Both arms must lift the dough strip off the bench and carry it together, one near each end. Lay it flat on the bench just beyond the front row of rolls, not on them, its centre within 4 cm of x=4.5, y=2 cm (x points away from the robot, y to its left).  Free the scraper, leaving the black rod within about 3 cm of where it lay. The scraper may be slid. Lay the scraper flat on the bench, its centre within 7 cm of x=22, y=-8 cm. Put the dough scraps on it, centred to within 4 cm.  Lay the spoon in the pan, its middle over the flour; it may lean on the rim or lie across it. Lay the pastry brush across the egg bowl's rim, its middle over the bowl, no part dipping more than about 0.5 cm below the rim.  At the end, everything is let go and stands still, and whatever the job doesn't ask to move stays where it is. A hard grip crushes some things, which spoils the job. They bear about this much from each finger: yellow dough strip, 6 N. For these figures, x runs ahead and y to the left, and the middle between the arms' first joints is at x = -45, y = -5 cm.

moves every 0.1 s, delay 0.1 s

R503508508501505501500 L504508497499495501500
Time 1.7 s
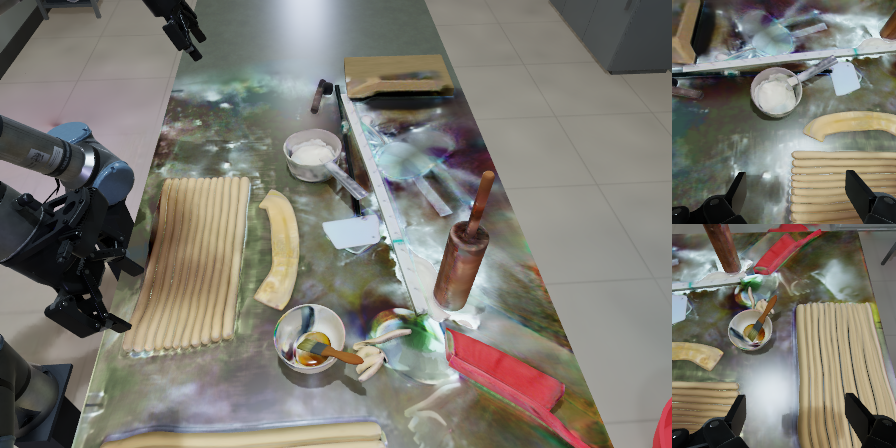C548 R439642340549587505507501400088 L427647518544590501507498400088

R507517516502509502500 L508516494498490502500
R514535535505520505500 L516534486495478504500
R520552550507529507500 L524549480492469505500
R526566565509537509500 L531563474490460506500
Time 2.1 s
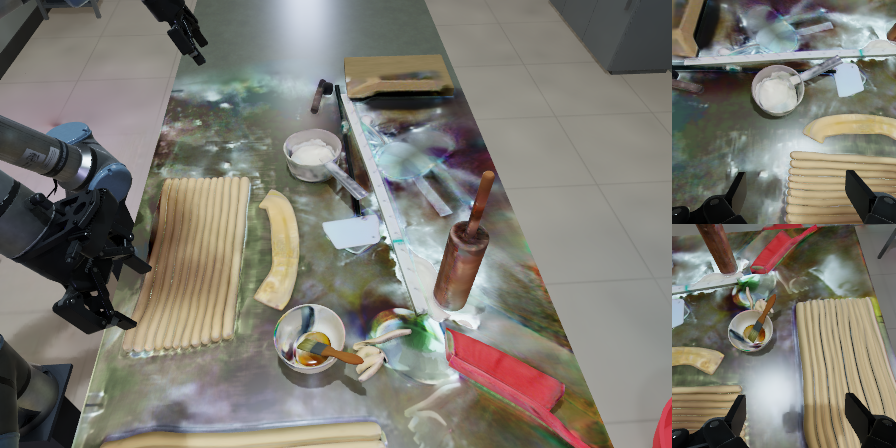C548 R441645343547588503500503400088 L429650516543590503515496401088

R529575574510543510500 L535573470489453507500
R531581580510546510500 L538578467489450508500
R531584583511547510500 L539582465488448508500
R531586584511548511500 L539583464488447509500
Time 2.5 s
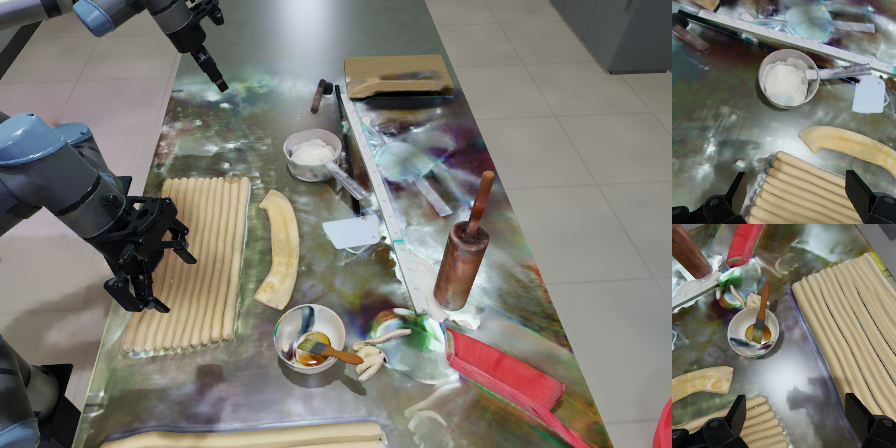C548 R448662360539592496466510406088 L437667510535593509550489414088

R531586585511548511500 L540584464488447509500
R532587585511549511500 L539584464488446509500
R532586586511549511500 L540584464488446509500
R533586586511549511500 L539584464488446509500
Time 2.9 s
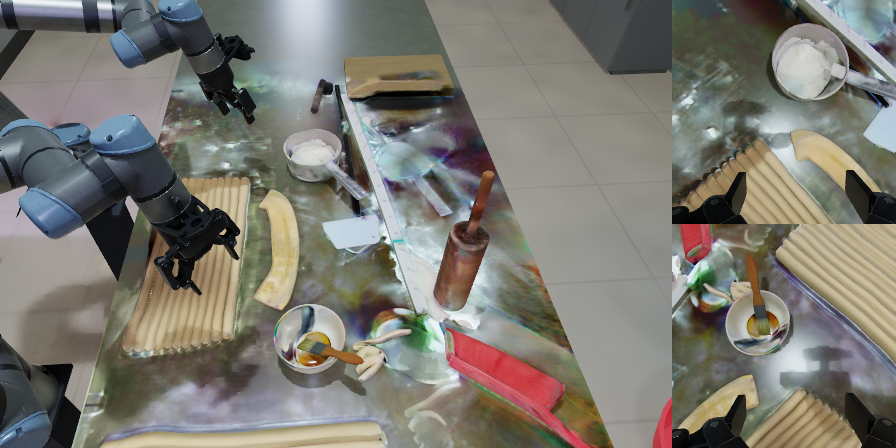C548 R455682380528596491432513428088 L446687502523597511583487445088

R533586586511549511500 L540583464489446509500
R533587587511549511500 L540583464488446509500
R533587587511549511500 L541584463488446509500
R532585585511548511500 L538581466489449508500
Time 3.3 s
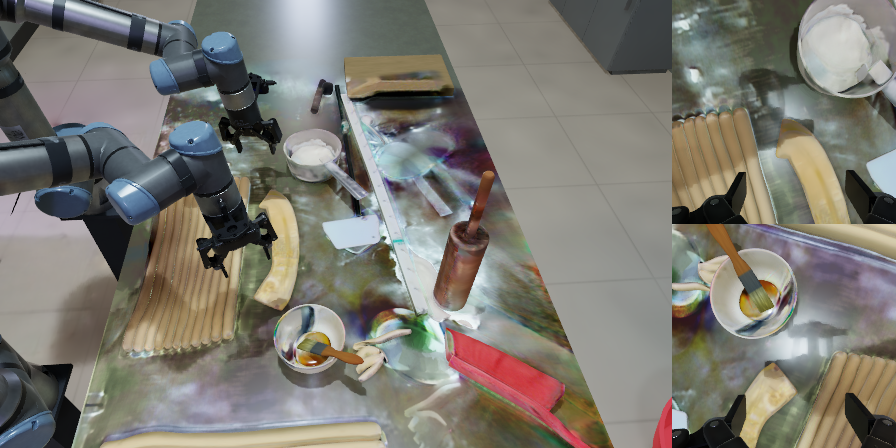C548 R463703401515598491408511463088 L456707493511599509599491488088

R531583583511547511500 L536578468489451508500
R526578569510539509500 L528571475492463506500
R521573556508532507500 L521565481494473504500
R514569537505521505500 L514560487496484503500
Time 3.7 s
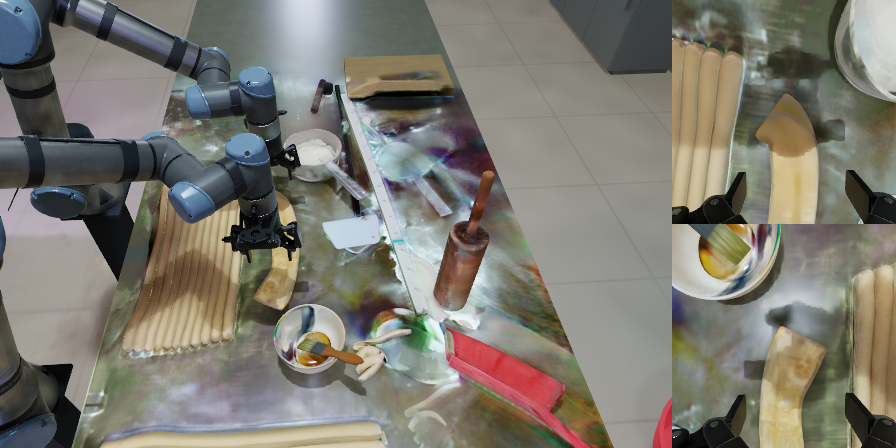C548 R470722420504600497400504500088 L464725486502600502596498528088

R509566523503513503500 L508557492498491501500
R505556513502507502500 L504548496499495501500
R503547506501503501500 L501541498
R501533502 L500528499
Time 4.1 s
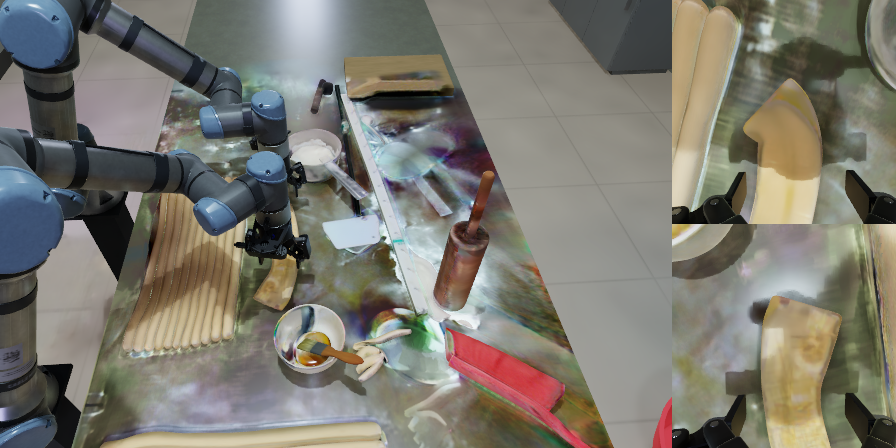C548 R473738427500600500401501514088 L467739484500600500593500537088

R500521500 L500517499
R500512500 L500510499
R500507500 L500505499
R500504500 L500503499
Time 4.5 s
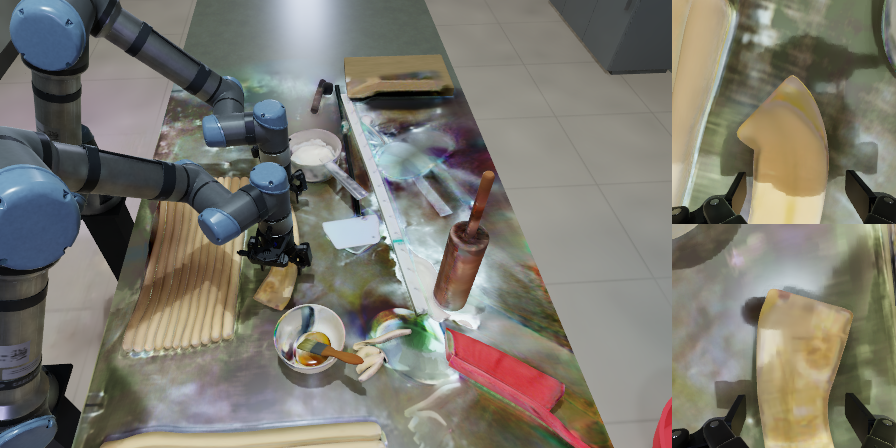C548 R473744428500600500401500515088 L467744484500600500592500538088

R500503499
R499502499
hold
hold
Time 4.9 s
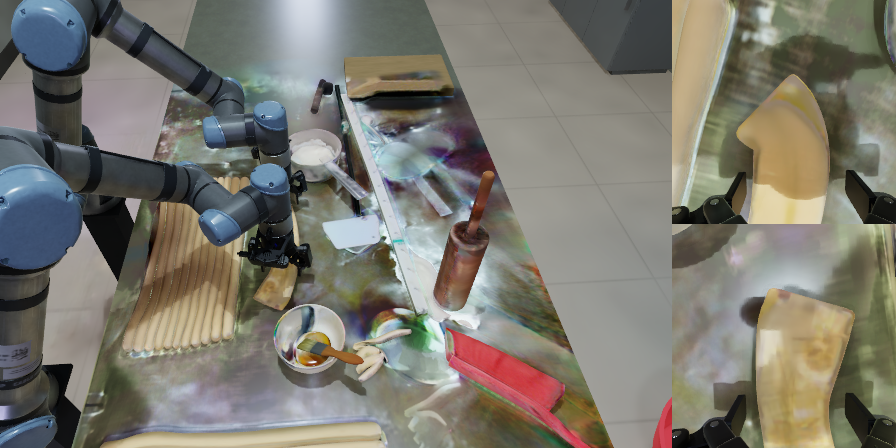C548 R473744428500600500401500515088 L467745483500600500592500538088

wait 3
R501502501 L498502501
R501505501 L496505502
R501507501 L496507502
R500508501 L497508502
R500508500 L498508502
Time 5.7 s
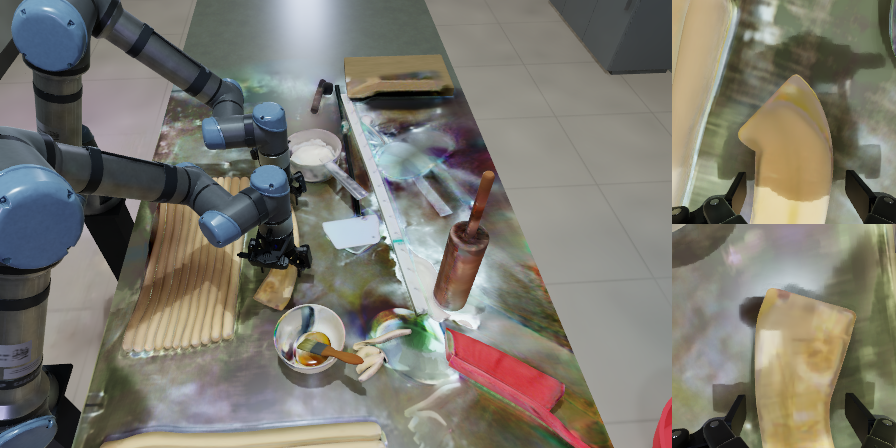C548 R473745428500600500401500515088 L466745483500600500592500538088

R500507500 L499508502
R500505500 L499506502
R500504500 L500504501
R500502500 L500502501
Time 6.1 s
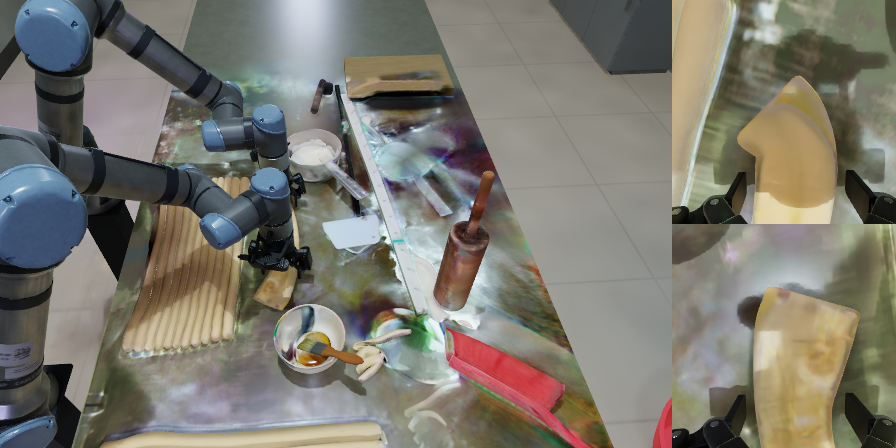C548 R473747428500600500401500515088 L466747484500600500592500538088

hold
hold
hold
hold
R500500500500500500485 L500500501500500500485
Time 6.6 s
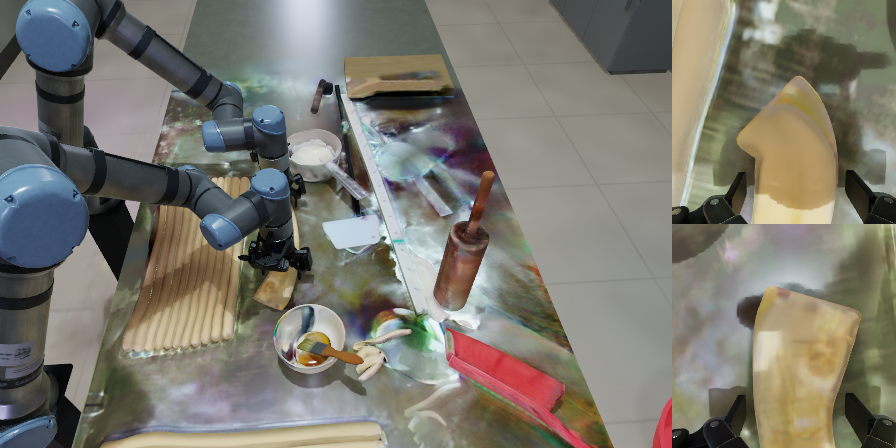C548 R473747428500600500401500515088 L466748484500600500592500538088

R500500500500500500485 L500500501500500500485
R500500500500500500485 L500500500500500500485
hold
R500500500500500500494 L500500500500500500494
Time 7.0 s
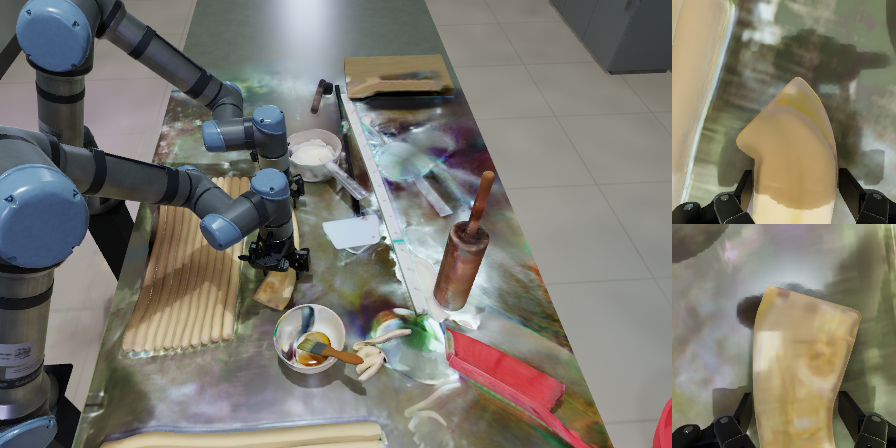C548 R473747428500600500401500515076 L466748484500600500592500538076

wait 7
R500497500 L500497500
R500494500 L500494500
R500489500 L500489500
R500484500 L500484500
R501477501 L501477500
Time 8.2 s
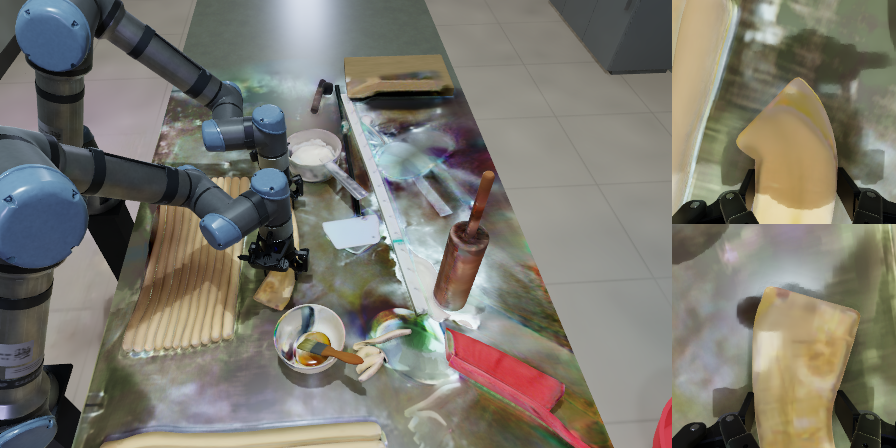C548 R473747427500600500401500515073 L466747484499600500592501538073

R501471501 L501471500
R501469501 L501469500
R501469501 L501469500
R501474501 L501474500
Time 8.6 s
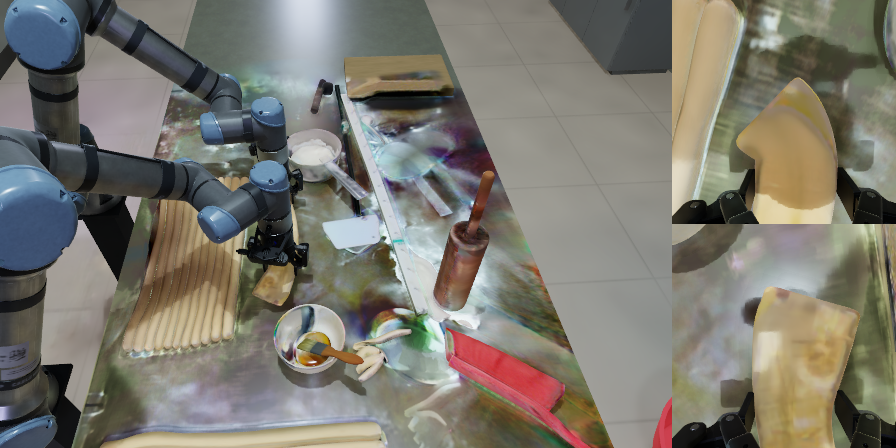C548 R473741427500600500401500515073 L466741484499600500592501538073

R501478501 L501479500
R501485501 L501486500
R501490501 L501490500
R501493501 L501494500
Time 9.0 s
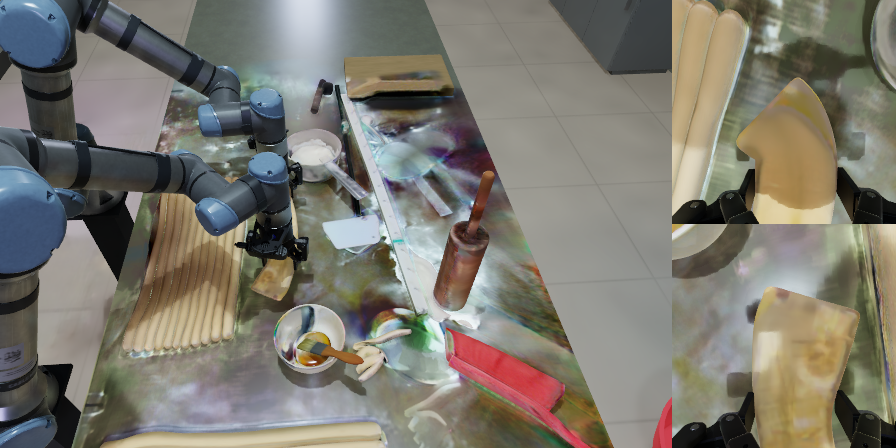C548 R473736427500600500401500515073 L466736484499600500592501538073

R501495501 L501496500
R501496501 L501497500
R501497501 L501497500
R501498501 L501498500
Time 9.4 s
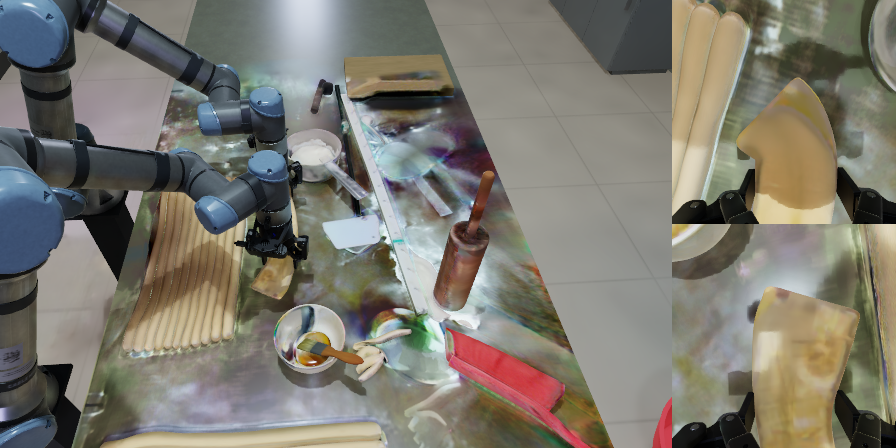C548 R473735427500600500401500515073 L466736484499600500592501538073

hold
hold
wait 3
R497501495 L498500496
R495501491 L495500491
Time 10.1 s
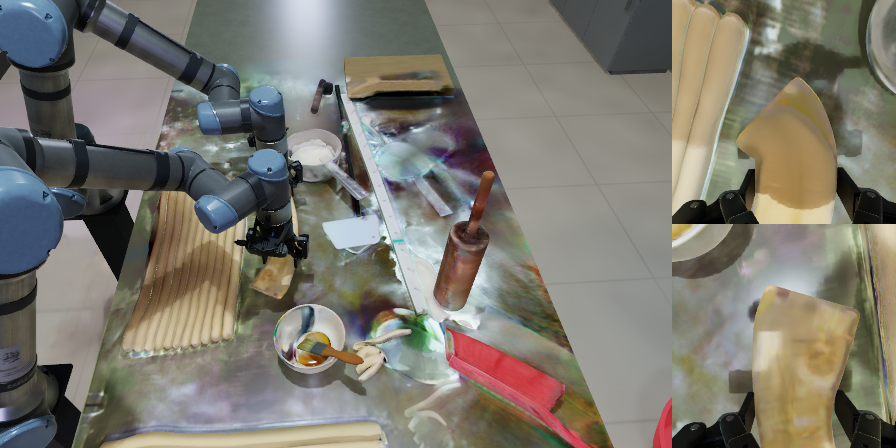C548 R473735428500600500401500515073 L466735484500600500592500538073

R491503484 L491503484
R487506477 L488506479
R488513478 L488514480
R489520481 L489520482
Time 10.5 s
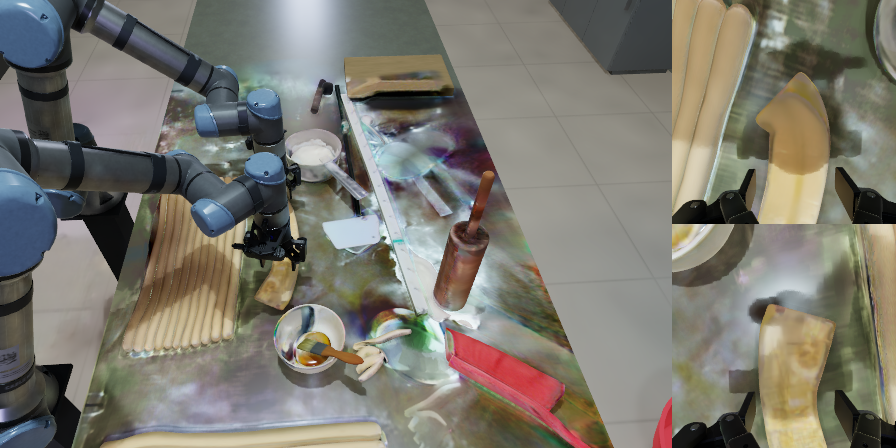C548 R472735425500600500401500515073 L465735481500600500592500538073

R492524487 L492524488
R495526491 L494527493
R497523495 L496524496
R498520496 L498520498
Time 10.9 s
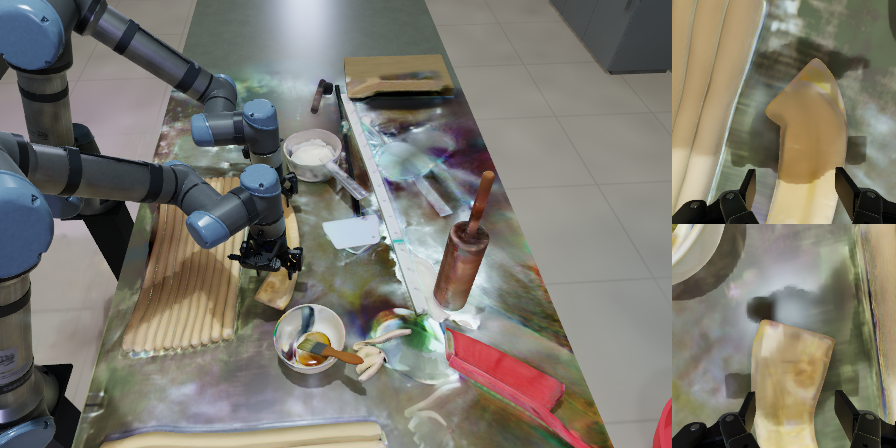C548 R470740421500600500401500515073 L463740477500600500592500538073

R498514497 L498514499
R499510498 L498509500
R499506498 L498506500
R499504498 L498504500
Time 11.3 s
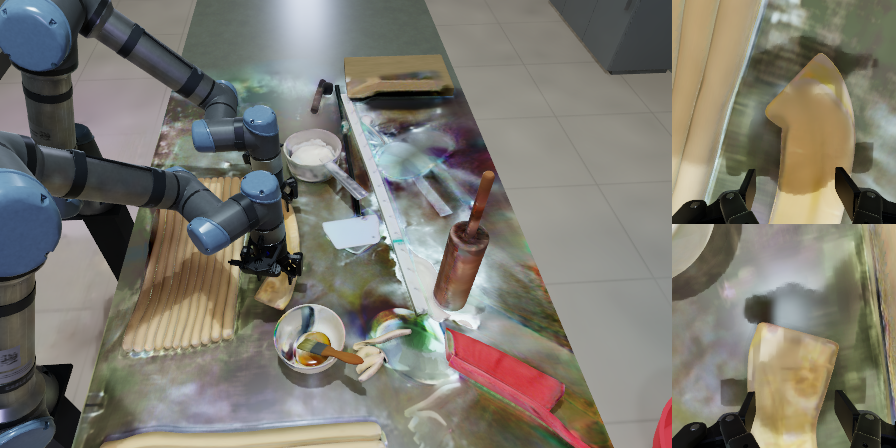C548 R470743421500600500401500515073 L463743477500600500592500538073

R499503498 L499503500
R498503498 L499503500
R498503499 L499502500
R499502499 L499502500
hold
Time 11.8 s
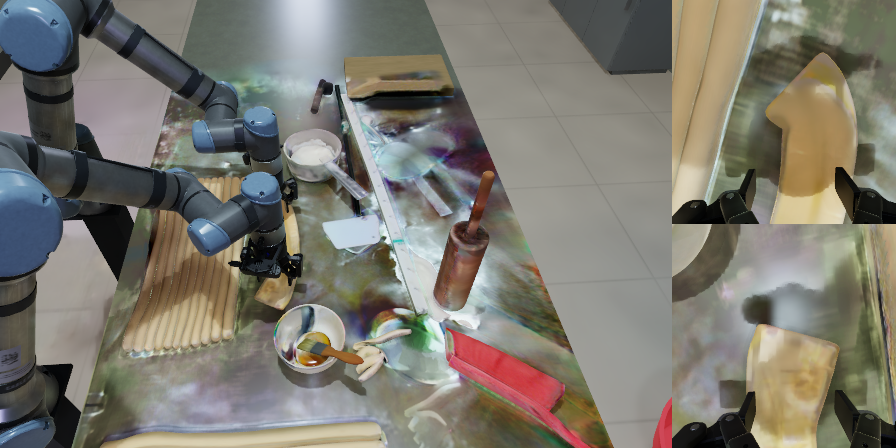C548 R469744421500600500401500515073 L463744477500600500592500538073

hold
hold
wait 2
R503499506500500500515 L503499507500499500515
R507499513500500500515 L506498513500499500515
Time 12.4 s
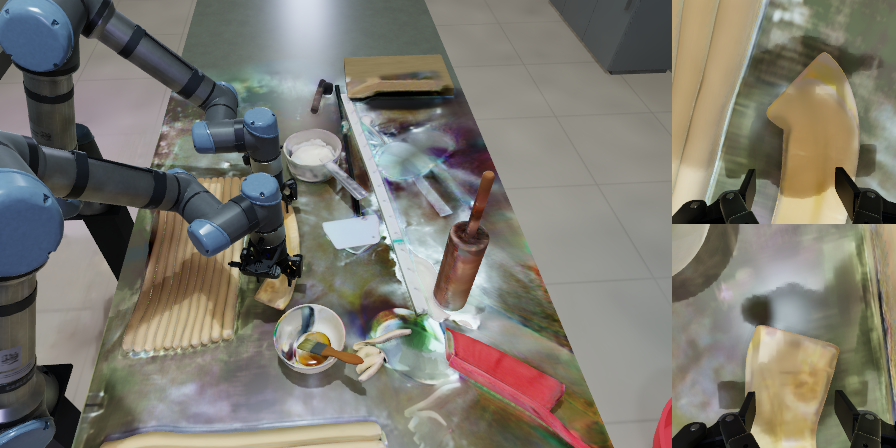C548 R469744421500600500401500515073 L462744477500600500592500538073

R510498519500501500515 L509498519500499500515
R513498525500501500515 L512498524500498500515
R512502522500501500506 L511502521500499500506
R510506518 L509507518
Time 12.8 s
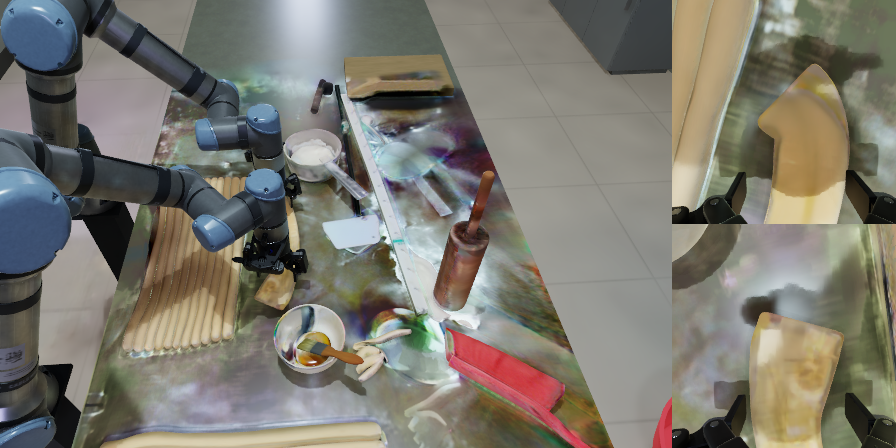C548 R471744424500600500401500516087 L464744480500600500592500539088

R506509513 L507509512
R504511508 L505511507
R502510505 L503510504
R502509503 L502509502
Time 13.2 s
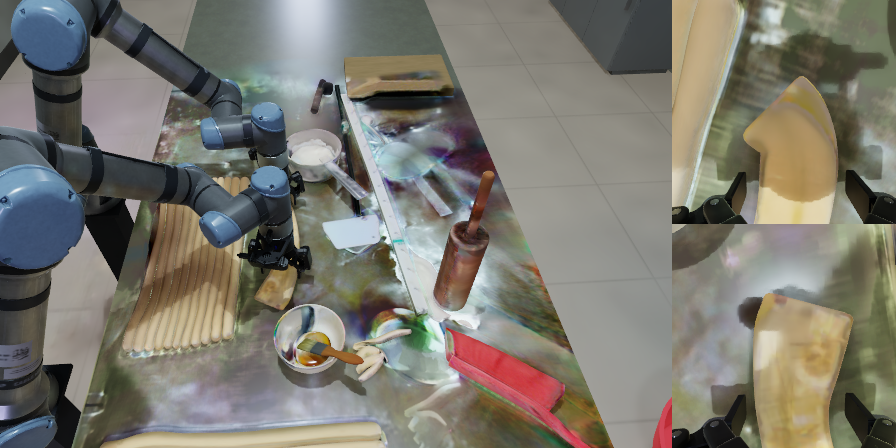C548 R473746427500600500401500516087 L465746484499600500592501540088

R501506502 L501506502
R501504502 L500504501
R500502502 L500503501
hold
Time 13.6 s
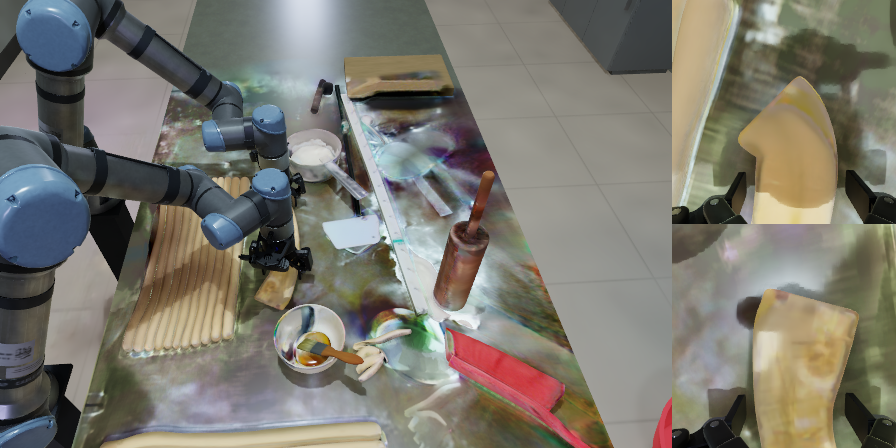C548 R473748428500600500401500516087 L466748484500600500592500540088

hold
hold
hold
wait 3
R500500499500500500485 L500499500500499500485
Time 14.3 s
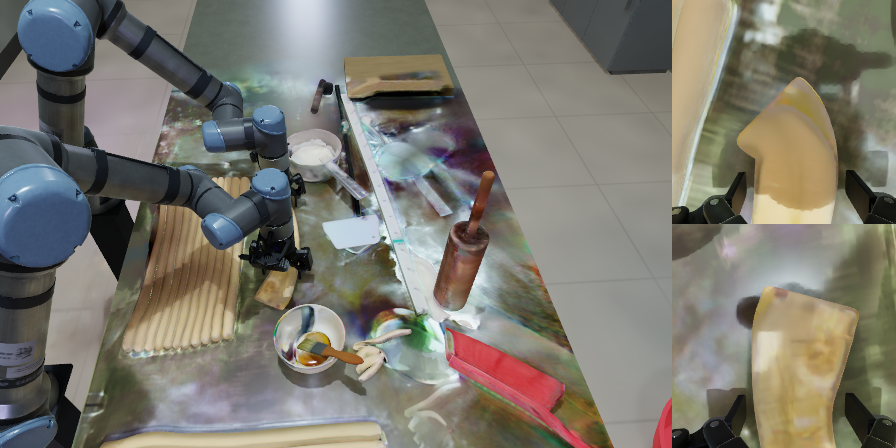C548 R473748428500600500401500516087 L466748484500600500592500540088

R500500499500500500485 L500499500500499500485
R500500499500500500485 L500499500500499500485
hold
R500500499500500500494 L500499500500500500494
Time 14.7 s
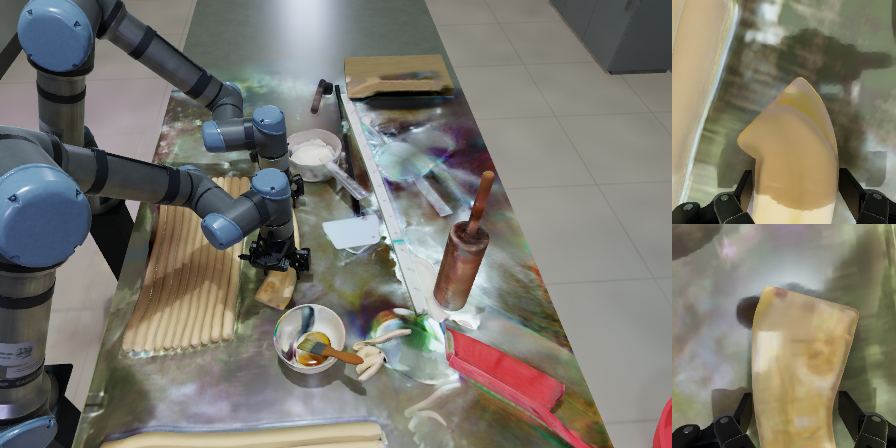C548 R473748428500600500401500516076 L466748484500600500592500540076

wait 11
R500500500500501500500
R500500500500503500500 L501500500500499499500
R500500500500503500500
R500499500 L500499500
R500497499 L499498500
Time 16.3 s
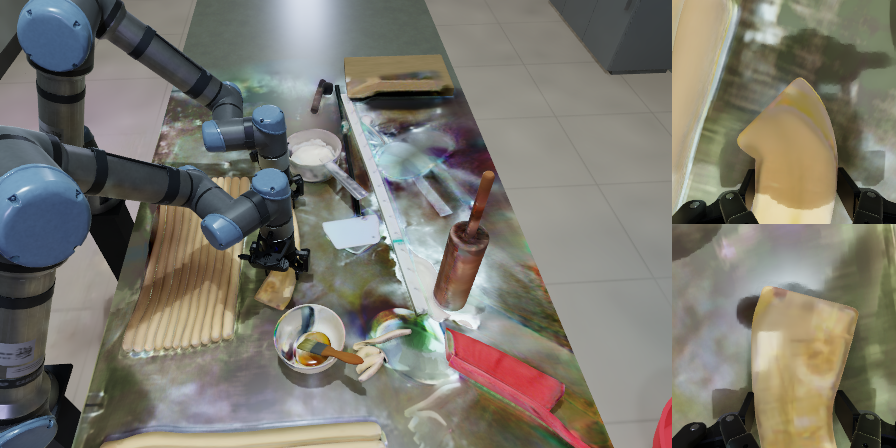C548 R473748428500600500402500517073 L466748484500600500592500540073

R500495499 L499496500
R500493499 L499494500
R500492500 L499493500
R501493500 L499494500
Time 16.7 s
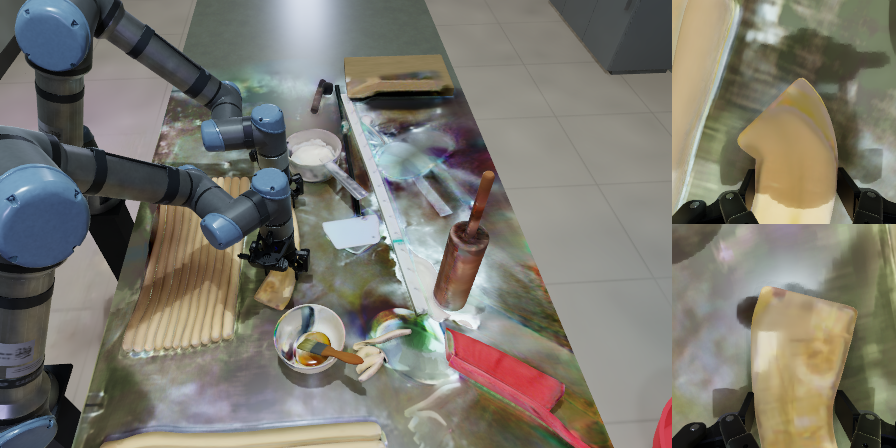C548 R473747428500600500402500518073 L466747484501600500591500541073

R501494500 L500496500
R501496501 L500498501
R501497501
R501497501
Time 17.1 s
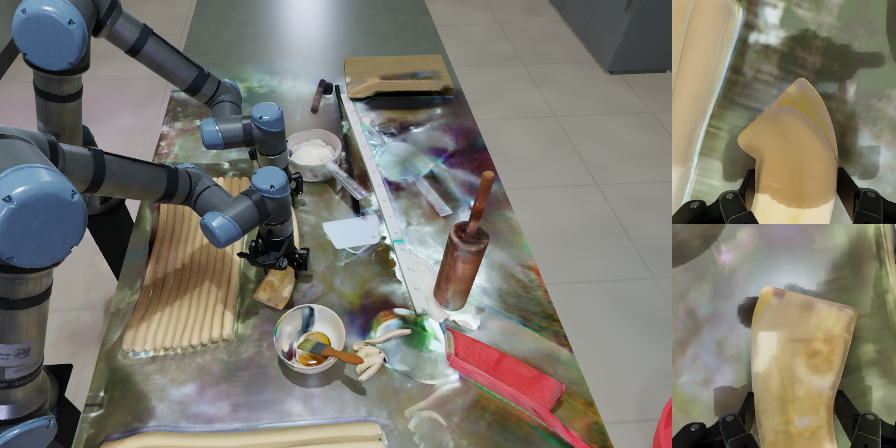C548 R473746428500600500402500519073 L466746484500600500591500541073

R501497501
R501498501
R501498501
hold
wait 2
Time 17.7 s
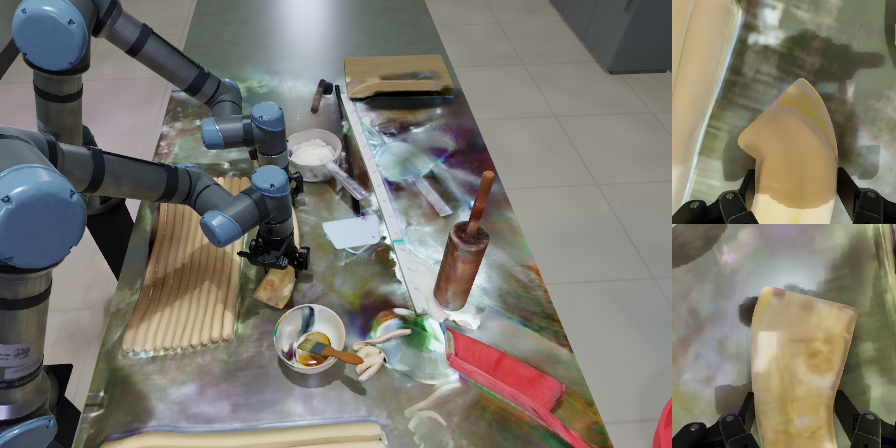C548 R473746428500600500402500519073 L466746484500600500591500541073

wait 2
R500495499 L499494499
R500489498 L499489498
R499482498 L499481497
R499476497 L499475497
R497476493 L497474493
R495476489 L495475489
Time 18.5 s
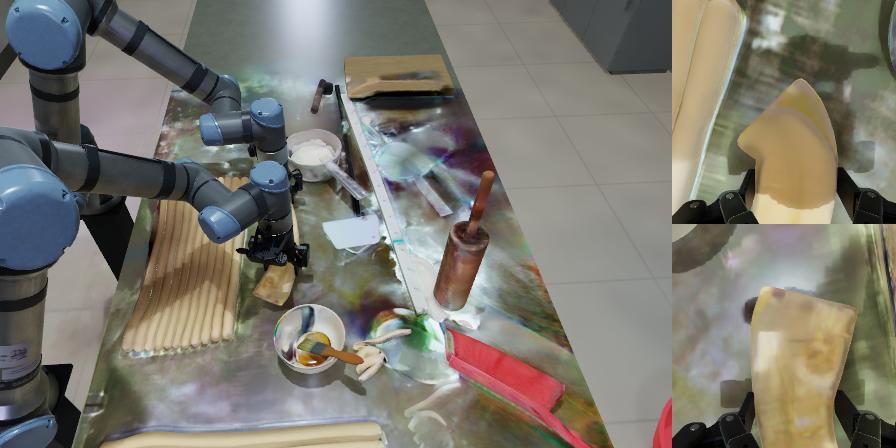C548 R473742428500600500402500518073 L465742484500600500591500541073

R492484484 L493482483
R490491480 L491490479
R490502480 L491501480
R491512482 L491510482
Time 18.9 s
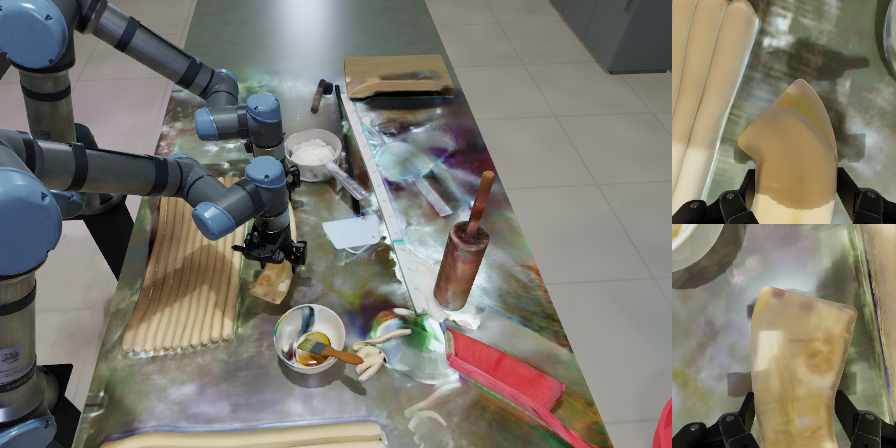C548 R472737425500600500402500519073 L464738481500600500591500541073

R493519487 L494517487
R495523491 L496522490
R496522494 L497522494
R497520496 L498519496
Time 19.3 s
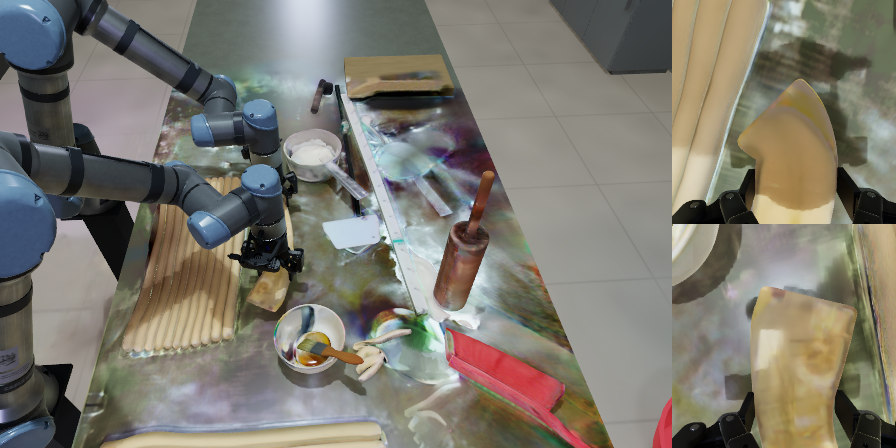C548 R470740422500600500402500518073 L463741478500600500591500541073

R498515497 L498513497
R498510498 L499509498
R499507498 L499505498
R499505498 L499503498
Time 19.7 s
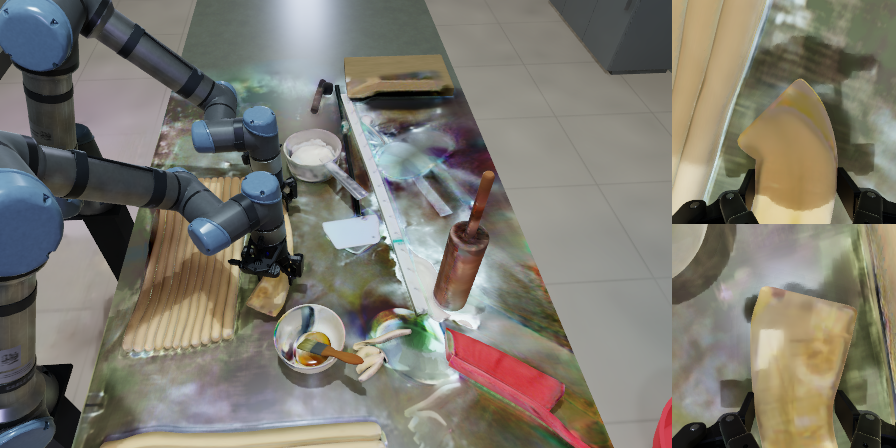C548 R470744421500600500402500518073 L462744477500600500591500541073

R499503499 L499502498
R499502499 L499501498
hold
hold
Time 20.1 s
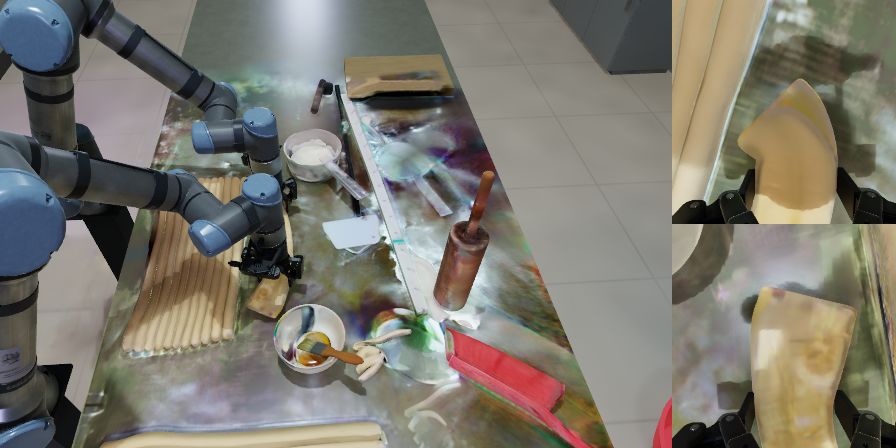C548 R470745421500600500402500518073 L462745477500600500591500541073

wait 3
R500502501 L500503500
R500505501 L501506500
R500506501 L501508500
R500508501 L501508500
R500507501 L500507500
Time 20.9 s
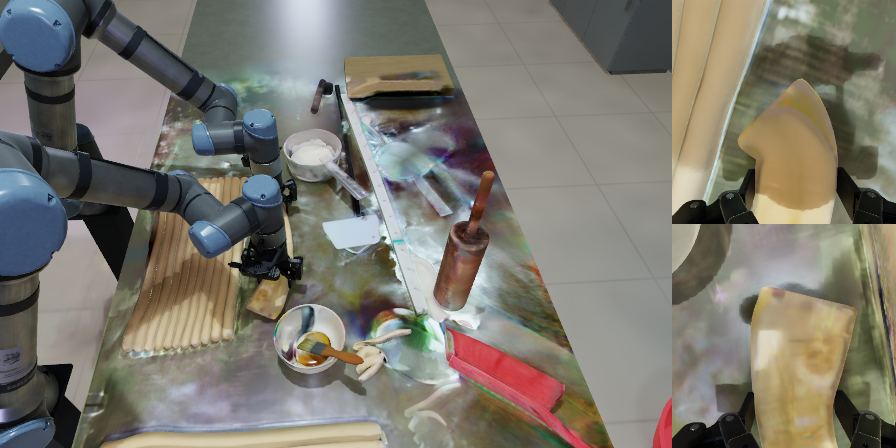C548 R470746421500600500402500519073 L462746477500600500591500541073

R500507501 L500506500
R500505501 L500505500
R500503501 L500503500
R500502501
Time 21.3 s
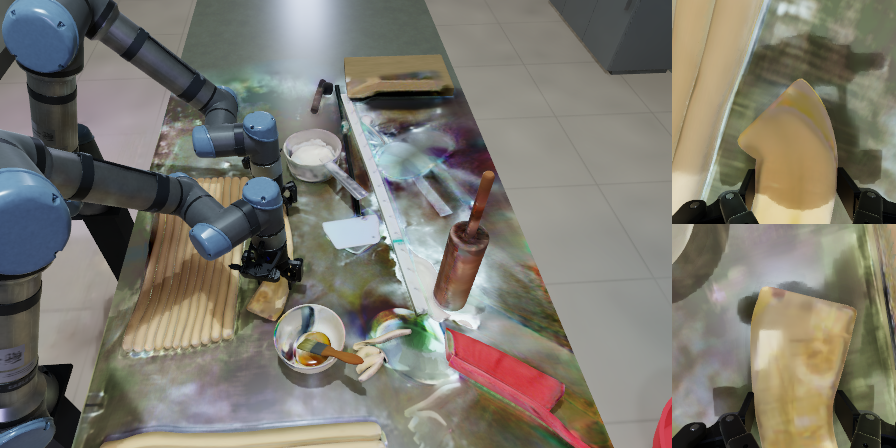C548 R470747421500600500402500519073 L462747477500600500591500541073

hold
hold
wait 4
R500499500500500500515 L500500500500500500515
R500499500500500500515 L500500500500500500515
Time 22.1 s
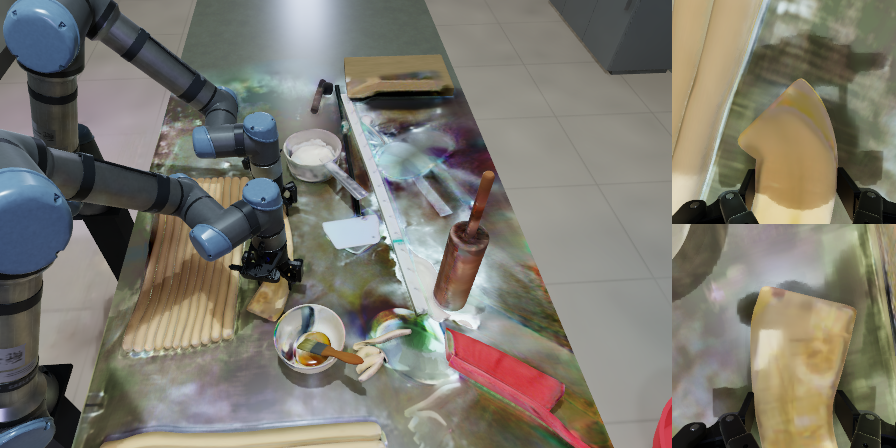C548 R470748421500600500402500519073 L462748477500600500591500541073

R500499500500500500515 L500500500500500500515
R500499500500500500515 L500500500500500500515
R500500499500500500506 L500500501500500500506
R500500499
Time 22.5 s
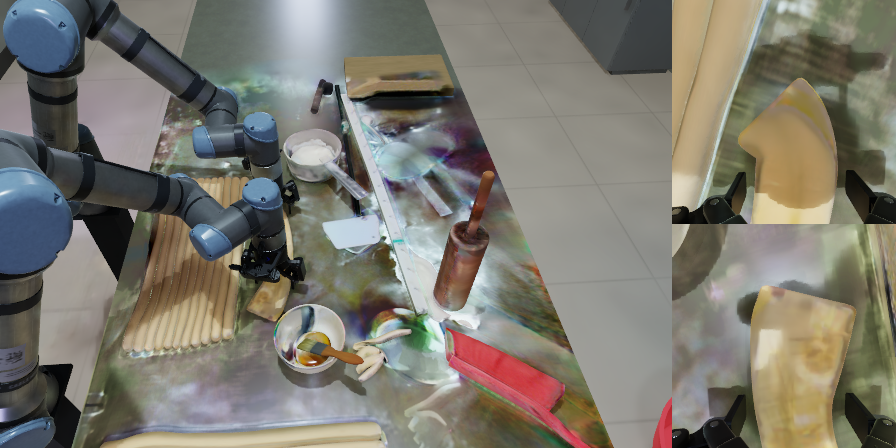C548 R469748421500600500402500519088 L462748477500600500591500541088

R500500499
R500500499
hold
R501500500
R501500500
hold
R500499500 L500497500
L500495500
R500493501 L501479501
R500486501 L502462502
R501471500 L512443513
R501459499 L520429525
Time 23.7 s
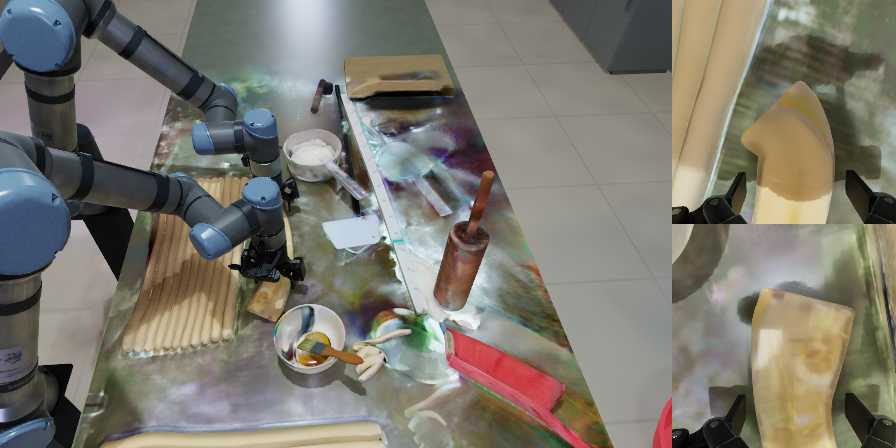C548 R469746421500600500402500519088 L462744477500600500591500541088

R503444493 L532424541
R506433487 L541422554
R509429477499498499500 L552438569500499500500
R512429469498496499500 L560453580500498500500
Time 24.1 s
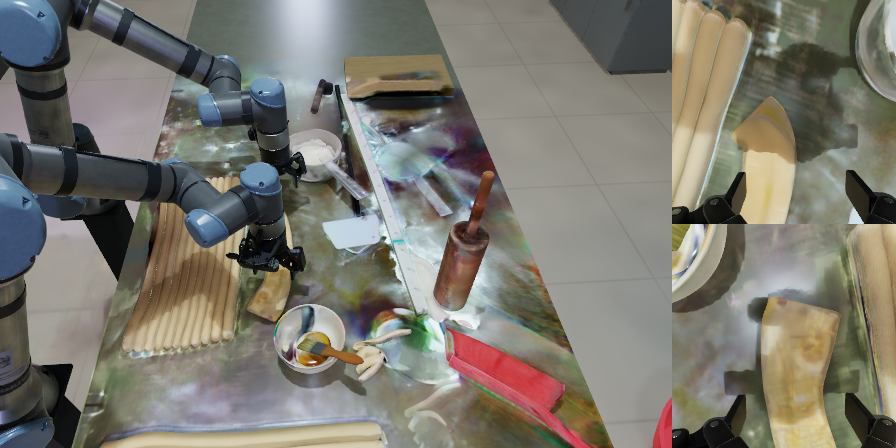C548 R470735419500600500402500518088 L469727486500600500591500541088

R515442463493486497500 L566471589500497500500
R516455460488476495500 L570485595500496500500
R517470456484467494500 L572494598500495500500
R519481454482462493500 L573499600500495500500
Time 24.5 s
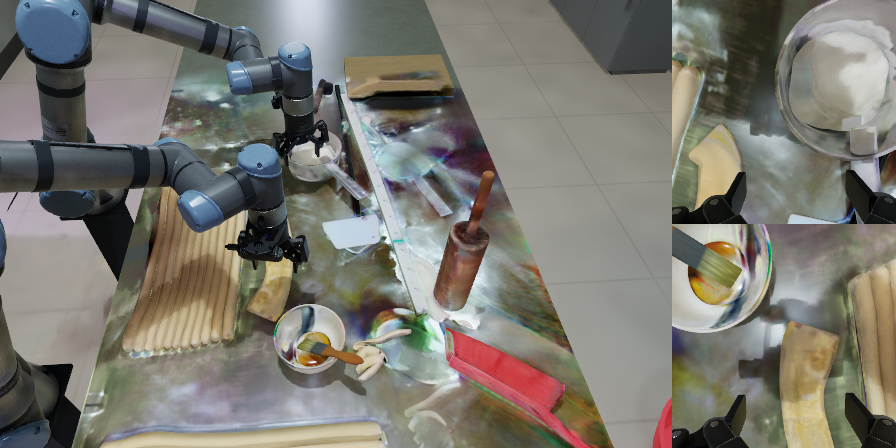C548 R473720411502600495400503509088 L484719506500600500590500543088

R520487452480459492500 L573501600500495500500
R520492451479458492500 L573502601500495500500
R520494449479457492500 L574503601500495500500
R520495450479457492500 L574503601500495500500
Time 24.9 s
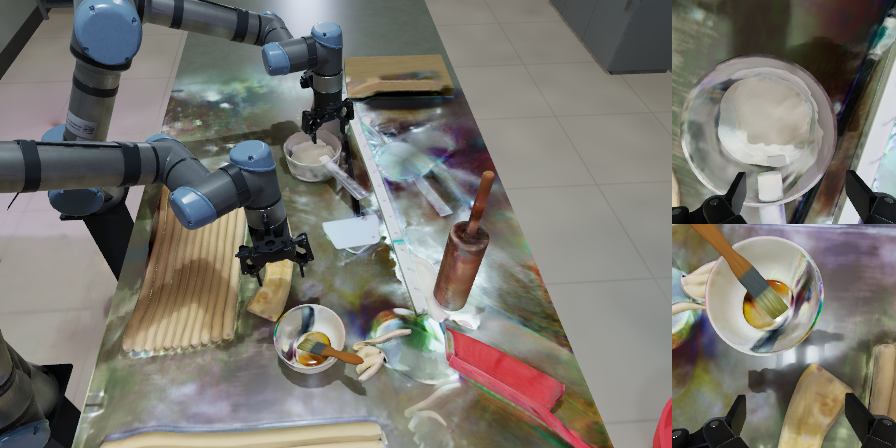C548 R478716400512598482403508475088 L502719530500600500588500547088

R520495450479456492500 L571506597500495500500
R521496450478456492500 L569509594500496500500
R521498452479458492500 L561518584500497500500
R520501455480460493500 L555526575
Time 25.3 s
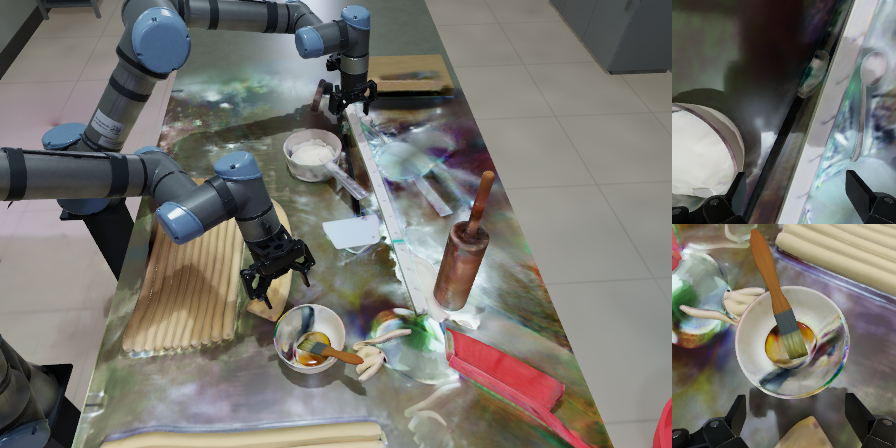C548 R483715388528592473420507441088 L519720553500600500586500550088

R520511461485471494500 L547534565
R520520467490481496500 L542540557
R517523476494489498500 L533536545
R514523483497495499500 L526532535
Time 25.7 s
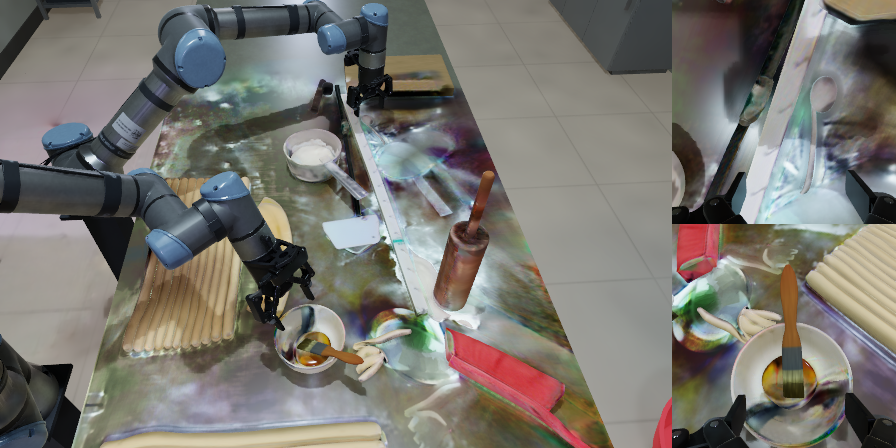C548 R488717379540587470438501421088 L531727570500600500586500551088

R509518489498497500500 L517522523
R505512494 L510514514
R502507496 L505507507
R501504498 L503504503
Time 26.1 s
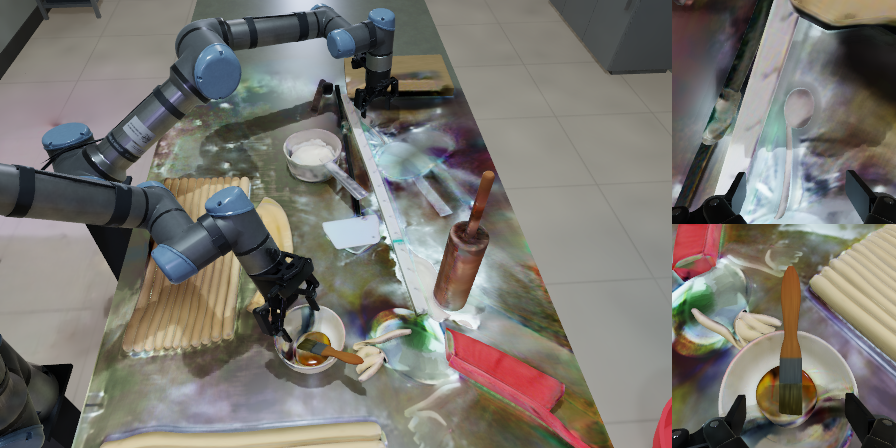C548 R491721376542586470441500419088 L536733577500600500586500551088

R500503499 L501502501
R500502499
hold
hold
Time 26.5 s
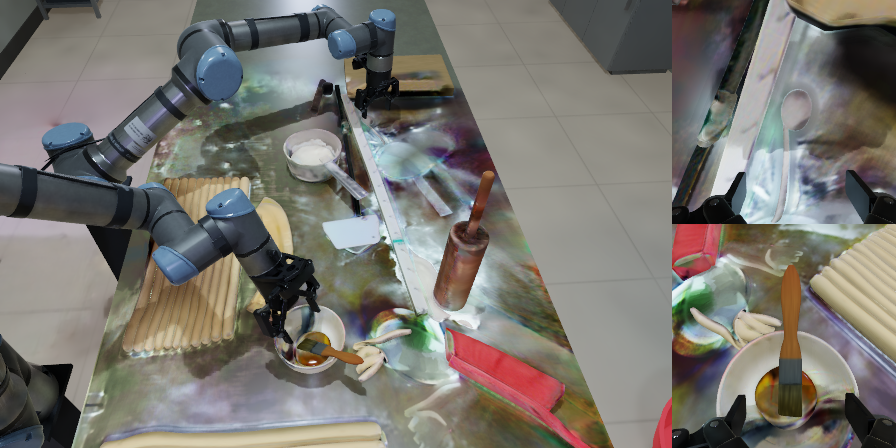C548 R491722375542586470441500419088 L536734577500600500586500551088

hold
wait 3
R503504499500501500460 L499503500500501500460
R506509498500501499460 L498507500500502500460
R509515496500502499460 L496512500500503500460
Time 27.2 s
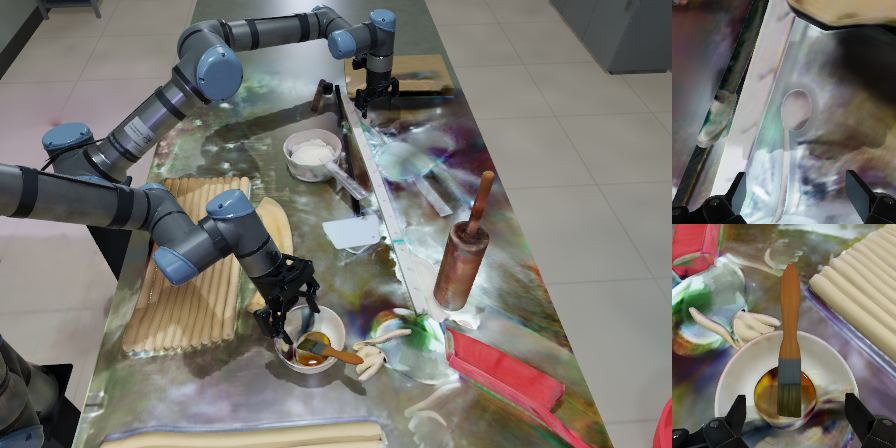C548 R491723375541586470441500419088 L536734577500600500586500551088

R512519495 L495514500500504500490
R513523493500502499467 L495515501500504500460
R515525492500501499481 L496515501500504500468
R513523493500501500495 L497518501500503500482
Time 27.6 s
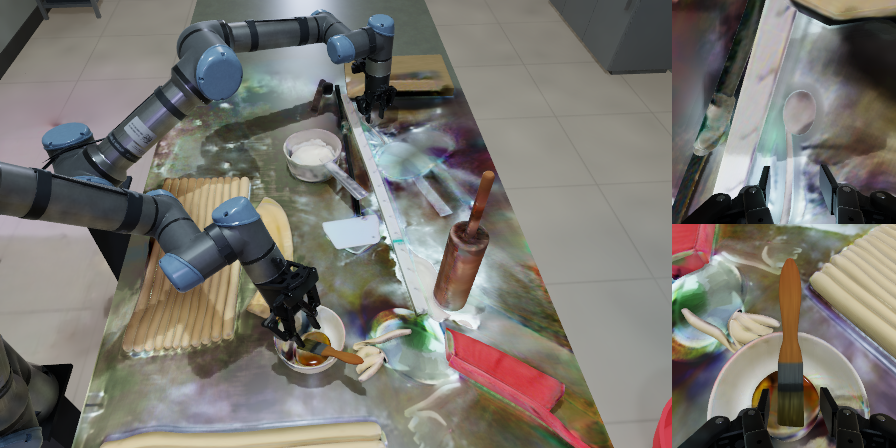C548 R494727374541585469440500420048 L535738577500600499587501549048

R511519494 L498522501500502500482
R509515495 L498520500500502500489
R507511497 L499519500
R506509497 L499517500
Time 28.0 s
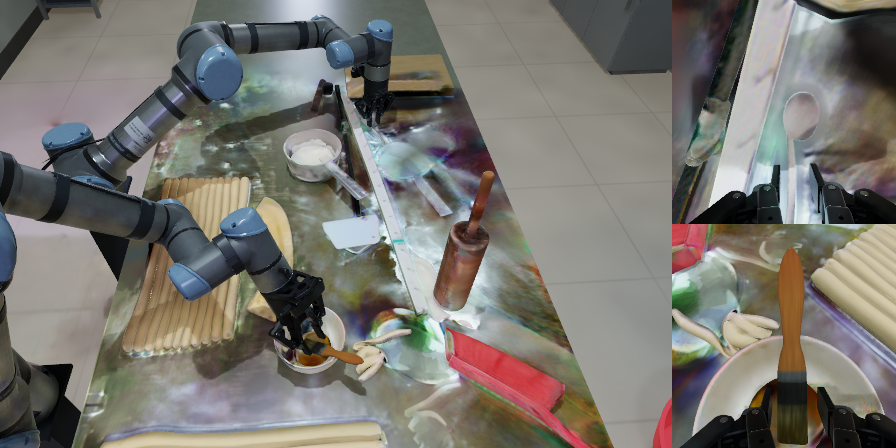C548 R496732372541585468440500420044 L535742577500600499588500547030

R505507498 L499514500
R504505499 L499510500
R503503500 L499507500
R502501501 L500505500
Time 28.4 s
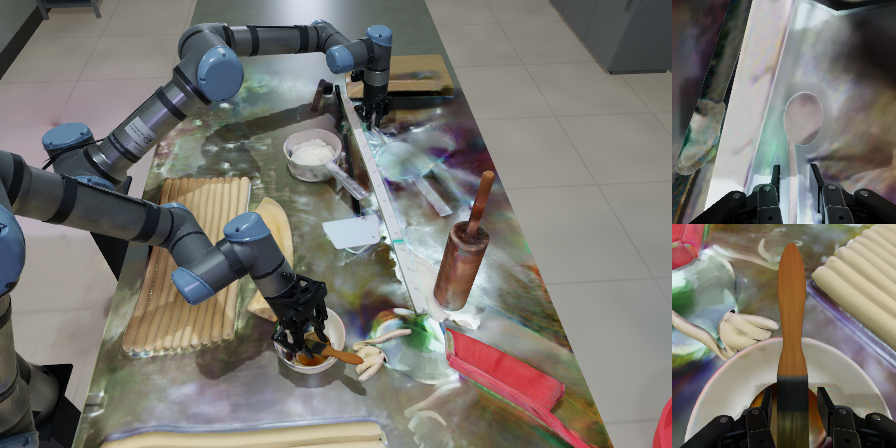C548 R497734371541585468439499420044 L534745577500600499589500546030

L500503501
hold
hold
hold
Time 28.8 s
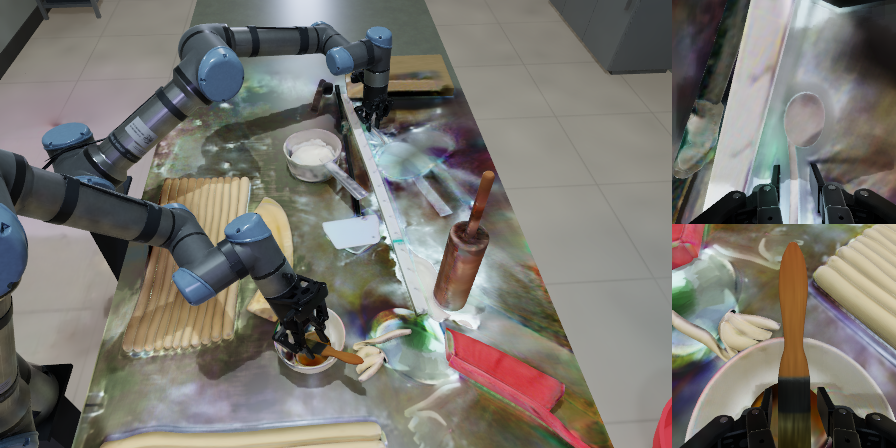C548 R498734371541586468439500420044 L534746577500600499589501546030

hold
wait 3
R500500499500500500466 L500499499500500500470
R500500499500500500466 L500499499500500500470
R500500499500500500466 L500499499500500500470
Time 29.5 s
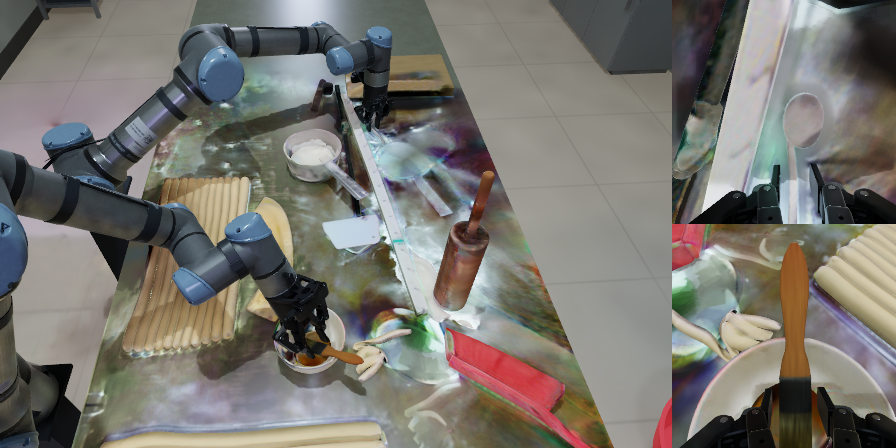C548 R498734372541586469440500420044 L534746578500600499589501546030

hold
R500500500500500500476 L499500499500500500481
R500500500500500500482 L500497500500500500489
R500500500500500500482 L501497500501500500489
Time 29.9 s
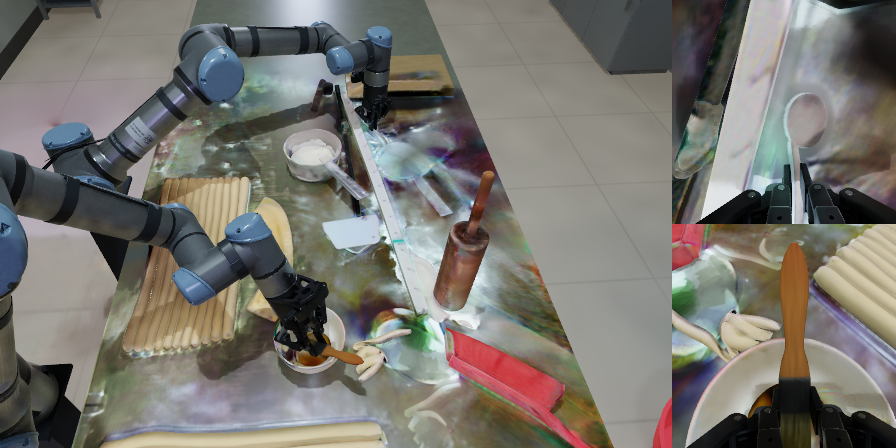C548 R498734371541586469440500420028 L534746578500600499589501546012

R500500500500500500482 L501497500501500500489
L501497500
L501497500
L501497499
L501498499
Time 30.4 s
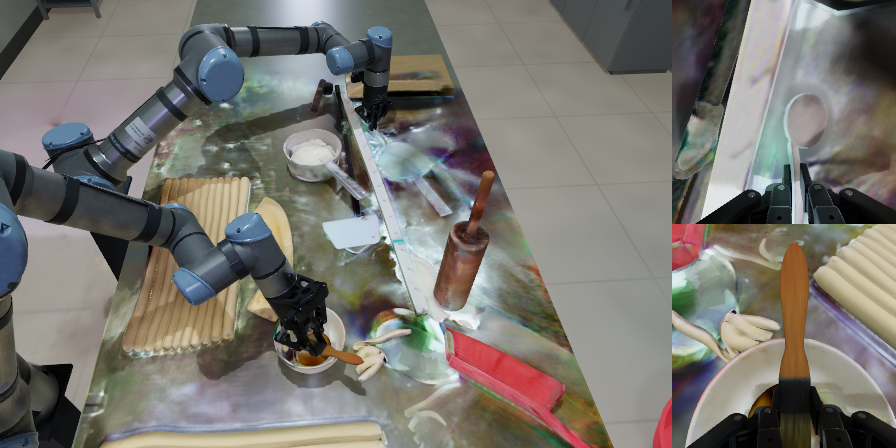C548 R498734371541586469440500420028 L534746578499600500589501546012

L501498500
L501498500
L500496500
L500495500
R500499500 L500487500
L500480500
R499494500 L500461500
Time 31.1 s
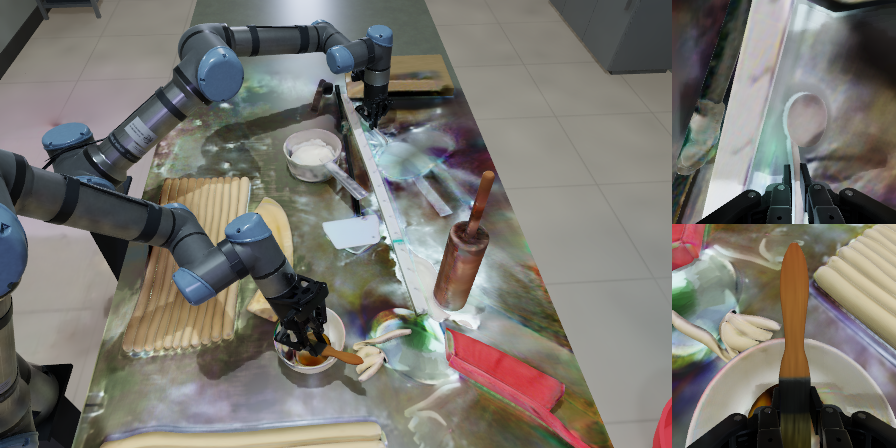C548 R498734371541586469440500420028 L535744577500600500589500546012

R499490500 L500445500
R497488502503500504490 L496429496
R496486504506500507490 L492418492
R494484506511500514490 L478425476497487496490
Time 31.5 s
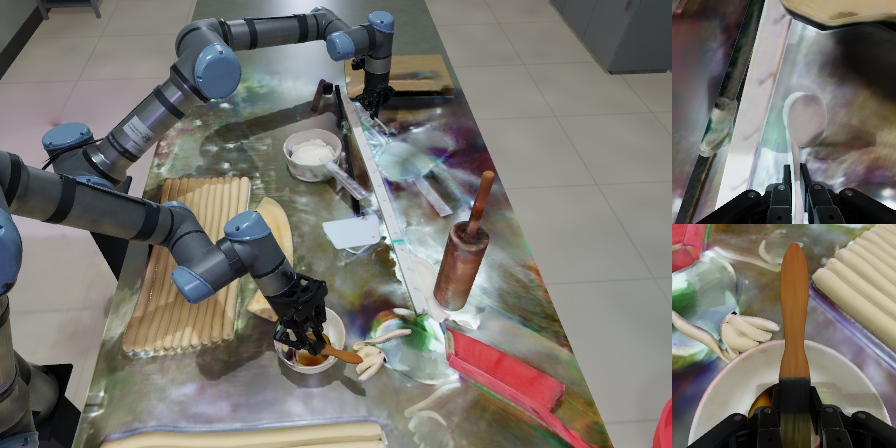C548 R497733371540586469440500420028 L535732577500600500589500546012

R492481508515500519490 L464436461494475492490
R489478510518500523490 L449456443491464489490
R487475511520500526490 L438474431489457487490
R487476512520500527490 L430486423488453485490
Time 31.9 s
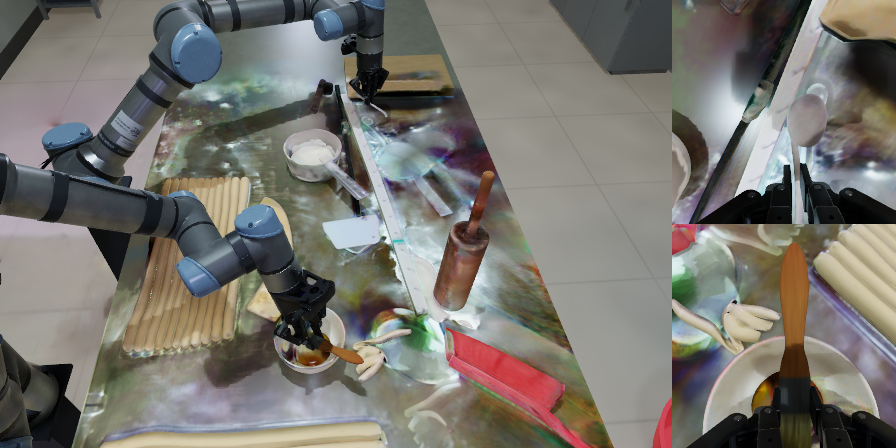C548 R496729373528594479440500420028 L528716569505600497580498560012

R486477512520500526490 L426494418488451485490
R485480514517500521490 L424498416488450485490
R482484515513500517490 L423500416488450485490
R480489517508500511490 L429500421489454486490
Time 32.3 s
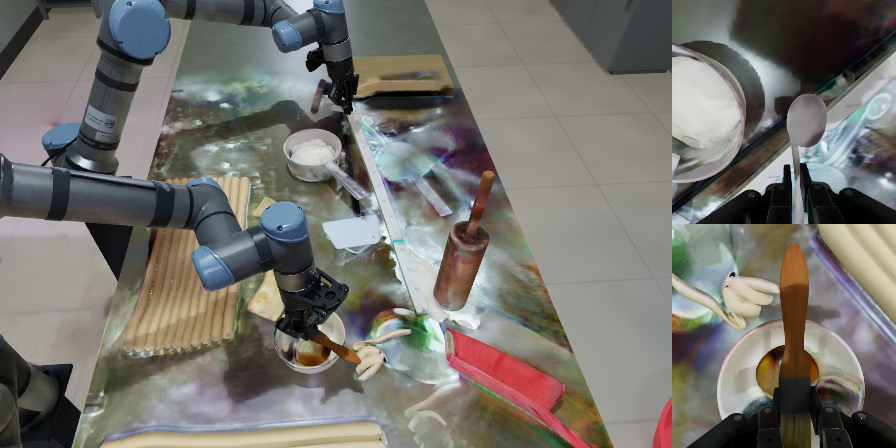C548 R492723376507600494440500420028 L512713551520598493549496587012

R479493519505500506490 L434501428489458487490
R482496517502500503490 L448501443491467490490
R485497515 L459501456493474492490
R488500510 L473502471495483495490
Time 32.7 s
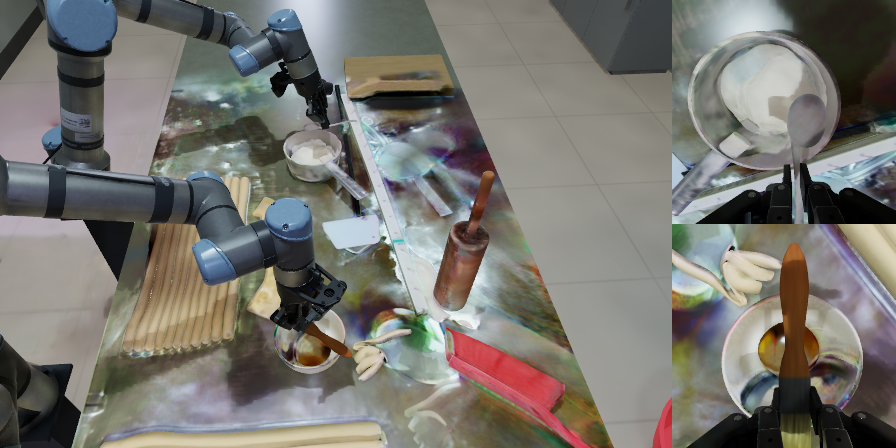C548 R488721380500600499440500420028 L496712533533594495516500599012

R492500506 L484502482497490497490
R495501503 L491502490498495498490
R497501502 L496502495
L498502497
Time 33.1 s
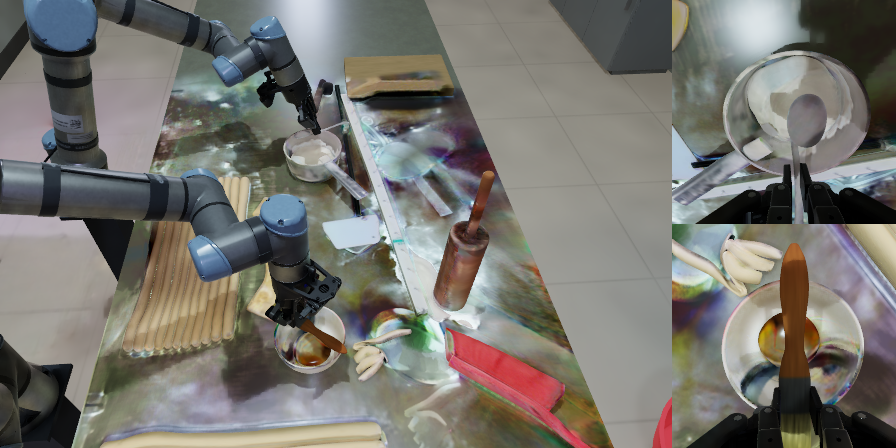C548 R486721382500600499440499420028 L492712528537593496505503600012

L499502498
L499502499
hold
hold
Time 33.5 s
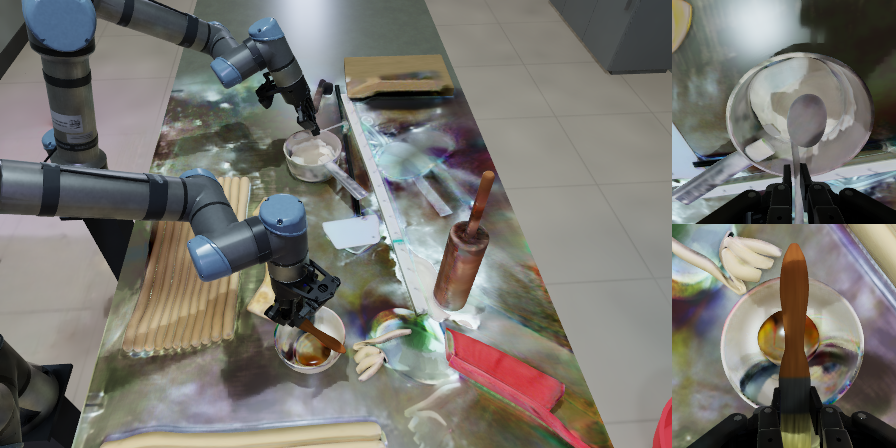C548 R485721382500600499440499420028 L491712527537593496504503600012

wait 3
R501504499 L498509501
R501509499 L496517502
R501512499 L495530502
R500515499 L494540502
R500514499 L495544501
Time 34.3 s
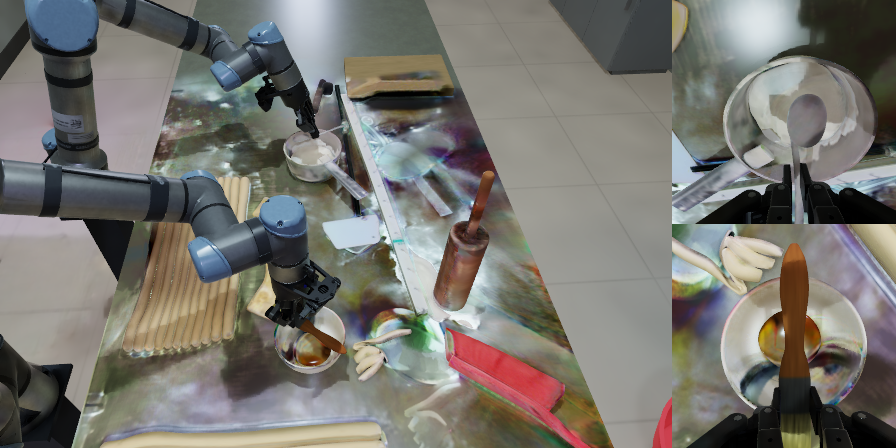C548 R485722382500600500440500420028 L491716528537593495504503600012

R500512499 L496545501
R499510499 L498538500
R499509499 L499530500
R499507499 L499523500
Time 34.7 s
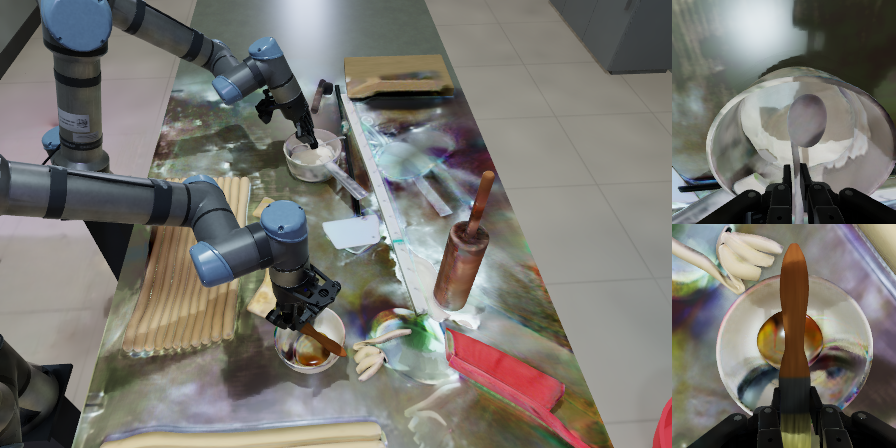C548 R485725382500600500440500420028 L490726528537593495504503600012

R500505499 L499518500
R500504499 L499513500
R500503499 L500508500
R500502499 L500505500
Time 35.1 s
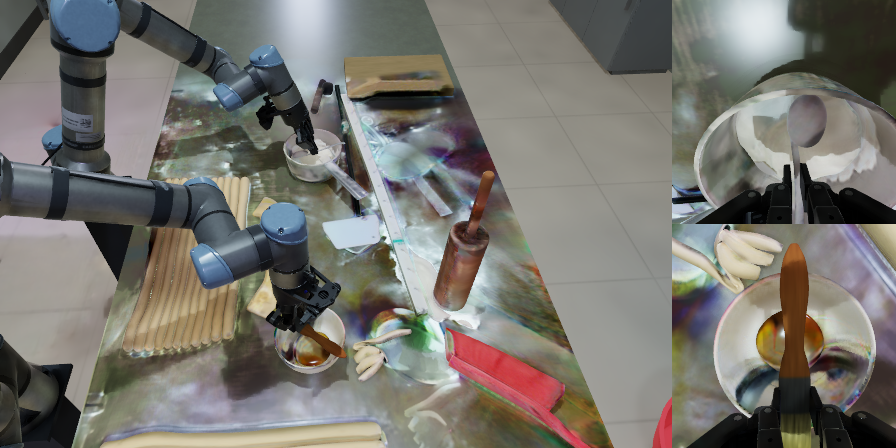C548 R485726382500600500440500420028 L489730528537593495504503600012

L500503500
L500502500
hold
hold
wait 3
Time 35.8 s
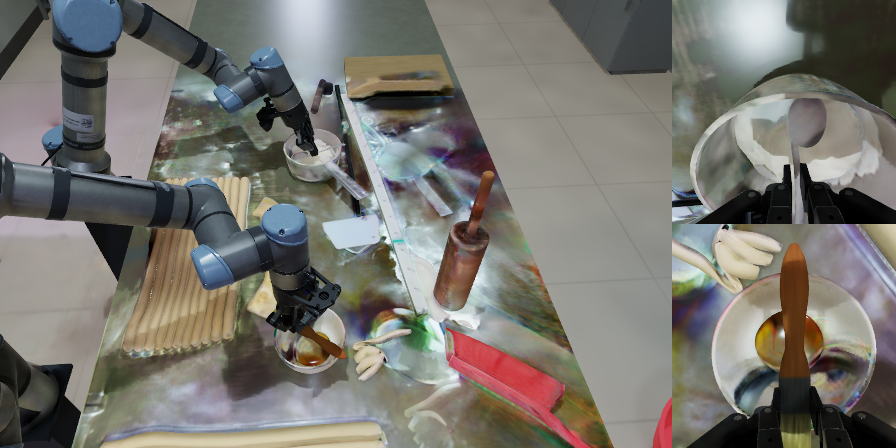C548 R485727382500600499440499420028 L489731528537593495504503600012

hold
R499500500501500500540 L500500500500500500540
R499500500501500500540 L500500500500500500540
R500500500501500500540 L500500500500500500540
R500499501500500500540 L500500500500500500540
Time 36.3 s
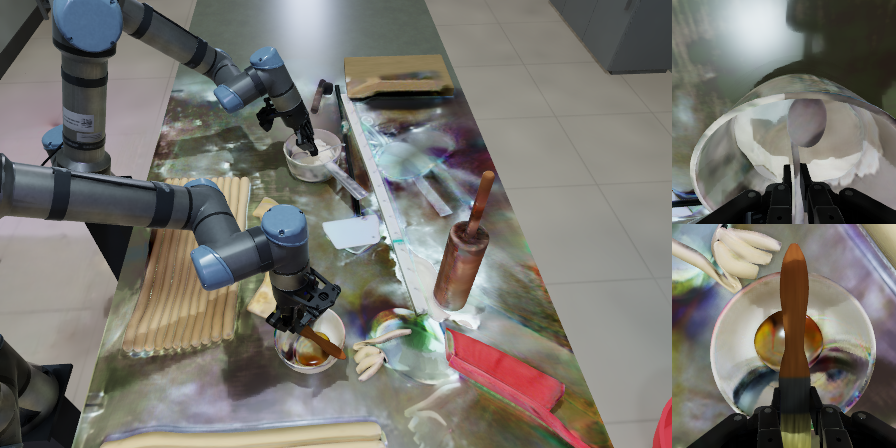C548 R485727382499600500440499420031 L489731528537593495504503600015

R501499501500500500540 L500500500500500500540
R501499501500500500539 L500500500500500500540
R501499500500500500525 L500500500500500500539
R501499500500500500520 L500500500500500500536
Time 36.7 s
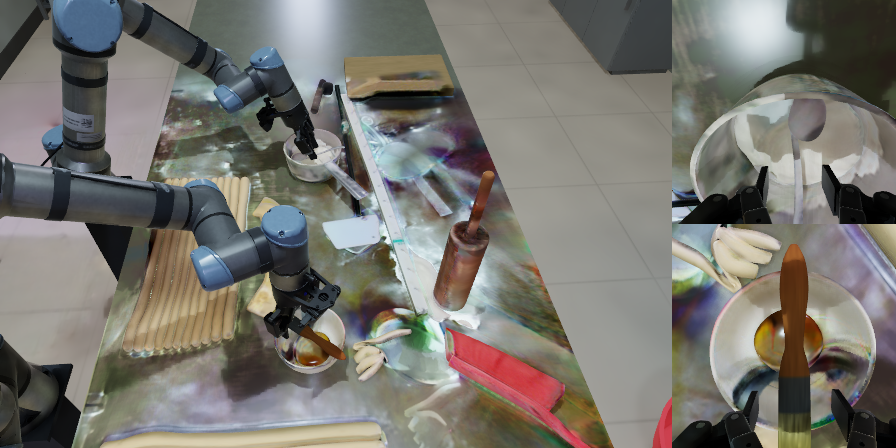C548 R485727382499600500440500420070 L489731528537593495504503600054

R501499500500500500516 L500500500500500500531
R500499500500500500505 L500500500500500500519
L500500500500500500505
hold
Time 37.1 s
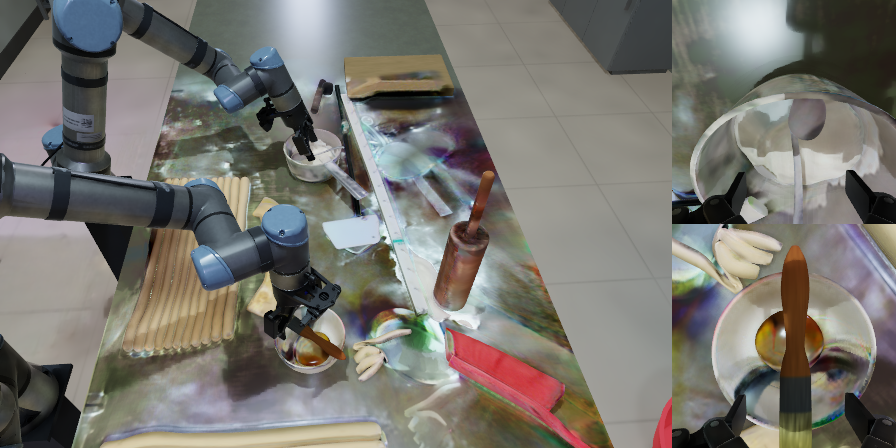C548 R485727382499600500440500420087 L489731528537593495504503600088

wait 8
L497493500
L495487501
R500495500 L489473501
R500490500 L485460501
R500480500 L485457493504504504500
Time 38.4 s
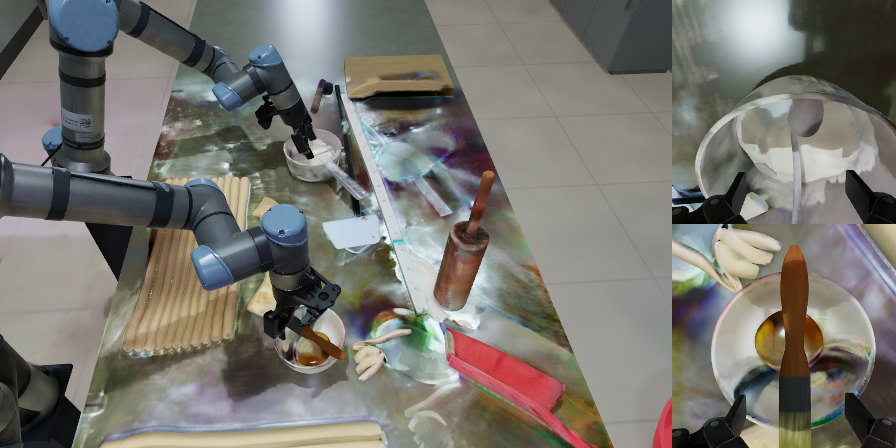C548 R485726382499600500440500420087 L488729528537593495504503600088

R501470500 L486457485507508507500
R508467498500496500500 L493466468514517515500
R514467495500492500500 L500474452519525521500
R529476487500482500500 L505482440524532526500
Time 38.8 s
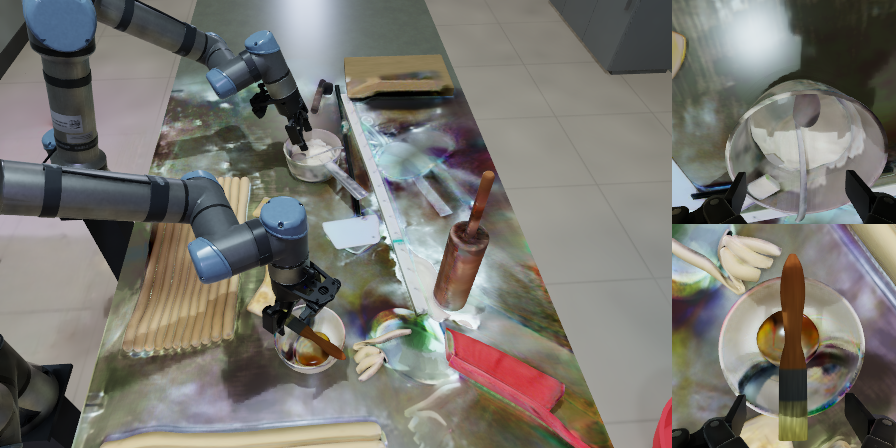C548 R485721381499600500440499420087 L485720525531595498510499599088

R542484480500474500500 L508486432527536529500
R554493474500467500500 L511492428528539531500
R562499469500463500500 L513494426529540532500
R566502467500460500500 L517498423530540533500
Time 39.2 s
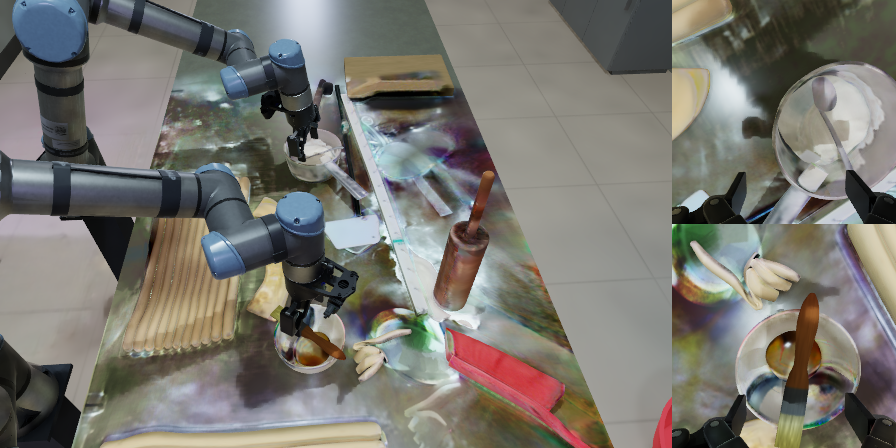C548 R494716378499600500457500410087 L487717510509599512539485591088

R568503466500459500500 L520502421530540533500
R569504465500458500500 L526509418530540533500
R569504465500458500500 L531515416530540533500
R569504465500458500500 L536520416530540532500
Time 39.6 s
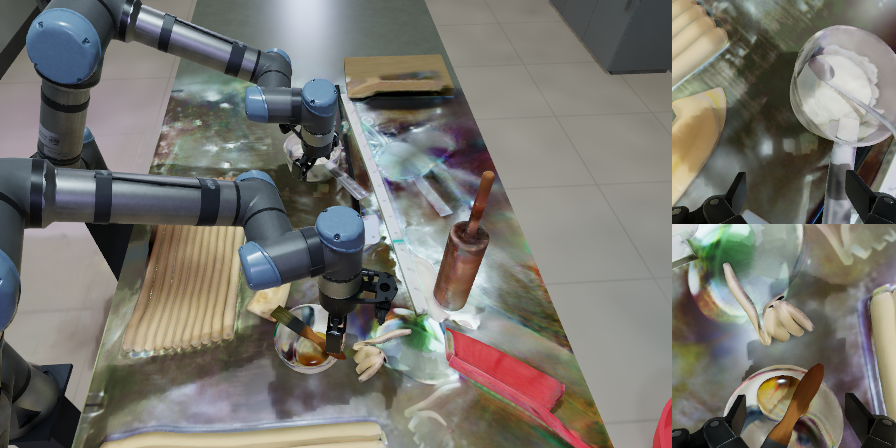C548 R510717370499600500489500401087 L492717491490593536571481568088

R569504465500458500500 L539524417529540532500
R565504467500460500500 L544530431525535528500
R561504469500462500500 L548534445521529523500
R553504473500467500500 L551537465515521517500
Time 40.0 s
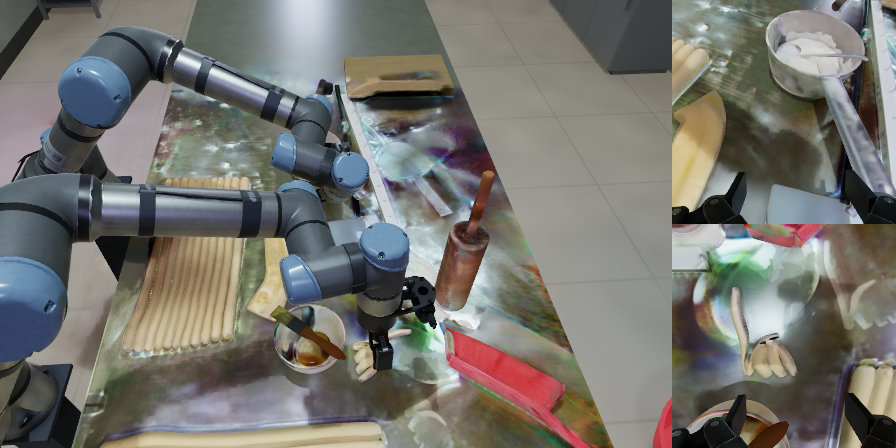C548 R526717362500600500523500403087 L501723473483578561592490538088

R546503476500471500500 L553539481511515512500
R535503482500478500500 L546534491507510508500
R527502486500484500500 L538529497505507505500
R517502491500490500500 L525519499503504503500
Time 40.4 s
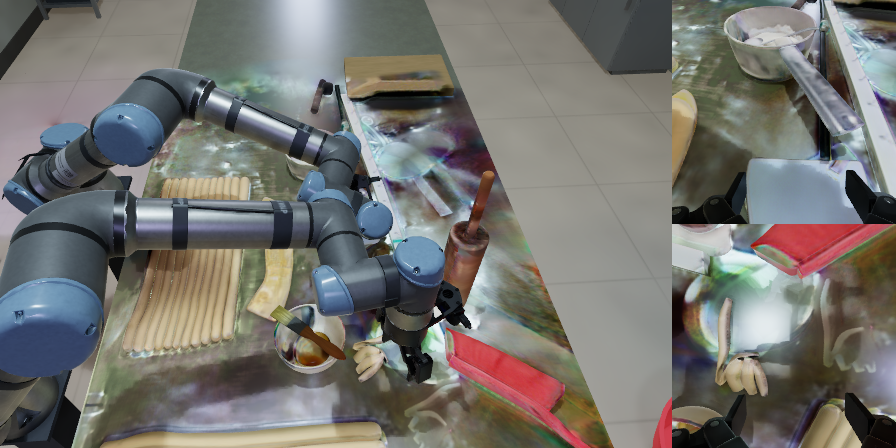C548 R538718357500600500547500412087 L513732467484569571597498523088

R510501494500494500500 L515512500502503502500
R506501497500497500500 L508506500
R503501498 L504503500
L502501500
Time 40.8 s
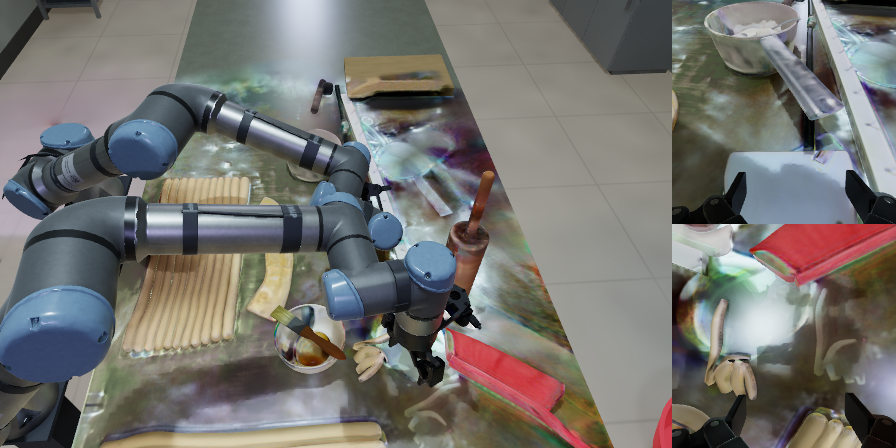C548 R541718355500600500552500415087 L518736467485567572598500521088

hold
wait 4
L499504507
L497508515
L496512525
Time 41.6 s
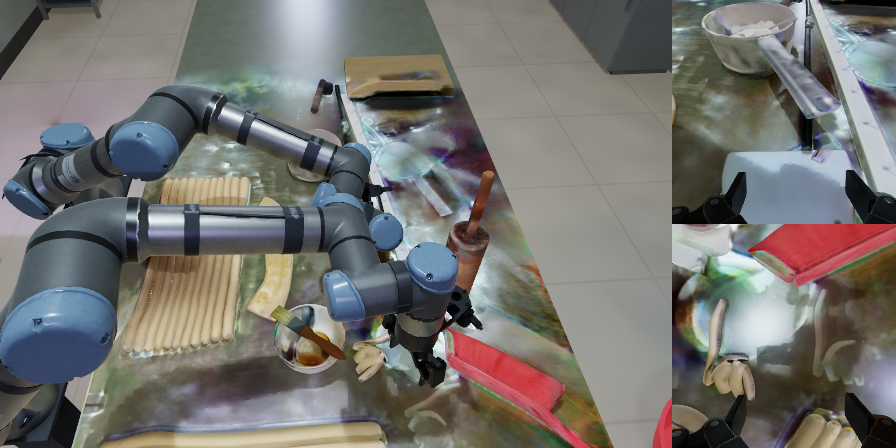C548 R541719355500600500553500415087 L518736467485567573598500520088

L495514533
L494515537
L493516539
L494515535
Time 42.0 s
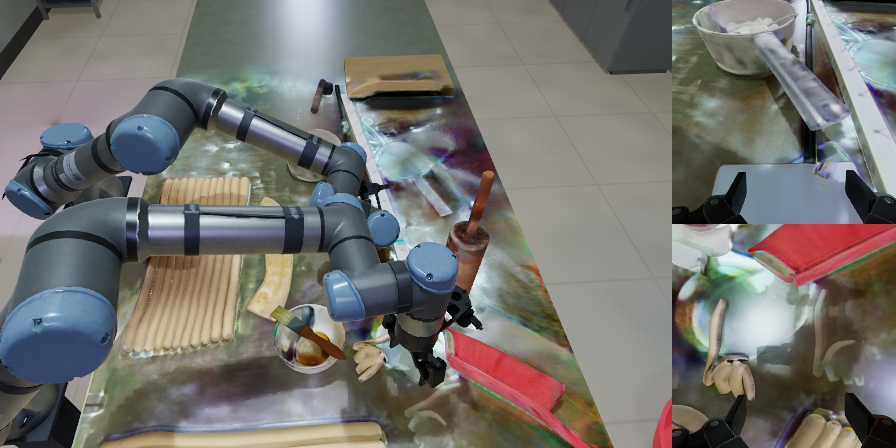C548 R541719355500600500553500415087 L517740474485567573598501520088

L495514530
L496512523
L497510517
L498508512
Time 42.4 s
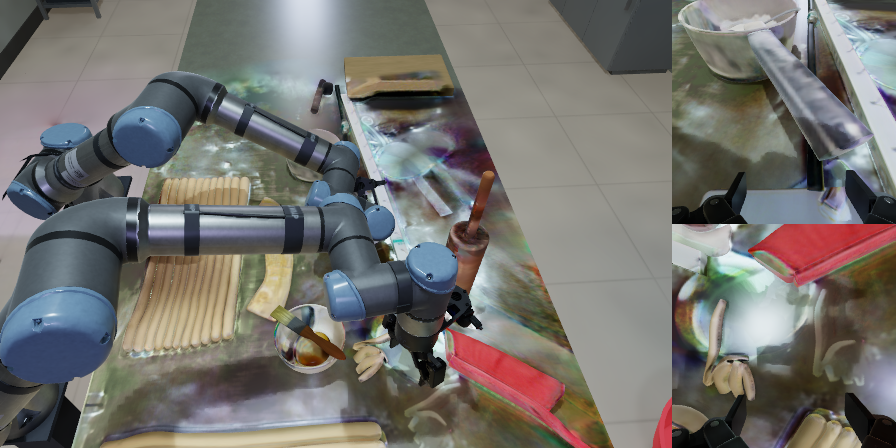C548 R541719355500600500553500415087 L516744481485567573598501520088

L499506508
L499504505
L499502503
L499501502
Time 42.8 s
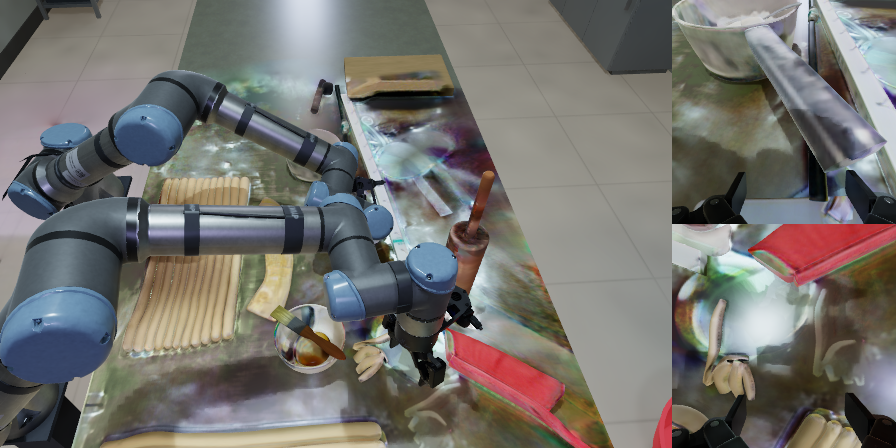C548 R541719355500600500553500415087 L515746483485567573598500520088

hold
hold
hold
hold
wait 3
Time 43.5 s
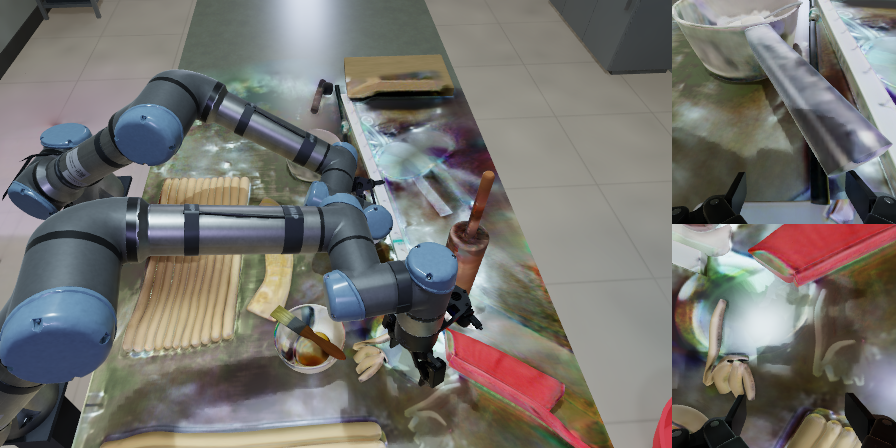C548 R541719355500600500553500415087 L515746483485567573598500520088

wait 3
L500500496
L500500491
L499500484500502500500
L499500478
L497502474500504500500
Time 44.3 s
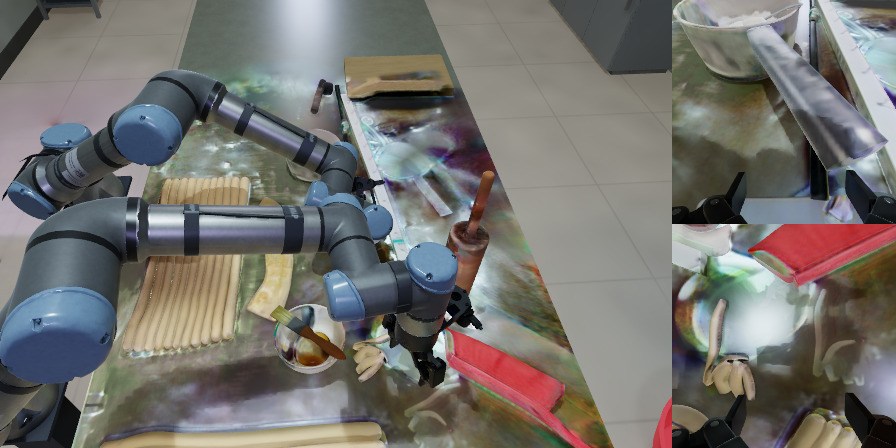C548 R541719355500600500553500415087 L515745481485567573598500520088

L497502471500504500500
L496503470500505500500
L496503469500505500500
L495503469500505500500
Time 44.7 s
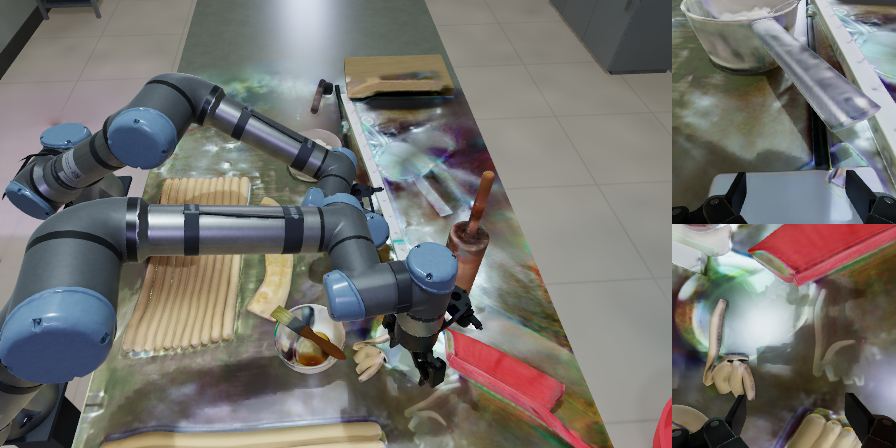C548 R541719355500600500553500415087 L514745475488567573599500517088

L495503469500505501500
L494502469500505501500
L494502470500505501500
L494502470500505501500
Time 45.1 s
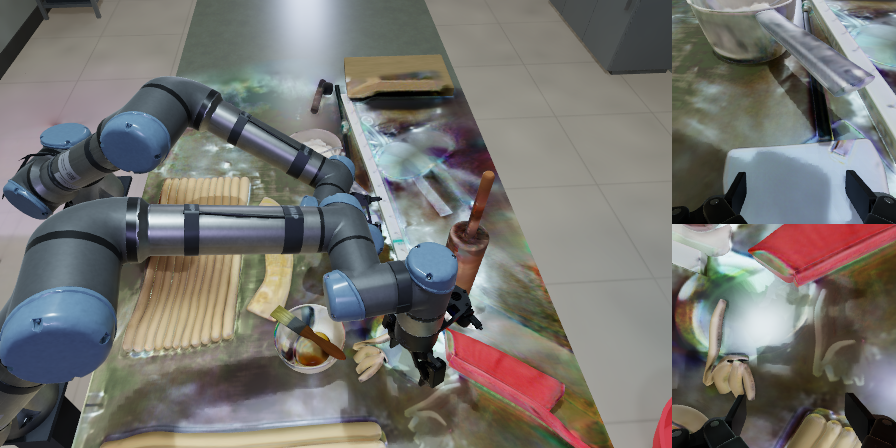C548 R541719355500600500553500415087 L513745468491567573599500513088

L494502470500505500500
L494502469500505500500
L493502469500505500500
L493502469500505500500
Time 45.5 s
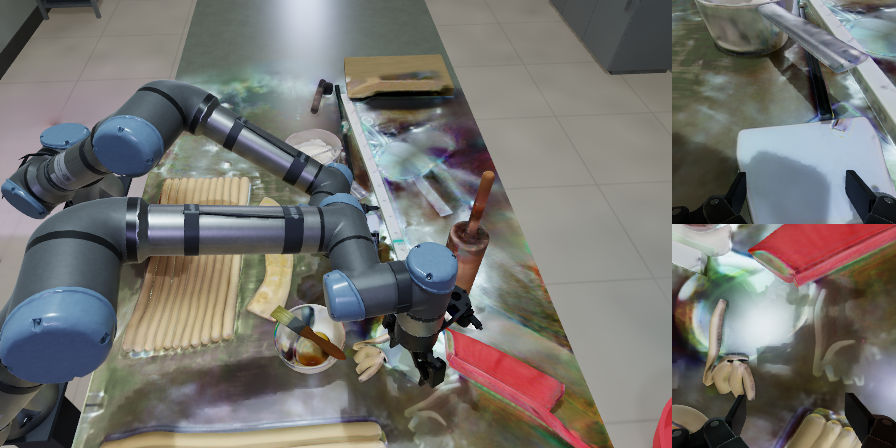C548 R541719355500600500553500415087 L512745461493567574600500509088

L492502470500505500500
L492502470500505500500
L492502470501505500500
L492502472501505500500
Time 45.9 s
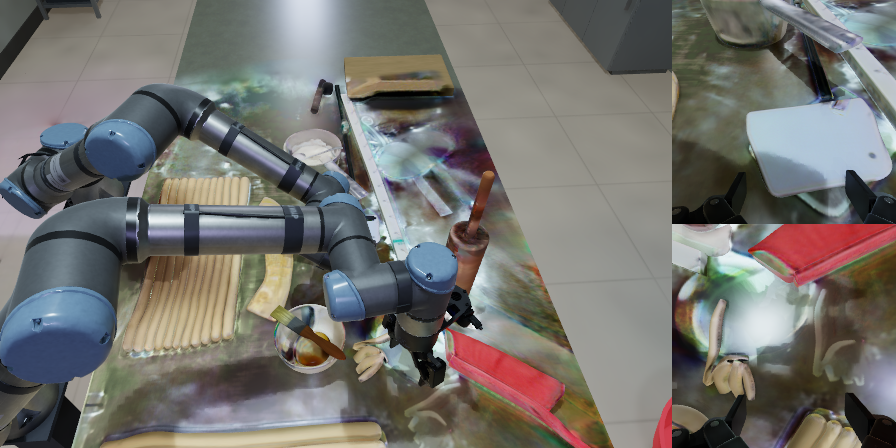C548 R541719355500600500553500415087 L511746454496567574600500505088

L492501474501504500500
L494501481500503501500
L496502487
L498502492
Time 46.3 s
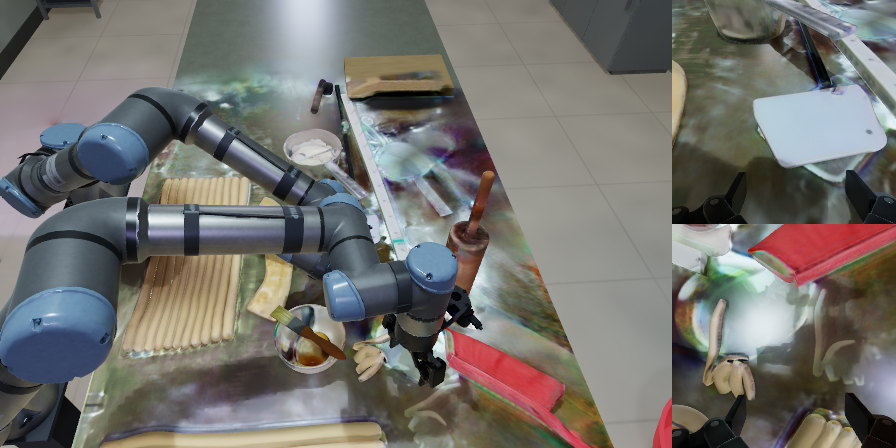C548 R541719355500600500553500415087 L509745448499567574600500502088

L499502496
L499502498
L499503499
L500502499
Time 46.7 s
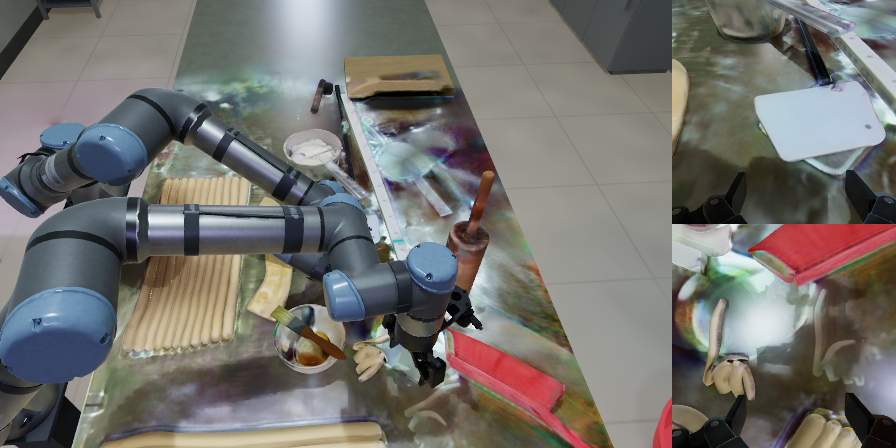C548 R541719355500600500553500415087 L509745447499567574600500501088

L500502499
hold
hold
hold
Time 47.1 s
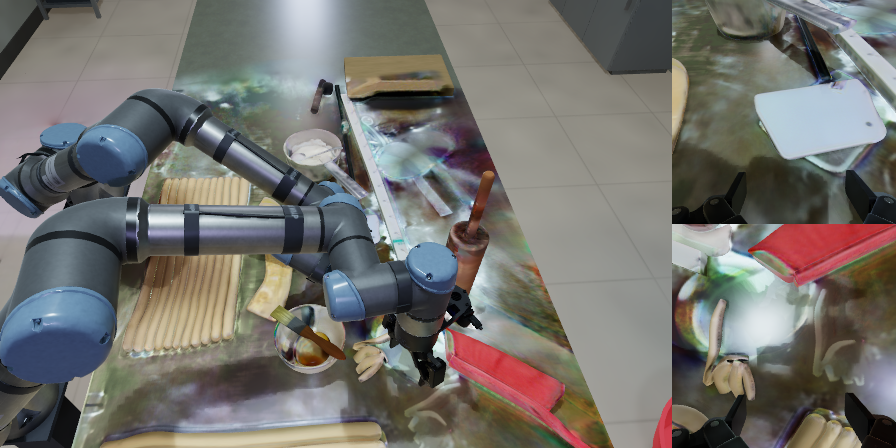C548 R541719355500600500553500415087 L509746446499567574600501501088

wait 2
L503494509500499499500
L505488517500498499500
L509487535500495499500
L512486551500492499500
L514490563500490500500
L515493571501489500500
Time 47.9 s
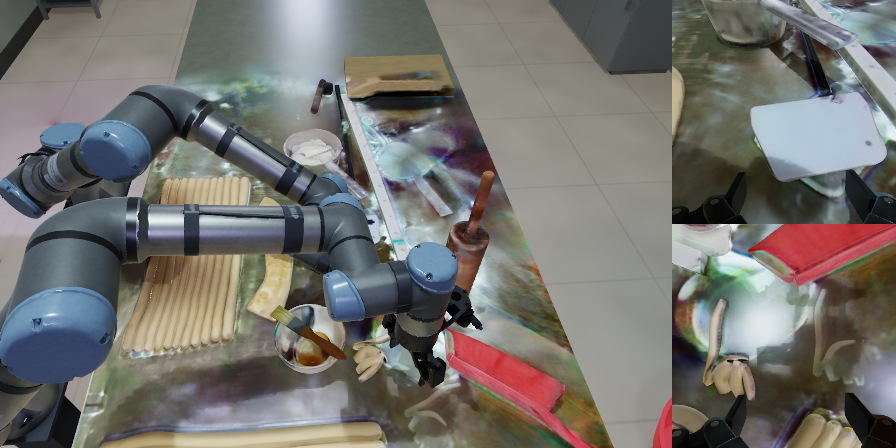C548 R541719355500600500553500415087 L510744453497567574600500504088

L514496570501489500500
L513497566500489500500
L512498559500490500500
L510501553500490500500
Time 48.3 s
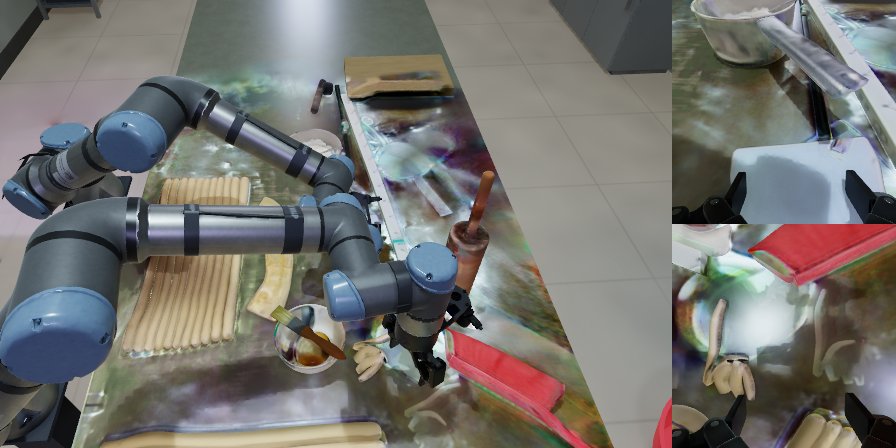C548 R541719355500600500553500415087 L514743469490567574599501513088

L507505542500492500500
L504508533500494500500
L501509523500497500500
L500509516
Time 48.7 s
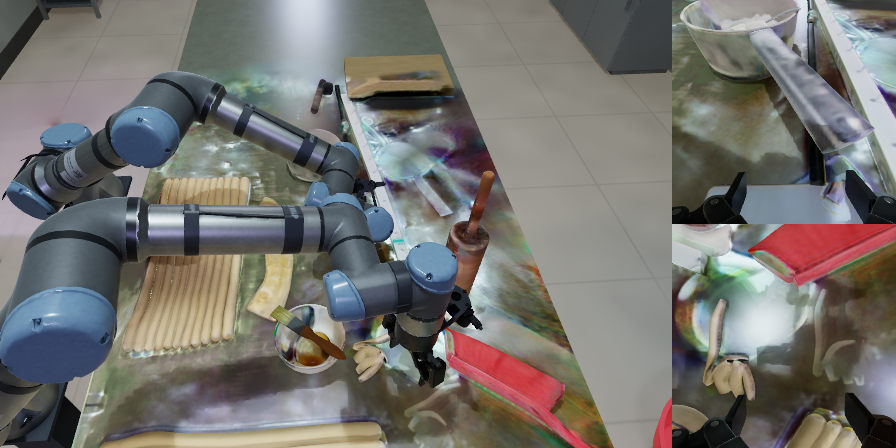C548 R541719355500600500553500415087 L515744480485567573598501520088

L499509510
L499508507
L499506505
L499504503
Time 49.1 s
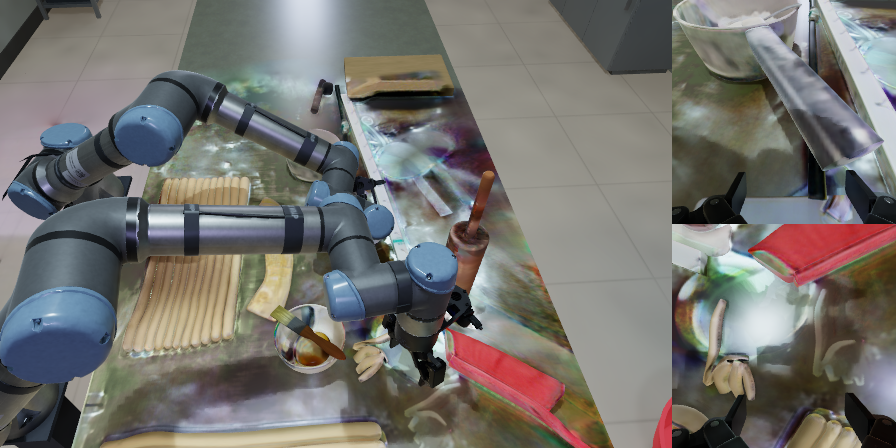C548 R541719355500600500553500415087 L515746482485567573598500520088

L499503502
L500502502
L500501502
L500501502
hold
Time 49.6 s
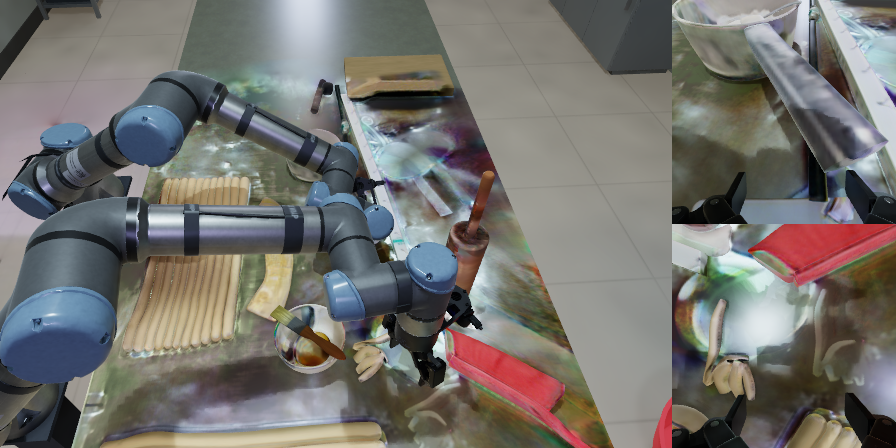C548 R541719355500600500553500415087 L515746483485567573598501520088

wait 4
L499500496
L499500492
L498500486500502500500
L498500480
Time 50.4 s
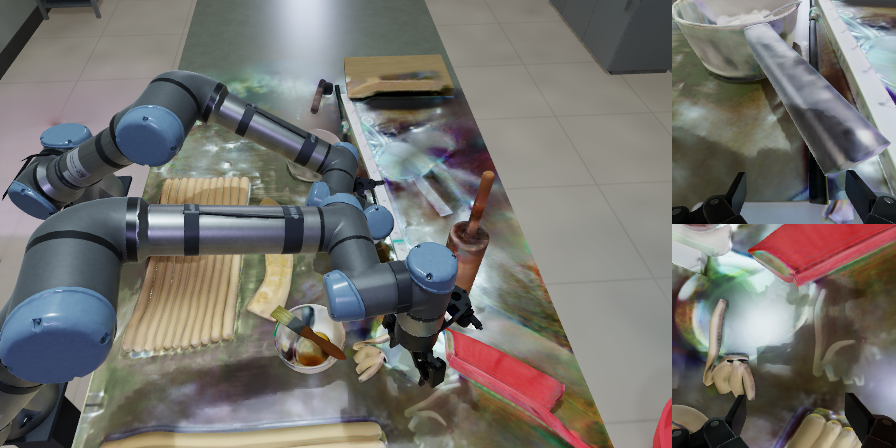C548 R541719355500600500553500415087 L515747483484567573598501520088

L498500475500504499500
L498500471500504499500
L497500469500505499500
L496500468500505500500
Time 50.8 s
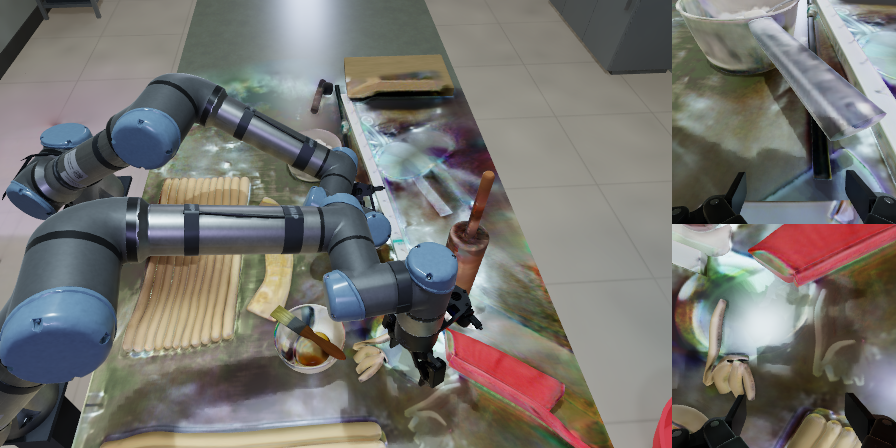C548 R541719355500600500553500415087 L515747478486567573598500518088

L496500468500505500500
L495499468500505500500
L495499468500505500500
L495499467500505500500
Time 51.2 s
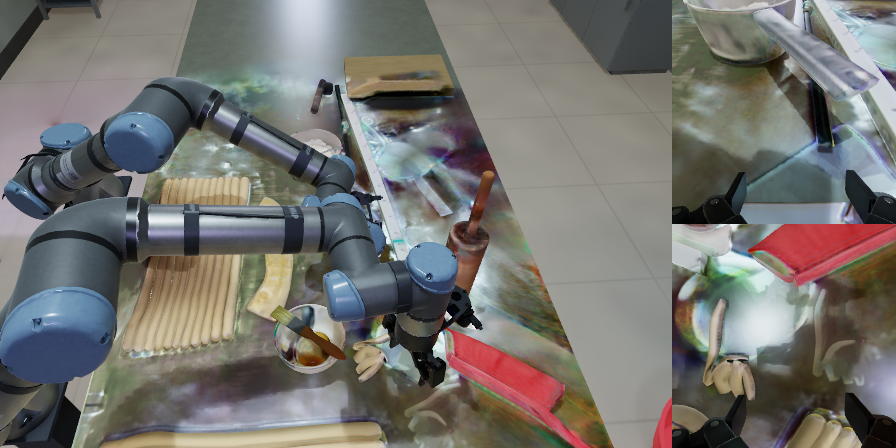C548 R541719355500600500553500415087 L514747470489567574599500514088

L495499467500505500500
L494499467500505500500
L494499467500505500500
L494500468500505500500
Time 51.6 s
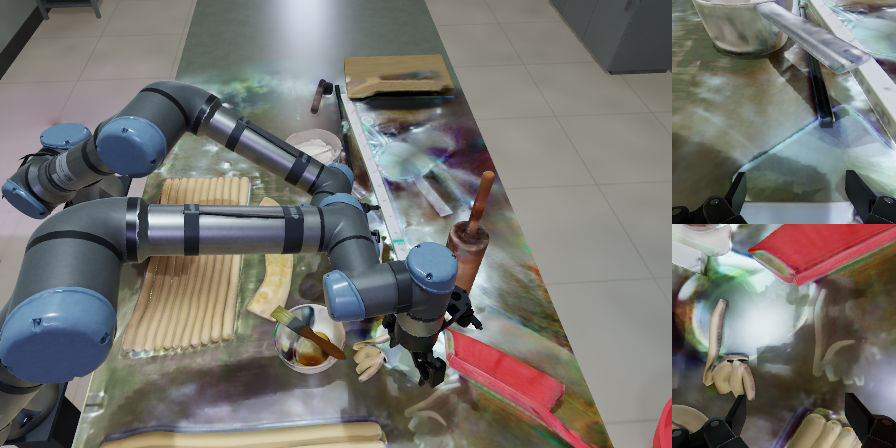C548 R541719355500600500553500415087 L513747463492567574600501510088

L493500468500505500500
L493500468500505500500
L493500468500505500500
L492499468499505500500
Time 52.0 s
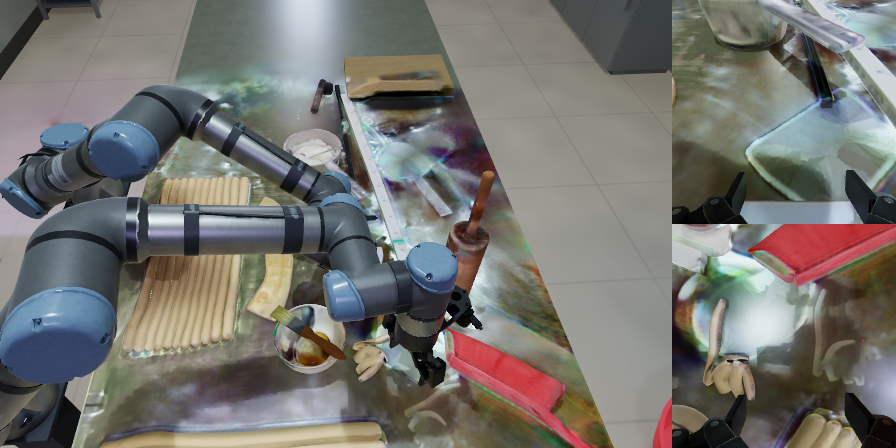C548 R541719355500600500553500415087 L511747456495567574600501506088

L493499470499505500500
L493499471499504499500
L495499478499503499500
L496499485
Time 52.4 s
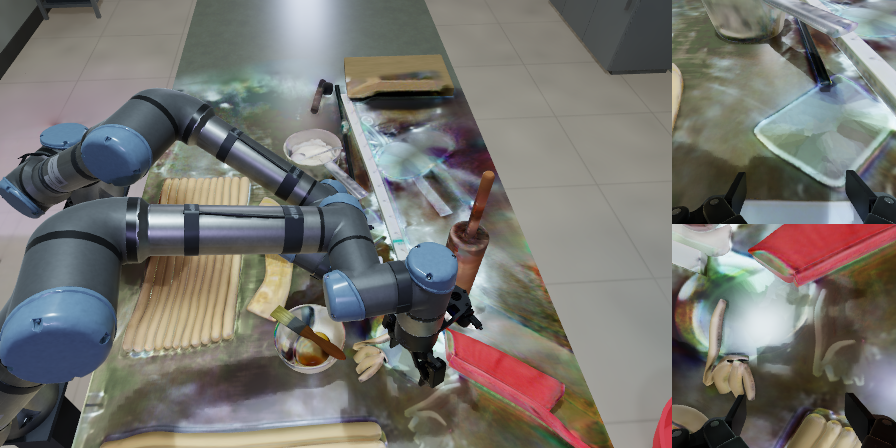C548 R541719355500600500553500415087 L510747449498567574600501502088

L497499491
L498499494
L499499496
L499499497
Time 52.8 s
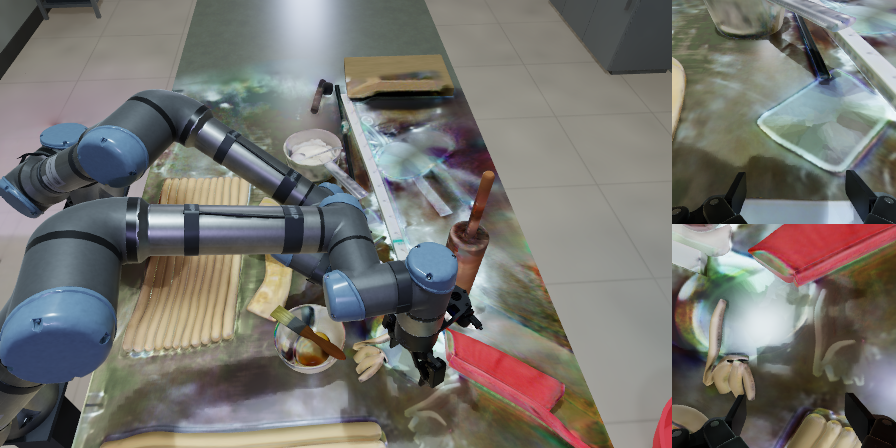C548 R541719355500600500553500415087 L509747447500567574600500500088

L499499498
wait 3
L499493505
L499488511
L499478524498500500500
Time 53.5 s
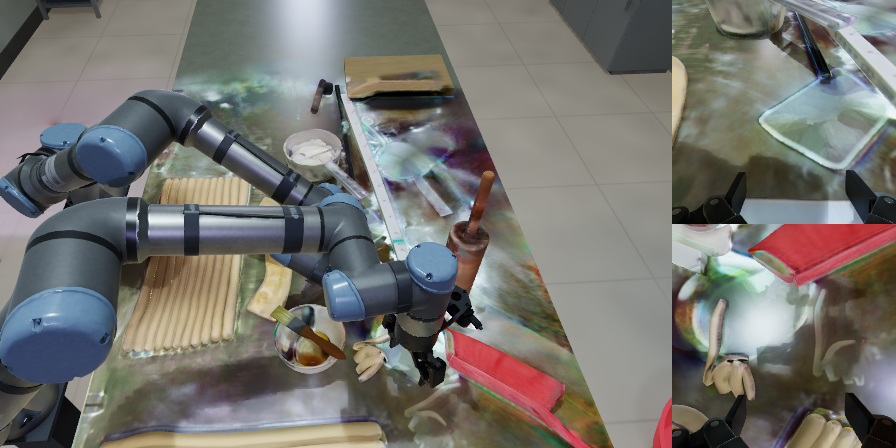C548 R541719355500600500553500415087 L508747446500567574600500500088

L500470536495500500500
L500458550491500500500
L499448559487499500500
R496505510 L499437561476498499500
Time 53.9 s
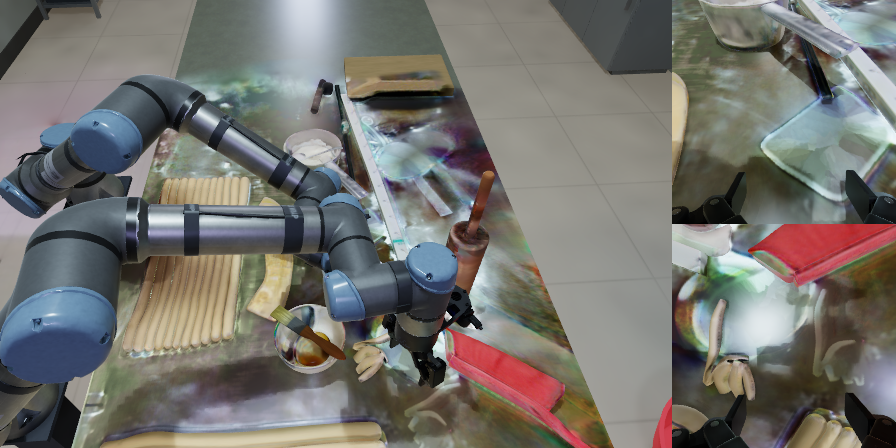C548 R541719355500600500553500415087 L508740453500570571600500500088

R493510519 L500430559465498499500
R486519534 L500423554457497498500
R481525546 L501419549451497498500
R477530555 L501416545449497497500
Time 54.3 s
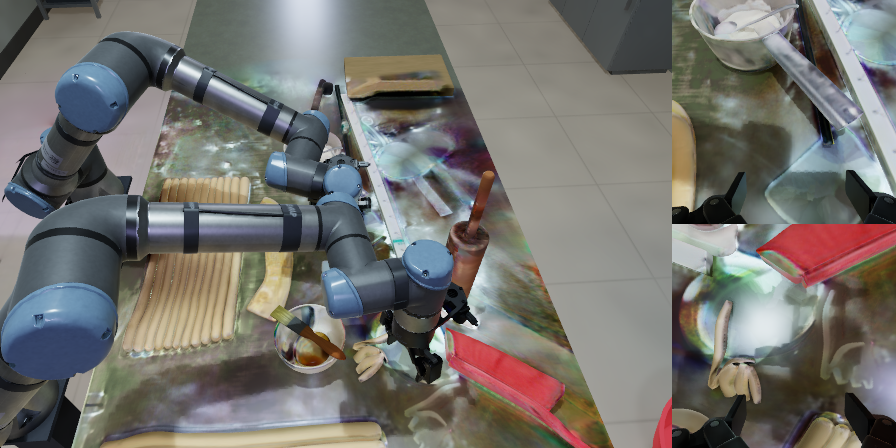C548 R540721359500600500553500415087 L508725467498586551600501503088

R475533560 L501415542449497497500
R478538553 L501421537453497497500
R482543543 L501428533458498497500
R488541529 L502442526467498498500
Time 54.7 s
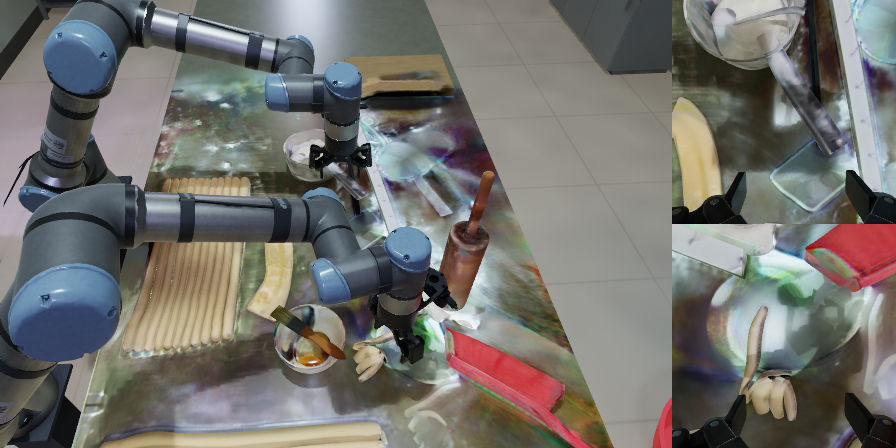C548 R534729372500600500553500415087 L508706477498599512600501506088

R492538517 L502455520475499498500
R495529509 L502470514484499499500
R497519504 L501482509491499499500
R498511502 L501490506495499499500
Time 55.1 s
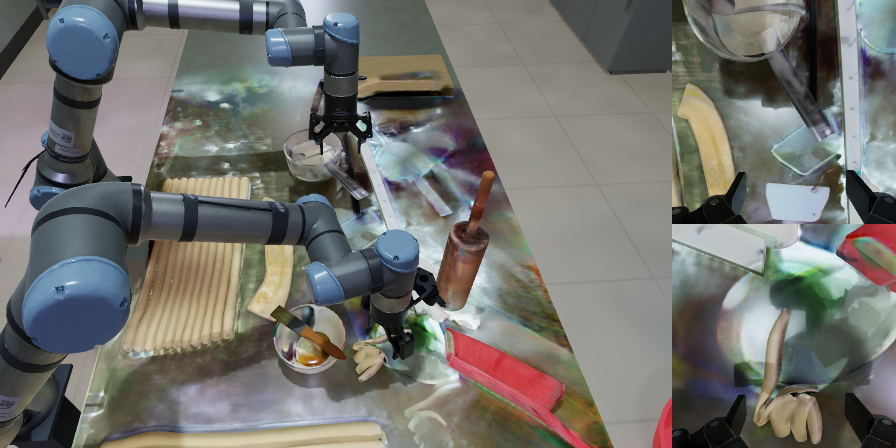C548 R532737377500600500553500415087 L508694482500599489600501507088

R499506501 L501494504
R499503501 L501496503
L501498502
L501499502
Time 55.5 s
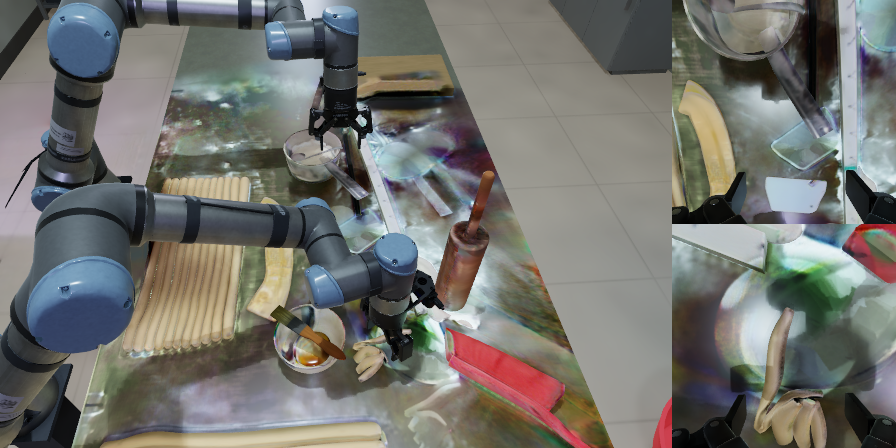C548 R532739377500600500553500415087 L508693483501599486600501507088

hold
hold
hold
hold
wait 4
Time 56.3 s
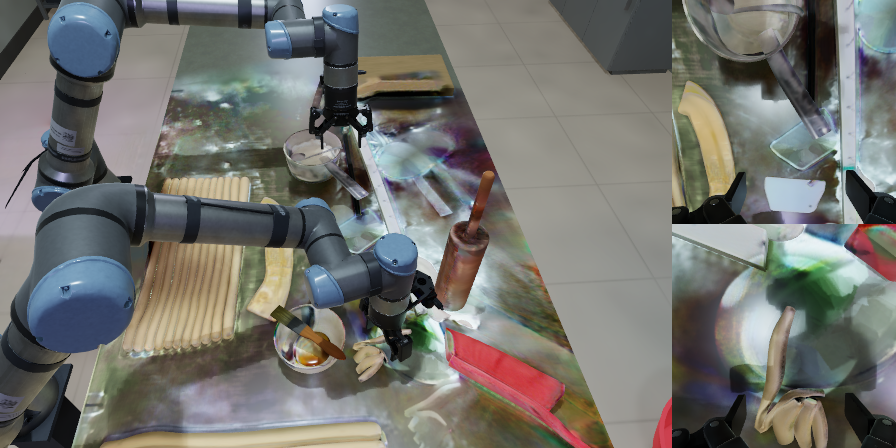C548 R532740377499600500553500415087 L508692484501599486600500508088

hold
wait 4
R500510501
R500520502
R500524502
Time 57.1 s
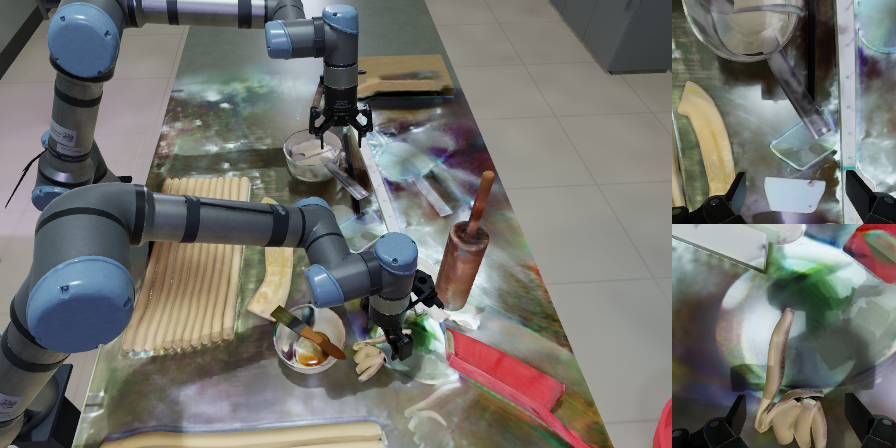C548 R532739378500600500553500415087 L508692484501599486600500507088

R499527501
R498524501
R498520500
R498515500
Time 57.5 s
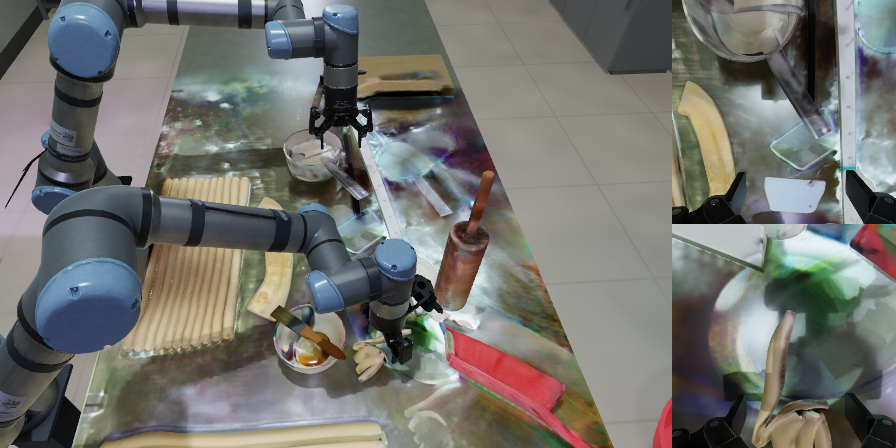C548 R532744378500600500553500415087 L508692484501599486600500507088

R498511500
R498508500
R498506500
R498504500
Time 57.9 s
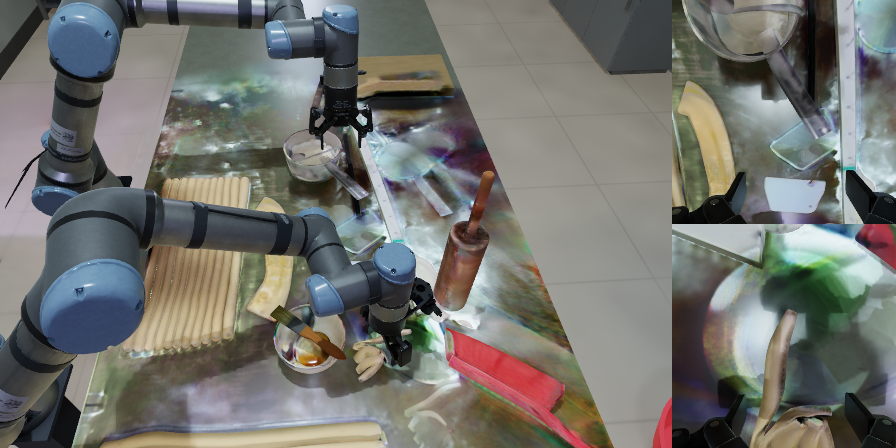C548 R532746378500600500553500415087 L508692484501599486600500507088

R499503500
hold
hold
hold
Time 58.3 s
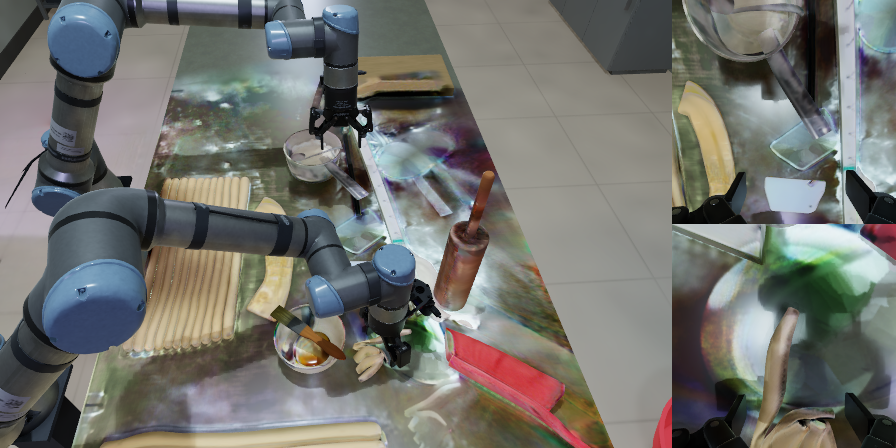C548 R532748378500600500553500415087 L508692484501599486600500507088

hold
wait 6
R500499500500501500477
R500499500500501500477
R500499500500501500477
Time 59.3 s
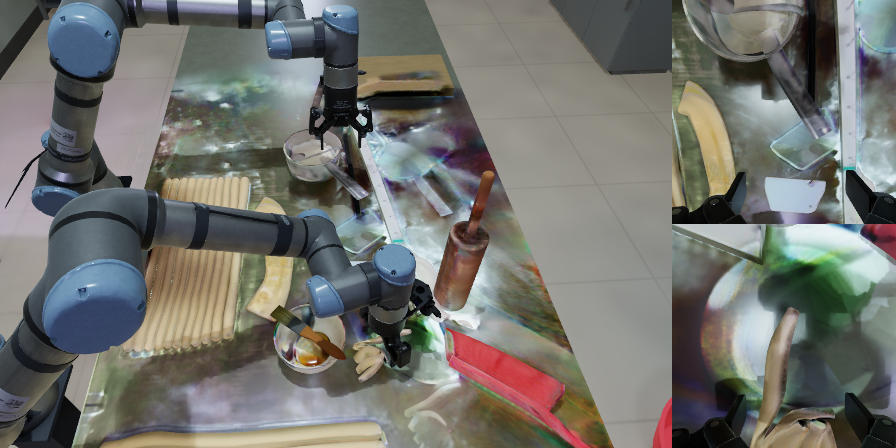C548 R532748378500600500553500415087 L508692484501599486600500507088

hold
R500499500500500500487
R499497500
R499497500
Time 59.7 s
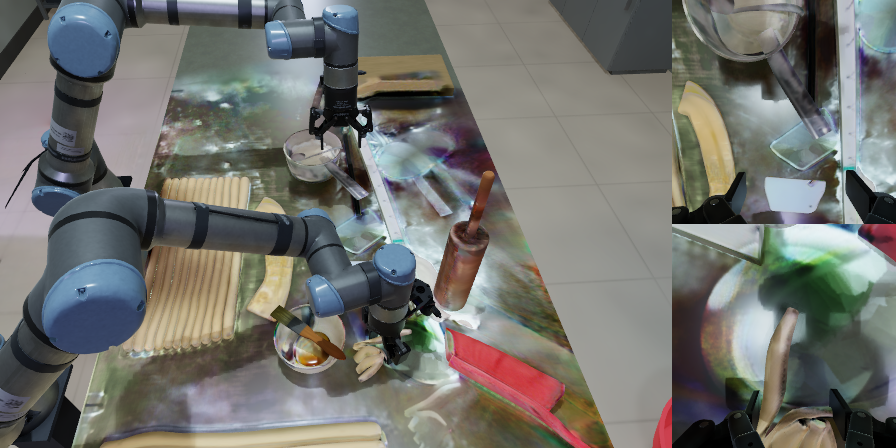C548 R532747378500600500552500415065 L508692484501599486600500507088

R500498500
hold
hold
hold
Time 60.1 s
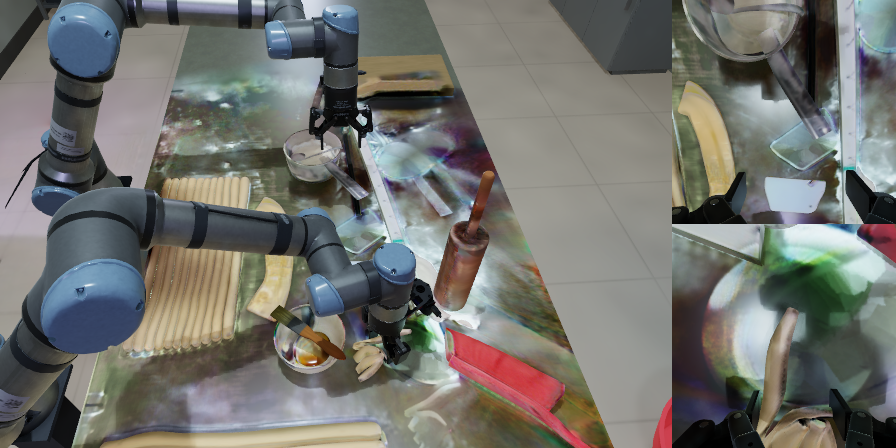C548 R532747378500600500552500415065 L508692484501599486600500507088

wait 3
R499498500
R499496500
R500486502
R500476504
R500466512
R499459520
R495465534
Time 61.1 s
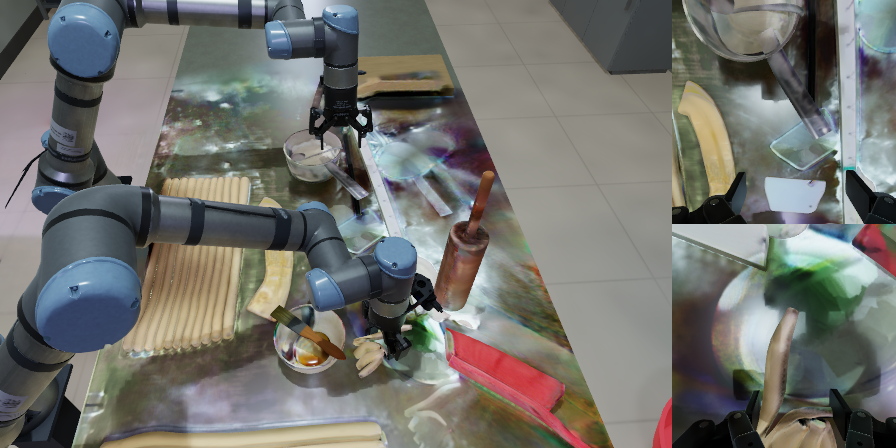C548 R532742379499600500552500415065 L508692484501599486600500507088

R492473545
R489482554
R487489559
R488494553
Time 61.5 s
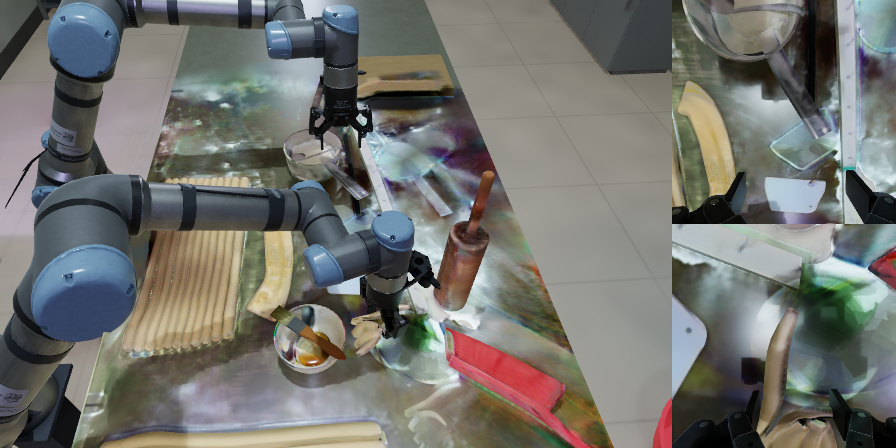C548 R530735388499600500552500415065 L508692484501599486600500507088

R489496545
R492498531
R495499519
R497499511
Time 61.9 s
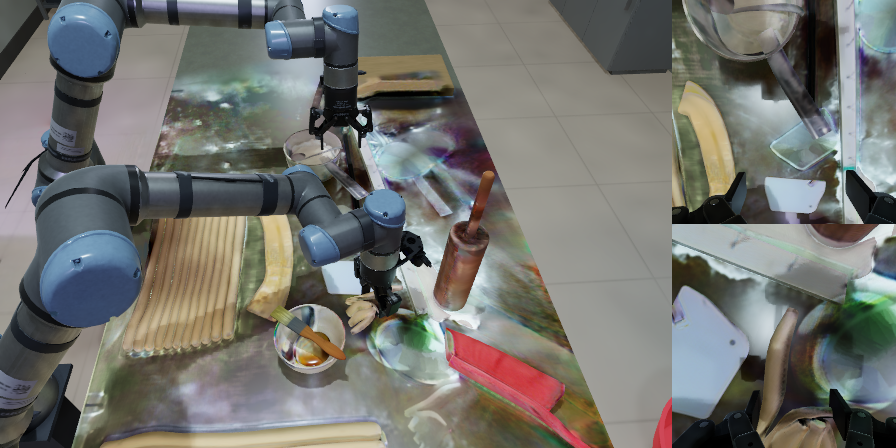C548 R528734399499600500552500415065 L508692484501599486600500507088

R499499505
R500499503
hold
hold
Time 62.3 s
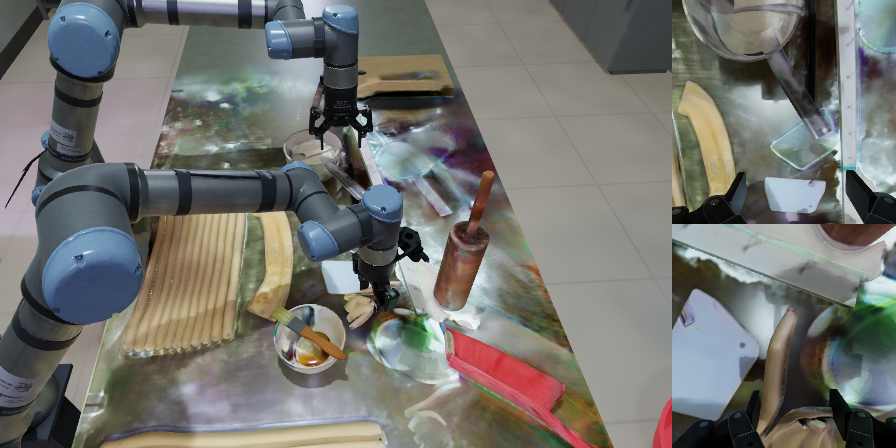C548 R527734402500600500552500415065 L508692484501599486600500507088

hold
R500500498
R500501498
R500501498
R500501498
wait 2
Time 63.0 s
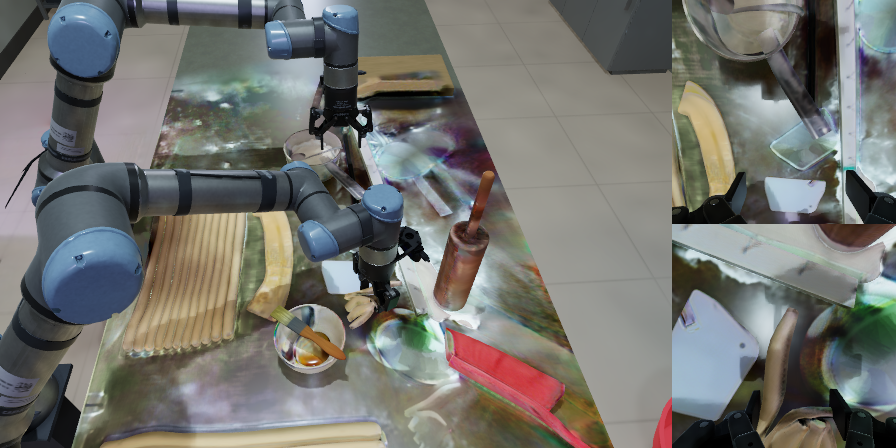C548 R527733401500600500552500415065 L508692484501599486600500507088

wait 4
R495500511500503500500
R491500522500505500500
R484501537500508500500
R479501549500510500500
R476502557500512500500
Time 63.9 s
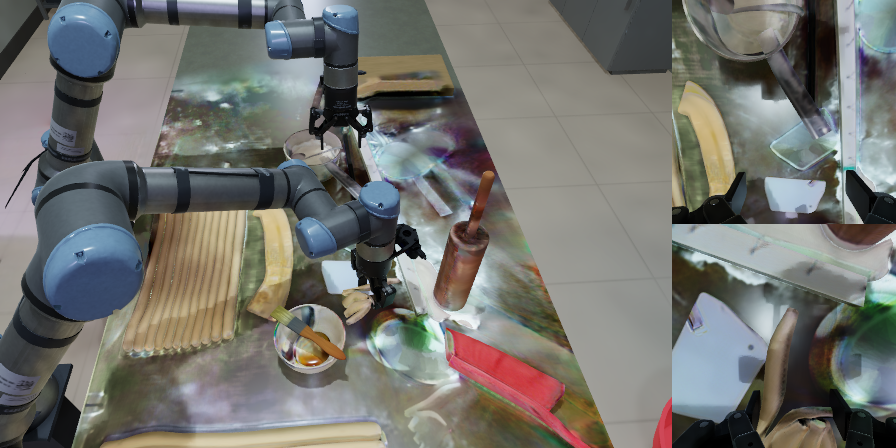C548 R525734405500600500549500413065 L508692484501599486600500507088

R474502561500513500500
R474506561500514500500
R474509560500514500500
R480521546500510500500
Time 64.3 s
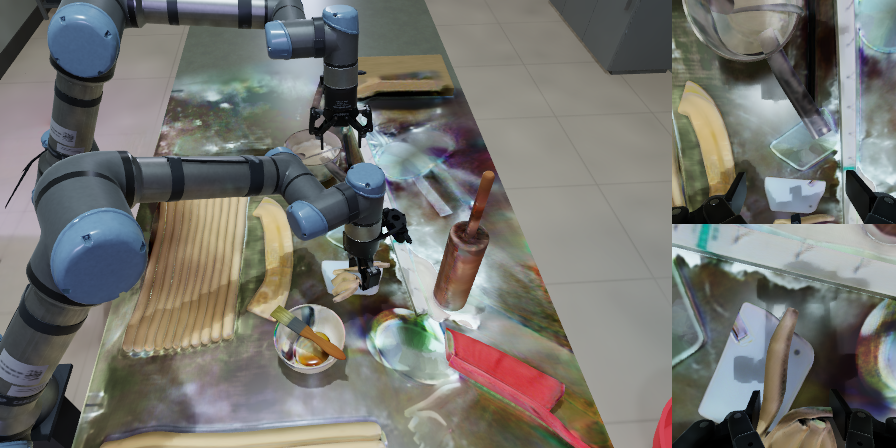C548 R519735419500600500540500408065 L508692484501599486600500507088

R485532533500507500500
R491534519500504500500
R495532510
R497525505
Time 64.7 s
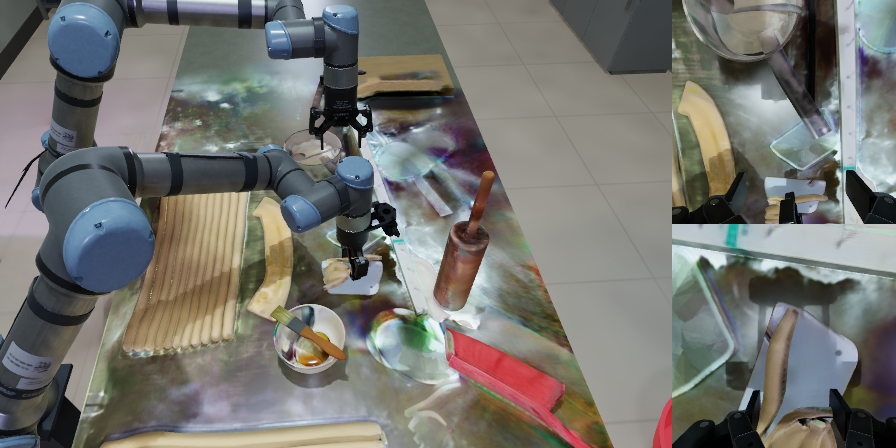C548 R515740428500600500533500406065 L508692484501599486600500507088

R498520503
R499514502
R499510501
R499506501
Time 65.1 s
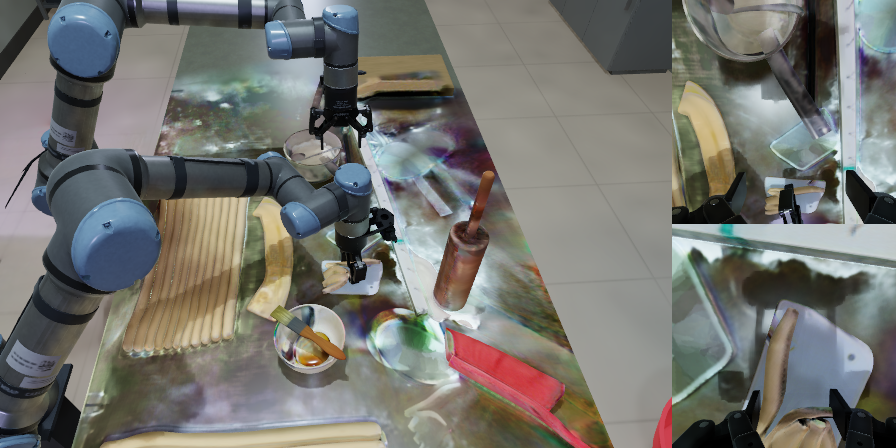C548 R515745429500600500532500405065 L508692484501599486600500507088

R499504501
R499503501
R499503500
R500502500
hold
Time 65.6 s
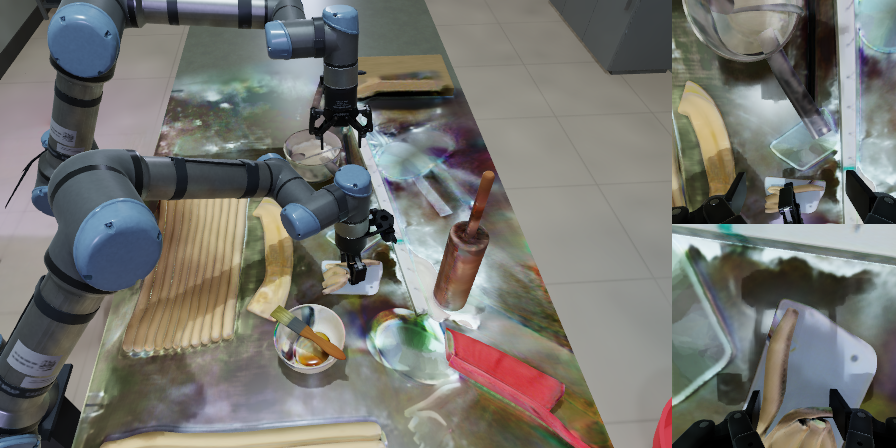C548 R515746429500600500532500405065 L508692484501599486600500507088

hold
hold
hold
hold
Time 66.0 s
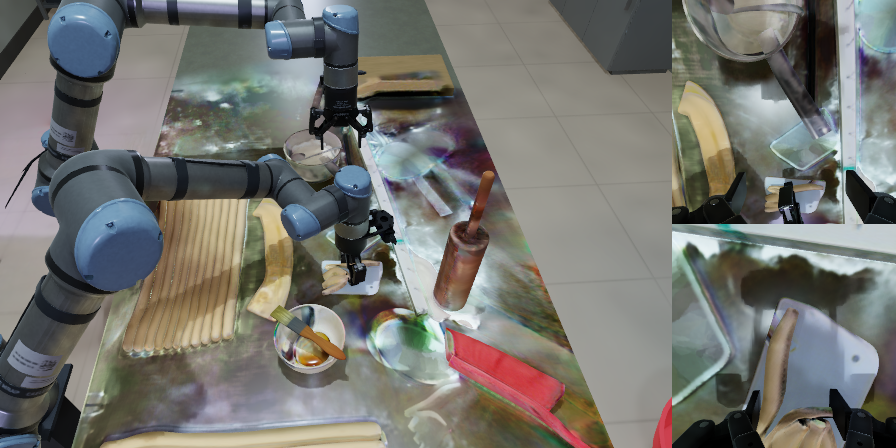C548 R515746429500600500532500405065 L508692484501599486600500507088

hold
R500499500500500500523
R500499500500500500523
R500499500500500500523
R500500500500500500523
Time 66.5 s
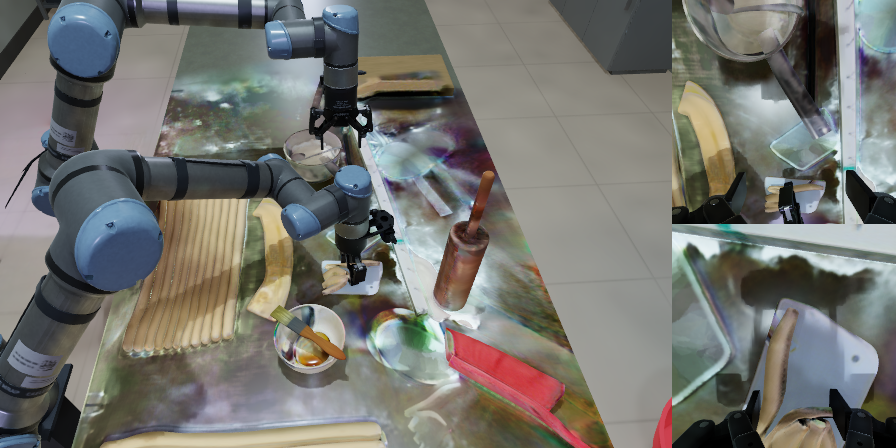C548 R515746429500600500532500405069 L508692484501599486600500507088

R500500500500500500513
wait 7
R500499500
hold
R500487500
R500476500
R498457498
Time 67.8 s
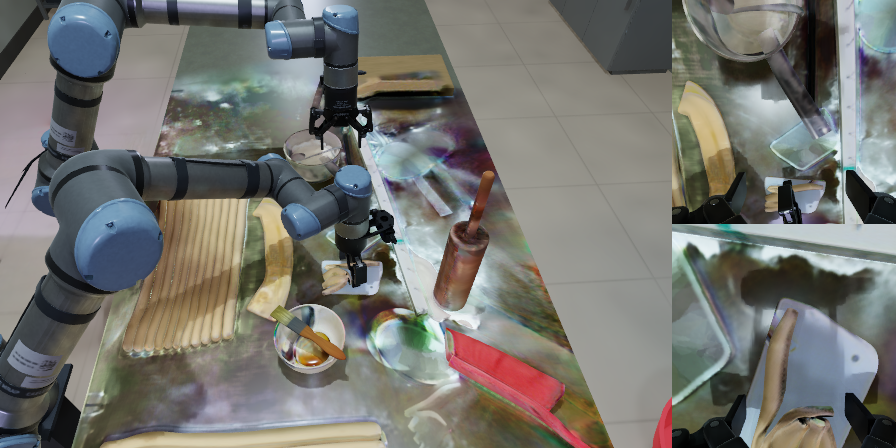C548 R515745429500600500532500405087 L508692484501599486600500507088

R496443497
R485430487
R475421478
R465416469
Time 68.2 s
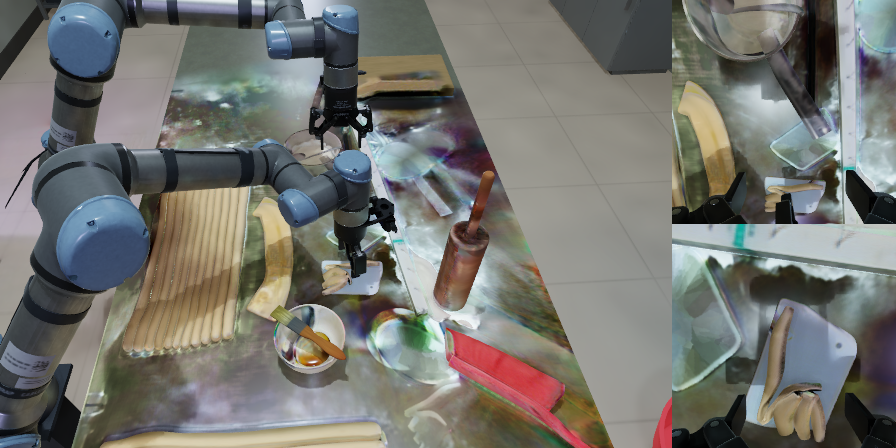C548 R514733428500600500532500405087 L508692484501599486600500507088

R457415461
R452414457
R450414455
R453421457
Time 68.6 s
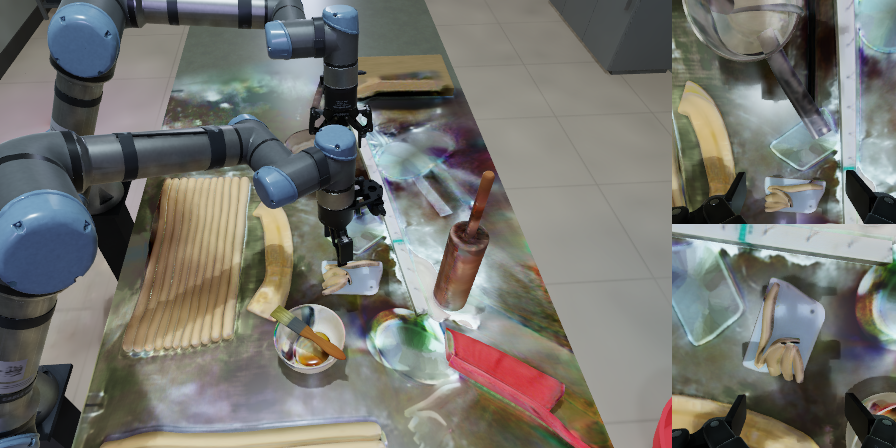C548 R505713420500600500532500405087 L508692484501599486600500507088

R456428460
R465443468
R473457475
R482472484
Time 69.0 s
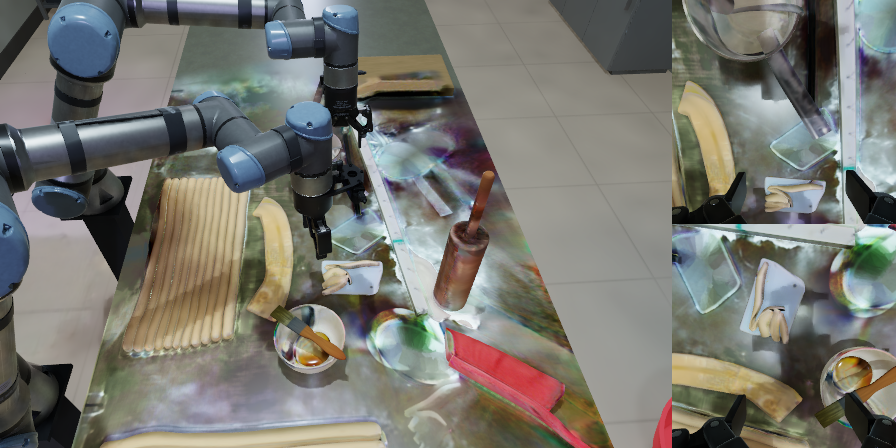C548 R494695411500600500532500405087 L508692484501599486600500507088

R489484490
R494492494
R497496497
R498499498
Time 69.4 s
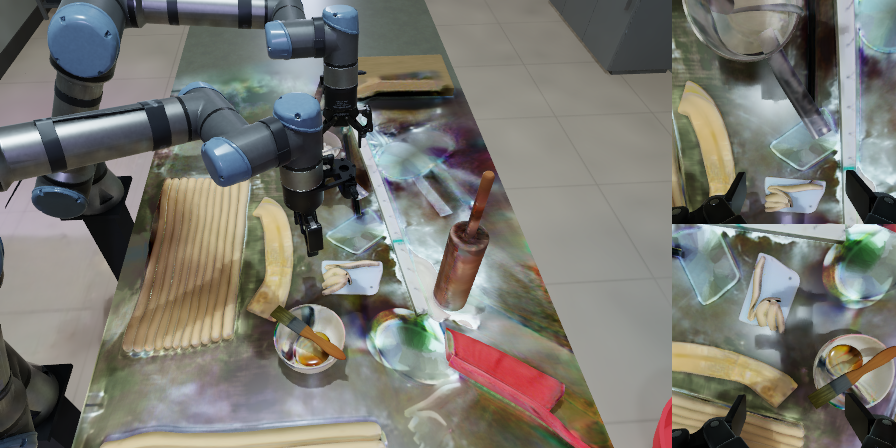C548 R491690408500600500532500405087 L508692484501599486600500507088

hold
hold
hold
hold
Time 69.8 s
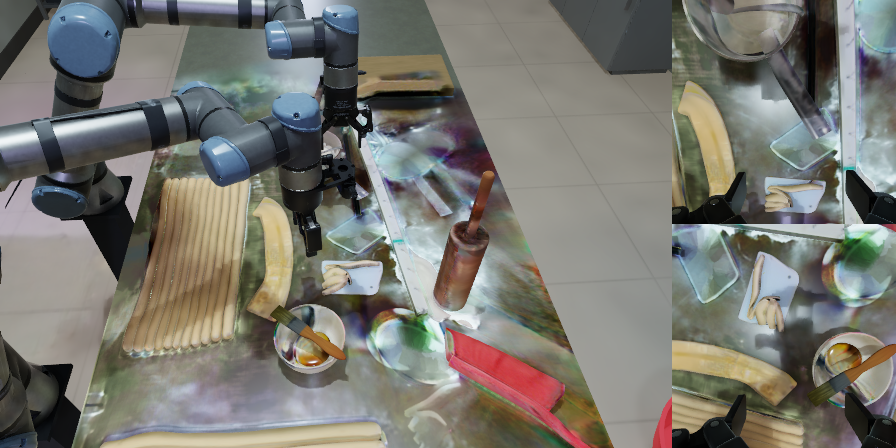C548 R491689407500600500532500405087 L508692484501599486600500507088

hold
hold
hold
hold
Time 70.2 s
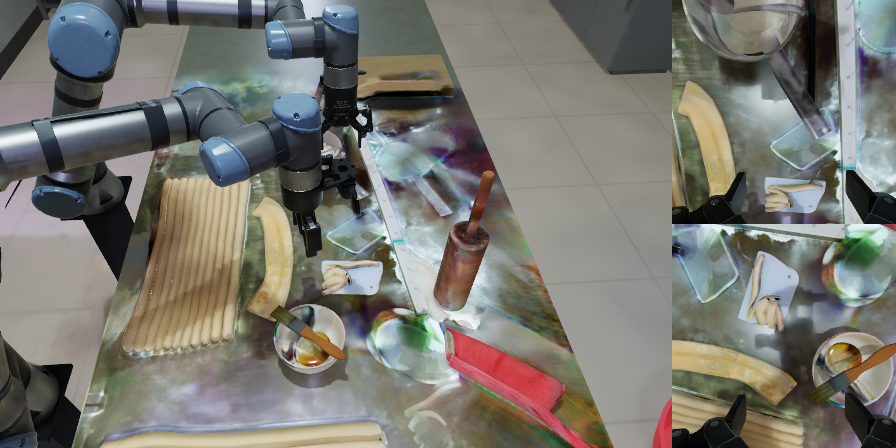C548 R491689407500600500532500405087 L508692484501599486600500507088

hold
hold
hold
hold
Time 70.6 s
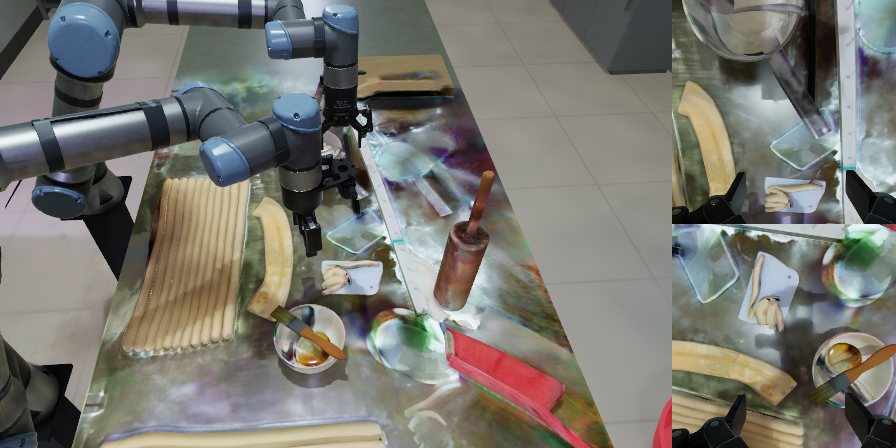C548 R491689407500600500532500405087 L508692484501599486600500507088

hold
hold
hold
hold
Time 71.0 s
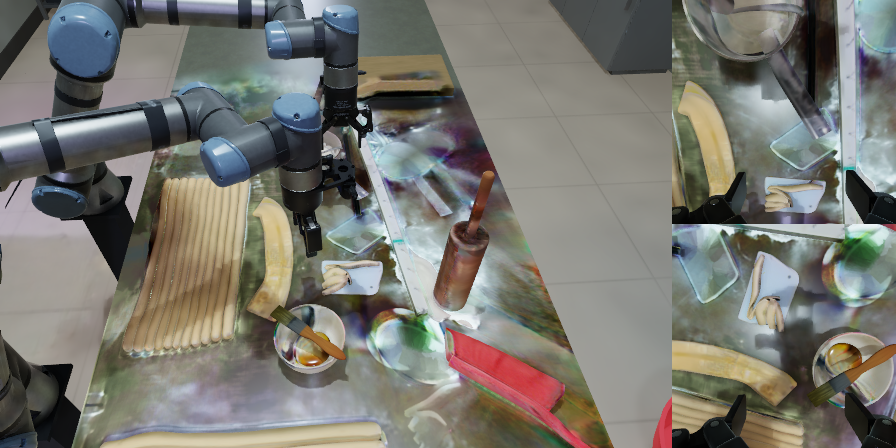C548 R491690407500600500532500405087 L508692484501599486600500507088

done
